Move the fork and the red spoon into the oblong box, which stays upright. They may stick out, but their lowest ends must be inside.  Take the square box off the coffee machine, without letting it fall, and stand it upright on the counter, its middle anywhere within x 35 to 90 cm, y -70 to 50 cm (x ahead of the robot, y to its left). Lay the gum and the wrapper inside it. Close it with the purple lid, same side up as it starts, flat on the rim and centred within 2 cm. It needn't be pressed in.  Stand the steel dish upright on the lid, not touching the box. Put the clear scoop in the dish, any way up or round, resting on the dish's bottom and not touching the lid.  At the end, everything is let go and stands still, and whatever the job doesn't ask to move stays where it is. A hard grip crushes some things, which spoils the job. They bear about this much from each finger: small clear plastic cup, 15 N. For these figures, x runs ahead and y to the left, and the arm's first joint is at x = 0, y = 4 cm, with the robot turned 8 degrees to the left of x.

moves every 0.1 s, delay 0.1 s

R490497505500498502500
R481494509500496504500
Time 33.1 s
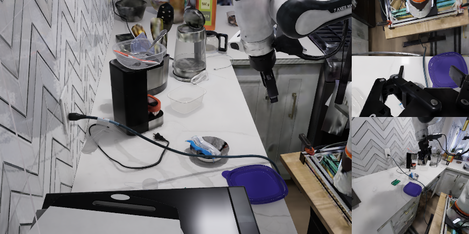C532 R574653524533593518505517402088e667586534

R468490516500494506491
R458487521499492508491
R454486523499492508494
R452485525499492509495
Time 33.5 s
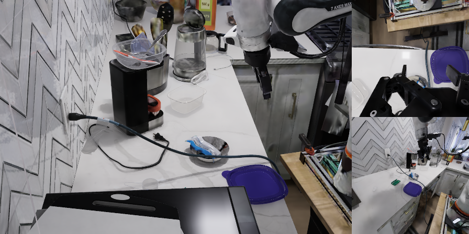C532 R565650528525595519510517402079e665586534

R451485525499491509495
R450485525499491509495
R462488519500493506500
R462488519500493506494
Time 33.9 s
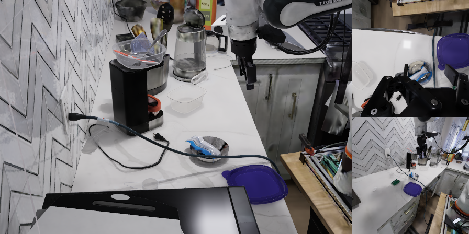C532 R553646534516597519515516403073e661586534

R459487520500492507494
R454486524499491508495
R464489520499493506500
R462488521499493506494
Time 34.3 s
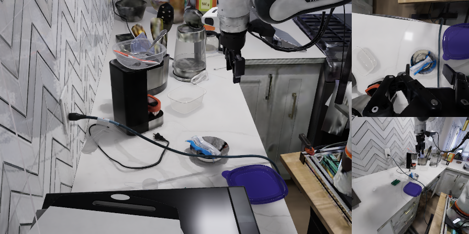C532 R543643539508598518521516404068e657586535

R459487521499492507494
R454485523499491508495
R464489519499493506500
R462489520499493506494
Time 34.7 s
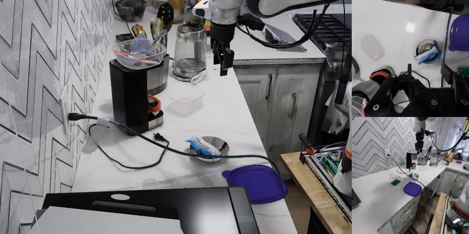C532 R533640544500598517526517405061e653586535

R459488519498492507494
R454486521497491508495
R464489516497493506500
R462489516497493506494
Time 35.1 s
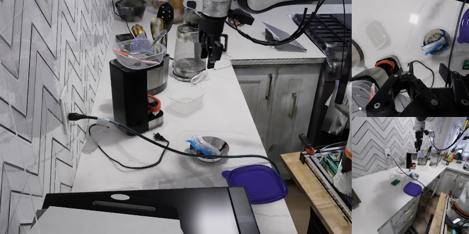C532 R523637550492598516531518407056e648587535

R459488516496493506494
R453486519495491508495
R462490516496493506500
R461489517496493506494
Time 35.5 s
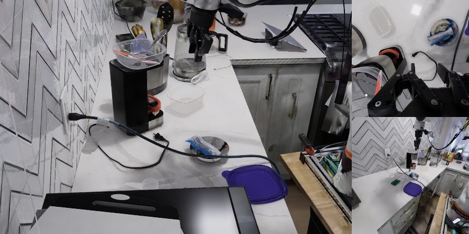C532 R513634555485598513536517408050e642588536

R458488517496492506494
R452486518495491508500
R461489515496493506500
R461490516497493506492
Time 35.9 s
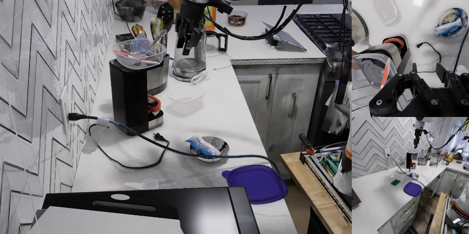C532 R504631559479597508541516410043e636589537

R463490515497493506492
R463489514496493506494
R466490514497494506500
R470491513497495505500
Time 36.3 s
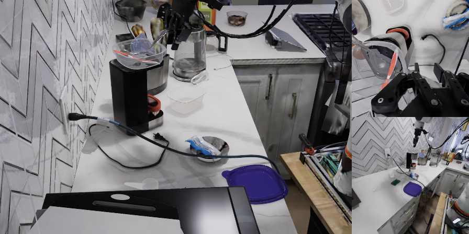C532 R496628563474596504545516412035e629592538

R474492511498495504500
R477493509498496503500
R481494507498496503500
R483495506498496502500
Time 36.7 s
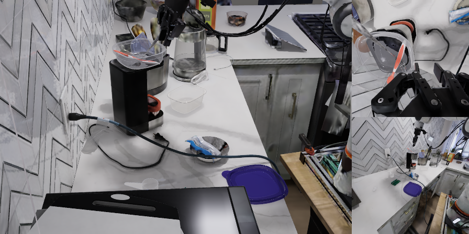C532 R490627565471596502546516413035e624594539

R486496506498496502500
R487496506498497502500
R488496506498497501500
R491497505498497501500
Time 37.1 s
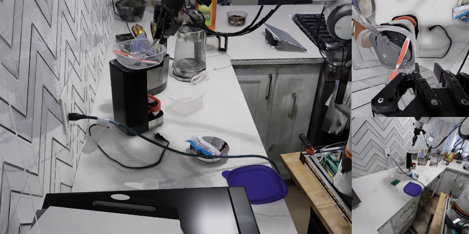C532 R487626566469595501548517414035e622595540

R494498503
R497499502
R498499502
R499499501
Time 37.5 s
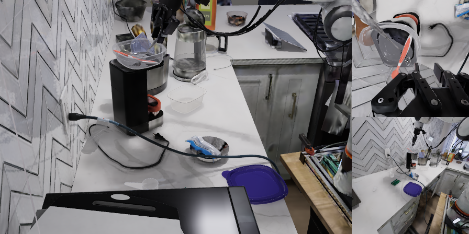C532 R486625567468595500548517414035e620596541

hold
hold
hold
hold
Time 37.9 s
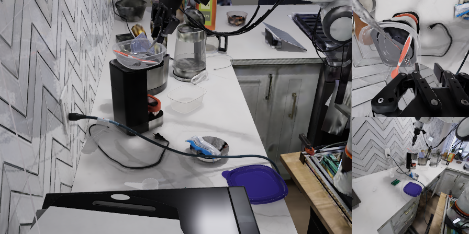C532 R485625567468595499550516415035e620597541

hold
hold
hold
hold
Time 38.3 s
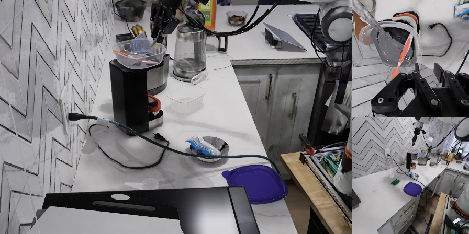C532 R485625567468595499550515415035e619597541

R497512502
R494525503500498500500
R494524503
R492528504
R492526503
R492525502
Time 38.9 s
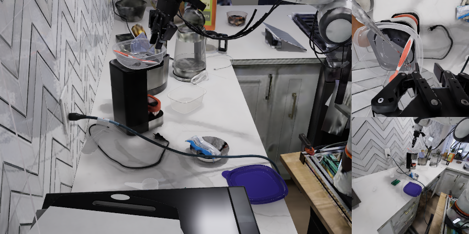C532 R483633568470595498552514416035e618598541

R494519501
R495516500
R495514499
R495513498
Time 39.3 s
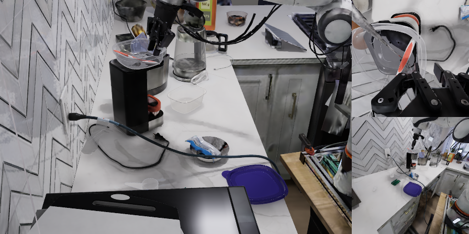C532 R482638569470595498552514415035e617598541

R495513498
R495512497
R495512497
R495512496
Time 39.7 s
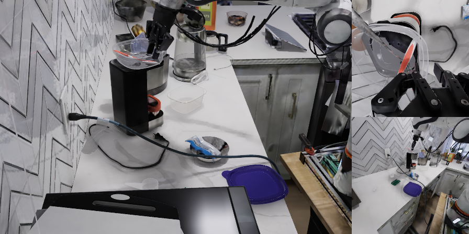C532 R481641570470595498551514415035e617599541

R496510496
R497507496
R498504496
R498502495
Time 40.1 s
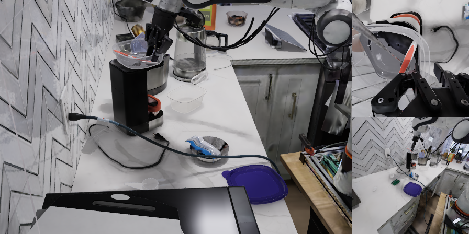C532 R480643570470595498551514415035e616599541

R498502495
R500502496
R502501497
R504499498
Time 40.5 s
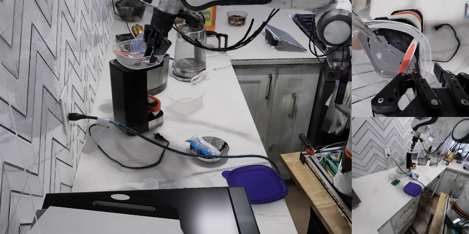C532 R479644569468595498551515416035e617598541

R504498499
R504498499
R502499500
hold
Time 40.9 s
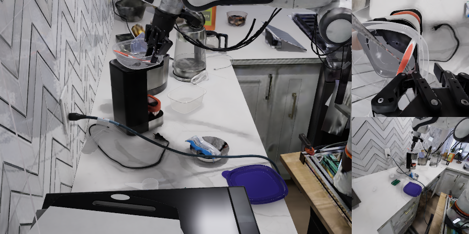C532 R480643568468595498551515416035e618598541

hold
hold
hold
hold
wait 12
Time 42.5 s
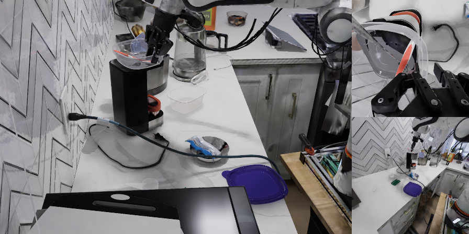C532 R480644568468595498551515416035e618598541

hold
hold
hold
hold
hold
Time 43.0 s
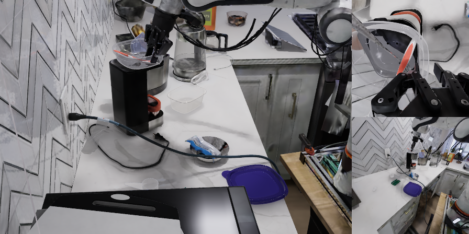C532 R480643569468595498551516416035e618598541

hold
R501500500500499500465
R501500500500499500465
R501500500500499500468
R501500500500500500477
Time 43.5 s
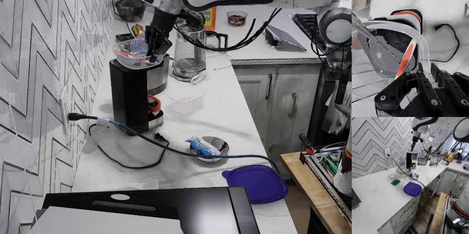C532 R480643569468595498552516416014e618598541

R501500500500500500486
R501500500500500500493
R501500500500500500493
R501500500500500500493
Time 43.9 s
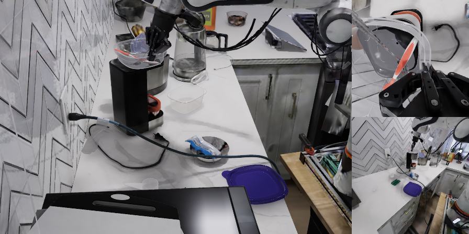C532 R480643569468595498552516416007e618598541

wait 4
R502491500
R503482500
R504474500
R506468499
R505475499
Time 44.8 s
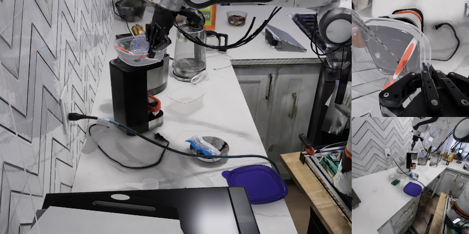C532 R480639569467594498552517416007e618598541

R504484500
R503493500
R503497500
R502498500
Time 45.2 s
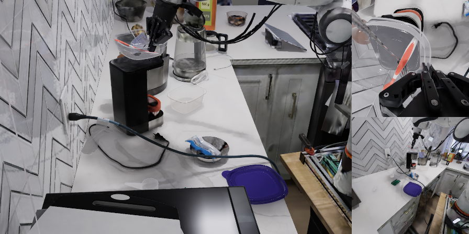C532 R480635568467594498552517416007e618598541

R502498500
R501498501
R500498501
hold
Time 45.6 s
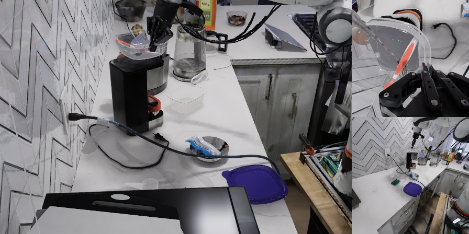C532 R481635568468595498552516416007e618598541

hold
R498501500
hold
hold
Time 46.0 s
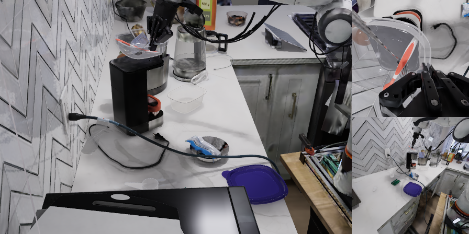C532 R481635569468595498552516416007e617598541

hold
hold
hold
R513498499
R525496498500501500493
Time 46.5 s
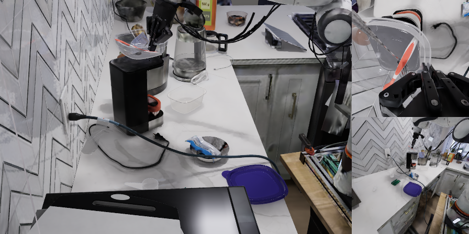C532 R481635569468595498552516416007e618598541

R540494497500502500493
R552493495
R558493493499502500493
R561495492499503501493
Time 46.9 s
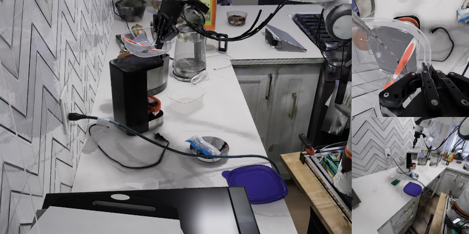C532 R490632569470595500550516415007e625594541

R562498491499503502493
R562500491499503502493
R547503491
R546507491500502503493
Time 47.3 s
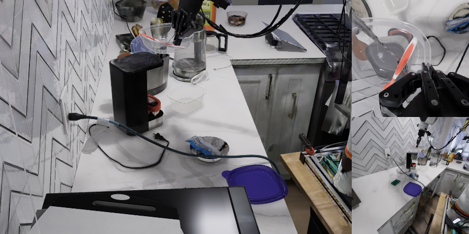C532 R505629568471596500547515413007e640589539

R546511492500502503493
R551514492500502503493
R541512492499501503493
R542516492499502503493
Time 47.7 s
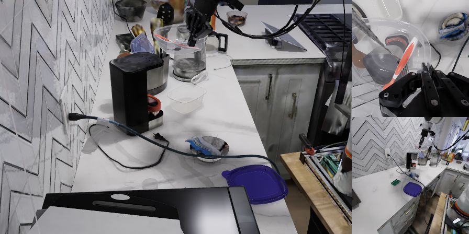C532 R516630567471596501545515412007e651586538

R543522493499503503493
R546527493500503503493
R546534493500503503493
R545539494500503504493
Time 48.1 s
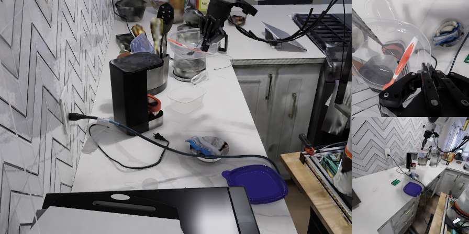C532 R527636566471596502543515411007e663586537

R543543494499503504493
R532533496499502504493
R528536496500502504493
R524539497500503504493
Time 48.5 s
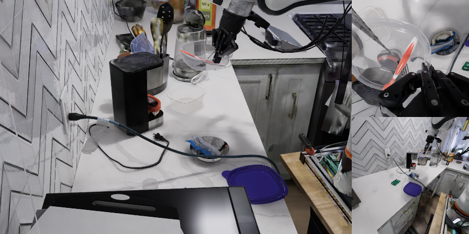C532 R535645565471596502540515410007e672587536

R524546497500503503493
R520536497500502503493
R520537497500502503493
R519539498500502504493
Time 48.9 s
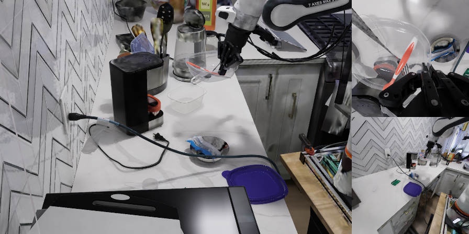C532 R540656565472596503538515409007e676587535

R521545498500503504493
R518535498500502504493
R519537498500502503493
R519538497500502504493
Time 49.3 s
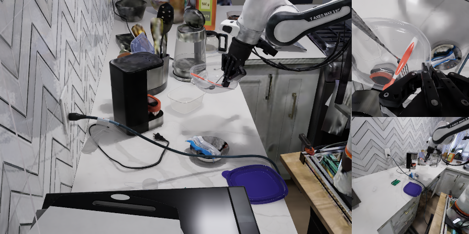C532 R543667565471596504536515408007e678588535

R521543497500503504493
R518534498500502504493
R518534498500502503493
R517531498500502503493
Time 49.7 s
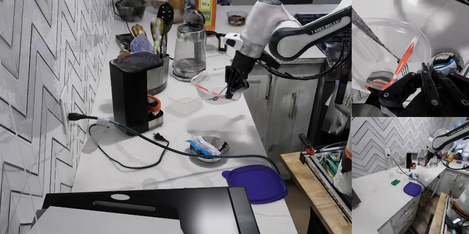C532 R547678564471596505535515407007e679588534

R517531498500502503493
R516529498500502504493
R514524498500502504493
R512520498500502503493
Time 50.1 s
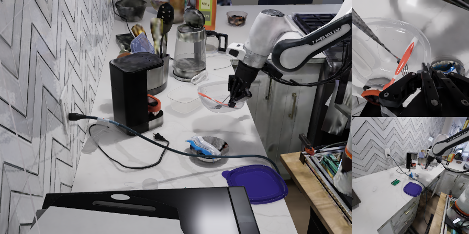C532 R550686564471596505533515407007e679588534

R511517498500502503493
R509514499500501503493
R509513499500501503493
R508513500500501503493
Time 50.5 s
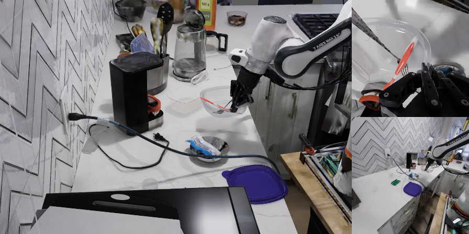C532 R552690564471596505532515406007e679588534

R508513500500501503493
R508513500500501503493
R507510500500501503493
R505508500
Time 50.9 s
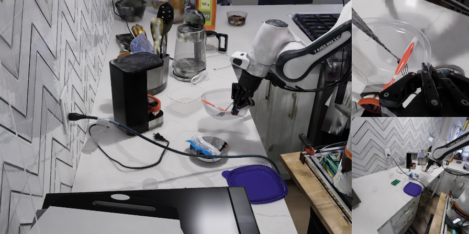C532 R553693564471595506532515406007e679588534

R504505500
R504504500
R504504500
R504504500
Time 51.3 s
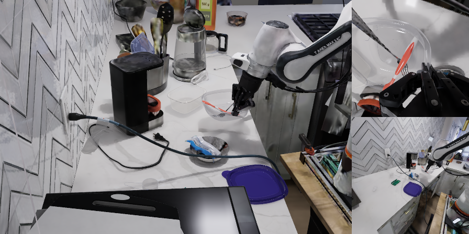C532 R553693564470595506531515406007e679588534

R504504500
R504502500
R503499500
R502498500
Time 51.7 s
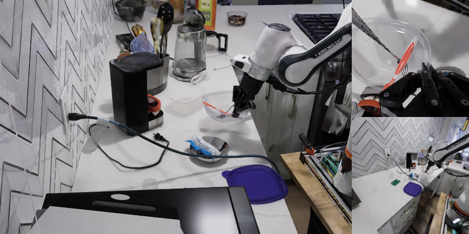C532 R553695564469595506531516406007e680588534

R501497500
R501498500
hold
hold
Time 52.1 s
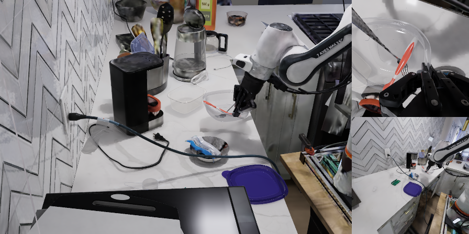C532 R554694564468595506530516406007e681588534

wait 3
R500511499
R500519499
R499524499
R497525499
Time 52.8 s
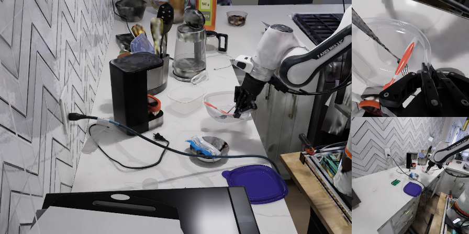C532 R555697564468595506530516406007e680588534

R496522500
R495518499
R495515499
R495514499
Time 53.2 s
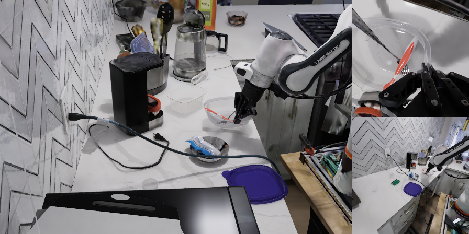C532 R555702564469595506530516406007e676587535

R495511499
R495511499
R495511499
R496510499
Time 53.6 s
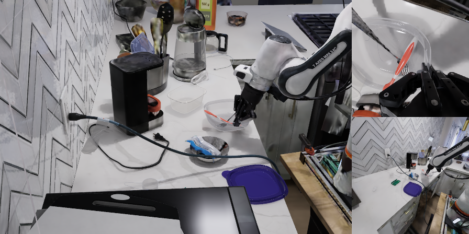C532 R555705564469595506530516406007e674587535

R496508499
R496505499
R496504499
R496503499
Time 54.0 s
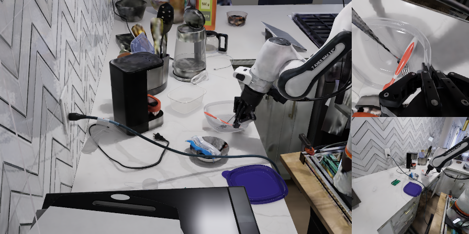C532 R555706564469595506530516406007e673587536

R496503499
R497502499
R498501500
R498499500
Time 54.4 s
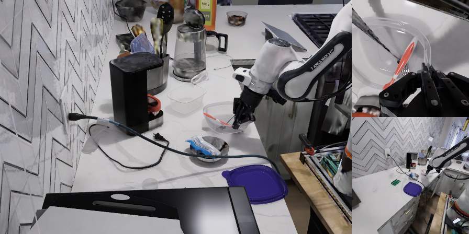C532 R554707563469595506530516406007e672586536

R498498501
R498498500
hold
hold
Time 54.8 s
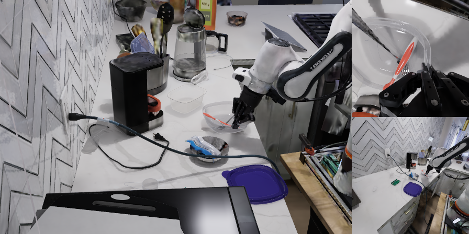C532 R554707564468595506531516406007e671586536

hold
hold
hold
R501500500500500499521
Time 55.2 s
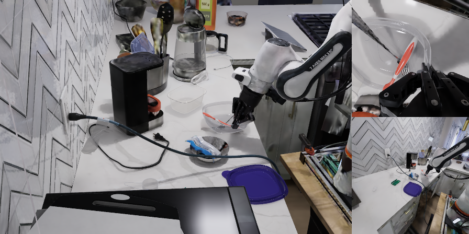C532 R554707564468595506530516406007e671586536

R501500500500500499521
R501500500500500499520
R502501500500500499511
R502501499
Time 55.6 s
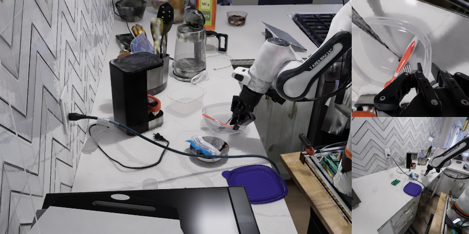C532 R553706564468595506530516406028e671586536

R502501499
hold
hold
hold
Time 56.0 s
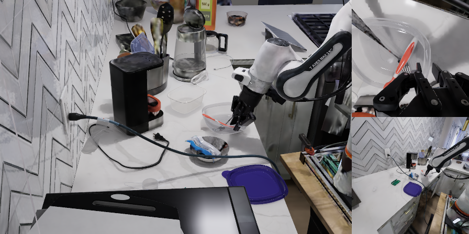C532 R554707564469595506531516406028e671586536

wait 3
R504486501
R508472500500502500500
R504462507498508497500
R499455513497516495500
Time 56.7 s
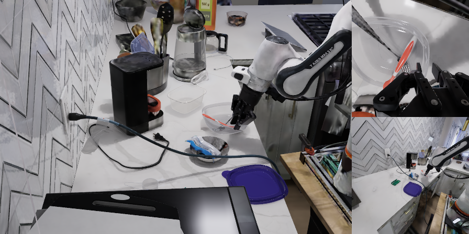C532 R554703563471596505530514406028e673587535

R490463520495522494507
R484475523495523493507
R485488519496519494505
R484497517495517494500
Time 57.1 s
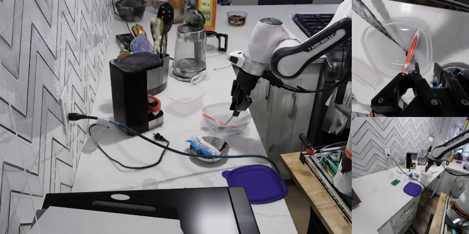C532 R552692568477597505513508401035e674587534

R484502516495516495500
R485502515496515495500
R486501515496513496500
R489501512497511497500
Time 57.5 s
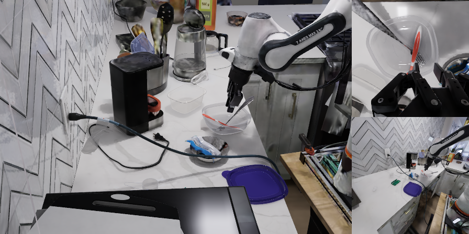C532 R548691571482598503501503400035e668586535

R490501511497510497500
R492501510498510497500
R492500511498510497500
R492500511497510498500
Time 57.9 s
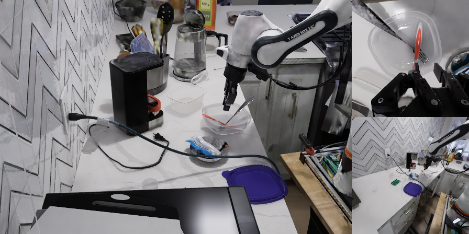C532 R546691573484599502494501400035e663586536

R493501509498508498500
R496502508499506499500
R498502506499504499500
R499502505500504499500
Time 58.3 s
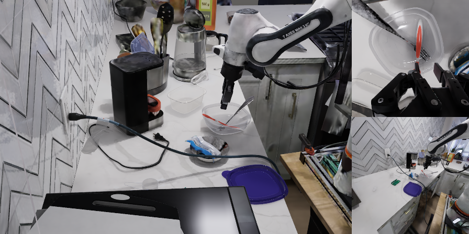C532 R544691574486599501490499401035e661586536

R500502505500503499500
R500502505500503500500
R500502505
R500501504
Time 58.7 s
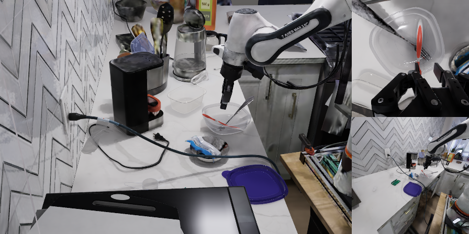C532 R544691575486599501488499401035e660586536

hold
hold
hold
hold
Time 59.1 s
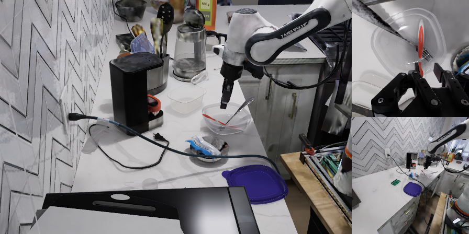C532 R544691575486599501487499401035e659586537

R498513501500501500500
R496526502500502500500
R496525502
R496530502
R496529501
R496527501500501502500
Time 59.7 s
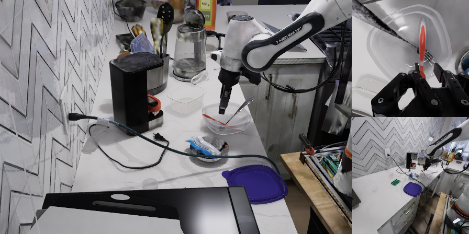C532 R543699576488599501485499401035e654586538

R498521500
R498518499
R499515499
R499513499
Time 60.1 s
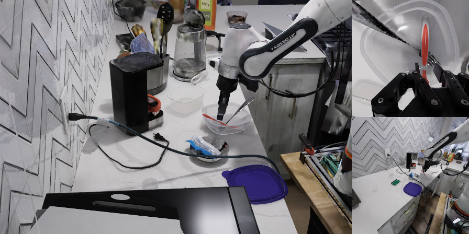C532 R542705577487599501484499401035e650586539

R500513498
R500512498
R500512498
R500512498
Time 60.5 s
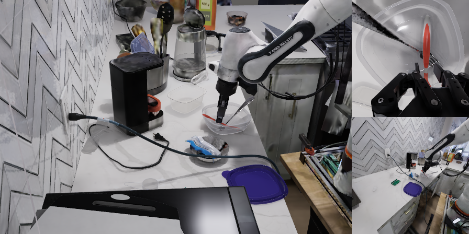C532 R542708577487599501483499401035e648587539

R500510497
R500507497
R500504497
R501502497
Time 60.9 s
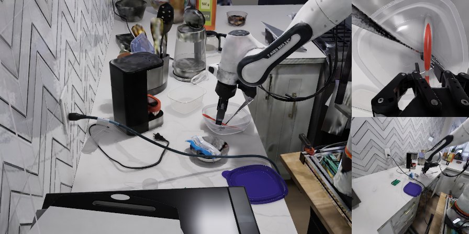C532 R541710577488599501483499401035e647587539

R501502497
R501501497
R501501497
R501500497
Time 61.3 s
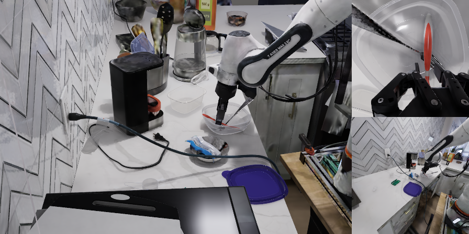C532 R541710577486599501483499401035e646587539

R501499498
R501499499
R502498500
R502498500
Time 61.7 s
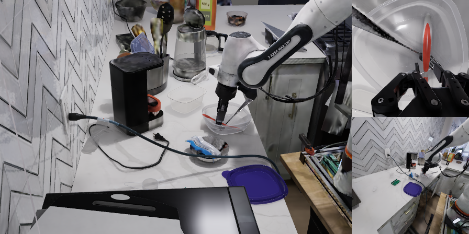C532 R541711576486599501485499401035e647587539

R502498500
R501498500
hold
hold
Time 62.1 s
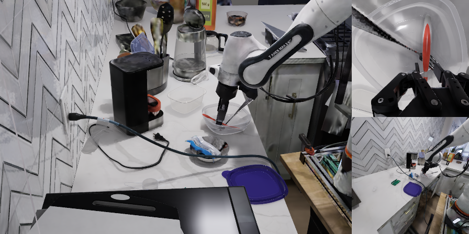C532 R541710576485599501484499401035e647587539

hold
hold
hold
R500501500500500499465
R500501500500501499465
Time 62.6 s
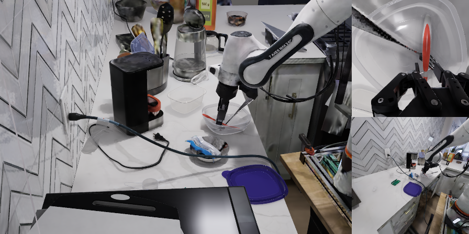C532 R541710576485599501484499401032e647587539

R500501501500501499468
R500501501500501499478
R500501501500501499486
R500501501500501499489
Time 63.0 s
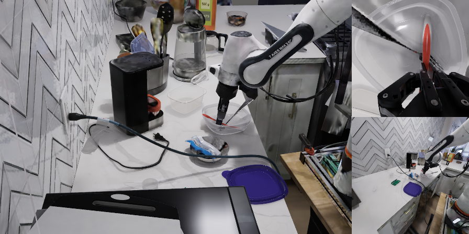C532 R541710576485599501484499401011e647587539

R500501500500501499489
R500501500500501499489
R500501501
R500500501
hold
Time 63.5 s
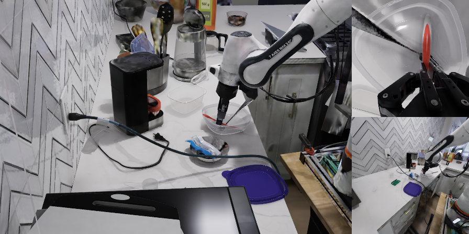C532 R542710576486599501484499401011e647587539

hold
R500487501
R499474501
R497457504501497501490
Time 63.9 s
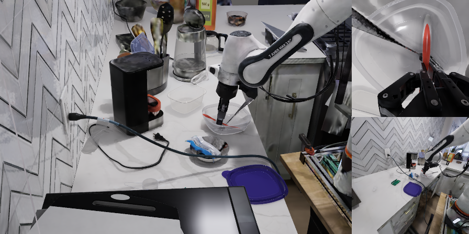C532 R542709576487599501483498401011e648587539

R495443506501495502490
R489442513501488503490
R484447519501481503490
R479460524501476504490
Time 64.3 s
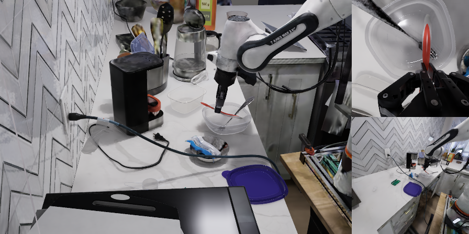C532 R539694579486599500491499400011e652586539

R475471525500473504490
R471479524499472504490
R467484523498472503490
R464487523498472503490
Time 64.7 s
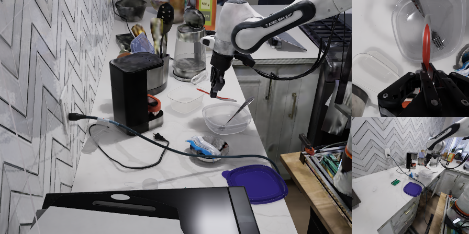C532 R534685587483599497516500401011e649587540

R463489524498472504490
R462492524498472504490
R463494525498471504490
R463498526498471504490
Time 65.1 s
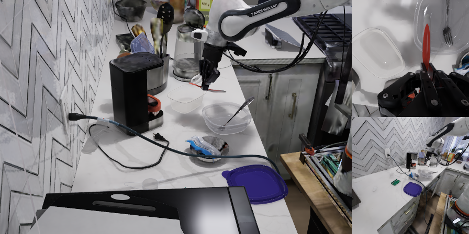C532 R526682593483598491541499409011e640589544

R464500526498473504490
R471502522498480504490
R474504520498482503490
R477505517498484503490
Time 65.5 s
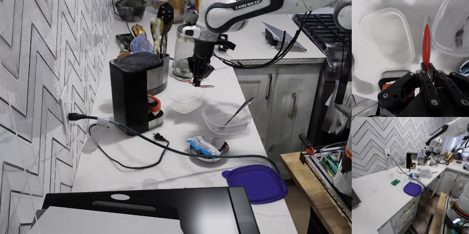C532 R519683599484598486560498420011e631592547

R478504515498485503490
R480504514498487504490
R483503511499490504490
R485503509498491504490
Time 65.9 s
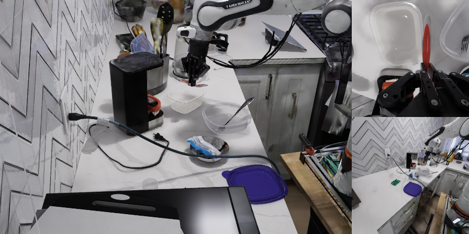C532 R515684602485597483569498427011e625595549

R487502508498491503490
R487502508498491503490
R486503508498492503490
R486503508498493504490
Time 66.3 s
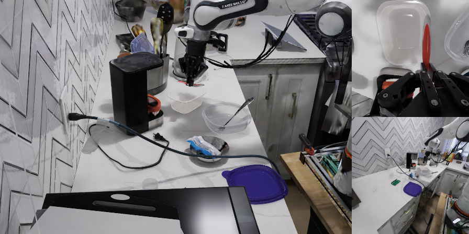C532 R514685604486597482574498432011e622597551

R488503505498494504490
R490501504498496503490
R492500502498497503490
R492499501498497503490
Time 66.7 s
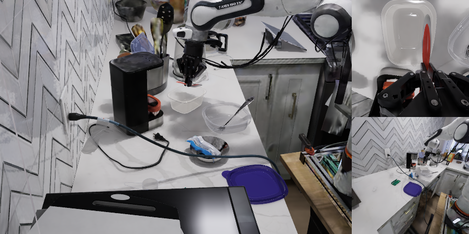C532 R512686605487597481575498434011e620598552

R493499501498497503490
R493499501498498504490
R494500502499499503490
R496500502
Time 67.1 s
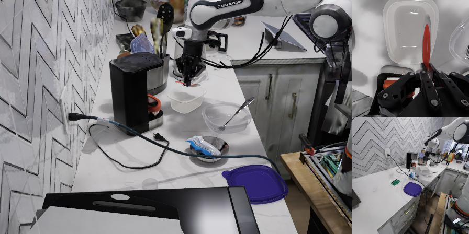C532 R511686605485597479577498436011e620598552

R497500501
R498500500
hold
hold
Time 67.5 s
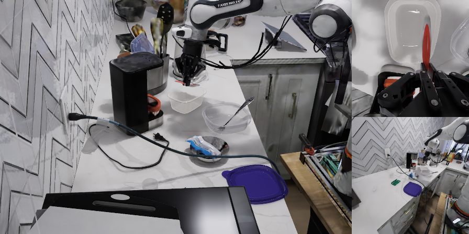C532 R511686605485597479577498436011e619599553

hold
hold
hold
hold
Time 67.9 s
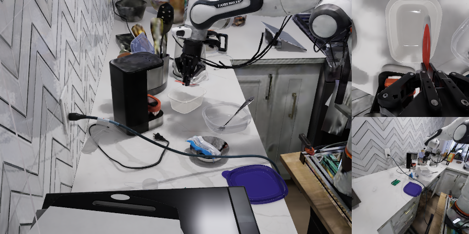C532 R510685606484597479577499436011e619599553

hold
hold
R499513500
R496525501500502500490
R496524501
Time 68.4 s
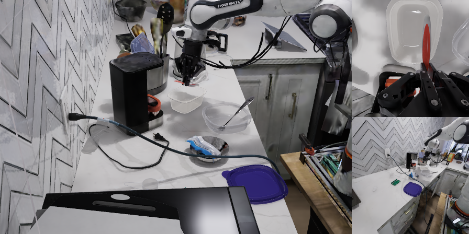C532 R510687606484597480576500435011e619599553

R497528500
R499526499
R500523499
R500516499
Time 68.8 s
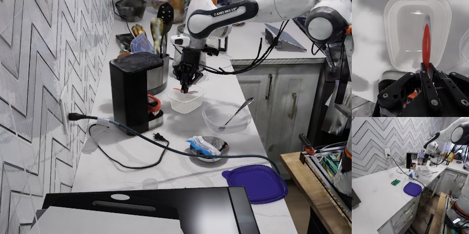C532 R509696606484597480575499434011e616601553

R500513499
R500511499
R501511498
R501511498
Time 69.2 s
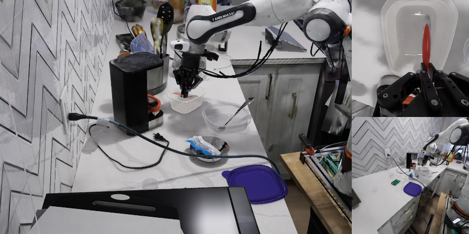C532 R509700607484597480575499434011e615602554

R501511498
R501510499
R501510499
R501507499
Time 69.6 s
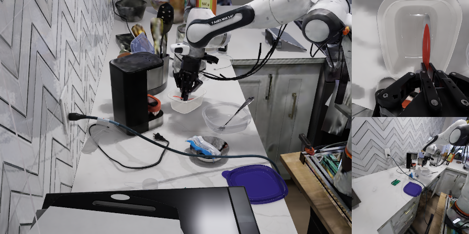C532 R509703606484597480575499434011e615602554

R500505499
R500502499
hold
hold
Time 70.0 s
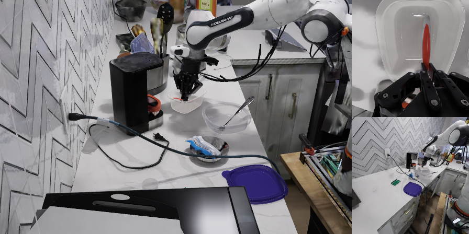C532 R509704606484597480575499434011e614603554

hold
R501500499499499500514
R501500499499499500514
R501500499500500500514
R501500500500500500506
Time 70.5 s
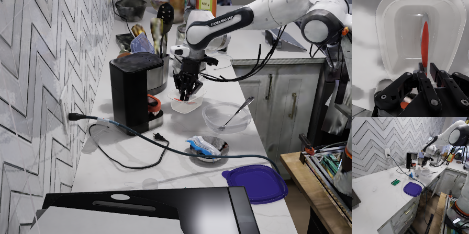C532 R509704606483597480576499435025e614603554

hold
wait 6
R501487500
R501476500
R507461497501500499500
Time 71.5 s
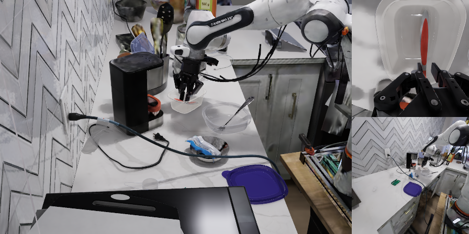C532 R509703606483596480576500435025e615602554

R514450493501501497500
R529458487503502494500
R541470483505504492500
R546485480506504492500
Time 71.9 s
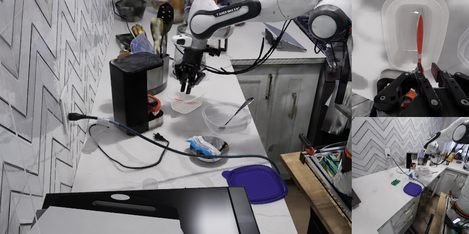C532 R512691605483597482576501434025e621598551

R552495475506505491508
R553500475507505492508
R551501478508505493505
R552500478508505493500
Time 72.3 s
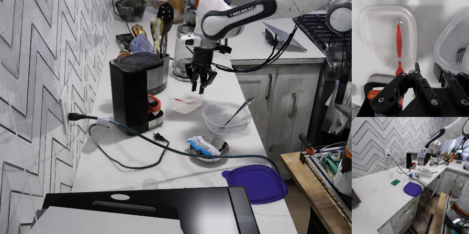C532 R525691598491599487574498433034e631592547

R552500478508506494500
R550499479508506494500
R547498480508505495500
R543498482507505495500
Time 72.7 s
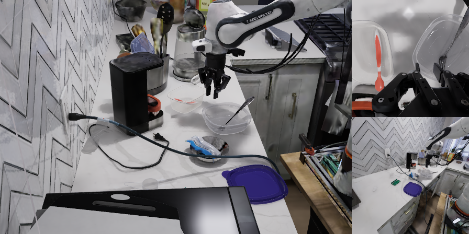C532 R538692592498600494572497430033e642588543

R537498484507505496500
R531497488506504497500
R524497491505504498500
R519497494505504499500
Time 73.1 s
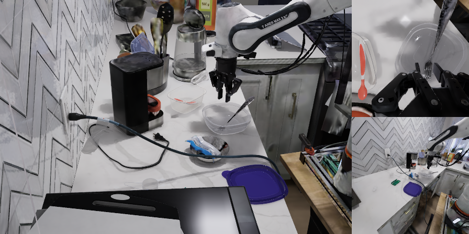C532 R547692587502600497570497429033e650587541

R516497496505503499500
R513497497504503499500
R512497497504503499500
R511496498504503499500
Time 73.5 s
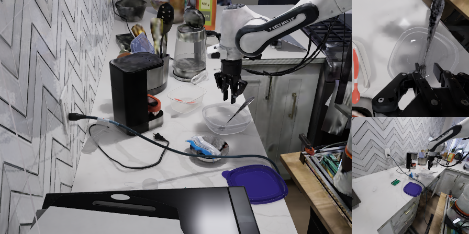C532 R551692585503600499569497428033e654586539

R511496498504503499500
R510496499504503499500
R508496500503503499500
R505496501503503499500
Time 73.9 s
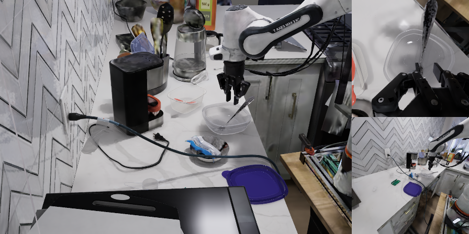C532 R554692584504600500569498427033e656586539

R503496502503502499500
R503495503503502499500
R502495503503502499500
R502495503503502500500
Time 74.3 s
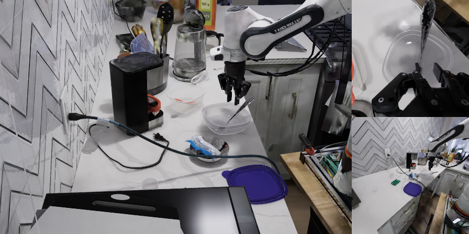C532 R554692584504600501568498427033e657586539

R502496502
R502497500
R502498500
hold
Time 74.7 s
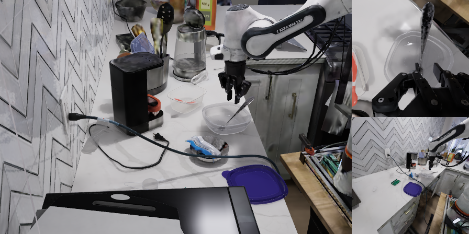C532 R554691584504600503568500426033e657586538

hold
hold
hold
hold
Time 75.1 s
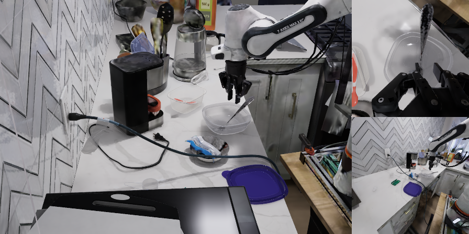C532 R555691584504600503567500426033e658586539

hold
R501513501499501499500
R502526501
R501525502
R498529502
R496529502500501501500
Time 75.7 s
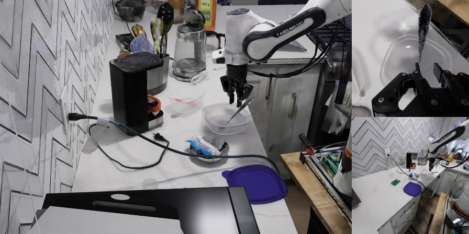C532 R557697584506600503567498426033e657586539

R495528502
R495522502
R495519502
R494517502
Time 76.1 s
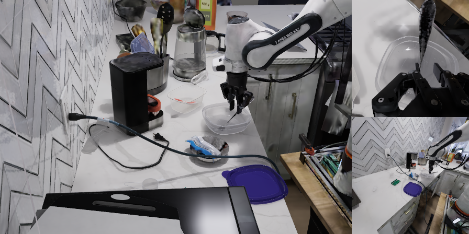C532 R557703584506600503567498426033e654586540

R494516502
R494516502
R494515502
R494514502
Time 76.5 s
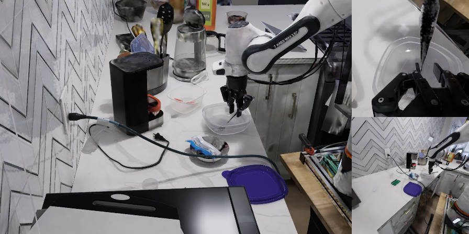C532 R557706585506600503567499426033e652586540

R494514502
R494512502
R494509501
R494507501
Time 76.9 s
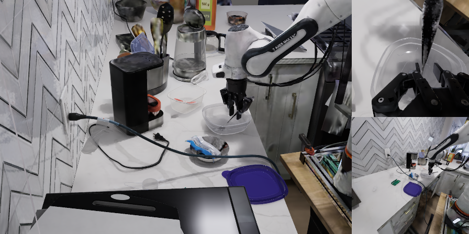C532 R557709585506600503567499425033e651586540

R494505501
R494504501
R494504501
R495504500
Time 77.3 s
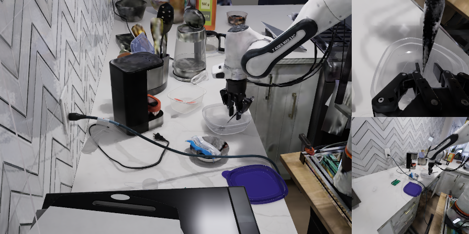C532 R557709585505600504567499425033e650586540

R496504500
R497502500
hold
hold
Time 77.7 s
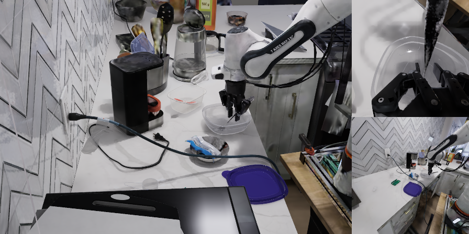C532 R556711585505600503566499425033e649587541

R499498501
R499498501
hold
hold
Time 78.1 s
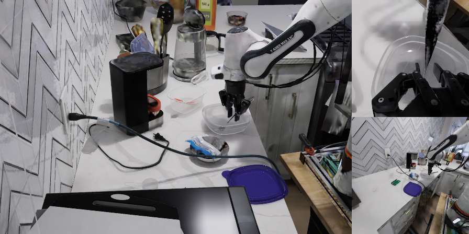C532 R556710585504600503566499425033e649587541

hold
hold
hold
R501500500500501500467
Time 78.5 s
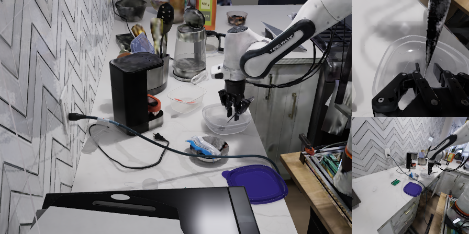C532 R555710585504600503566499425033e649587541

R501500500500501500467
R501500500500501499470
R501500500500501499479
R501500500500501499488
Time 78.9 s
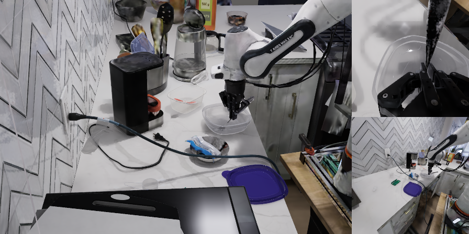C532 R555710585504600503566499425006e649587541

R501500500500501499494
R501500500500501499494
R501500500500501499494
hold
hold
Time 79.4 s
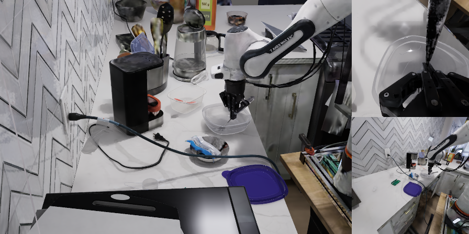C532 R556710585504600503566499425006e649587541

hold
hold
R500488500
R500475500
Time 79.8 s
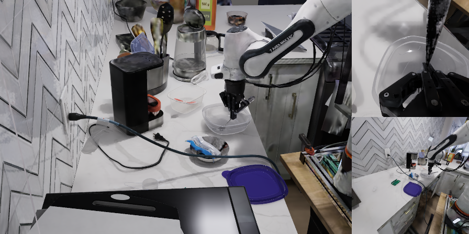C532 R556710585505600502565498424006e649587541

R497459503
R495446505501499501494
R487448514502498500494
R481456522503497500494
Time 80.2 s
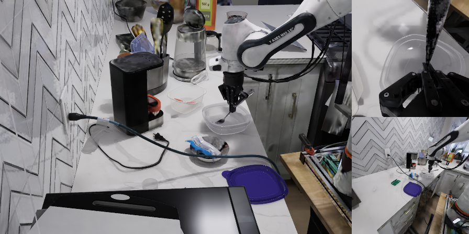C532 R554698586506600502565497424006e651586540

R479467528504496499494
R475478534505495497494
R471484538505494496494
R469488540505494495494
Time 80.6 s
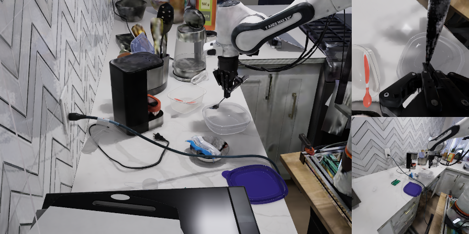C532 R547689593506600504566499425006e648587541

R466489542505494495494
R465488543505494495494
R465487542505494495494
R465487543505494495494
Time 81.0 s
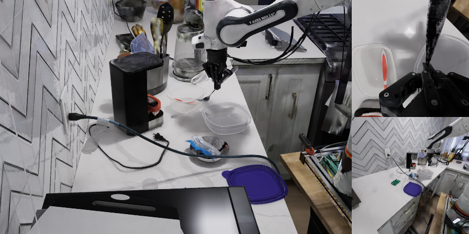C532 R538685603509599507568499427006e637590544

R464488543505493495494
R464489543505493495494
R465493542505494495494
R467496540505494496494
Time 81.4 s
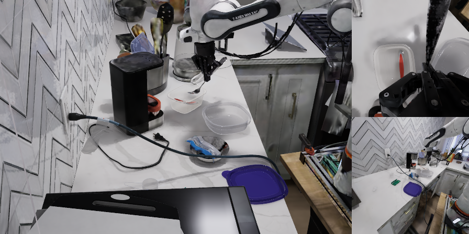C532 R529682613512599510571499429006e626595548

R470499536505494496494
R474499532505495497494
R480499525504495497494
R484500521503496497494
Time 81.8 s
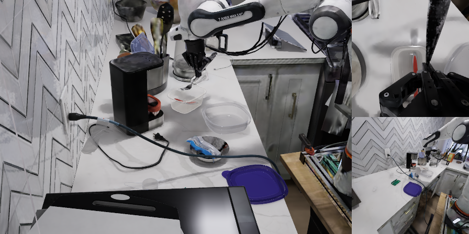C532 R522682620514598513572499431006e617600551

R488502518503496497494
R490503517503496498494
R491503515503496498494
R492503514503496498494
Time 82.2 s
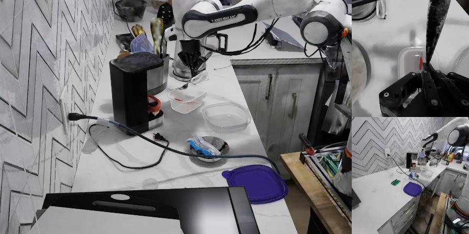C532 R519684623515598514573498432006e612603553

R492503514503496498494
R493503514503496498494
R495502513503497499494
R497500511503497499494
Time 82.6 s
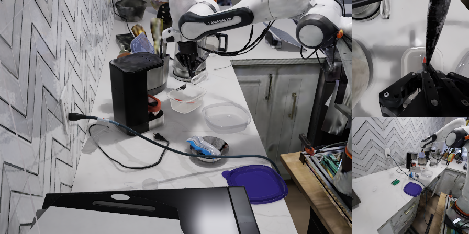C532 R517685625516598515574498432006e610605554

R498498509502497499494
R498497508502497499494
R499497507502497499494
R499498507502497499494
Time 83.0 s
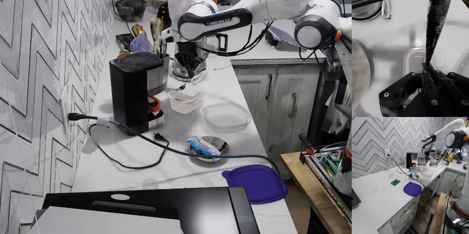C532 R517685626516597516574498433006e609606555

R500499506502497499494
R500499504
hold
hold
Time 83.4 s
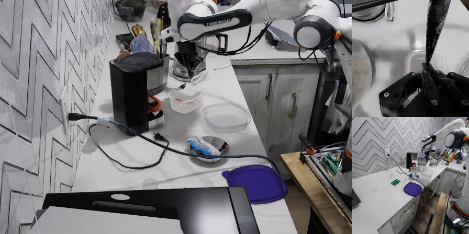C532 R517685627517597518576499435006e609607555

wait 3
R501513500500502500494
R502526500500504500494
R502525500500504501494
R501530500500503502494
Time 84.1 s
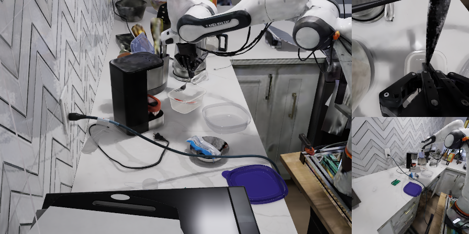C532 R517689628518597517575497434006e608607555

R500529499500503502494
R500528498500503502494
R500520497500503503494
R499518497500503503494
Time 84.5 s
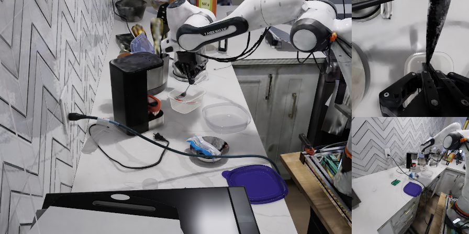C532 R517696629519597517575497434006e607609556

R500515496500503503494
R500514496500503503494
R499514496500503503494
R499514495500503503494
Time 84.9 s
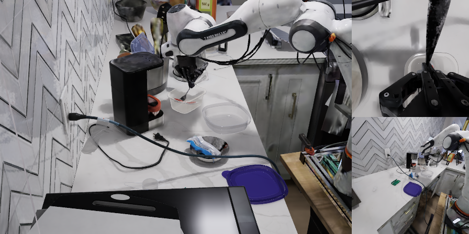C532 R518700629519597518575497434006e606610556

R499511495500502503494
R499511495500502503494
R499511495500502503494
R499510495500503502494
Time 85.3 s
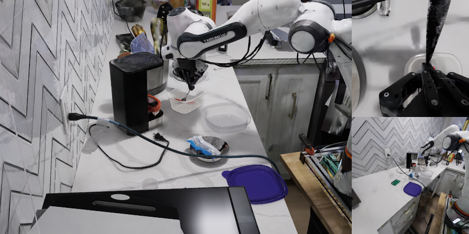C532 R518702629519597518575498434006e606610556

R499508494499503502494
R499506494499503502494
R498504494500502503494
R498503495500502503494
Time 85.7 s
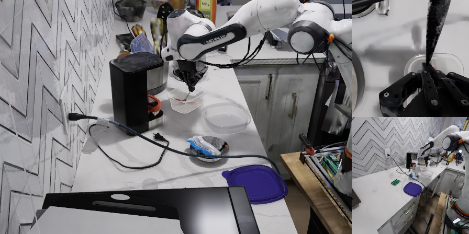C532 R518703629519597518575497434006e606610556

R498503494500502503494
R500503494499502502494
R501501495
R501499496
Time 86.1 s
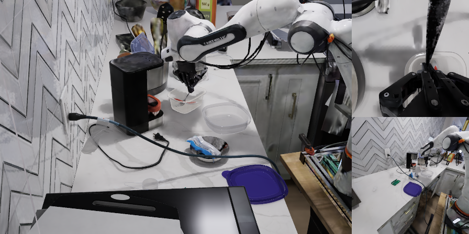C532 R517705628518597518574499433006e606610556

R501498497
R501498497
R501498498
hold
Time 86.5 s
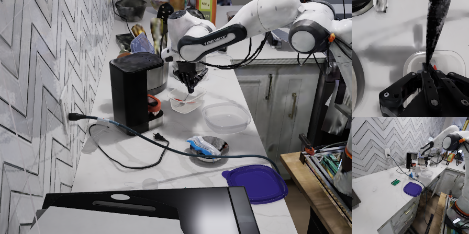C532 R517704628517597517573499432006e606610556

hold
hold
hold
hold
R500501501500500500514
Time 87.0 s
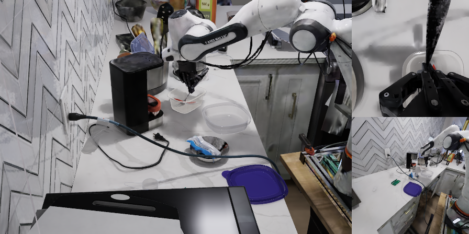C532 R517704628517597517573499432006e606609556

R500501501500500500513
R500501501500500500513
hold
hold
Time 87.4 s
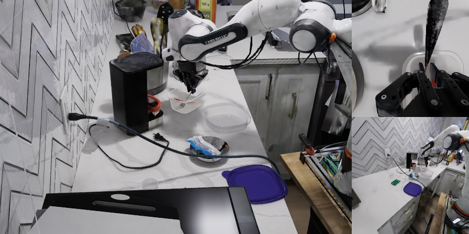C532 R518704628517597517573499432019e607609556

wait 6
R499486500
R499471500
R501455490500504500500
R505443479499508500500
R508451465499513500506
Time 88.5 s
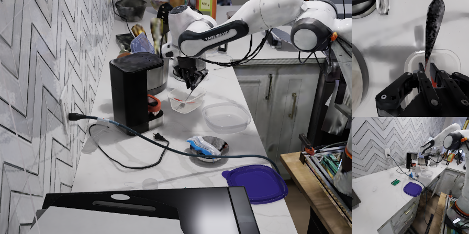C532 R517696627516597517572500430019e608607555

R509464454498517500506
R510478450498518499500
R512487448498519499500
R515491448499520499500
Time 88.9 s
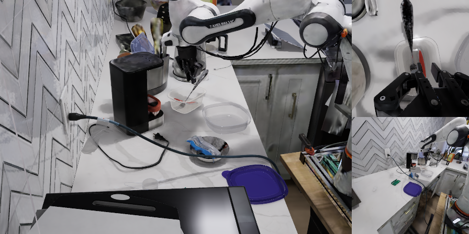C532 R517687615516598512560500420025e613603551

R516491450499520499500
R517489449499520499508
R518487448499521499508
R518487451499520500505
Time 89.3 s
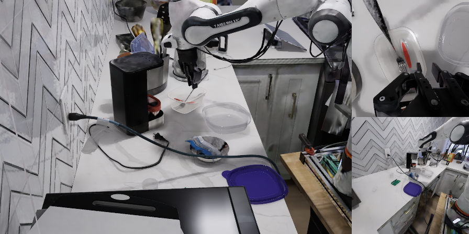C532 R518685601516598508544500410034e616599547

R518487450499520500500
R519488450499520500500
R518489452499520500500
R518489451499520500508
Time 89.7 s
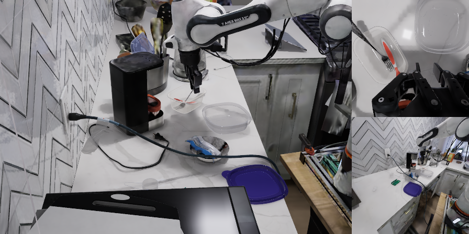C532 R520683587515599504526500404033e622596543

R517489450499520500508
R517490453500519500506
R516491452500520500500
R514493451500521500500
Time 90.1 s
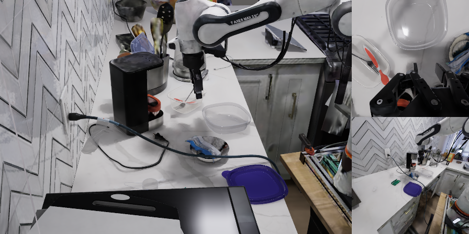C532 R522681573514599500508499400041e627593540

R513494455500520500500
R511496454501520501508
R509497454501520501508
R507498457501519502505
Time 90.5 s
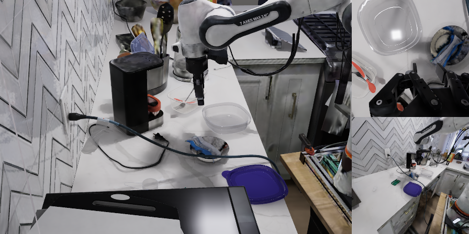C532 R524680559513599497489499401049e631591538

R506500456501520502500
R505502455501521502500
R505502458501520502500
R504504456501520502508
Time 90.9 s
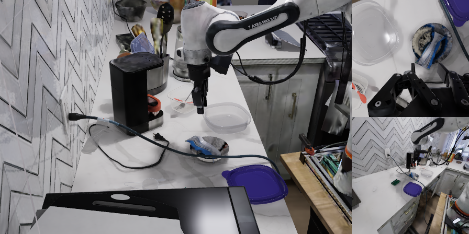C532 R524681545511599495471499404049e634590536

R503505455502520502508
R502505458502519502506
R501507457502519502500
R500508457501520502500
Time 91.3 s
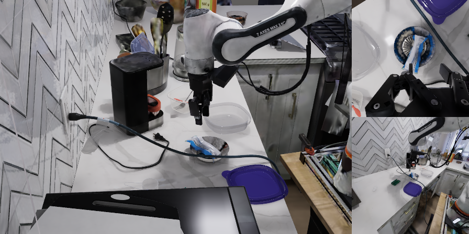C532 R523683532507600495454499411057e636589534

R500508459501520501500
R499509458501520501507
R497511457502520501507
R496512459502519501505
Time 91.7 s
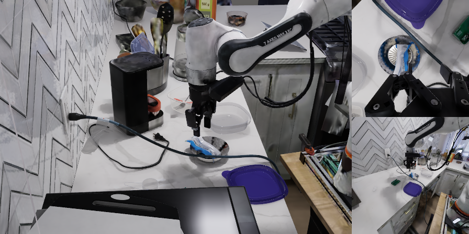C532 R523685518504600495438498422064e636589532

R495514458502520501500
R494515458503520501500
R493515460503519500500
R493515459503519500508
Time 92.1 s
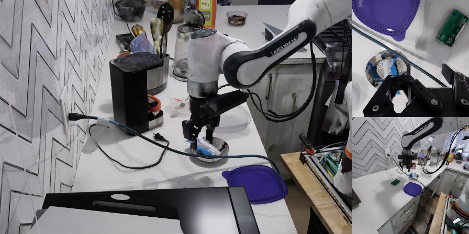C532 R522689505502600494424498435064e634590529

R491515459504520500508
R489513461504519500506
R488512463505518500506
R487511467505516500506
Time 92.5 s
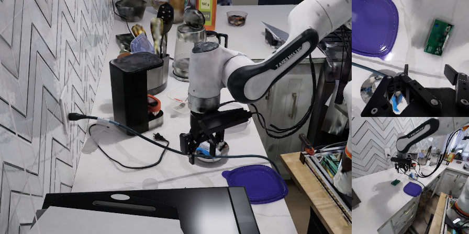C532 R521693491501600494413498450074e631592526

R487510472505514501500
R488508477505512501500
R489507482504510500500
R490505486504508500500
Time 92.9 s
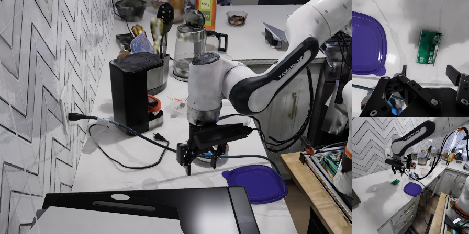C532 R520696483500600496408498462078e628593524

R490504489504507500500
R490504491504506500500
R491503491504505500500
R492503491504505500500
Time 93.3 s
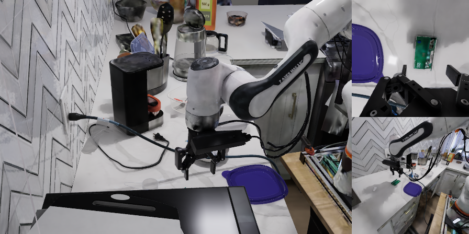C532 R519697479500600496406498467078e626594523

R493504491504505500500
R493503493504504500500
R493503496504503500500
R493502499504502500500
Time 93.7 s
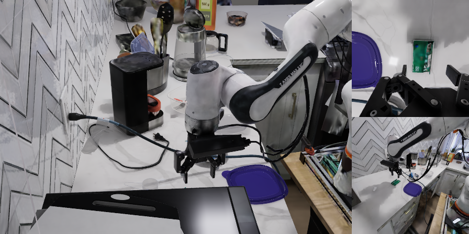C532 R519698477499600497404498471078e625595522

R494501500504501500500
R494501501504501500500
R495501501504500500500
R496501501
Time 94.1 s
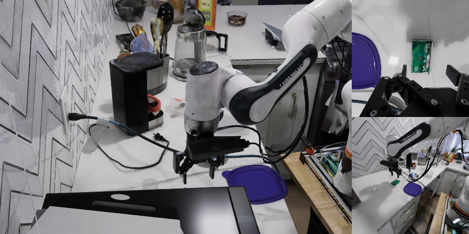C532 R517698477498600498404498471078e624595521

R498501501
R500500502
R501499503
R501498502
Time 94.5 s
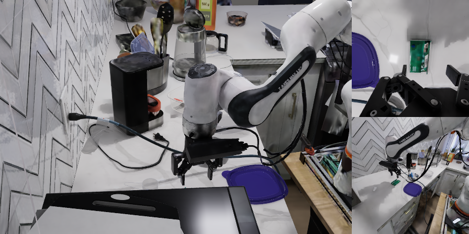C532 R517698477499600500404499471078e623596520

R502499502
R502499501
hold
hold
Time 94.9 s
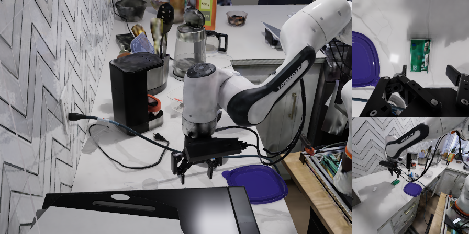C532 R517698477500600501404500471078e622597520

R502512500499501500500
R502525501
R502524501
R500529500499502501500
R499529499
R499528498499502502500
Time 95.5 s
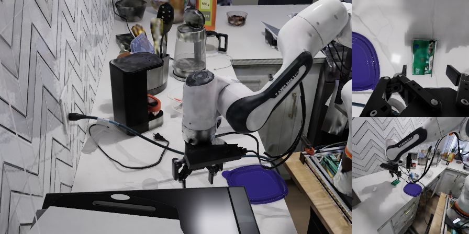C532 R518705478501600501404502472078e621598520

R499522498
R498518498
R498515499499501503500
R498514499499501503500
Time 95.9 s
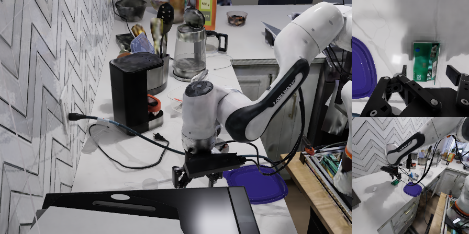C532 R518711477502600501404502473078e619599519

R498514500499500503500
R498514500
R498513500
R498513499
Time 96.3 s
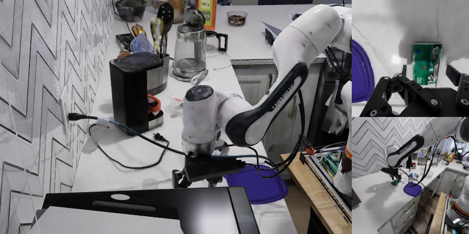C532 R518714477501600501404502473078e618600519

R498511499
R498508499
R498505499
R498503500
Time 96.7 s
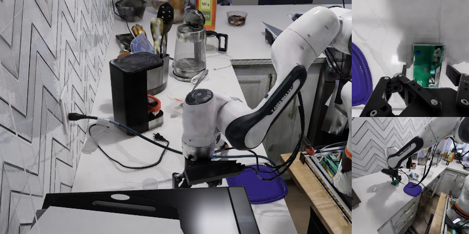C532 R518716477502600501404502473078e617600518

R498503500
R499503500
hold
hold
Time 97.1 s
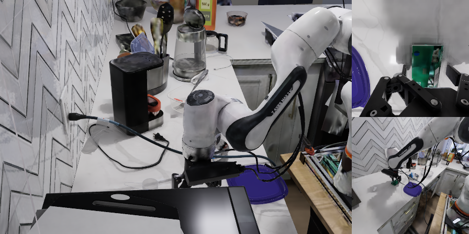C532 R517717477500600501404500473078e617600518

hold
R501498501
R501498501
R501498501
R501498501
R501498501
R501498501
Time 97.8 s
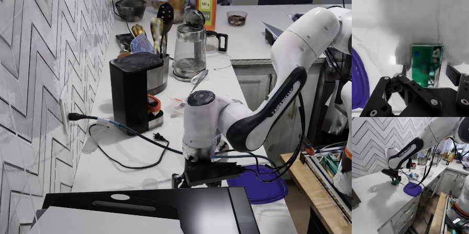C532 R517717477499600500404499473078e617600518

hold
hold
hold
hold
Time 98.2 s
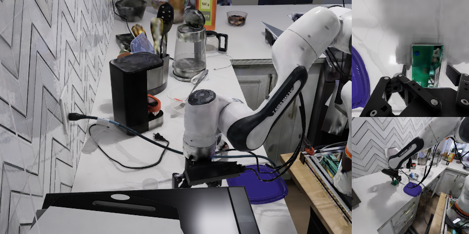C532 R517717477499600500404499473078e617600518

hold
R500500500500500499460
R500500500500500499460
R500500500500500499460
R500500500500500499460
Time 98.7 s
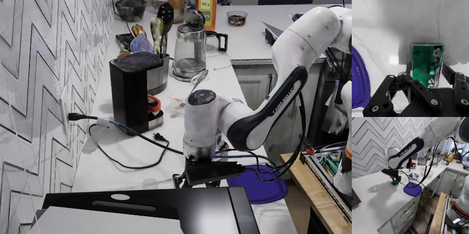C532 R517717477499600500404499473057e617600518

R500500500500500499460
R500500500500500499460
R500500500500500499460
R500500500500500499460
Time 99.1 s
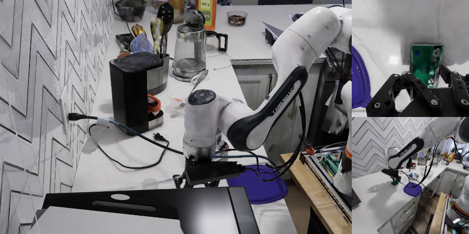C532 R517717477499600500404499473055e617600518

hold
hold
hold
hold
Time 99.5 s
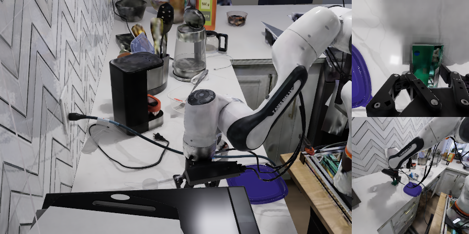C532 R518716478500600501404500473054e618600518

R500488500
R501475501
R509462514
R519454526
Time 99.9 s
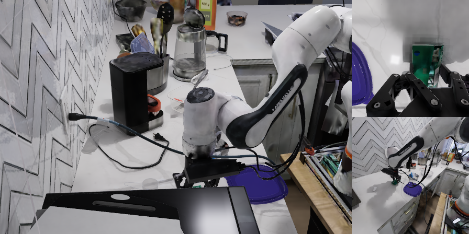C532 R518713478500600501404501473054e620598520

R527458535
R533467540
R537476540498498501490
R538481539498497501490
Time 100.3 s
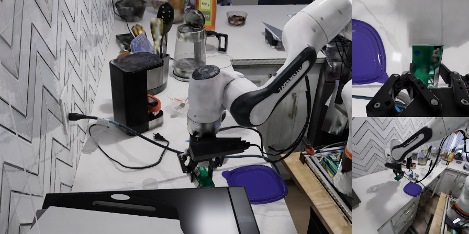C532 R523701489500600502403500474054e628593524

R539483538498497500490
R538483538497498500490
R537483538497498501490
R535483539497498501490
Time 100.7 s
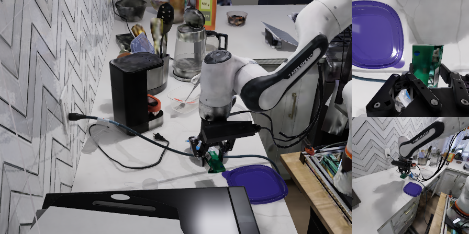C532 R531696501500600502404501473054e639589529

R534483539498498501490
R532485540498498501490
R530487541498497501490
R528489542498497501490
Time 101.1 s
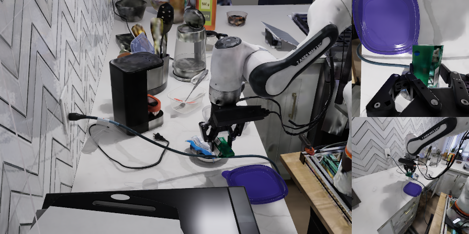C532 R538692513501600502404501473054e649587533

R525492544498497501490
R521495546498497501490
R519496546499497502490
R515499547499497502490
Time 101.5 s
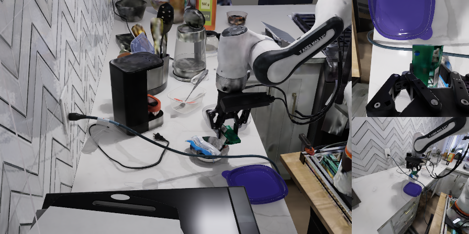C532 R544690527501600500404501472054e656586536

R512501548500497502490
R510502548500497502490
R506505549500497502490
R502507548500497502490
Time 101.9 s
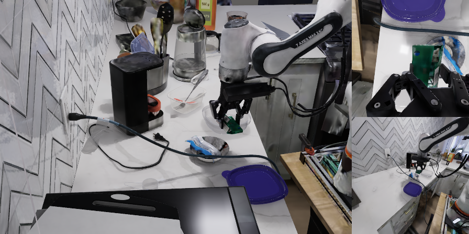C532 R547690541501600499404501471054e659586538

R499509548501497502490
R496511548501497503490
R492514548501497503490
R490516549501497503490
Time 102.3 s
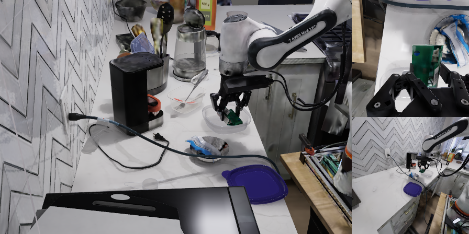C532 R548691555502600498404501471054e659586539

R488516548502497503490
R487514544502497502490
R486511539502497502490
R486509533502497502490
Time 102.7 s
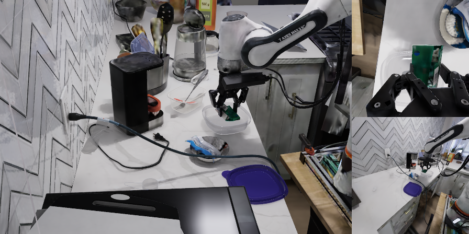C532 R548695568502600498405501470054e655586540

R487507526502497503490
R488506521501497503490
R489505518501497503490
R489504516501498503490
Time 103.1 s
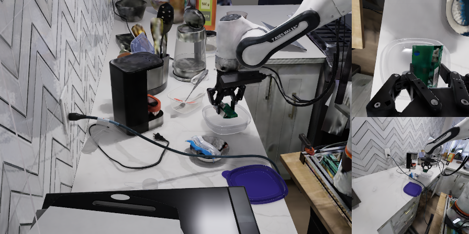C532 R547697574502600499405501469054e652586541

R489504514501498503490
R489504513501498503490
R490504513500498502490
R490504513500498502490
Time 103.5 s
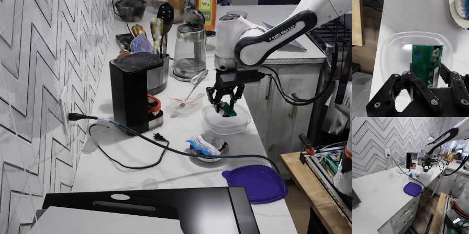C532 R546698577502600500405501469054e650586541

R490503511500498503490
R490503507500499503490
R491502504500499503490
R491502503500499503490
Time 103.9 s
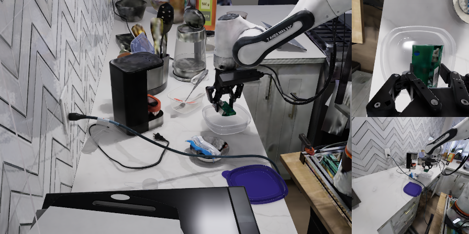C532 R546698579502600500405502468054e649587541

R491502503500499503490
R491502503500499503490
R492502502
R495501502
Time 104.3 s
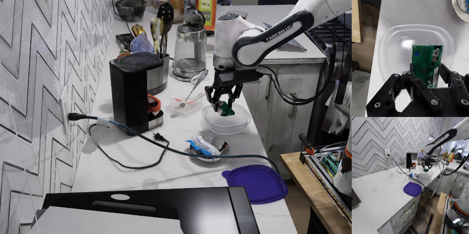C532 R545698580500600500405500468054e649587541

R497501501
hold
hold
hold
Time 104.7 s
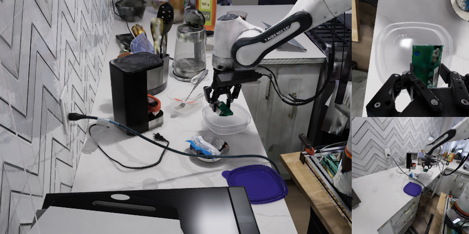C532 R544699580499600500405499468054e647587541

hold
R500510500500501500490
R500520501500503500490
R500520501
R502524501
R502523500
R503522499
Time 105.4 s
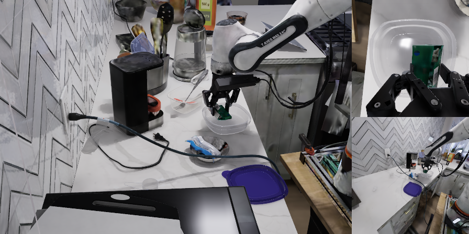C532 R543705581499600500405500469054e644588542

R503518499
R504515498
R504512498
R504511498
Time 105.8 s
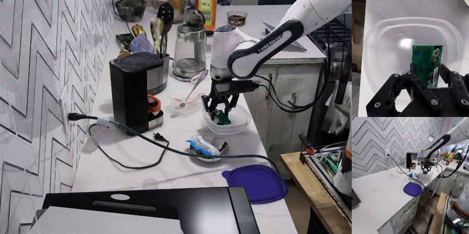C532 R543709581500600500405500470054e641588542

R504511498
R504511498
R504512498
R504509498
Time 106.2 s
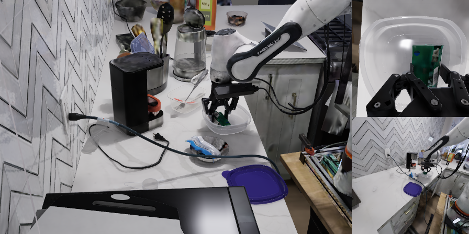C532 R543712581500600500405500470054e640589542

R504506498
R504504498
R504502498
R504501498
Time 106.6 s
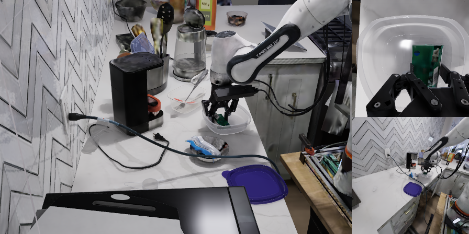C532 R543714581500600500405500470054e639589542

R503500498
R502499498
R501498499
R501498499
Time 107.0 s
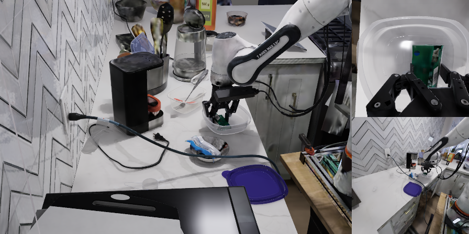C532 R543714581500600500405500470054e639589542

R501498499
R501498499
R501498499
hold
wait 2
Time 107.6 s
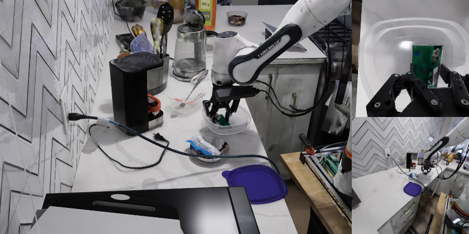C532 R544713581499600500405499470054e640588542

hold
hold
R500501500500500500514
R500501500500500500511
R500501500500500500511
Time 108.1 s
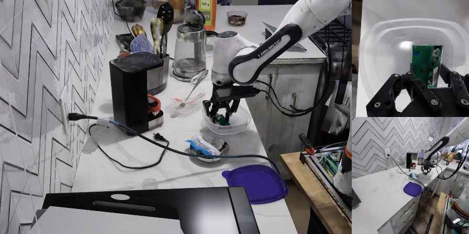C532 R544714581499600500405499470060e640588542

hold
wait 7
R499488500
R499475500
R498458497500499500500
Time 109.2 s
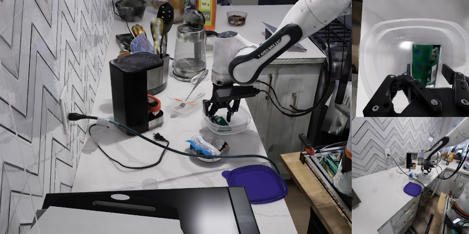C532 R543712581498600500405498470065e641588542

R499445494500498499500
R496450481501493498500
R494460470503489498500
R493474465504488498500
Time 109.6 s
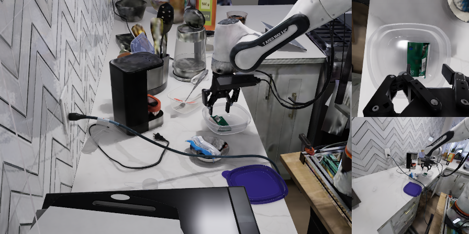C532 R541699577496600499406496466065e647587541

R491486460504486497495
R490492458504485497495
R489495459505485498500
R488495459505484498494
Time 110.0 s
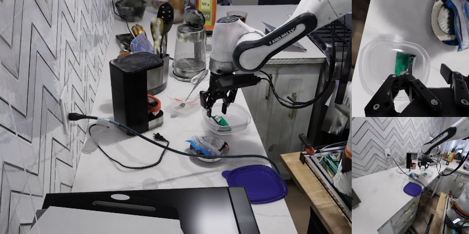C532 R537696563495600500412496453060e649587539

R487495459505484499494
R486494460505484499500
R485495462505485500500
R485496466505486500500
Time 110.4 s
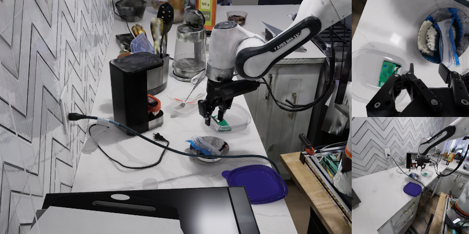C532 R534695550495600501421497439054e649587538

R485497471505488500500
R485498477504489500500
R486500483504492500500
R487501487504493500500
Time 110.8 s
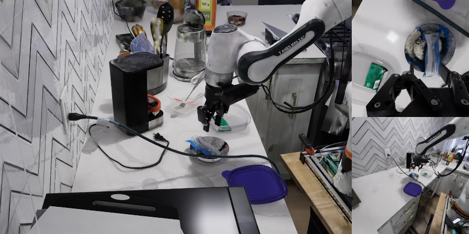C532 R531694541494600502428497431054e648587536

R488501490504494500500
R489501491504495500500
R489500491504495500500
R489500491504496500500
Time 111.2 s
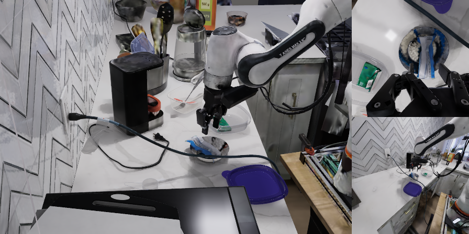C532 R530694538493600503431497428054e647587536

R489500491503496500500
R489501492503496500500
R490501495503497499500
R492501497503498499500
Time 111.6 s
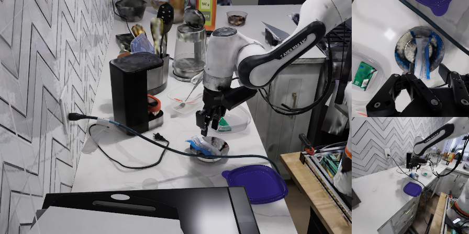C532 R529694535492600503433497425054e647587535

R492501499503498499500
R493501499503499499500
R494501500503499499500
R494501500503499499500
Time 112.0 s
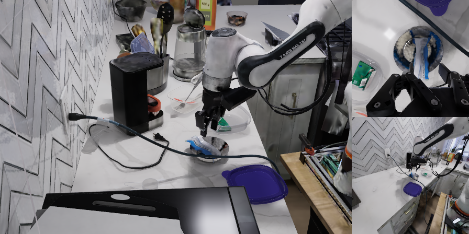C532 R529694535492600503434497425054e646587535

R495501500
R497501500
hold
hold
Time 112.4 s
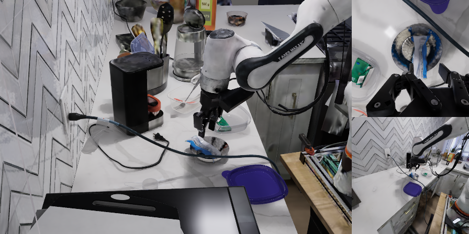C532 R527695535492600505436499424054e644587535

R502499501
R503498501
R502499501
R502499500
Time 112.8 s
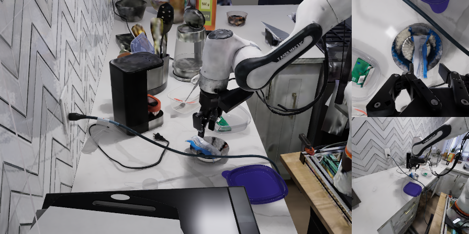C532 R527694535493600505435500424054e644587535

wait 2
R501512501
R501524503
R501524503
R498530502
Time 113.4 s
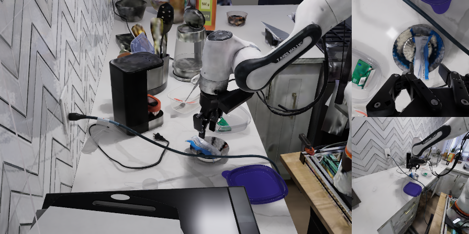C532 R528697535495600506434501425054e642588534

R496530502
R496529501
R496523501
R497520501
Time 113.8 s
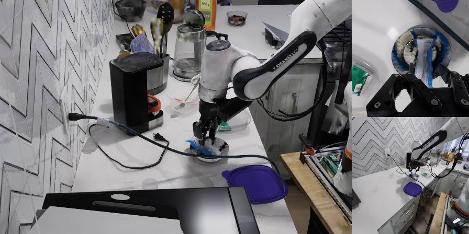C532 R528705536495600506434502425054e639588534

R496517501499500503500
R497516501499500503500
R497516500499500503500
R497515500
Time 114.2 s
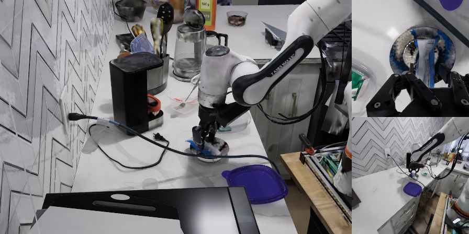C532 R527708536495600506434502425054e637589534

R497515500
R497514500
R497512500
R498509500
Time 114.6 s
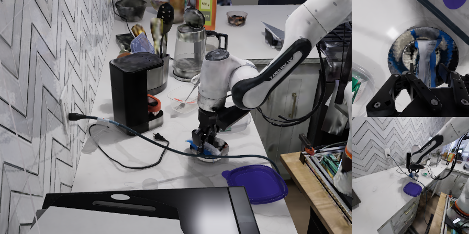C532 R527711536495600506434502425054e635590533

R498507500
R498505500
R498505500
R498505500
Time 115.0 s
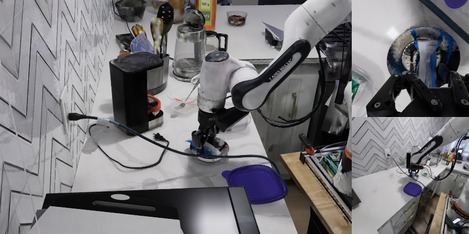C532 R527712536495600506434501425054e635590533

R499504500
R500503500
hold
hold
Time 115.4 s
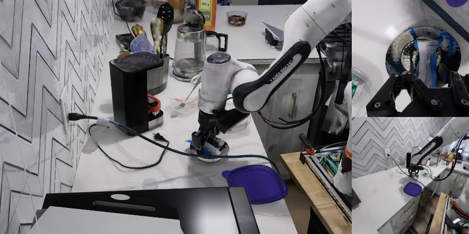C532 R527713536493600506434500425054e635590533

hold
hold
hold
hold
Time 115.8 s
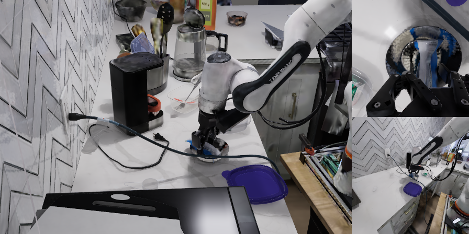C532 R527713537493600506434499425054e635590533

hold
R500499499500499500460
R500499499500499500460
R500499500500500500460
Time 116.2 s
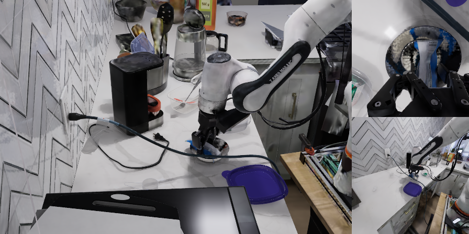C532 R527713536493600505434499425041e635590533

R500499500500500500460
R500499500500500500466
R500499500500500500468
R500499500500500500468
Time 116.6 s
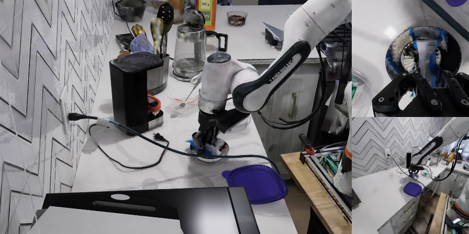C532 R527713536493600505434499425032e635590533

R500499500500500500468
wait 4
R500485500
R501472501
R507456509499503498490
R514445518498506497490
R524445533497512495490
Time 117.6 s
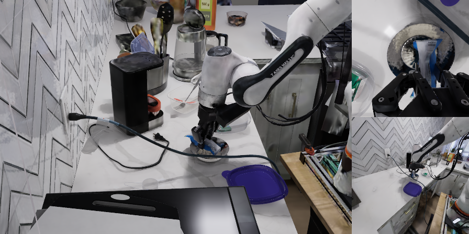C532 R526704538492600505433498426032e640588535

R532449545496516495490
R535464549496517494490
R535477546496517495490
R533486541496516495490
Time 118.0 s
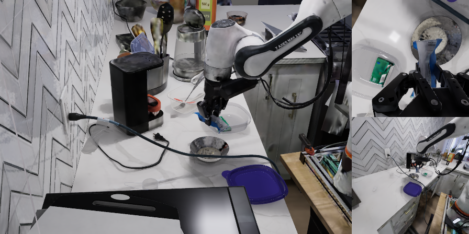C532 R534690552496600502423498436032e649586537

R525495526497512496490
R525501526497513496490
R527505528496514496490
R530507535496515495490
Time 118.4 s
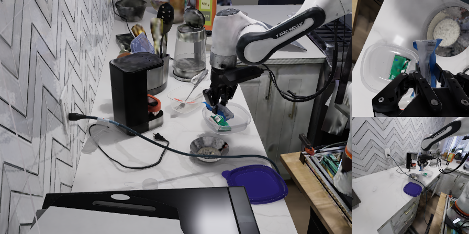C532 R540689561498600499416498445032e654586539

R525505527497512496490
R525508527497512497490
R524511524496512497490
R524513524496512497490
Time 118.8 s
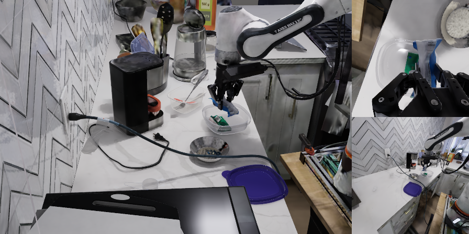C532 R547690571500600495411498455032e655586540

R522512523497511497490
R517509516498509498490
R514509512498507498490
R512508510498507498490
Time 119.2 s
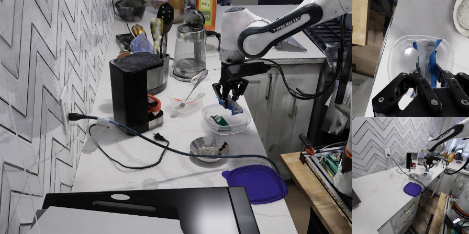C532 R552693577502600493408499462032e656586541

R510508509498506498490
R509508509499506499490
R508508509499505499490
R508509509499505499490
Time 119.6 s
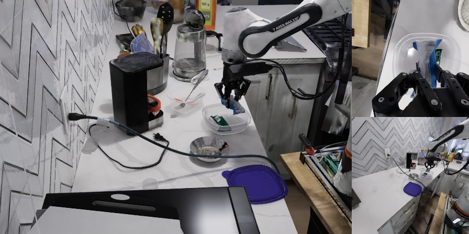C532 R554695579502600491406499465032e656586542

R507509509499505499490
R506508508499505499490
R504507506500504499490
R502506505500503499490
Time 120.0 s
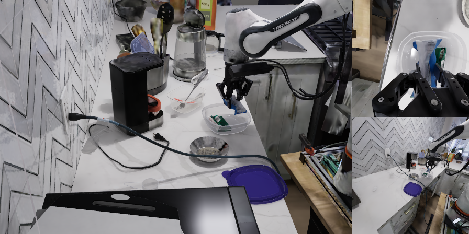C532 R556696581502599490405499468032e656586542

R501506503
R501505503
R501505503
R501505503
R500505503
R499504501
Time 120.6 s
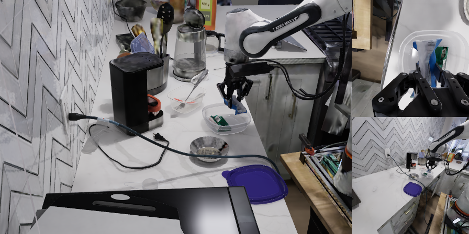C532 R556696582503599490405499469032e656586542

R498503500
R498501499
R498500499
R499499499
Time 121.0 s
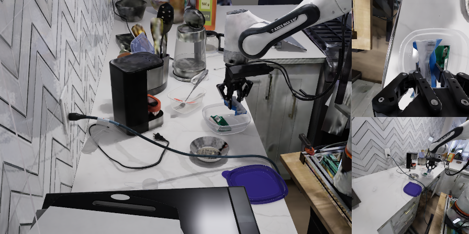C532 R556697582503599490404500470032e655586542

hold
hold
hold
hold
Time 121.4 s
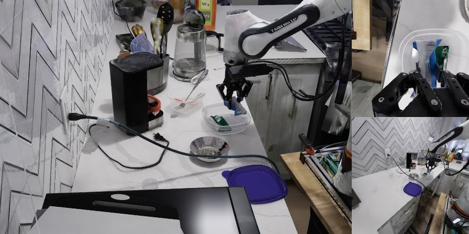C532 R556697582503599490404500470032e655586542

R500509500
R500520500500498500490
R501520500
R501525500
R501524500
R500523500
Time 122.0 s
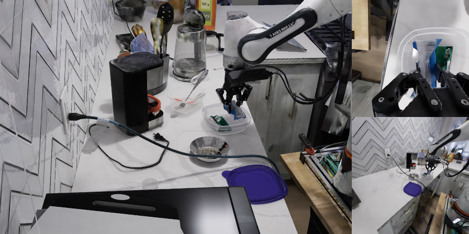C532 R556703582503600491404500471032e652586542

R501518500
R500516500
R500513499
R500513499
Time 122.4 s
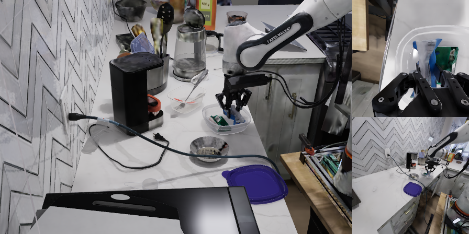C532 R556708582503600491404500471032e649587543

R501513499
R501510499
R501510499
R501510499
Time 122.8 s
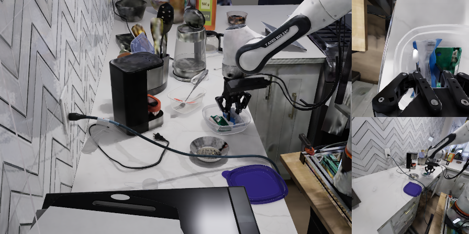C532 R556710582503600491404500471032e648587543

R501508499
R501506499
R501504499
R501503499
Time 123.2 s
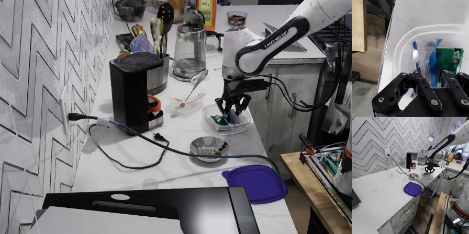C532 R556712582503600491405500470032e647587543

R501503500
R501502500
hold
hold
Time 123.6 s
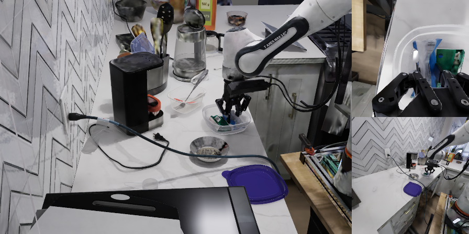C532 R556713582503599490405500469032e647587543

hold
hold
R500500500500500500514
R500500500500500500514
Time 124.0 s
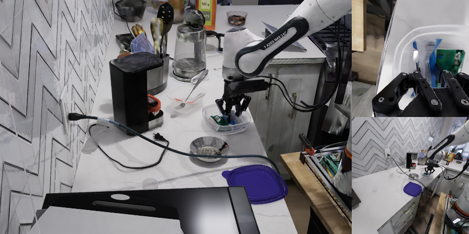C532 R556713582503599490405500469032e647587543

R500500500500500500514
R500500500500500500508
hold
hold
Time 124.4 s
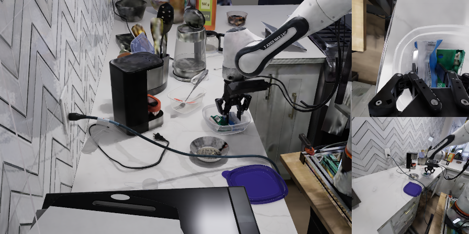C532 R556713582503599490405500469046e647587543

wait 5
R500485500
R500471500
R499454492
R501441484
R502448471502501499500
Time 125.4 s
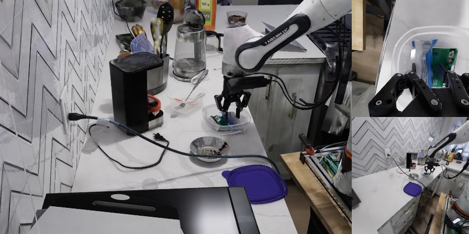C532 R554705580501599489405498468046e651587542

R503460462503501499500
R504474455504502498500
R507486465503502497500
R508491464503502497500
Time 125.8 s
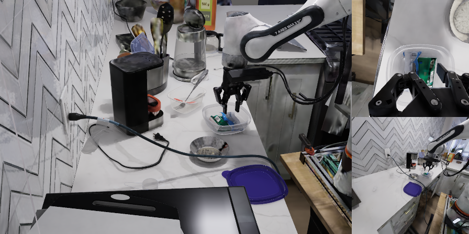C532 R552696568500599489405496468046e657586540

R508492463503502497500
R506491458504502498500
R507491466504501498500
R507492464504501498495
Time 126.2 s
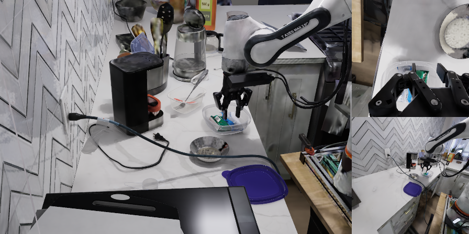C532 R550695557500600490405497468046e660586539

R506492463504502498495
R505493459504502499495
R506493467504502499500
R505494465504502499500
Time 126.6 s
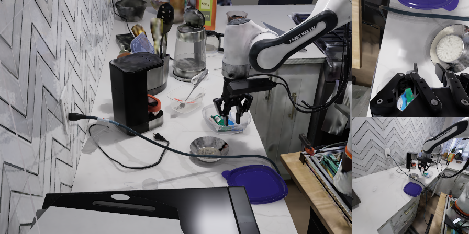C532 R550694545500600492405498467041e661586538

R504495464504502499500
R503496458504502499500
R503496467503502500500
R502497465503502500492
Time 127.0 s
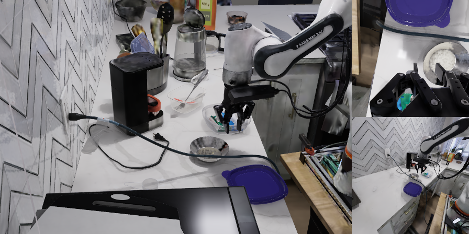C532 R549693533501600494406499467041e661586536

R500497464503503500492
R498498458503503500495
R498498465503503501500
R496499463502502501500
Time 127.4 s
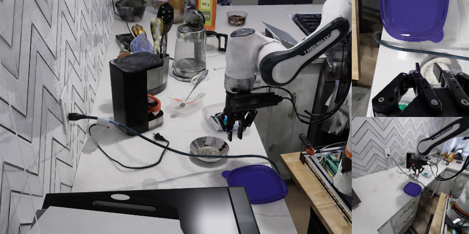C532 R550693522501600496405499467033e661586535

R494501461502502500500
R493502456502503500500
R492501463502503500500
R492502461502503500500
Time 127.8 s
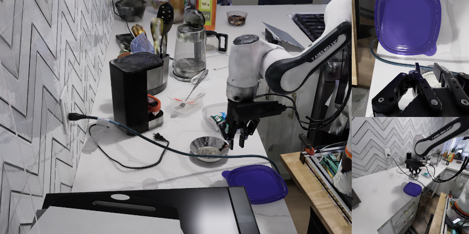C532 R549694511500600497405499467033e659586533

R492502463502503500500
R492502464502502500500
R492502466502502500500
R492501474502502500500
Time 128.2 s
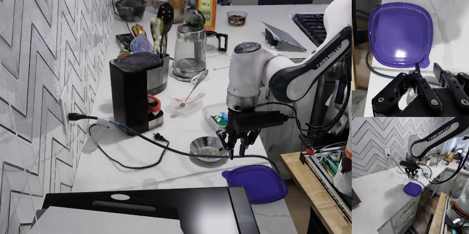C532 R548695501499600498405499467033e656586532

R493500479502503500500
R493500483502503500500
R494499485502502500500
R494499486
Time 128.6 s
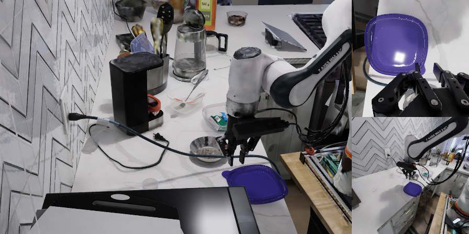C532 R547696495499600498405499468033e653586530

R495499487
R495499488502502500500
R495499488503502500500
R495499489503502500500
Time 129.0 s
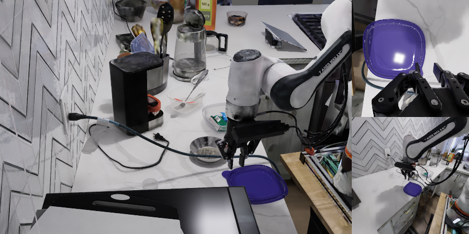C532 R547696492500600498405499468033e652586530

R496499492503502500500
R496499496503502500500
R496498499503502500500
R497498500503502500500
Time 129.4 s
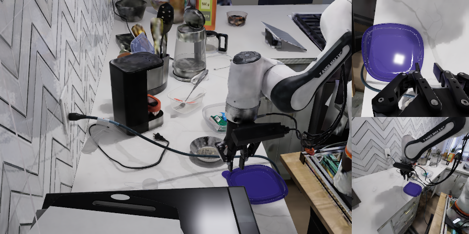C532 R546696490500600498405499468033e651586529

R497498500503502500500
R498498500
hold
hold
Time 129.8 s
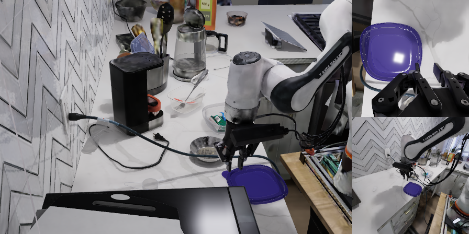C532 R545696490499600500405499470033e650586529

R502499501
R502499501
hold
hold
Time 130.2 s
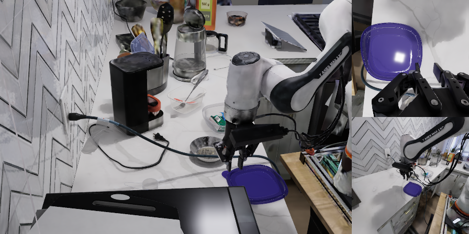C532 R545696490500600500405500470033e650587529

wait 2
R499513501
R497525502500501501500
R497524501
R496530501
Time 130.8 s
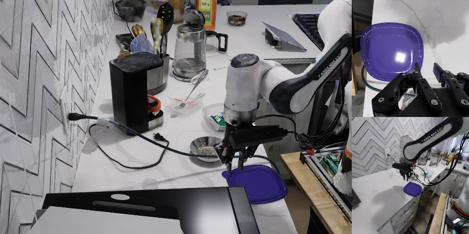C532 R545699490501600501405501470033e648587529

R496529501
R496528501499501502500
R497522501
R497519501
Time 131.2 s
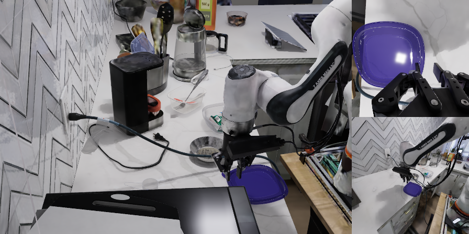C532 R545707490502600501404502471033e644588528

R497516501499501503500
R498515501499501503500
R498514502499500503500
R499514502
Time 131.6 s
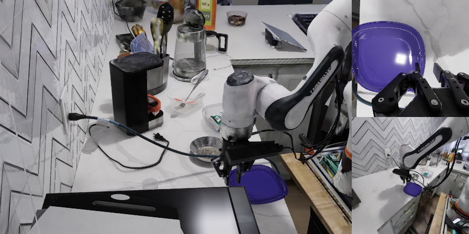C532 R545710490502600501404502471033e641588527

R498513501
R498513501
R498511501
R499508501
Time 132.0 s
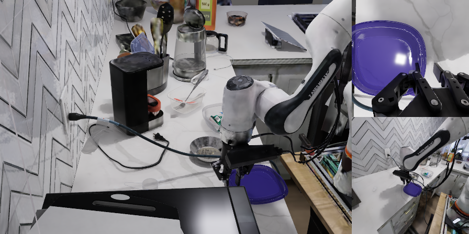C532 R545713490502600501404502471033e640589527

R499505501
R499503501
R499503501499501503500
R499503501499501503500
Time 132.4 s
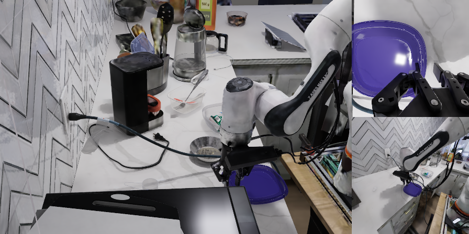C532 R544714490501600501404501471033e640589527

R500502502
R501501502
R500499502
R500498502
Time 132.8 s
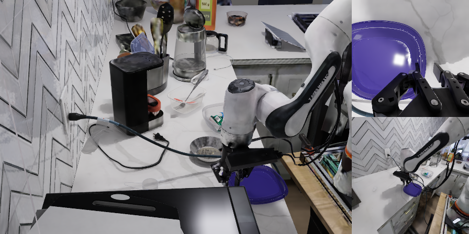C532 R544715490500600500404500472033e640589527

R500497502
R501497502
R501498502
R501499502
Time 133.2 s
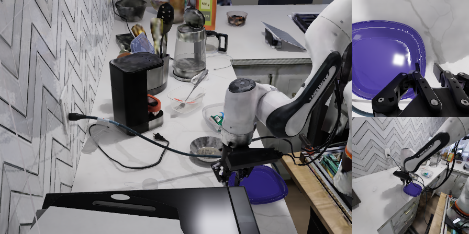C532 R544715490499600500404499472033e640589527

hold
hold
hold
hold
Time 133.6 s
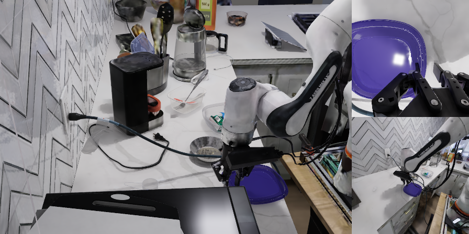C532 R544715491499600500404499472033e640588527

hold
R500500500500499499467
R500500500500499499467
R500500500500499499470
R500500500500499499479
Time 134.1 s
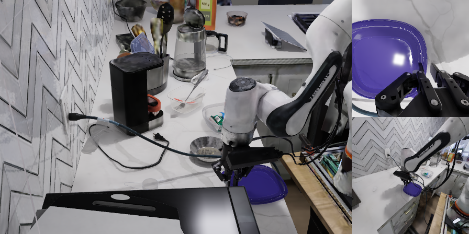C532 R544715491499600500404499472015e640588527

R500500499500499499485
R500500499500499499486
R500500499500499499486
hold
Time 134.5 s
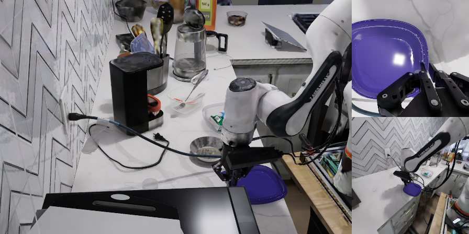C532 R544715491499600500404499472014e640588527

hold
hold
hold
R498487500
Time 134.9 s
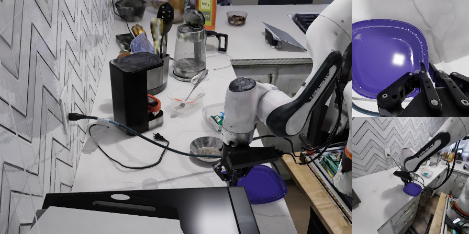C532 R545714491500600500404500471014e641588527

R498474501
R497456508
R497442515
R497446527
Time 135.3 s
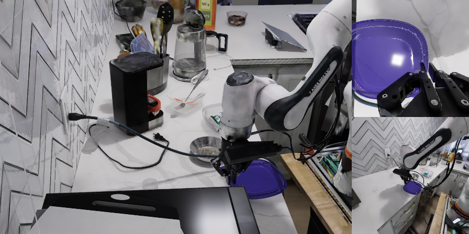C532 R543706493500600502404501471014e644588528

R497457536
R497469540
R497482542
R496489542
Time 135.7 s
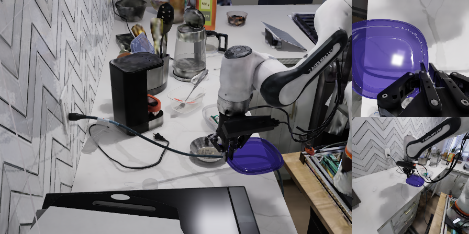C532 R541694505500600502404500471014e650586531

R495492543
R494495544498500500490
R494496544
R494496544
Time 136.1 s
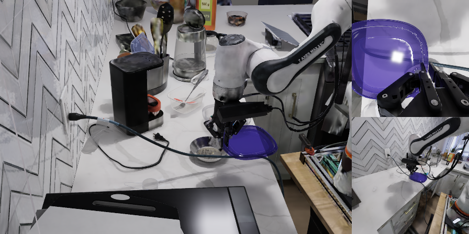C532 R539693519500600502404501471014e651586533

R493497545498499501490
R493497545
R492498545
R491499545
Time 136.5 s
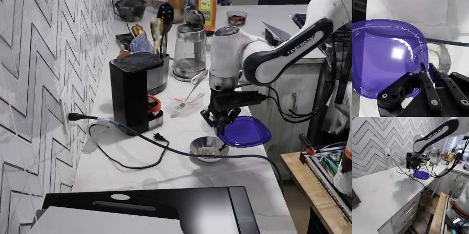C532 R537692534500600501405500470014e650586534

R489500545
R488501546
R487502546
R487503546
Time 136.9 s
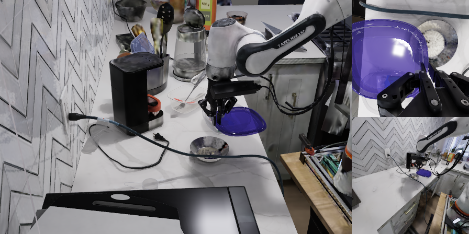C532 R536691548499600500405499470014e649586536

R486503546
R486503545500499500490
R487503540
R488503534
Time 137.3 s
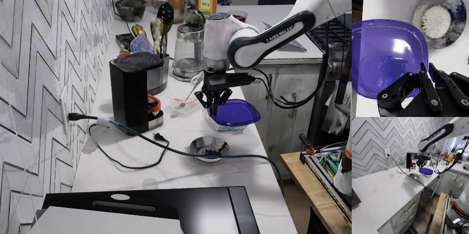C532 R533691562499600501405499469014e645587538

R490503527
R491502520
R492502516
R493502513
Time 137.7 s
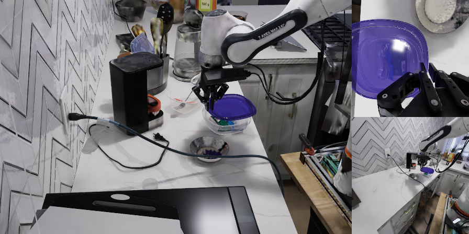C532 R532691570499600501405500469014e642588539

R493502511
R494502510
R494502509
R494503509
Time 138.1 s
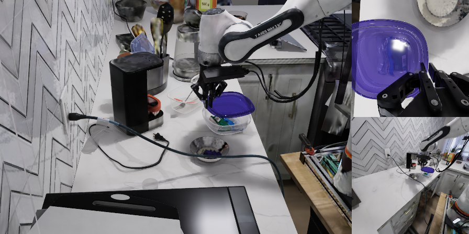C532 R531691574499600502405500468014e641588540

R494503508
R495503505
R495502502
R496502500
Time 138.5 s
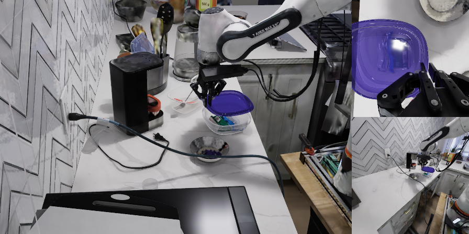C532 R530691576499600502405500468014e640588540

R496502499
R496502499
R496502499
R497502499
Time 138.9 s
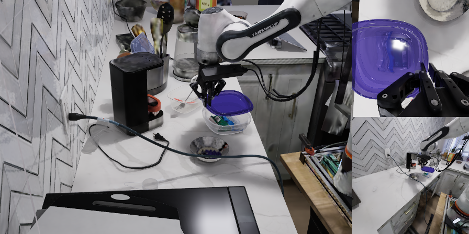C532 R530691576499600501405500469014e639589540

R498502499
R499501499
hold
hold
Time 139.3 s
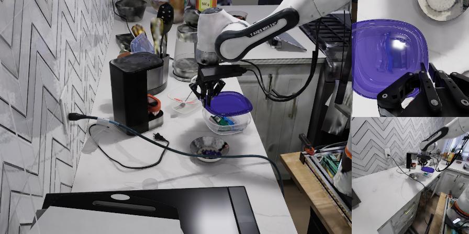C532 R530692576499600500405499469014e638589540

hold
R500508499
R500514499
R500519499
R499517500
R499517500
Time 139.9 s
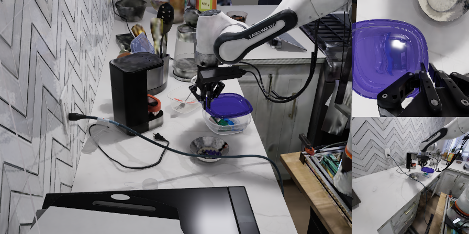C532 R530695576501600500405501469014e637589540

R499515500
R500514500
R500513500
R500510499
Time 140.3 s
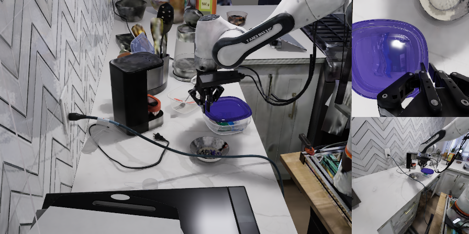C532 R529699576501600500405501469014e635590541

R500510499
R500511499
R500509500
R500507500
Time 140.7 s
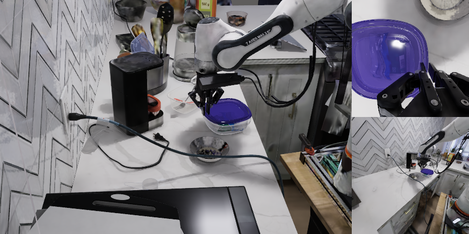C532 R529701576501600500405501469014e634590541

R500505500
R500504499
R500503499
R501503499
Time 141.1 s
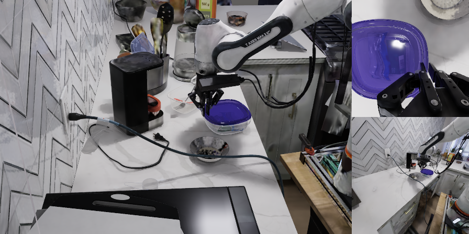C532 R529702576500600500405500469014e634590541

R502501499
R503501499
R503501499
R503501499
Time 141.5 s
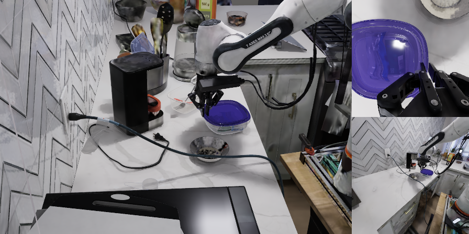C532 R529702576499600500405499469014e634590541

R503501499
R504501498
R505501498
R504500499
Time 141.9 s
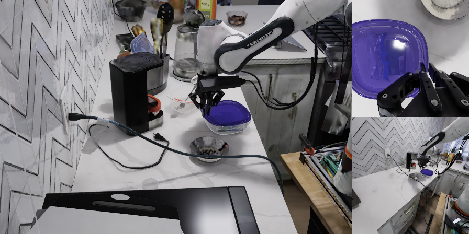C532 R530703576499600500405499469014e635590541

R501498500
R499495501
R498494501
R498493501
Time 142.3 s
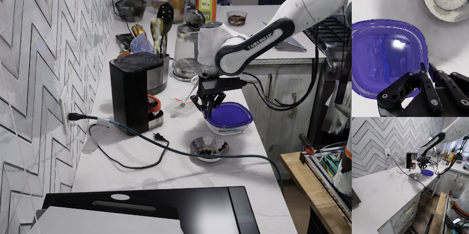C532 R531703575500600500405500469014e635590541

R497493501
R497494501
R498496501
R499498501
hold
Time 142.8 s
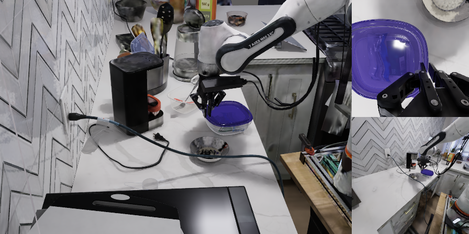C532 R531702575499600500405499469014e636589541

hold
hold
R499500501500500499516
R499500501500500499516
R499500501500500499516
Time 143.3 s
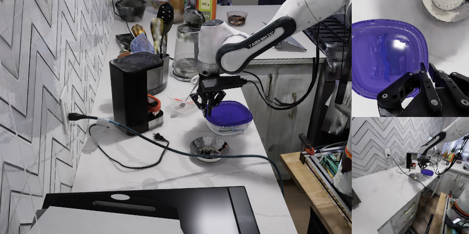C532 R531702575499600500405499469022e636589540

R499501501500500499508
hold
hold
hold
hold
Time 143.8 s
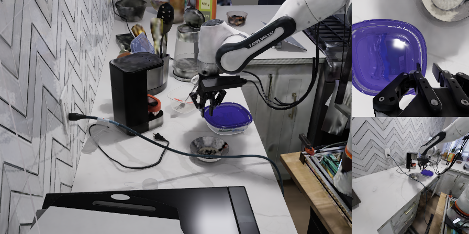C532 R530702576499600500405499469030e636589541

hold
hold
hold
R502487499
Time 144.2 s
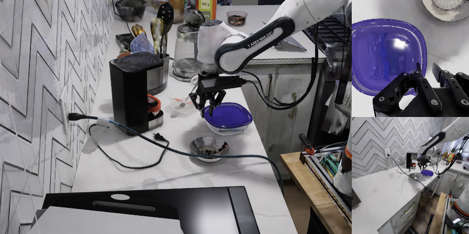C532 R530702576499600500405499469030e636590541

R503474498499500501500
R511463488498499507500
R520455478496499513500
R531461467493499518500
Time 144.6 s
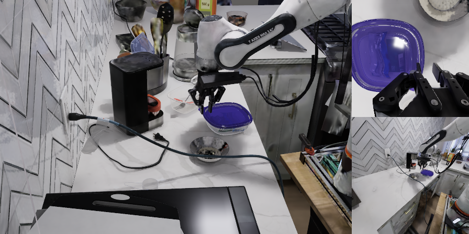C532 R530695575496600499405496469030e641588540

R539470459492499522500
R535483465493500519500
R537495463493500521494
R536502461493500523494
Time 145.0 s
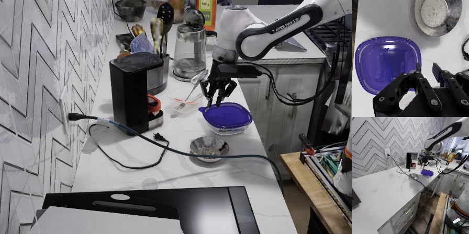C532 R537687566480598493407479469028e658586539

R529504469495500518500
R532508469494500519500
R532509469494500521500
R527508474494500518500
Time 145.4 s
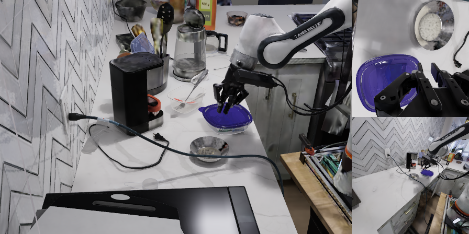C532 R543690557464592487412462471024e672587539

R528509475495500517500
R525507477495500516500
R522507479495500516500
R521507481496500514500
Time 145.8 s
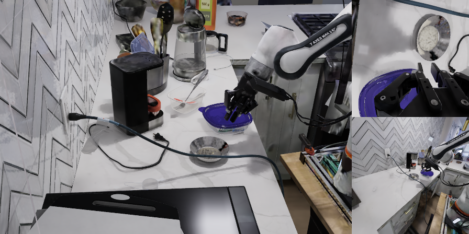C532 R549693551453586483418450472024e682589542

R517504486497501512500
R515502488498501510500
R512501491498501509500
R511501492498501509500
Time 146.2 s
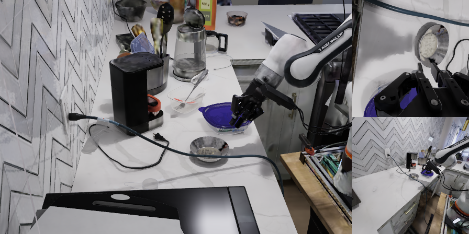C532 R552696547447582481422443473024e687591546

R511501492498501509500
R511502492498501508500
R511502492498501508500
R509500495498501507500
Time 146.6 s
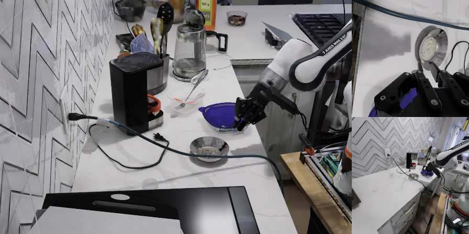C532 R553697545443579479425439474024e689592549

R507498497499501506500
R505497499499501505500
R504496500500501505500
R504497500500501504500
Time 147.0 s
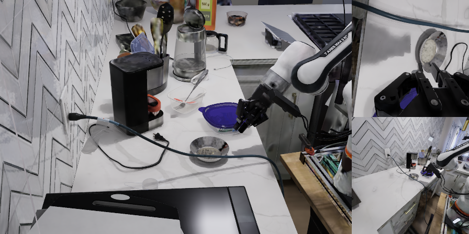C532 R554697544442578478426438475024e690593551

R504497500500501504500
R505498500500501503500
R504498500
R503499500
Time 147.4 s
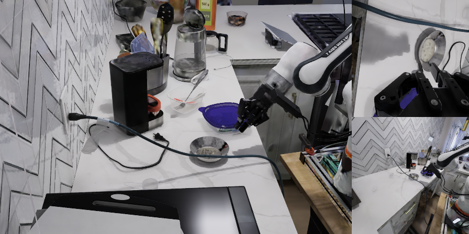C532 R555696544439576479428435475024e691594552

R503502499
R503505499
R503506500
R503506500
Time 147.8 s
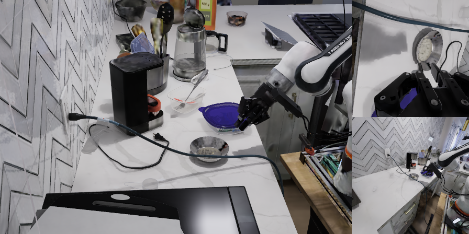C532 R555695544438575479429434475024e693594552

R502505500
R501504501
R501504501
R500503501
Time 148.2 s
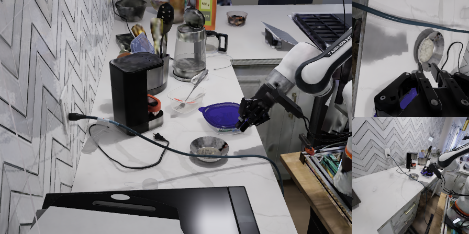C532 R555696544438576479428435475024e693594552

R499501502
R498500502
R498499502
R497497502
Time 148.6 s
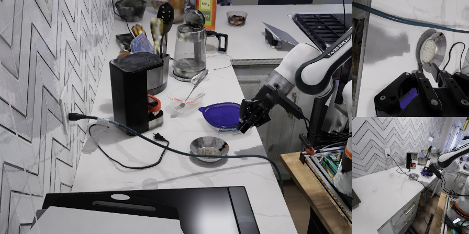C532 R556698544439577479427436475024e692594552

R497496502
R497495501
R497495501
R497495501
R489505499
R482514496
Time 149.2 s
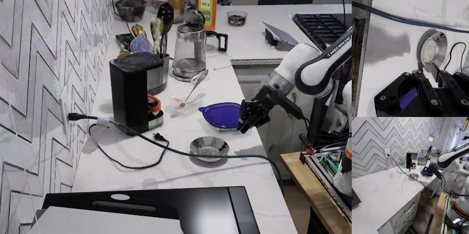C532 R556698544439576479428435475024e690594554

R483516495
R481521492
R480521494
R480520494
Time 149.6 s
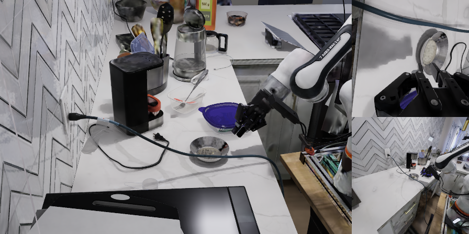C532 R552703543438576478428435476024e681593560

R483516496
R485513496
R487510497
R488508497
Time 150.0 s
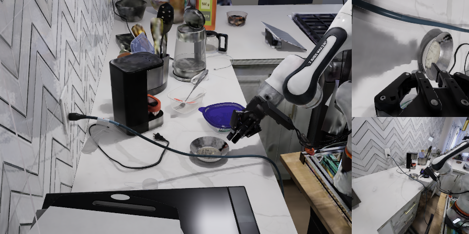C532 R548707542439576479428435476024e671592566

R488508497
R489507496
R489506496
R489506496
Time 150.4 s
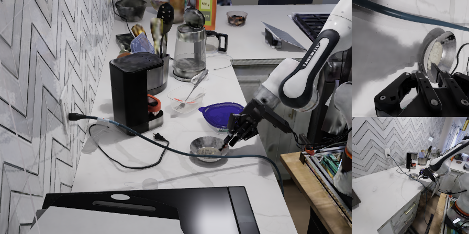C532 R546710541439577479427436476024e665593568

R490504497
R492501497
R493499498
R494498498e494503506
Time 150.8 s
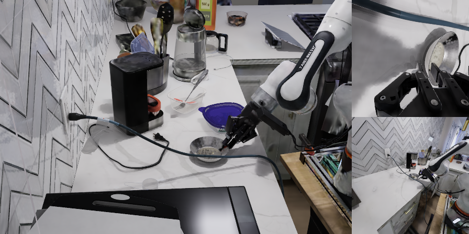C532 R545712541440577479427436476024e662593570

R495498498e495503506
R495497497
R495496496
R498497498
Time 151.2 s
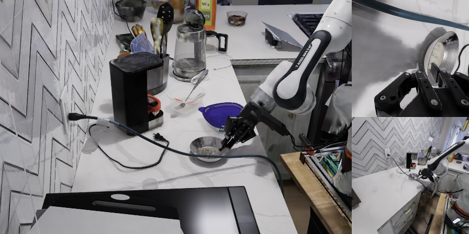C532 R544711541439577480428436475024e660593570

hold
hold
hold
hold
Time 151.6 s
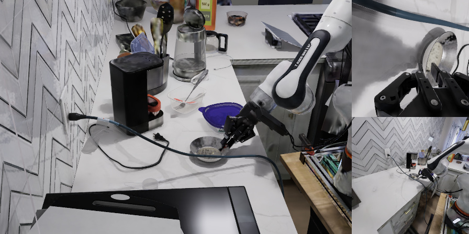C532 R544711541439576479428435475024e660594571

hold
hold
hold
hold
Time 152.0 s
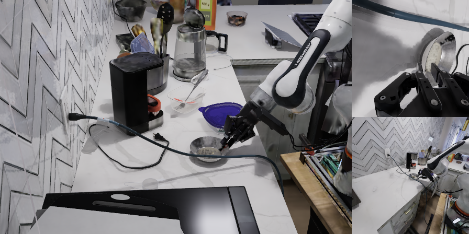C532 R544711541439576479428435475024e661594571

R501501500500500500476
R501501500500500500476
R501501500500500500479
R501501500500500500489
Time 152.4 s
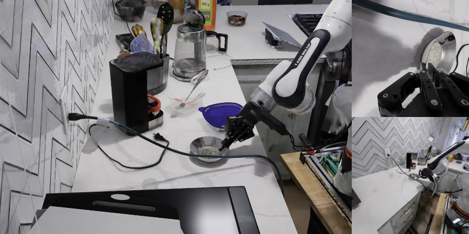C532 R544711541439576479428435475004e660594571

hold
hold
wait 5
R499490505
R497480510
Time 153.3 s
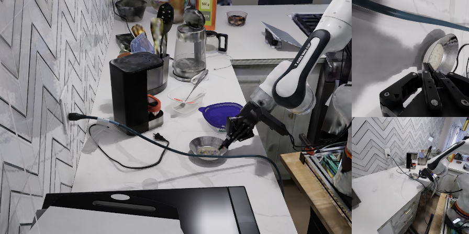C532 R544711541438576479428435476004e663594570

R495464515
R493453519500498499496
R484447525501495498496
R477446528501492497496
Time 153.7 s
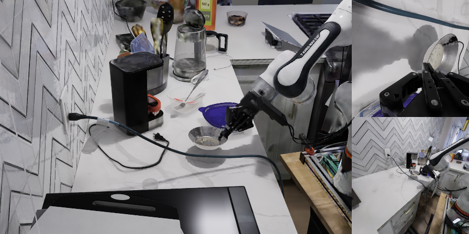C532 R542698545437574477431433474004e672591562

R482457534500489497496
R490469538500487496496
R498480538500486496496e502498492
R509490540500485496496
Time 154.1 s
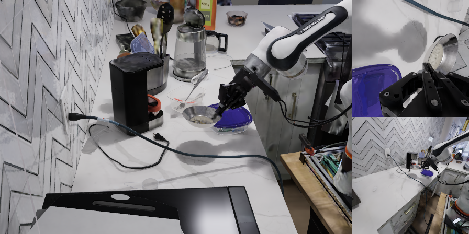C532 R537685556439574471434433466004e679591556

R516497541500486496496
R521502542501486496496
R525505541501486496496
R527506539500487496496
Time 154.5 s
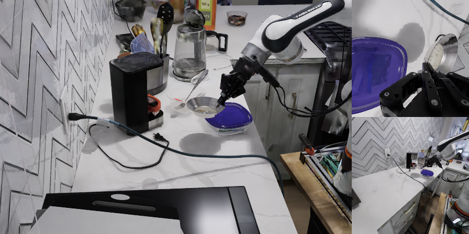C532 R542684569444574464439433457004e681591557

R528507539500487496496
R521505527500491496496
R521505526500491496496
R521506525501491495496
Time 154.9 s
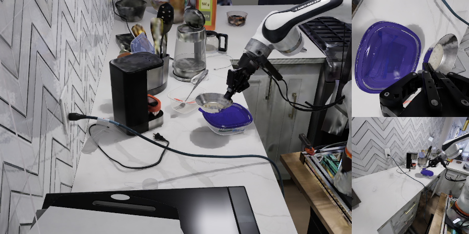C532 R548685579447574458444432452004e683593559

R521507526501491495496
R520507526501492495496
R516506521501494495496
R513506517501494495496
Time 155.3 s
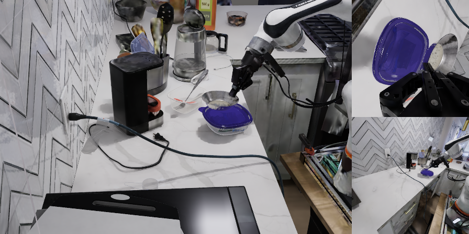C532 R554686586449573455448432448004e683593560

R510505513501495494496
R509505511501495494496
R508504510501496494496
R507504510501496494496
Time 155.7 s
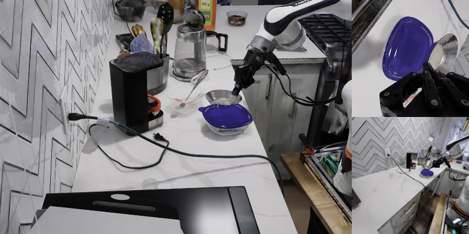C532 R556687589451573453450432447004e682593561

R508504510501496494496
R508504510501496494496
R507503508501496495496
R505502505501497495496
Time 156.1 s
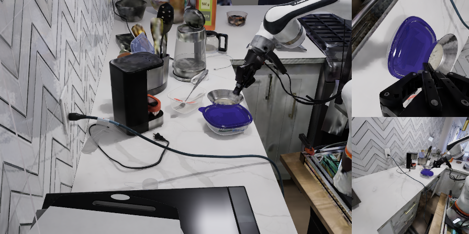C532 R558688592452574452451432445004e682593561

R503502503501498495496
R503501501501498494496
R503501501501498494496
R503501501501498494496
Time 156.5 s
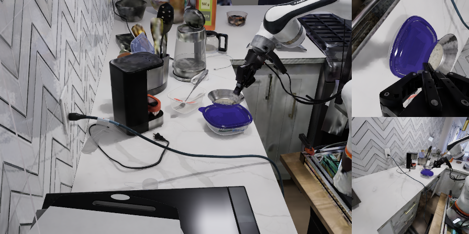C532 R558688592453574452451433444004e681593561

R502501502500499495496
R501501502500500496496
R500501501500501497496
hold
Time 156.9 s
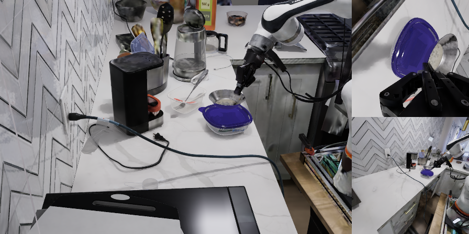C532 R558688593456576452449435443004e679592561

hold
R500499498
R500498498
R500498498
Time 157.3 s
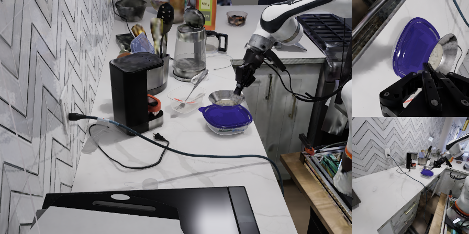C532 R558689593457577452448436444004e678592560

R500498498
R500498498
R500498499
hold
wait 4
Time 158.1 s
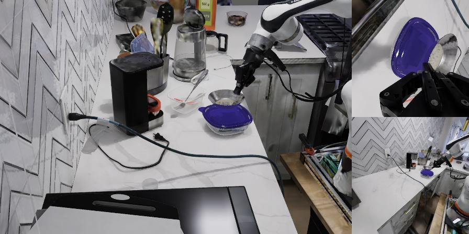C532 R558688593456576452449435444004e678592561

R502502500
R502502500
R502502500
R501502500
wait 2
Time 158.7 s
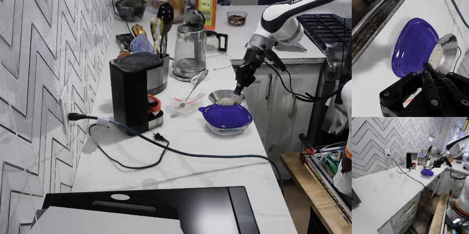C532 R559689592457576452448435444004e679592561

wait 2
R501508500503499502496
R501514499505498503496
R501518499506498503496
R501518499505498503496
R500516500503498503496
R499513502503499502496
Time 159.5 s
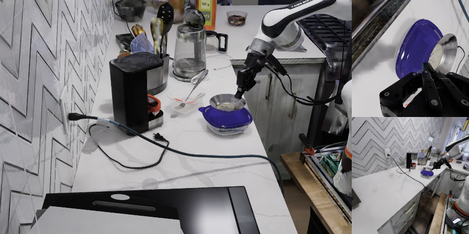C532 R560693591457577454450437441004e679592561

R498512503502499502496
R496511503
R496512503
R495513503
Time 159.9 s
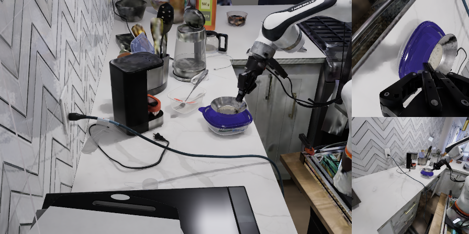C532 R560696591456578454450437440004e679592561

R494511503
R494509504
R493506504
R493505504
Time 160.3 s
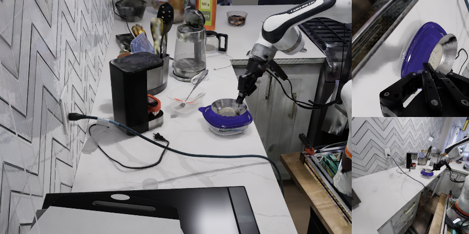C532 R561697591457578454451437440004e678592562

R493504504
R493504504
R494504504
R496503503
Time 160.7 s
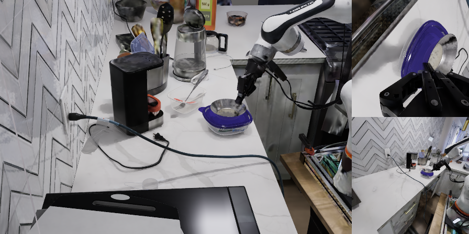C532 R560698591456577455451437440004e677592562

R497501503
R498498502
R499497502
R500498501
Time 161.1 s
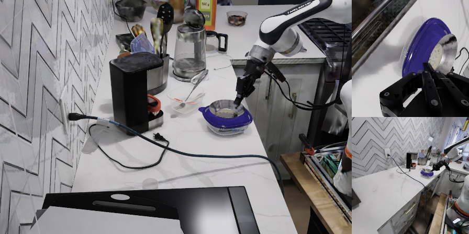C532 R559699592456578455451437439004e676592562

hold
hold
R501499499
R501499499
R501499499
R501499499
R501499499
hold
hold
R501499499
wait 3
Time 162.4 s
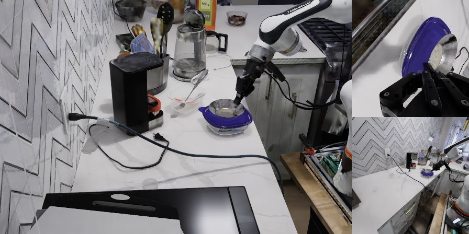C532 R559699592456578455451437439004e676592562

hold
hold
R500499500500500500514
R500499500500500500514
R501500500500501500513
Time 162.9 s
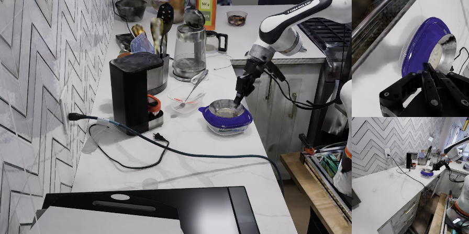C532 R559698592456578455452437439014e676592562

R501500499
hold
R501501499
R501502498
R501502498
R500502498
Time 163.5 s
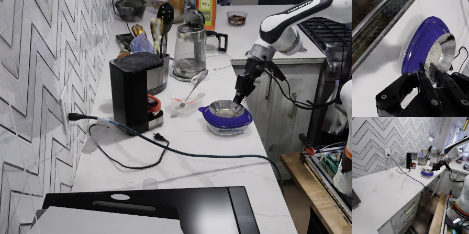C532 R559698592455577455451437440019e676592562

hold
hold
R506489506
R511477511
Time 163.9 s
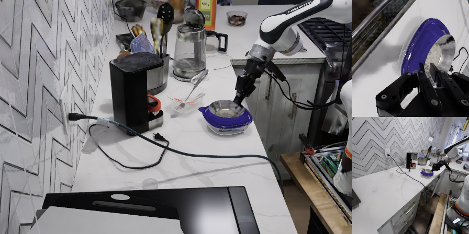C532 R559698592455577455451437440019e678592561

R509462498502503499500
R505451483502506498500
R497453469502507497500
R494463460502507497500
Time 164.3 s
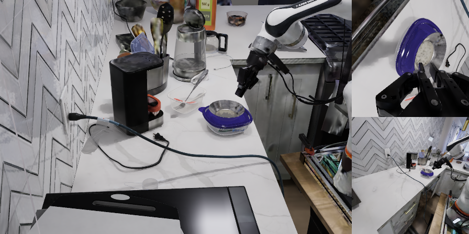C532 R559686590454579459447439442019e684592556

R493473458502507496500
R496486470502505497500
R494488472503506497500
R493488471503507497500
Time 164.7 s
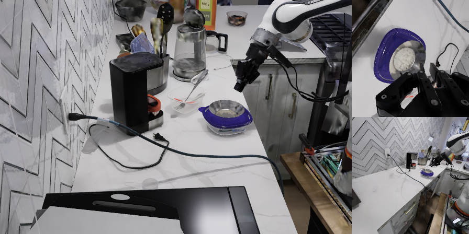C532 R557677578454581463442441444019e690593551

R490485466503508497500
R492489473503506498500
R491491472503506497500
R489492471503507497500
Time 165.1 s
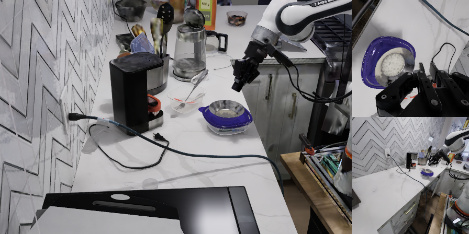C532 R553672569454582467437443448019e692593547

R486491466503508496500
R489494473503507497500
R487497472503507496505
R484500471503508496505
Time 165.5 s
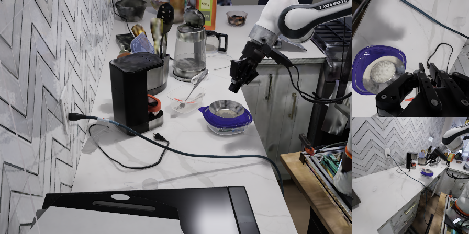C532 R549668558454584472431446452020e692592544

R481500466503508496500
R483503475503506496500
R480507475503506496500
R476509474503507495500
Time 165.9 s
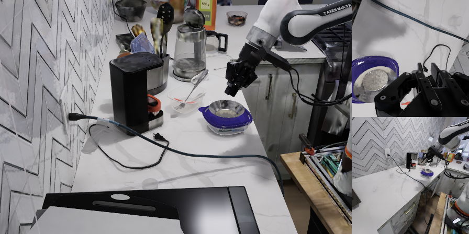C532 R545666548454585476427448456023e690591541

R471509469503508495500
R475508476503506495500
R472510475503507495507
R470513475503507495507
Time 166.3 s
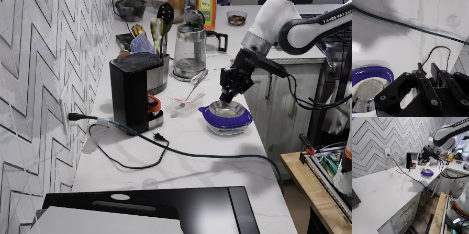C532 R539667538455587480422451461025e684589538

R466514471503508495505
R471513477502506496500
R469515476502506495500
R467517475502506495500
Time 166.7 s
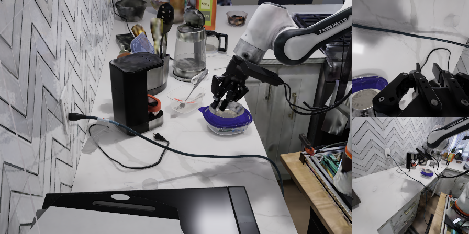C532 R533670530457589485418454466031e676587535

R464519471502507495500
R469517476502505496500
R468518474501505496500
R466518473501506496500
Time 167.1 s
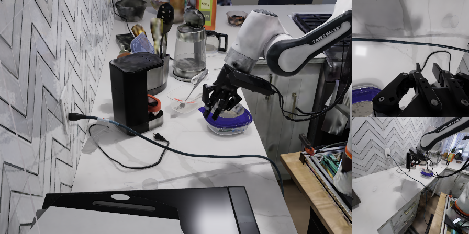C532 R526673521459591488414458471031e667586533

R464519469501507495500
R469516475501505496500
R467518473501505496500
R466519472501506495500
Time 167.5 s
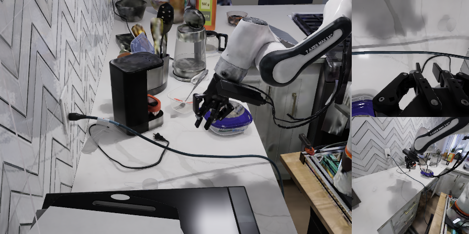C532 R520677513461592491411460477031e657586531

R463520467501507495500
R469518473501505495500
R469519471501506495500
R469520471501506494500
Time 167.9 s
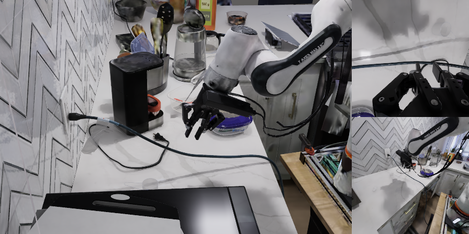C532 R512680505462592494409462482031e647587530

R467521466501507493500
R473519472500505494500
R472520470500505494500
R474520471501505494500
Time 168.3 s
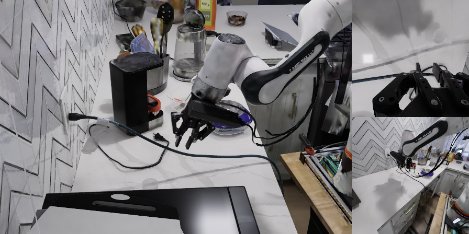C532 R505683497465593496407464489031e637589529

R475520471501505494500
R477519472501504494500
R480518477501503494500
R483516481501502495500
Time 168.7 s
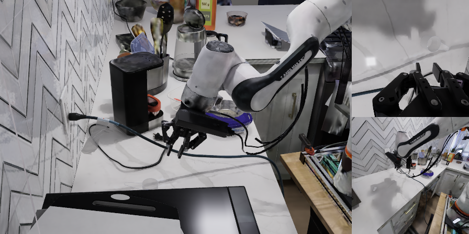C532 R499686490467594497406467494031e629592528

R486515484501502495500
R489514486502502496500
R490514488502501496500
R491514488502501496500
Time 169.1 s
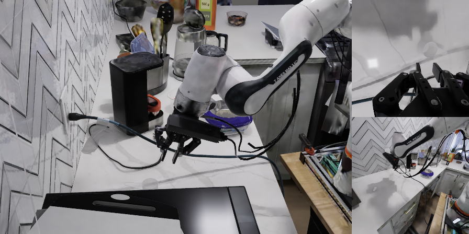C532 R496687487468595497405468497031e624594527

R492514489502501496500
R492514489502501496500
R494513491502500497500
R495512494502500497500
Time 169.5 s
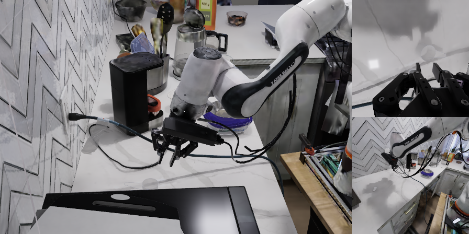C532 R494688484469595497405469498031e622596526

R497512496502500497500
R498511497503500497500
R499511498503499497500
R499511498503499497500
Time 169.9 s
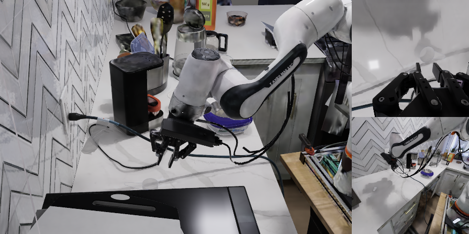C532 R494688484470595498405470498031e621597526

R499510497502499497500
R498507498
R498504500
hold
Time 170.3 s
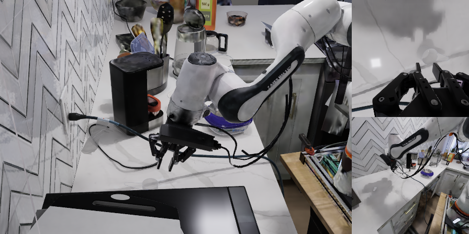C532 R493691483472596499404472497031e619598525

hold
R501498501
R502498500
R502499500
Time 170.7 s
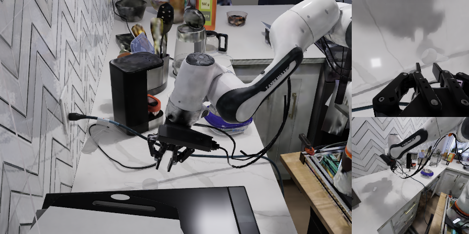C532 R493691483472596499404472497031e618598525

R502499500
R502499500
R502499500
R502499500
R502499501
R502499501
R502499501
R502499501
R502500501
R502500501
R502501501
R502501500
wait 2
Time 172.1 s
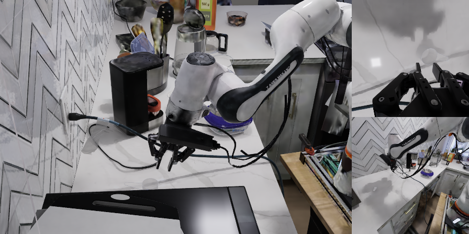C532 R493691483472596500404472497031e619598525

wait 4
R495512500
R490524500
R490523500
R485528498
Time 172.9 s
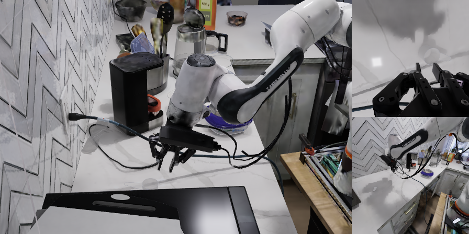C532 R494694484474596500404474497031e618598525

R483529497
R482528497
R484522497
R484519497
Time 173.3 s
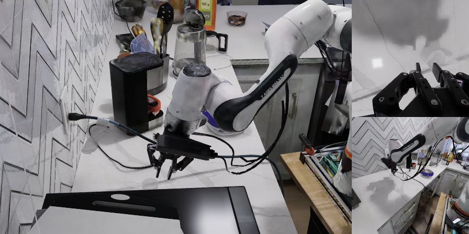C532 R492701484474597499403474497031e615600525

R485516496
R485514496
R485514496
R485514496
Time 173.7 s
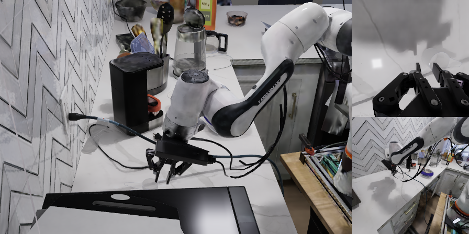C532 R492704484474597499403474497031e613602524

R484514496
R484514495
R485511495
R485508495
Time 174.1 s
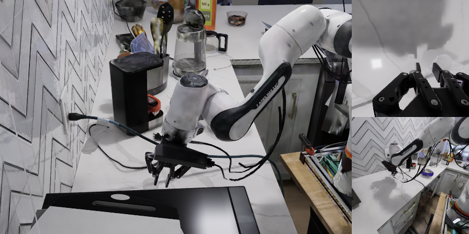C532 R491707484474597499403474496031e611603524

R486506495500501503500
R486504496500501503500
R487504496
R487504496
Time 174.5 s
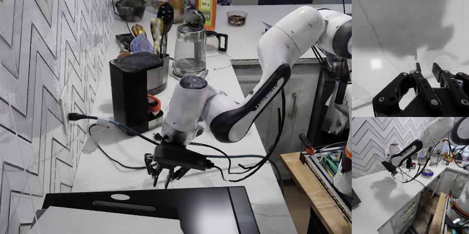C532 R490708484474596499404474496031e611603524

R489504496
R492504497
R495502498
R498500500
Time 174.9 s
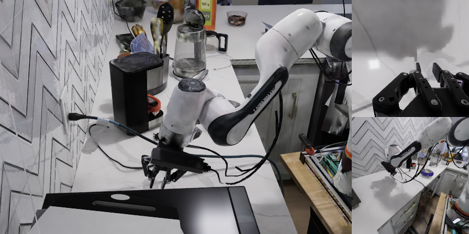C532 R487709483472596499404472497031e609605523

hold
R501498501
R502499501
R503499501
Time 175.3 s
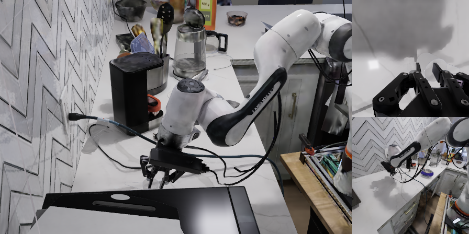C532 R487709483472596499404472497031e609605523

R503499501
R503499501
R503499501
R503499501
R503499501
R503499501
R503499501
R503499501
R503500501
R502500501
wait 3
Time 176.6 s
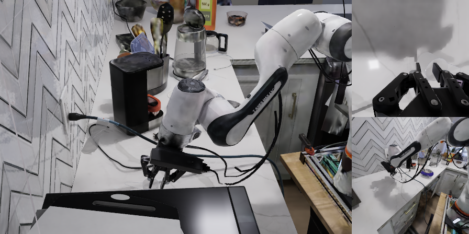C532 R487709483472596499404472497031e609605523

hold
R500500500500500500477
R500500500500500500477
R500500500500500500480
R500500500500500500490
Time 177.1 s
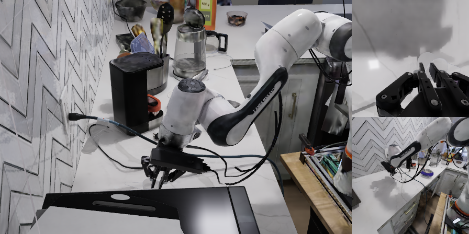C532 R487709483472596499404472497009e609605523

hold
hold
hold
hold
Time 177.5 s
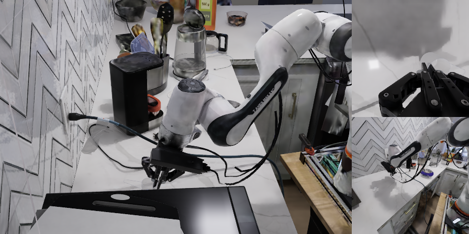C532 R487709483472596499404472497008e610604523

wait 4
R502486500
R503473501
R516458505
R530449510500500498500
R548449514500500497500
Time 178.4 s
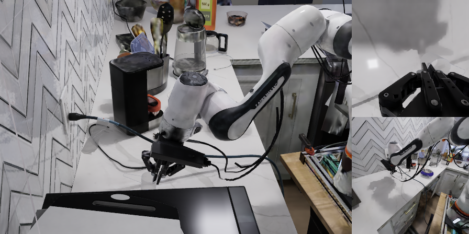C532 R489700484470596500405470498008e615601524

R561452518499499496500
R568456521499498496500
R572459524500498496500
R566465524500498497500
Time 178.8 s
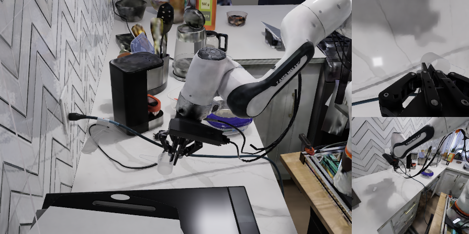C532 R504685489473596500404473498008e630592526

R559470523500498497500
R553474521499498497500
R537483515499498498500
R533485517499498498500
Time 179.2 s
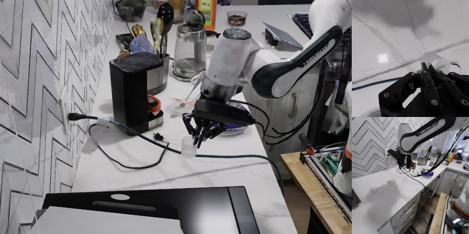C532 R520677495474597501403474499008e647587529

R533486520499498498500
R536484524499497497500
R528487519499497498500
R527487523499497498500
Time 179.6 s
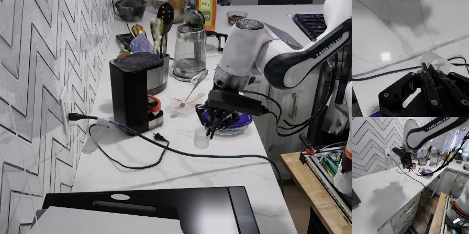C532 R528673501476597501403476498008e657586531

R527489527498498498500
R529490533498498498500
R522492525498498498500
R520494528499497498500
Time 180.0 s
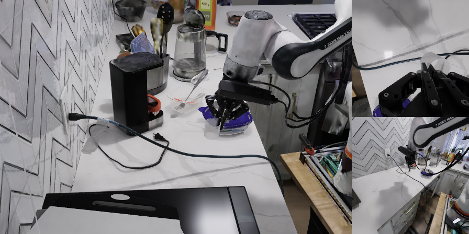C532 R536671510477597501403477499008e665586533

R518496531499497498500
R518498537499497498500
R513498529
R512499531
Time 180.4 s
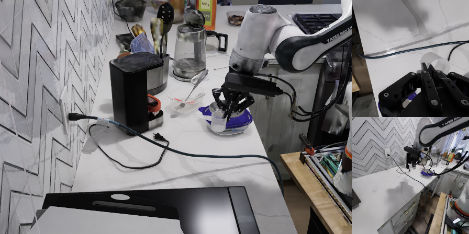C532 R541671521478598501402478498008e671586535

R511501533
R510503539e511502497
R507502530e508501496
R506502531499498499500
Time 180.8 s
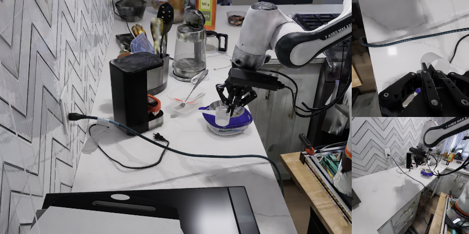C532 R545673531480598501402480498008e675587536

R505502533
R505504539
R502501531
R502502533
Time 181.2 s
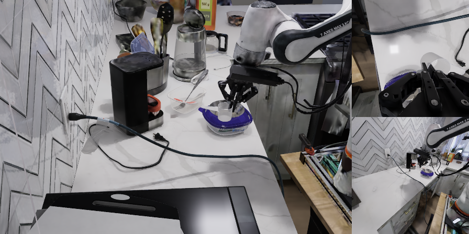C532 R548675542481598500402481499008e677587536

R502502535500497500500
R503503542
R500501534
R500502537
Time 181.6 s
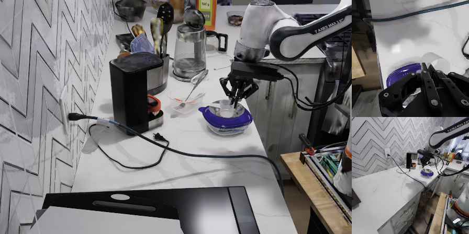C532 R550678552483598499402483499008e677588537

R500502539501497501500
R501504546502497501500
R499502538502498501500
R498503538503498501500
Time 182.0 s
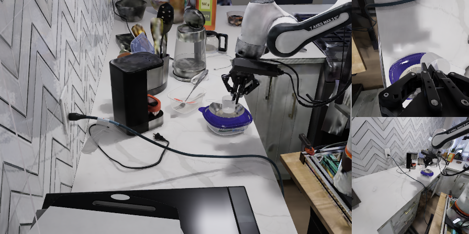C532 R553679562483599497401483499008e678588538

R497504536503498500500
R496504537503497500500
R495504536503497500500
R494502532503498501500
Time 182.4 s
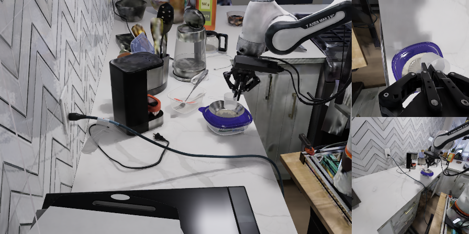C532 R555681570484599497401484498008e677588538

R493500528503498501500
R492499524503498501500
R492499522503498500500
R491498521503498500500
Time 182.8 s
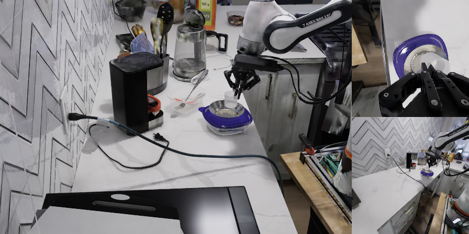C532 R556683575484599497401484499008e676587539

R491498521503498500500
R491497522503497501500
R490497522503497501500
R490496520503498501500
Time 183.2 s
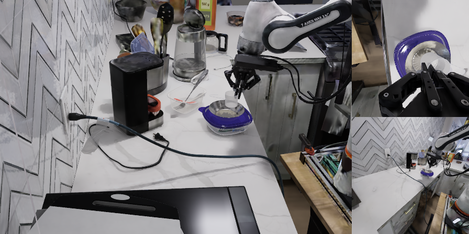C532 R557683577484599497401484498008e676587539

R490495516503498500500
R489495514503498500500
R489494513503498500500
R489495512503498500500
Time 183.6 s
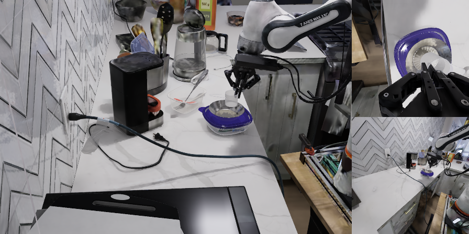C532 R557684578484599497401484498008e675587539

R490495512503498500500
R491496511503498500500
R493497507
R496499504
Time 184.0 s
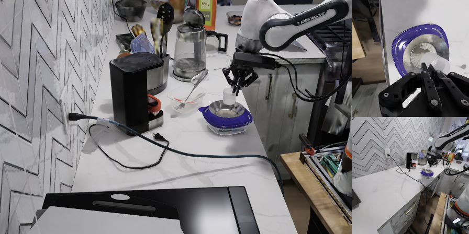C532 R555682581484599499401484496008e673587539

hold
hold
R501500498
R501499498
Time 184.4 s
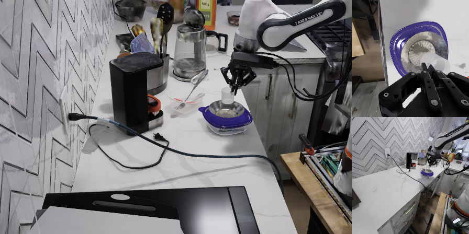C532 R554682582484599499401484495008e672587539

R502499499
R502499499
R502499499
R502499499
R501499498
R501500498
R502500498
R502500498
R502501498
R501501499
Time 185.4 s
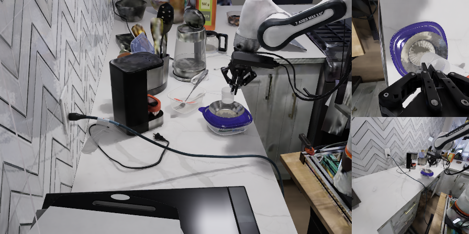C532 R554682582484599499401484495008e672587539

hold
hold
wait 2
R498509501
R496518502
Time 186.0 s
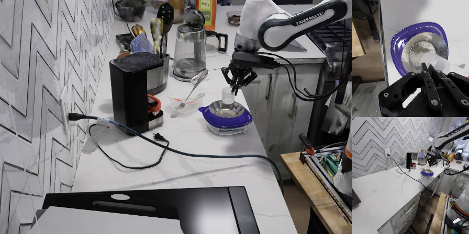C532 R554682581484599499401484495008e672587539

R496518502
R496521502
R496520503
R497520503
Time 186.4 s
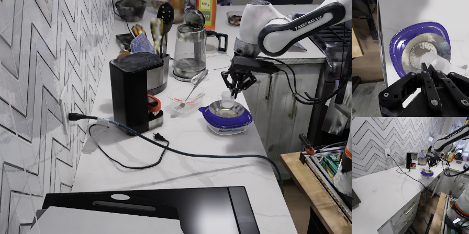C532 R554687581483599500401483495008e671586539

R497518503
R497515503
R497513503
R497513502
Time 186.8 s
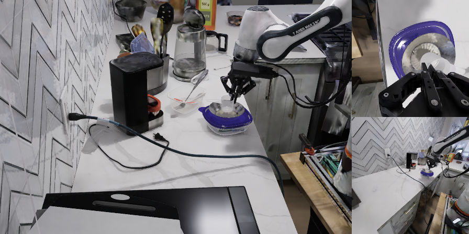C532 R554691581484599500401484496008e669586540

R497510502
R497510502
R497510502
R497509502
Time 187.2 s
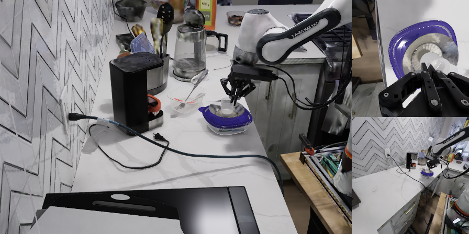C532 R554694582484599501401484496008e668586540

R497507501
R496505501
R496503501
R496503501
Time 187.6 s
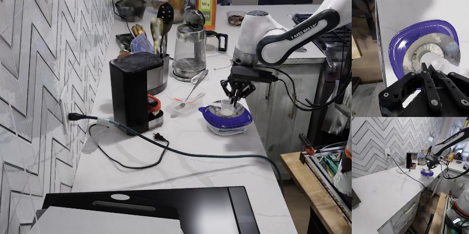C532 R554695582484599501401484496008e667586540

R496503501
R496503501
R496502500
R496500499
R496499499
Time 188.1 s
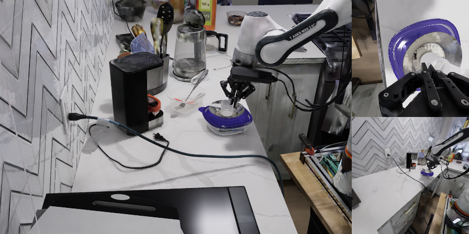C532 R554696582484599500401484496008e666586540

R497498499
hold
hold
hold
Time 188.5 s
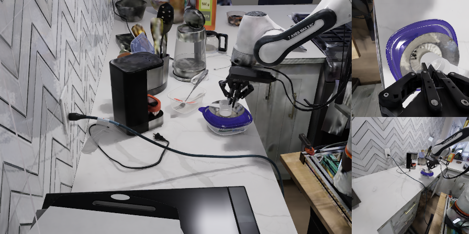C532 R553695582484599499401484496008e666586540

R502500500
R502500500
R502500500
R502500500
R502500499
R502500499
R502500499
R502500499
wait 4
R501499500500500500512
R501499500500500500512
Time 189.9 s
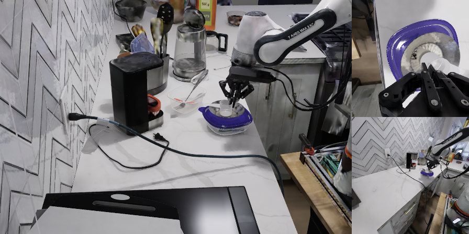C532 R553696582484599499401484496011e666586540

R500499500500500500509
hold
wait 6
R500490500
R500480500
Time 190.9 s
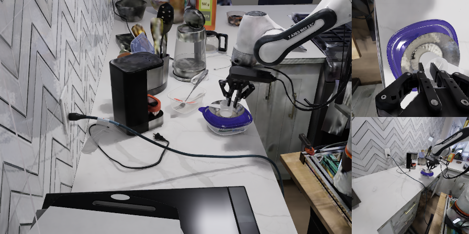C532 R553695582484599499401484496020e667586540

R500466500
R500456500
R500450500
R501449501
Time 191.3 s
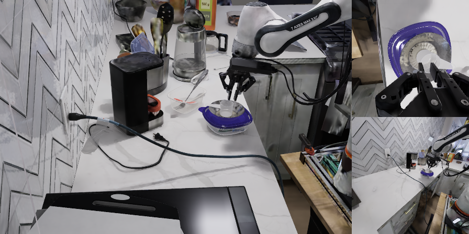C532 R553684581484599498401484495020e670586540

R501455503
R501462504502502500500
R500477504503502499500
R500490504503503499500
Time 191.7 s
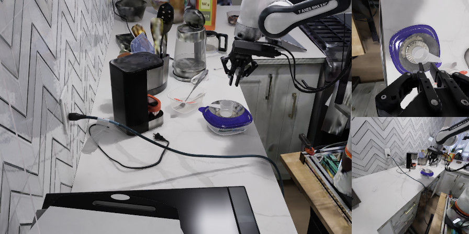C532 R553671581482598497402482494020e675587539

R500499505503503499500
R500503505503503498500
R500503506503503498500
R500503506503503498500
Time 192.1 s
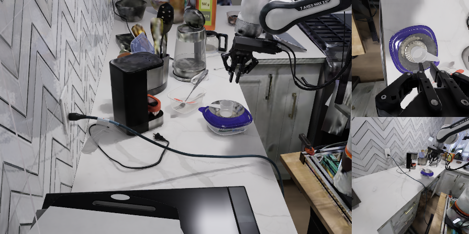C532 R553670581483598497402482494020e675587539

R500503505502503499500
R499503504
R499503503
R498502502
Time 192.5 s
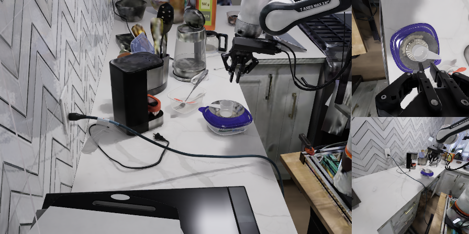C532 R554670582484599499401484496020e675587539

R498501501
R498500501
R498499501
R498499501
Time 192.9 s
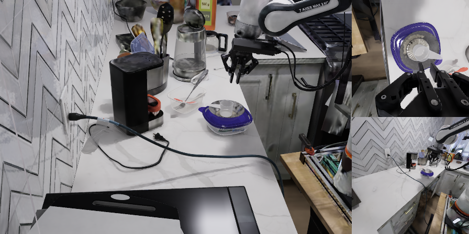C532 R554670582484599499401484497020e675587539

R498499501
hold
hold
hold
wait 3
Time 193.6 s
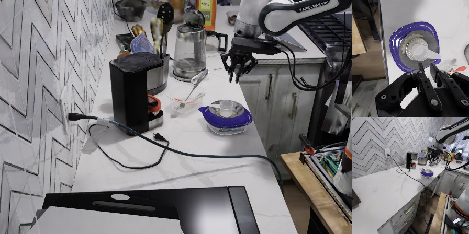C532 R553670582484599500401484497020e675587539

hold
hold
hold
hold
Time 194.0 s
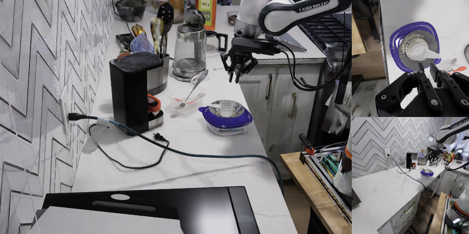C532 R553670582484599500401484497020e674587539

hold
hold
hold
hold
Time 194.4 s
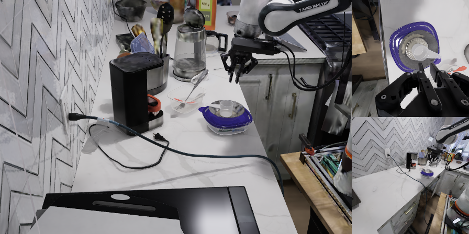C532 R553670582484599500401484497020e674587539

hold
hold
hold
hold
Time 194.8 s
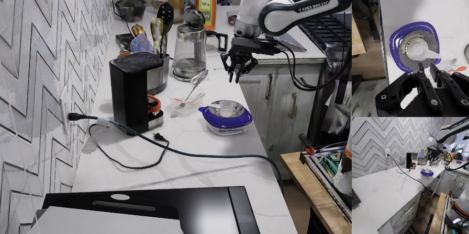C532 R553670582484599500401484497020e674587539

done
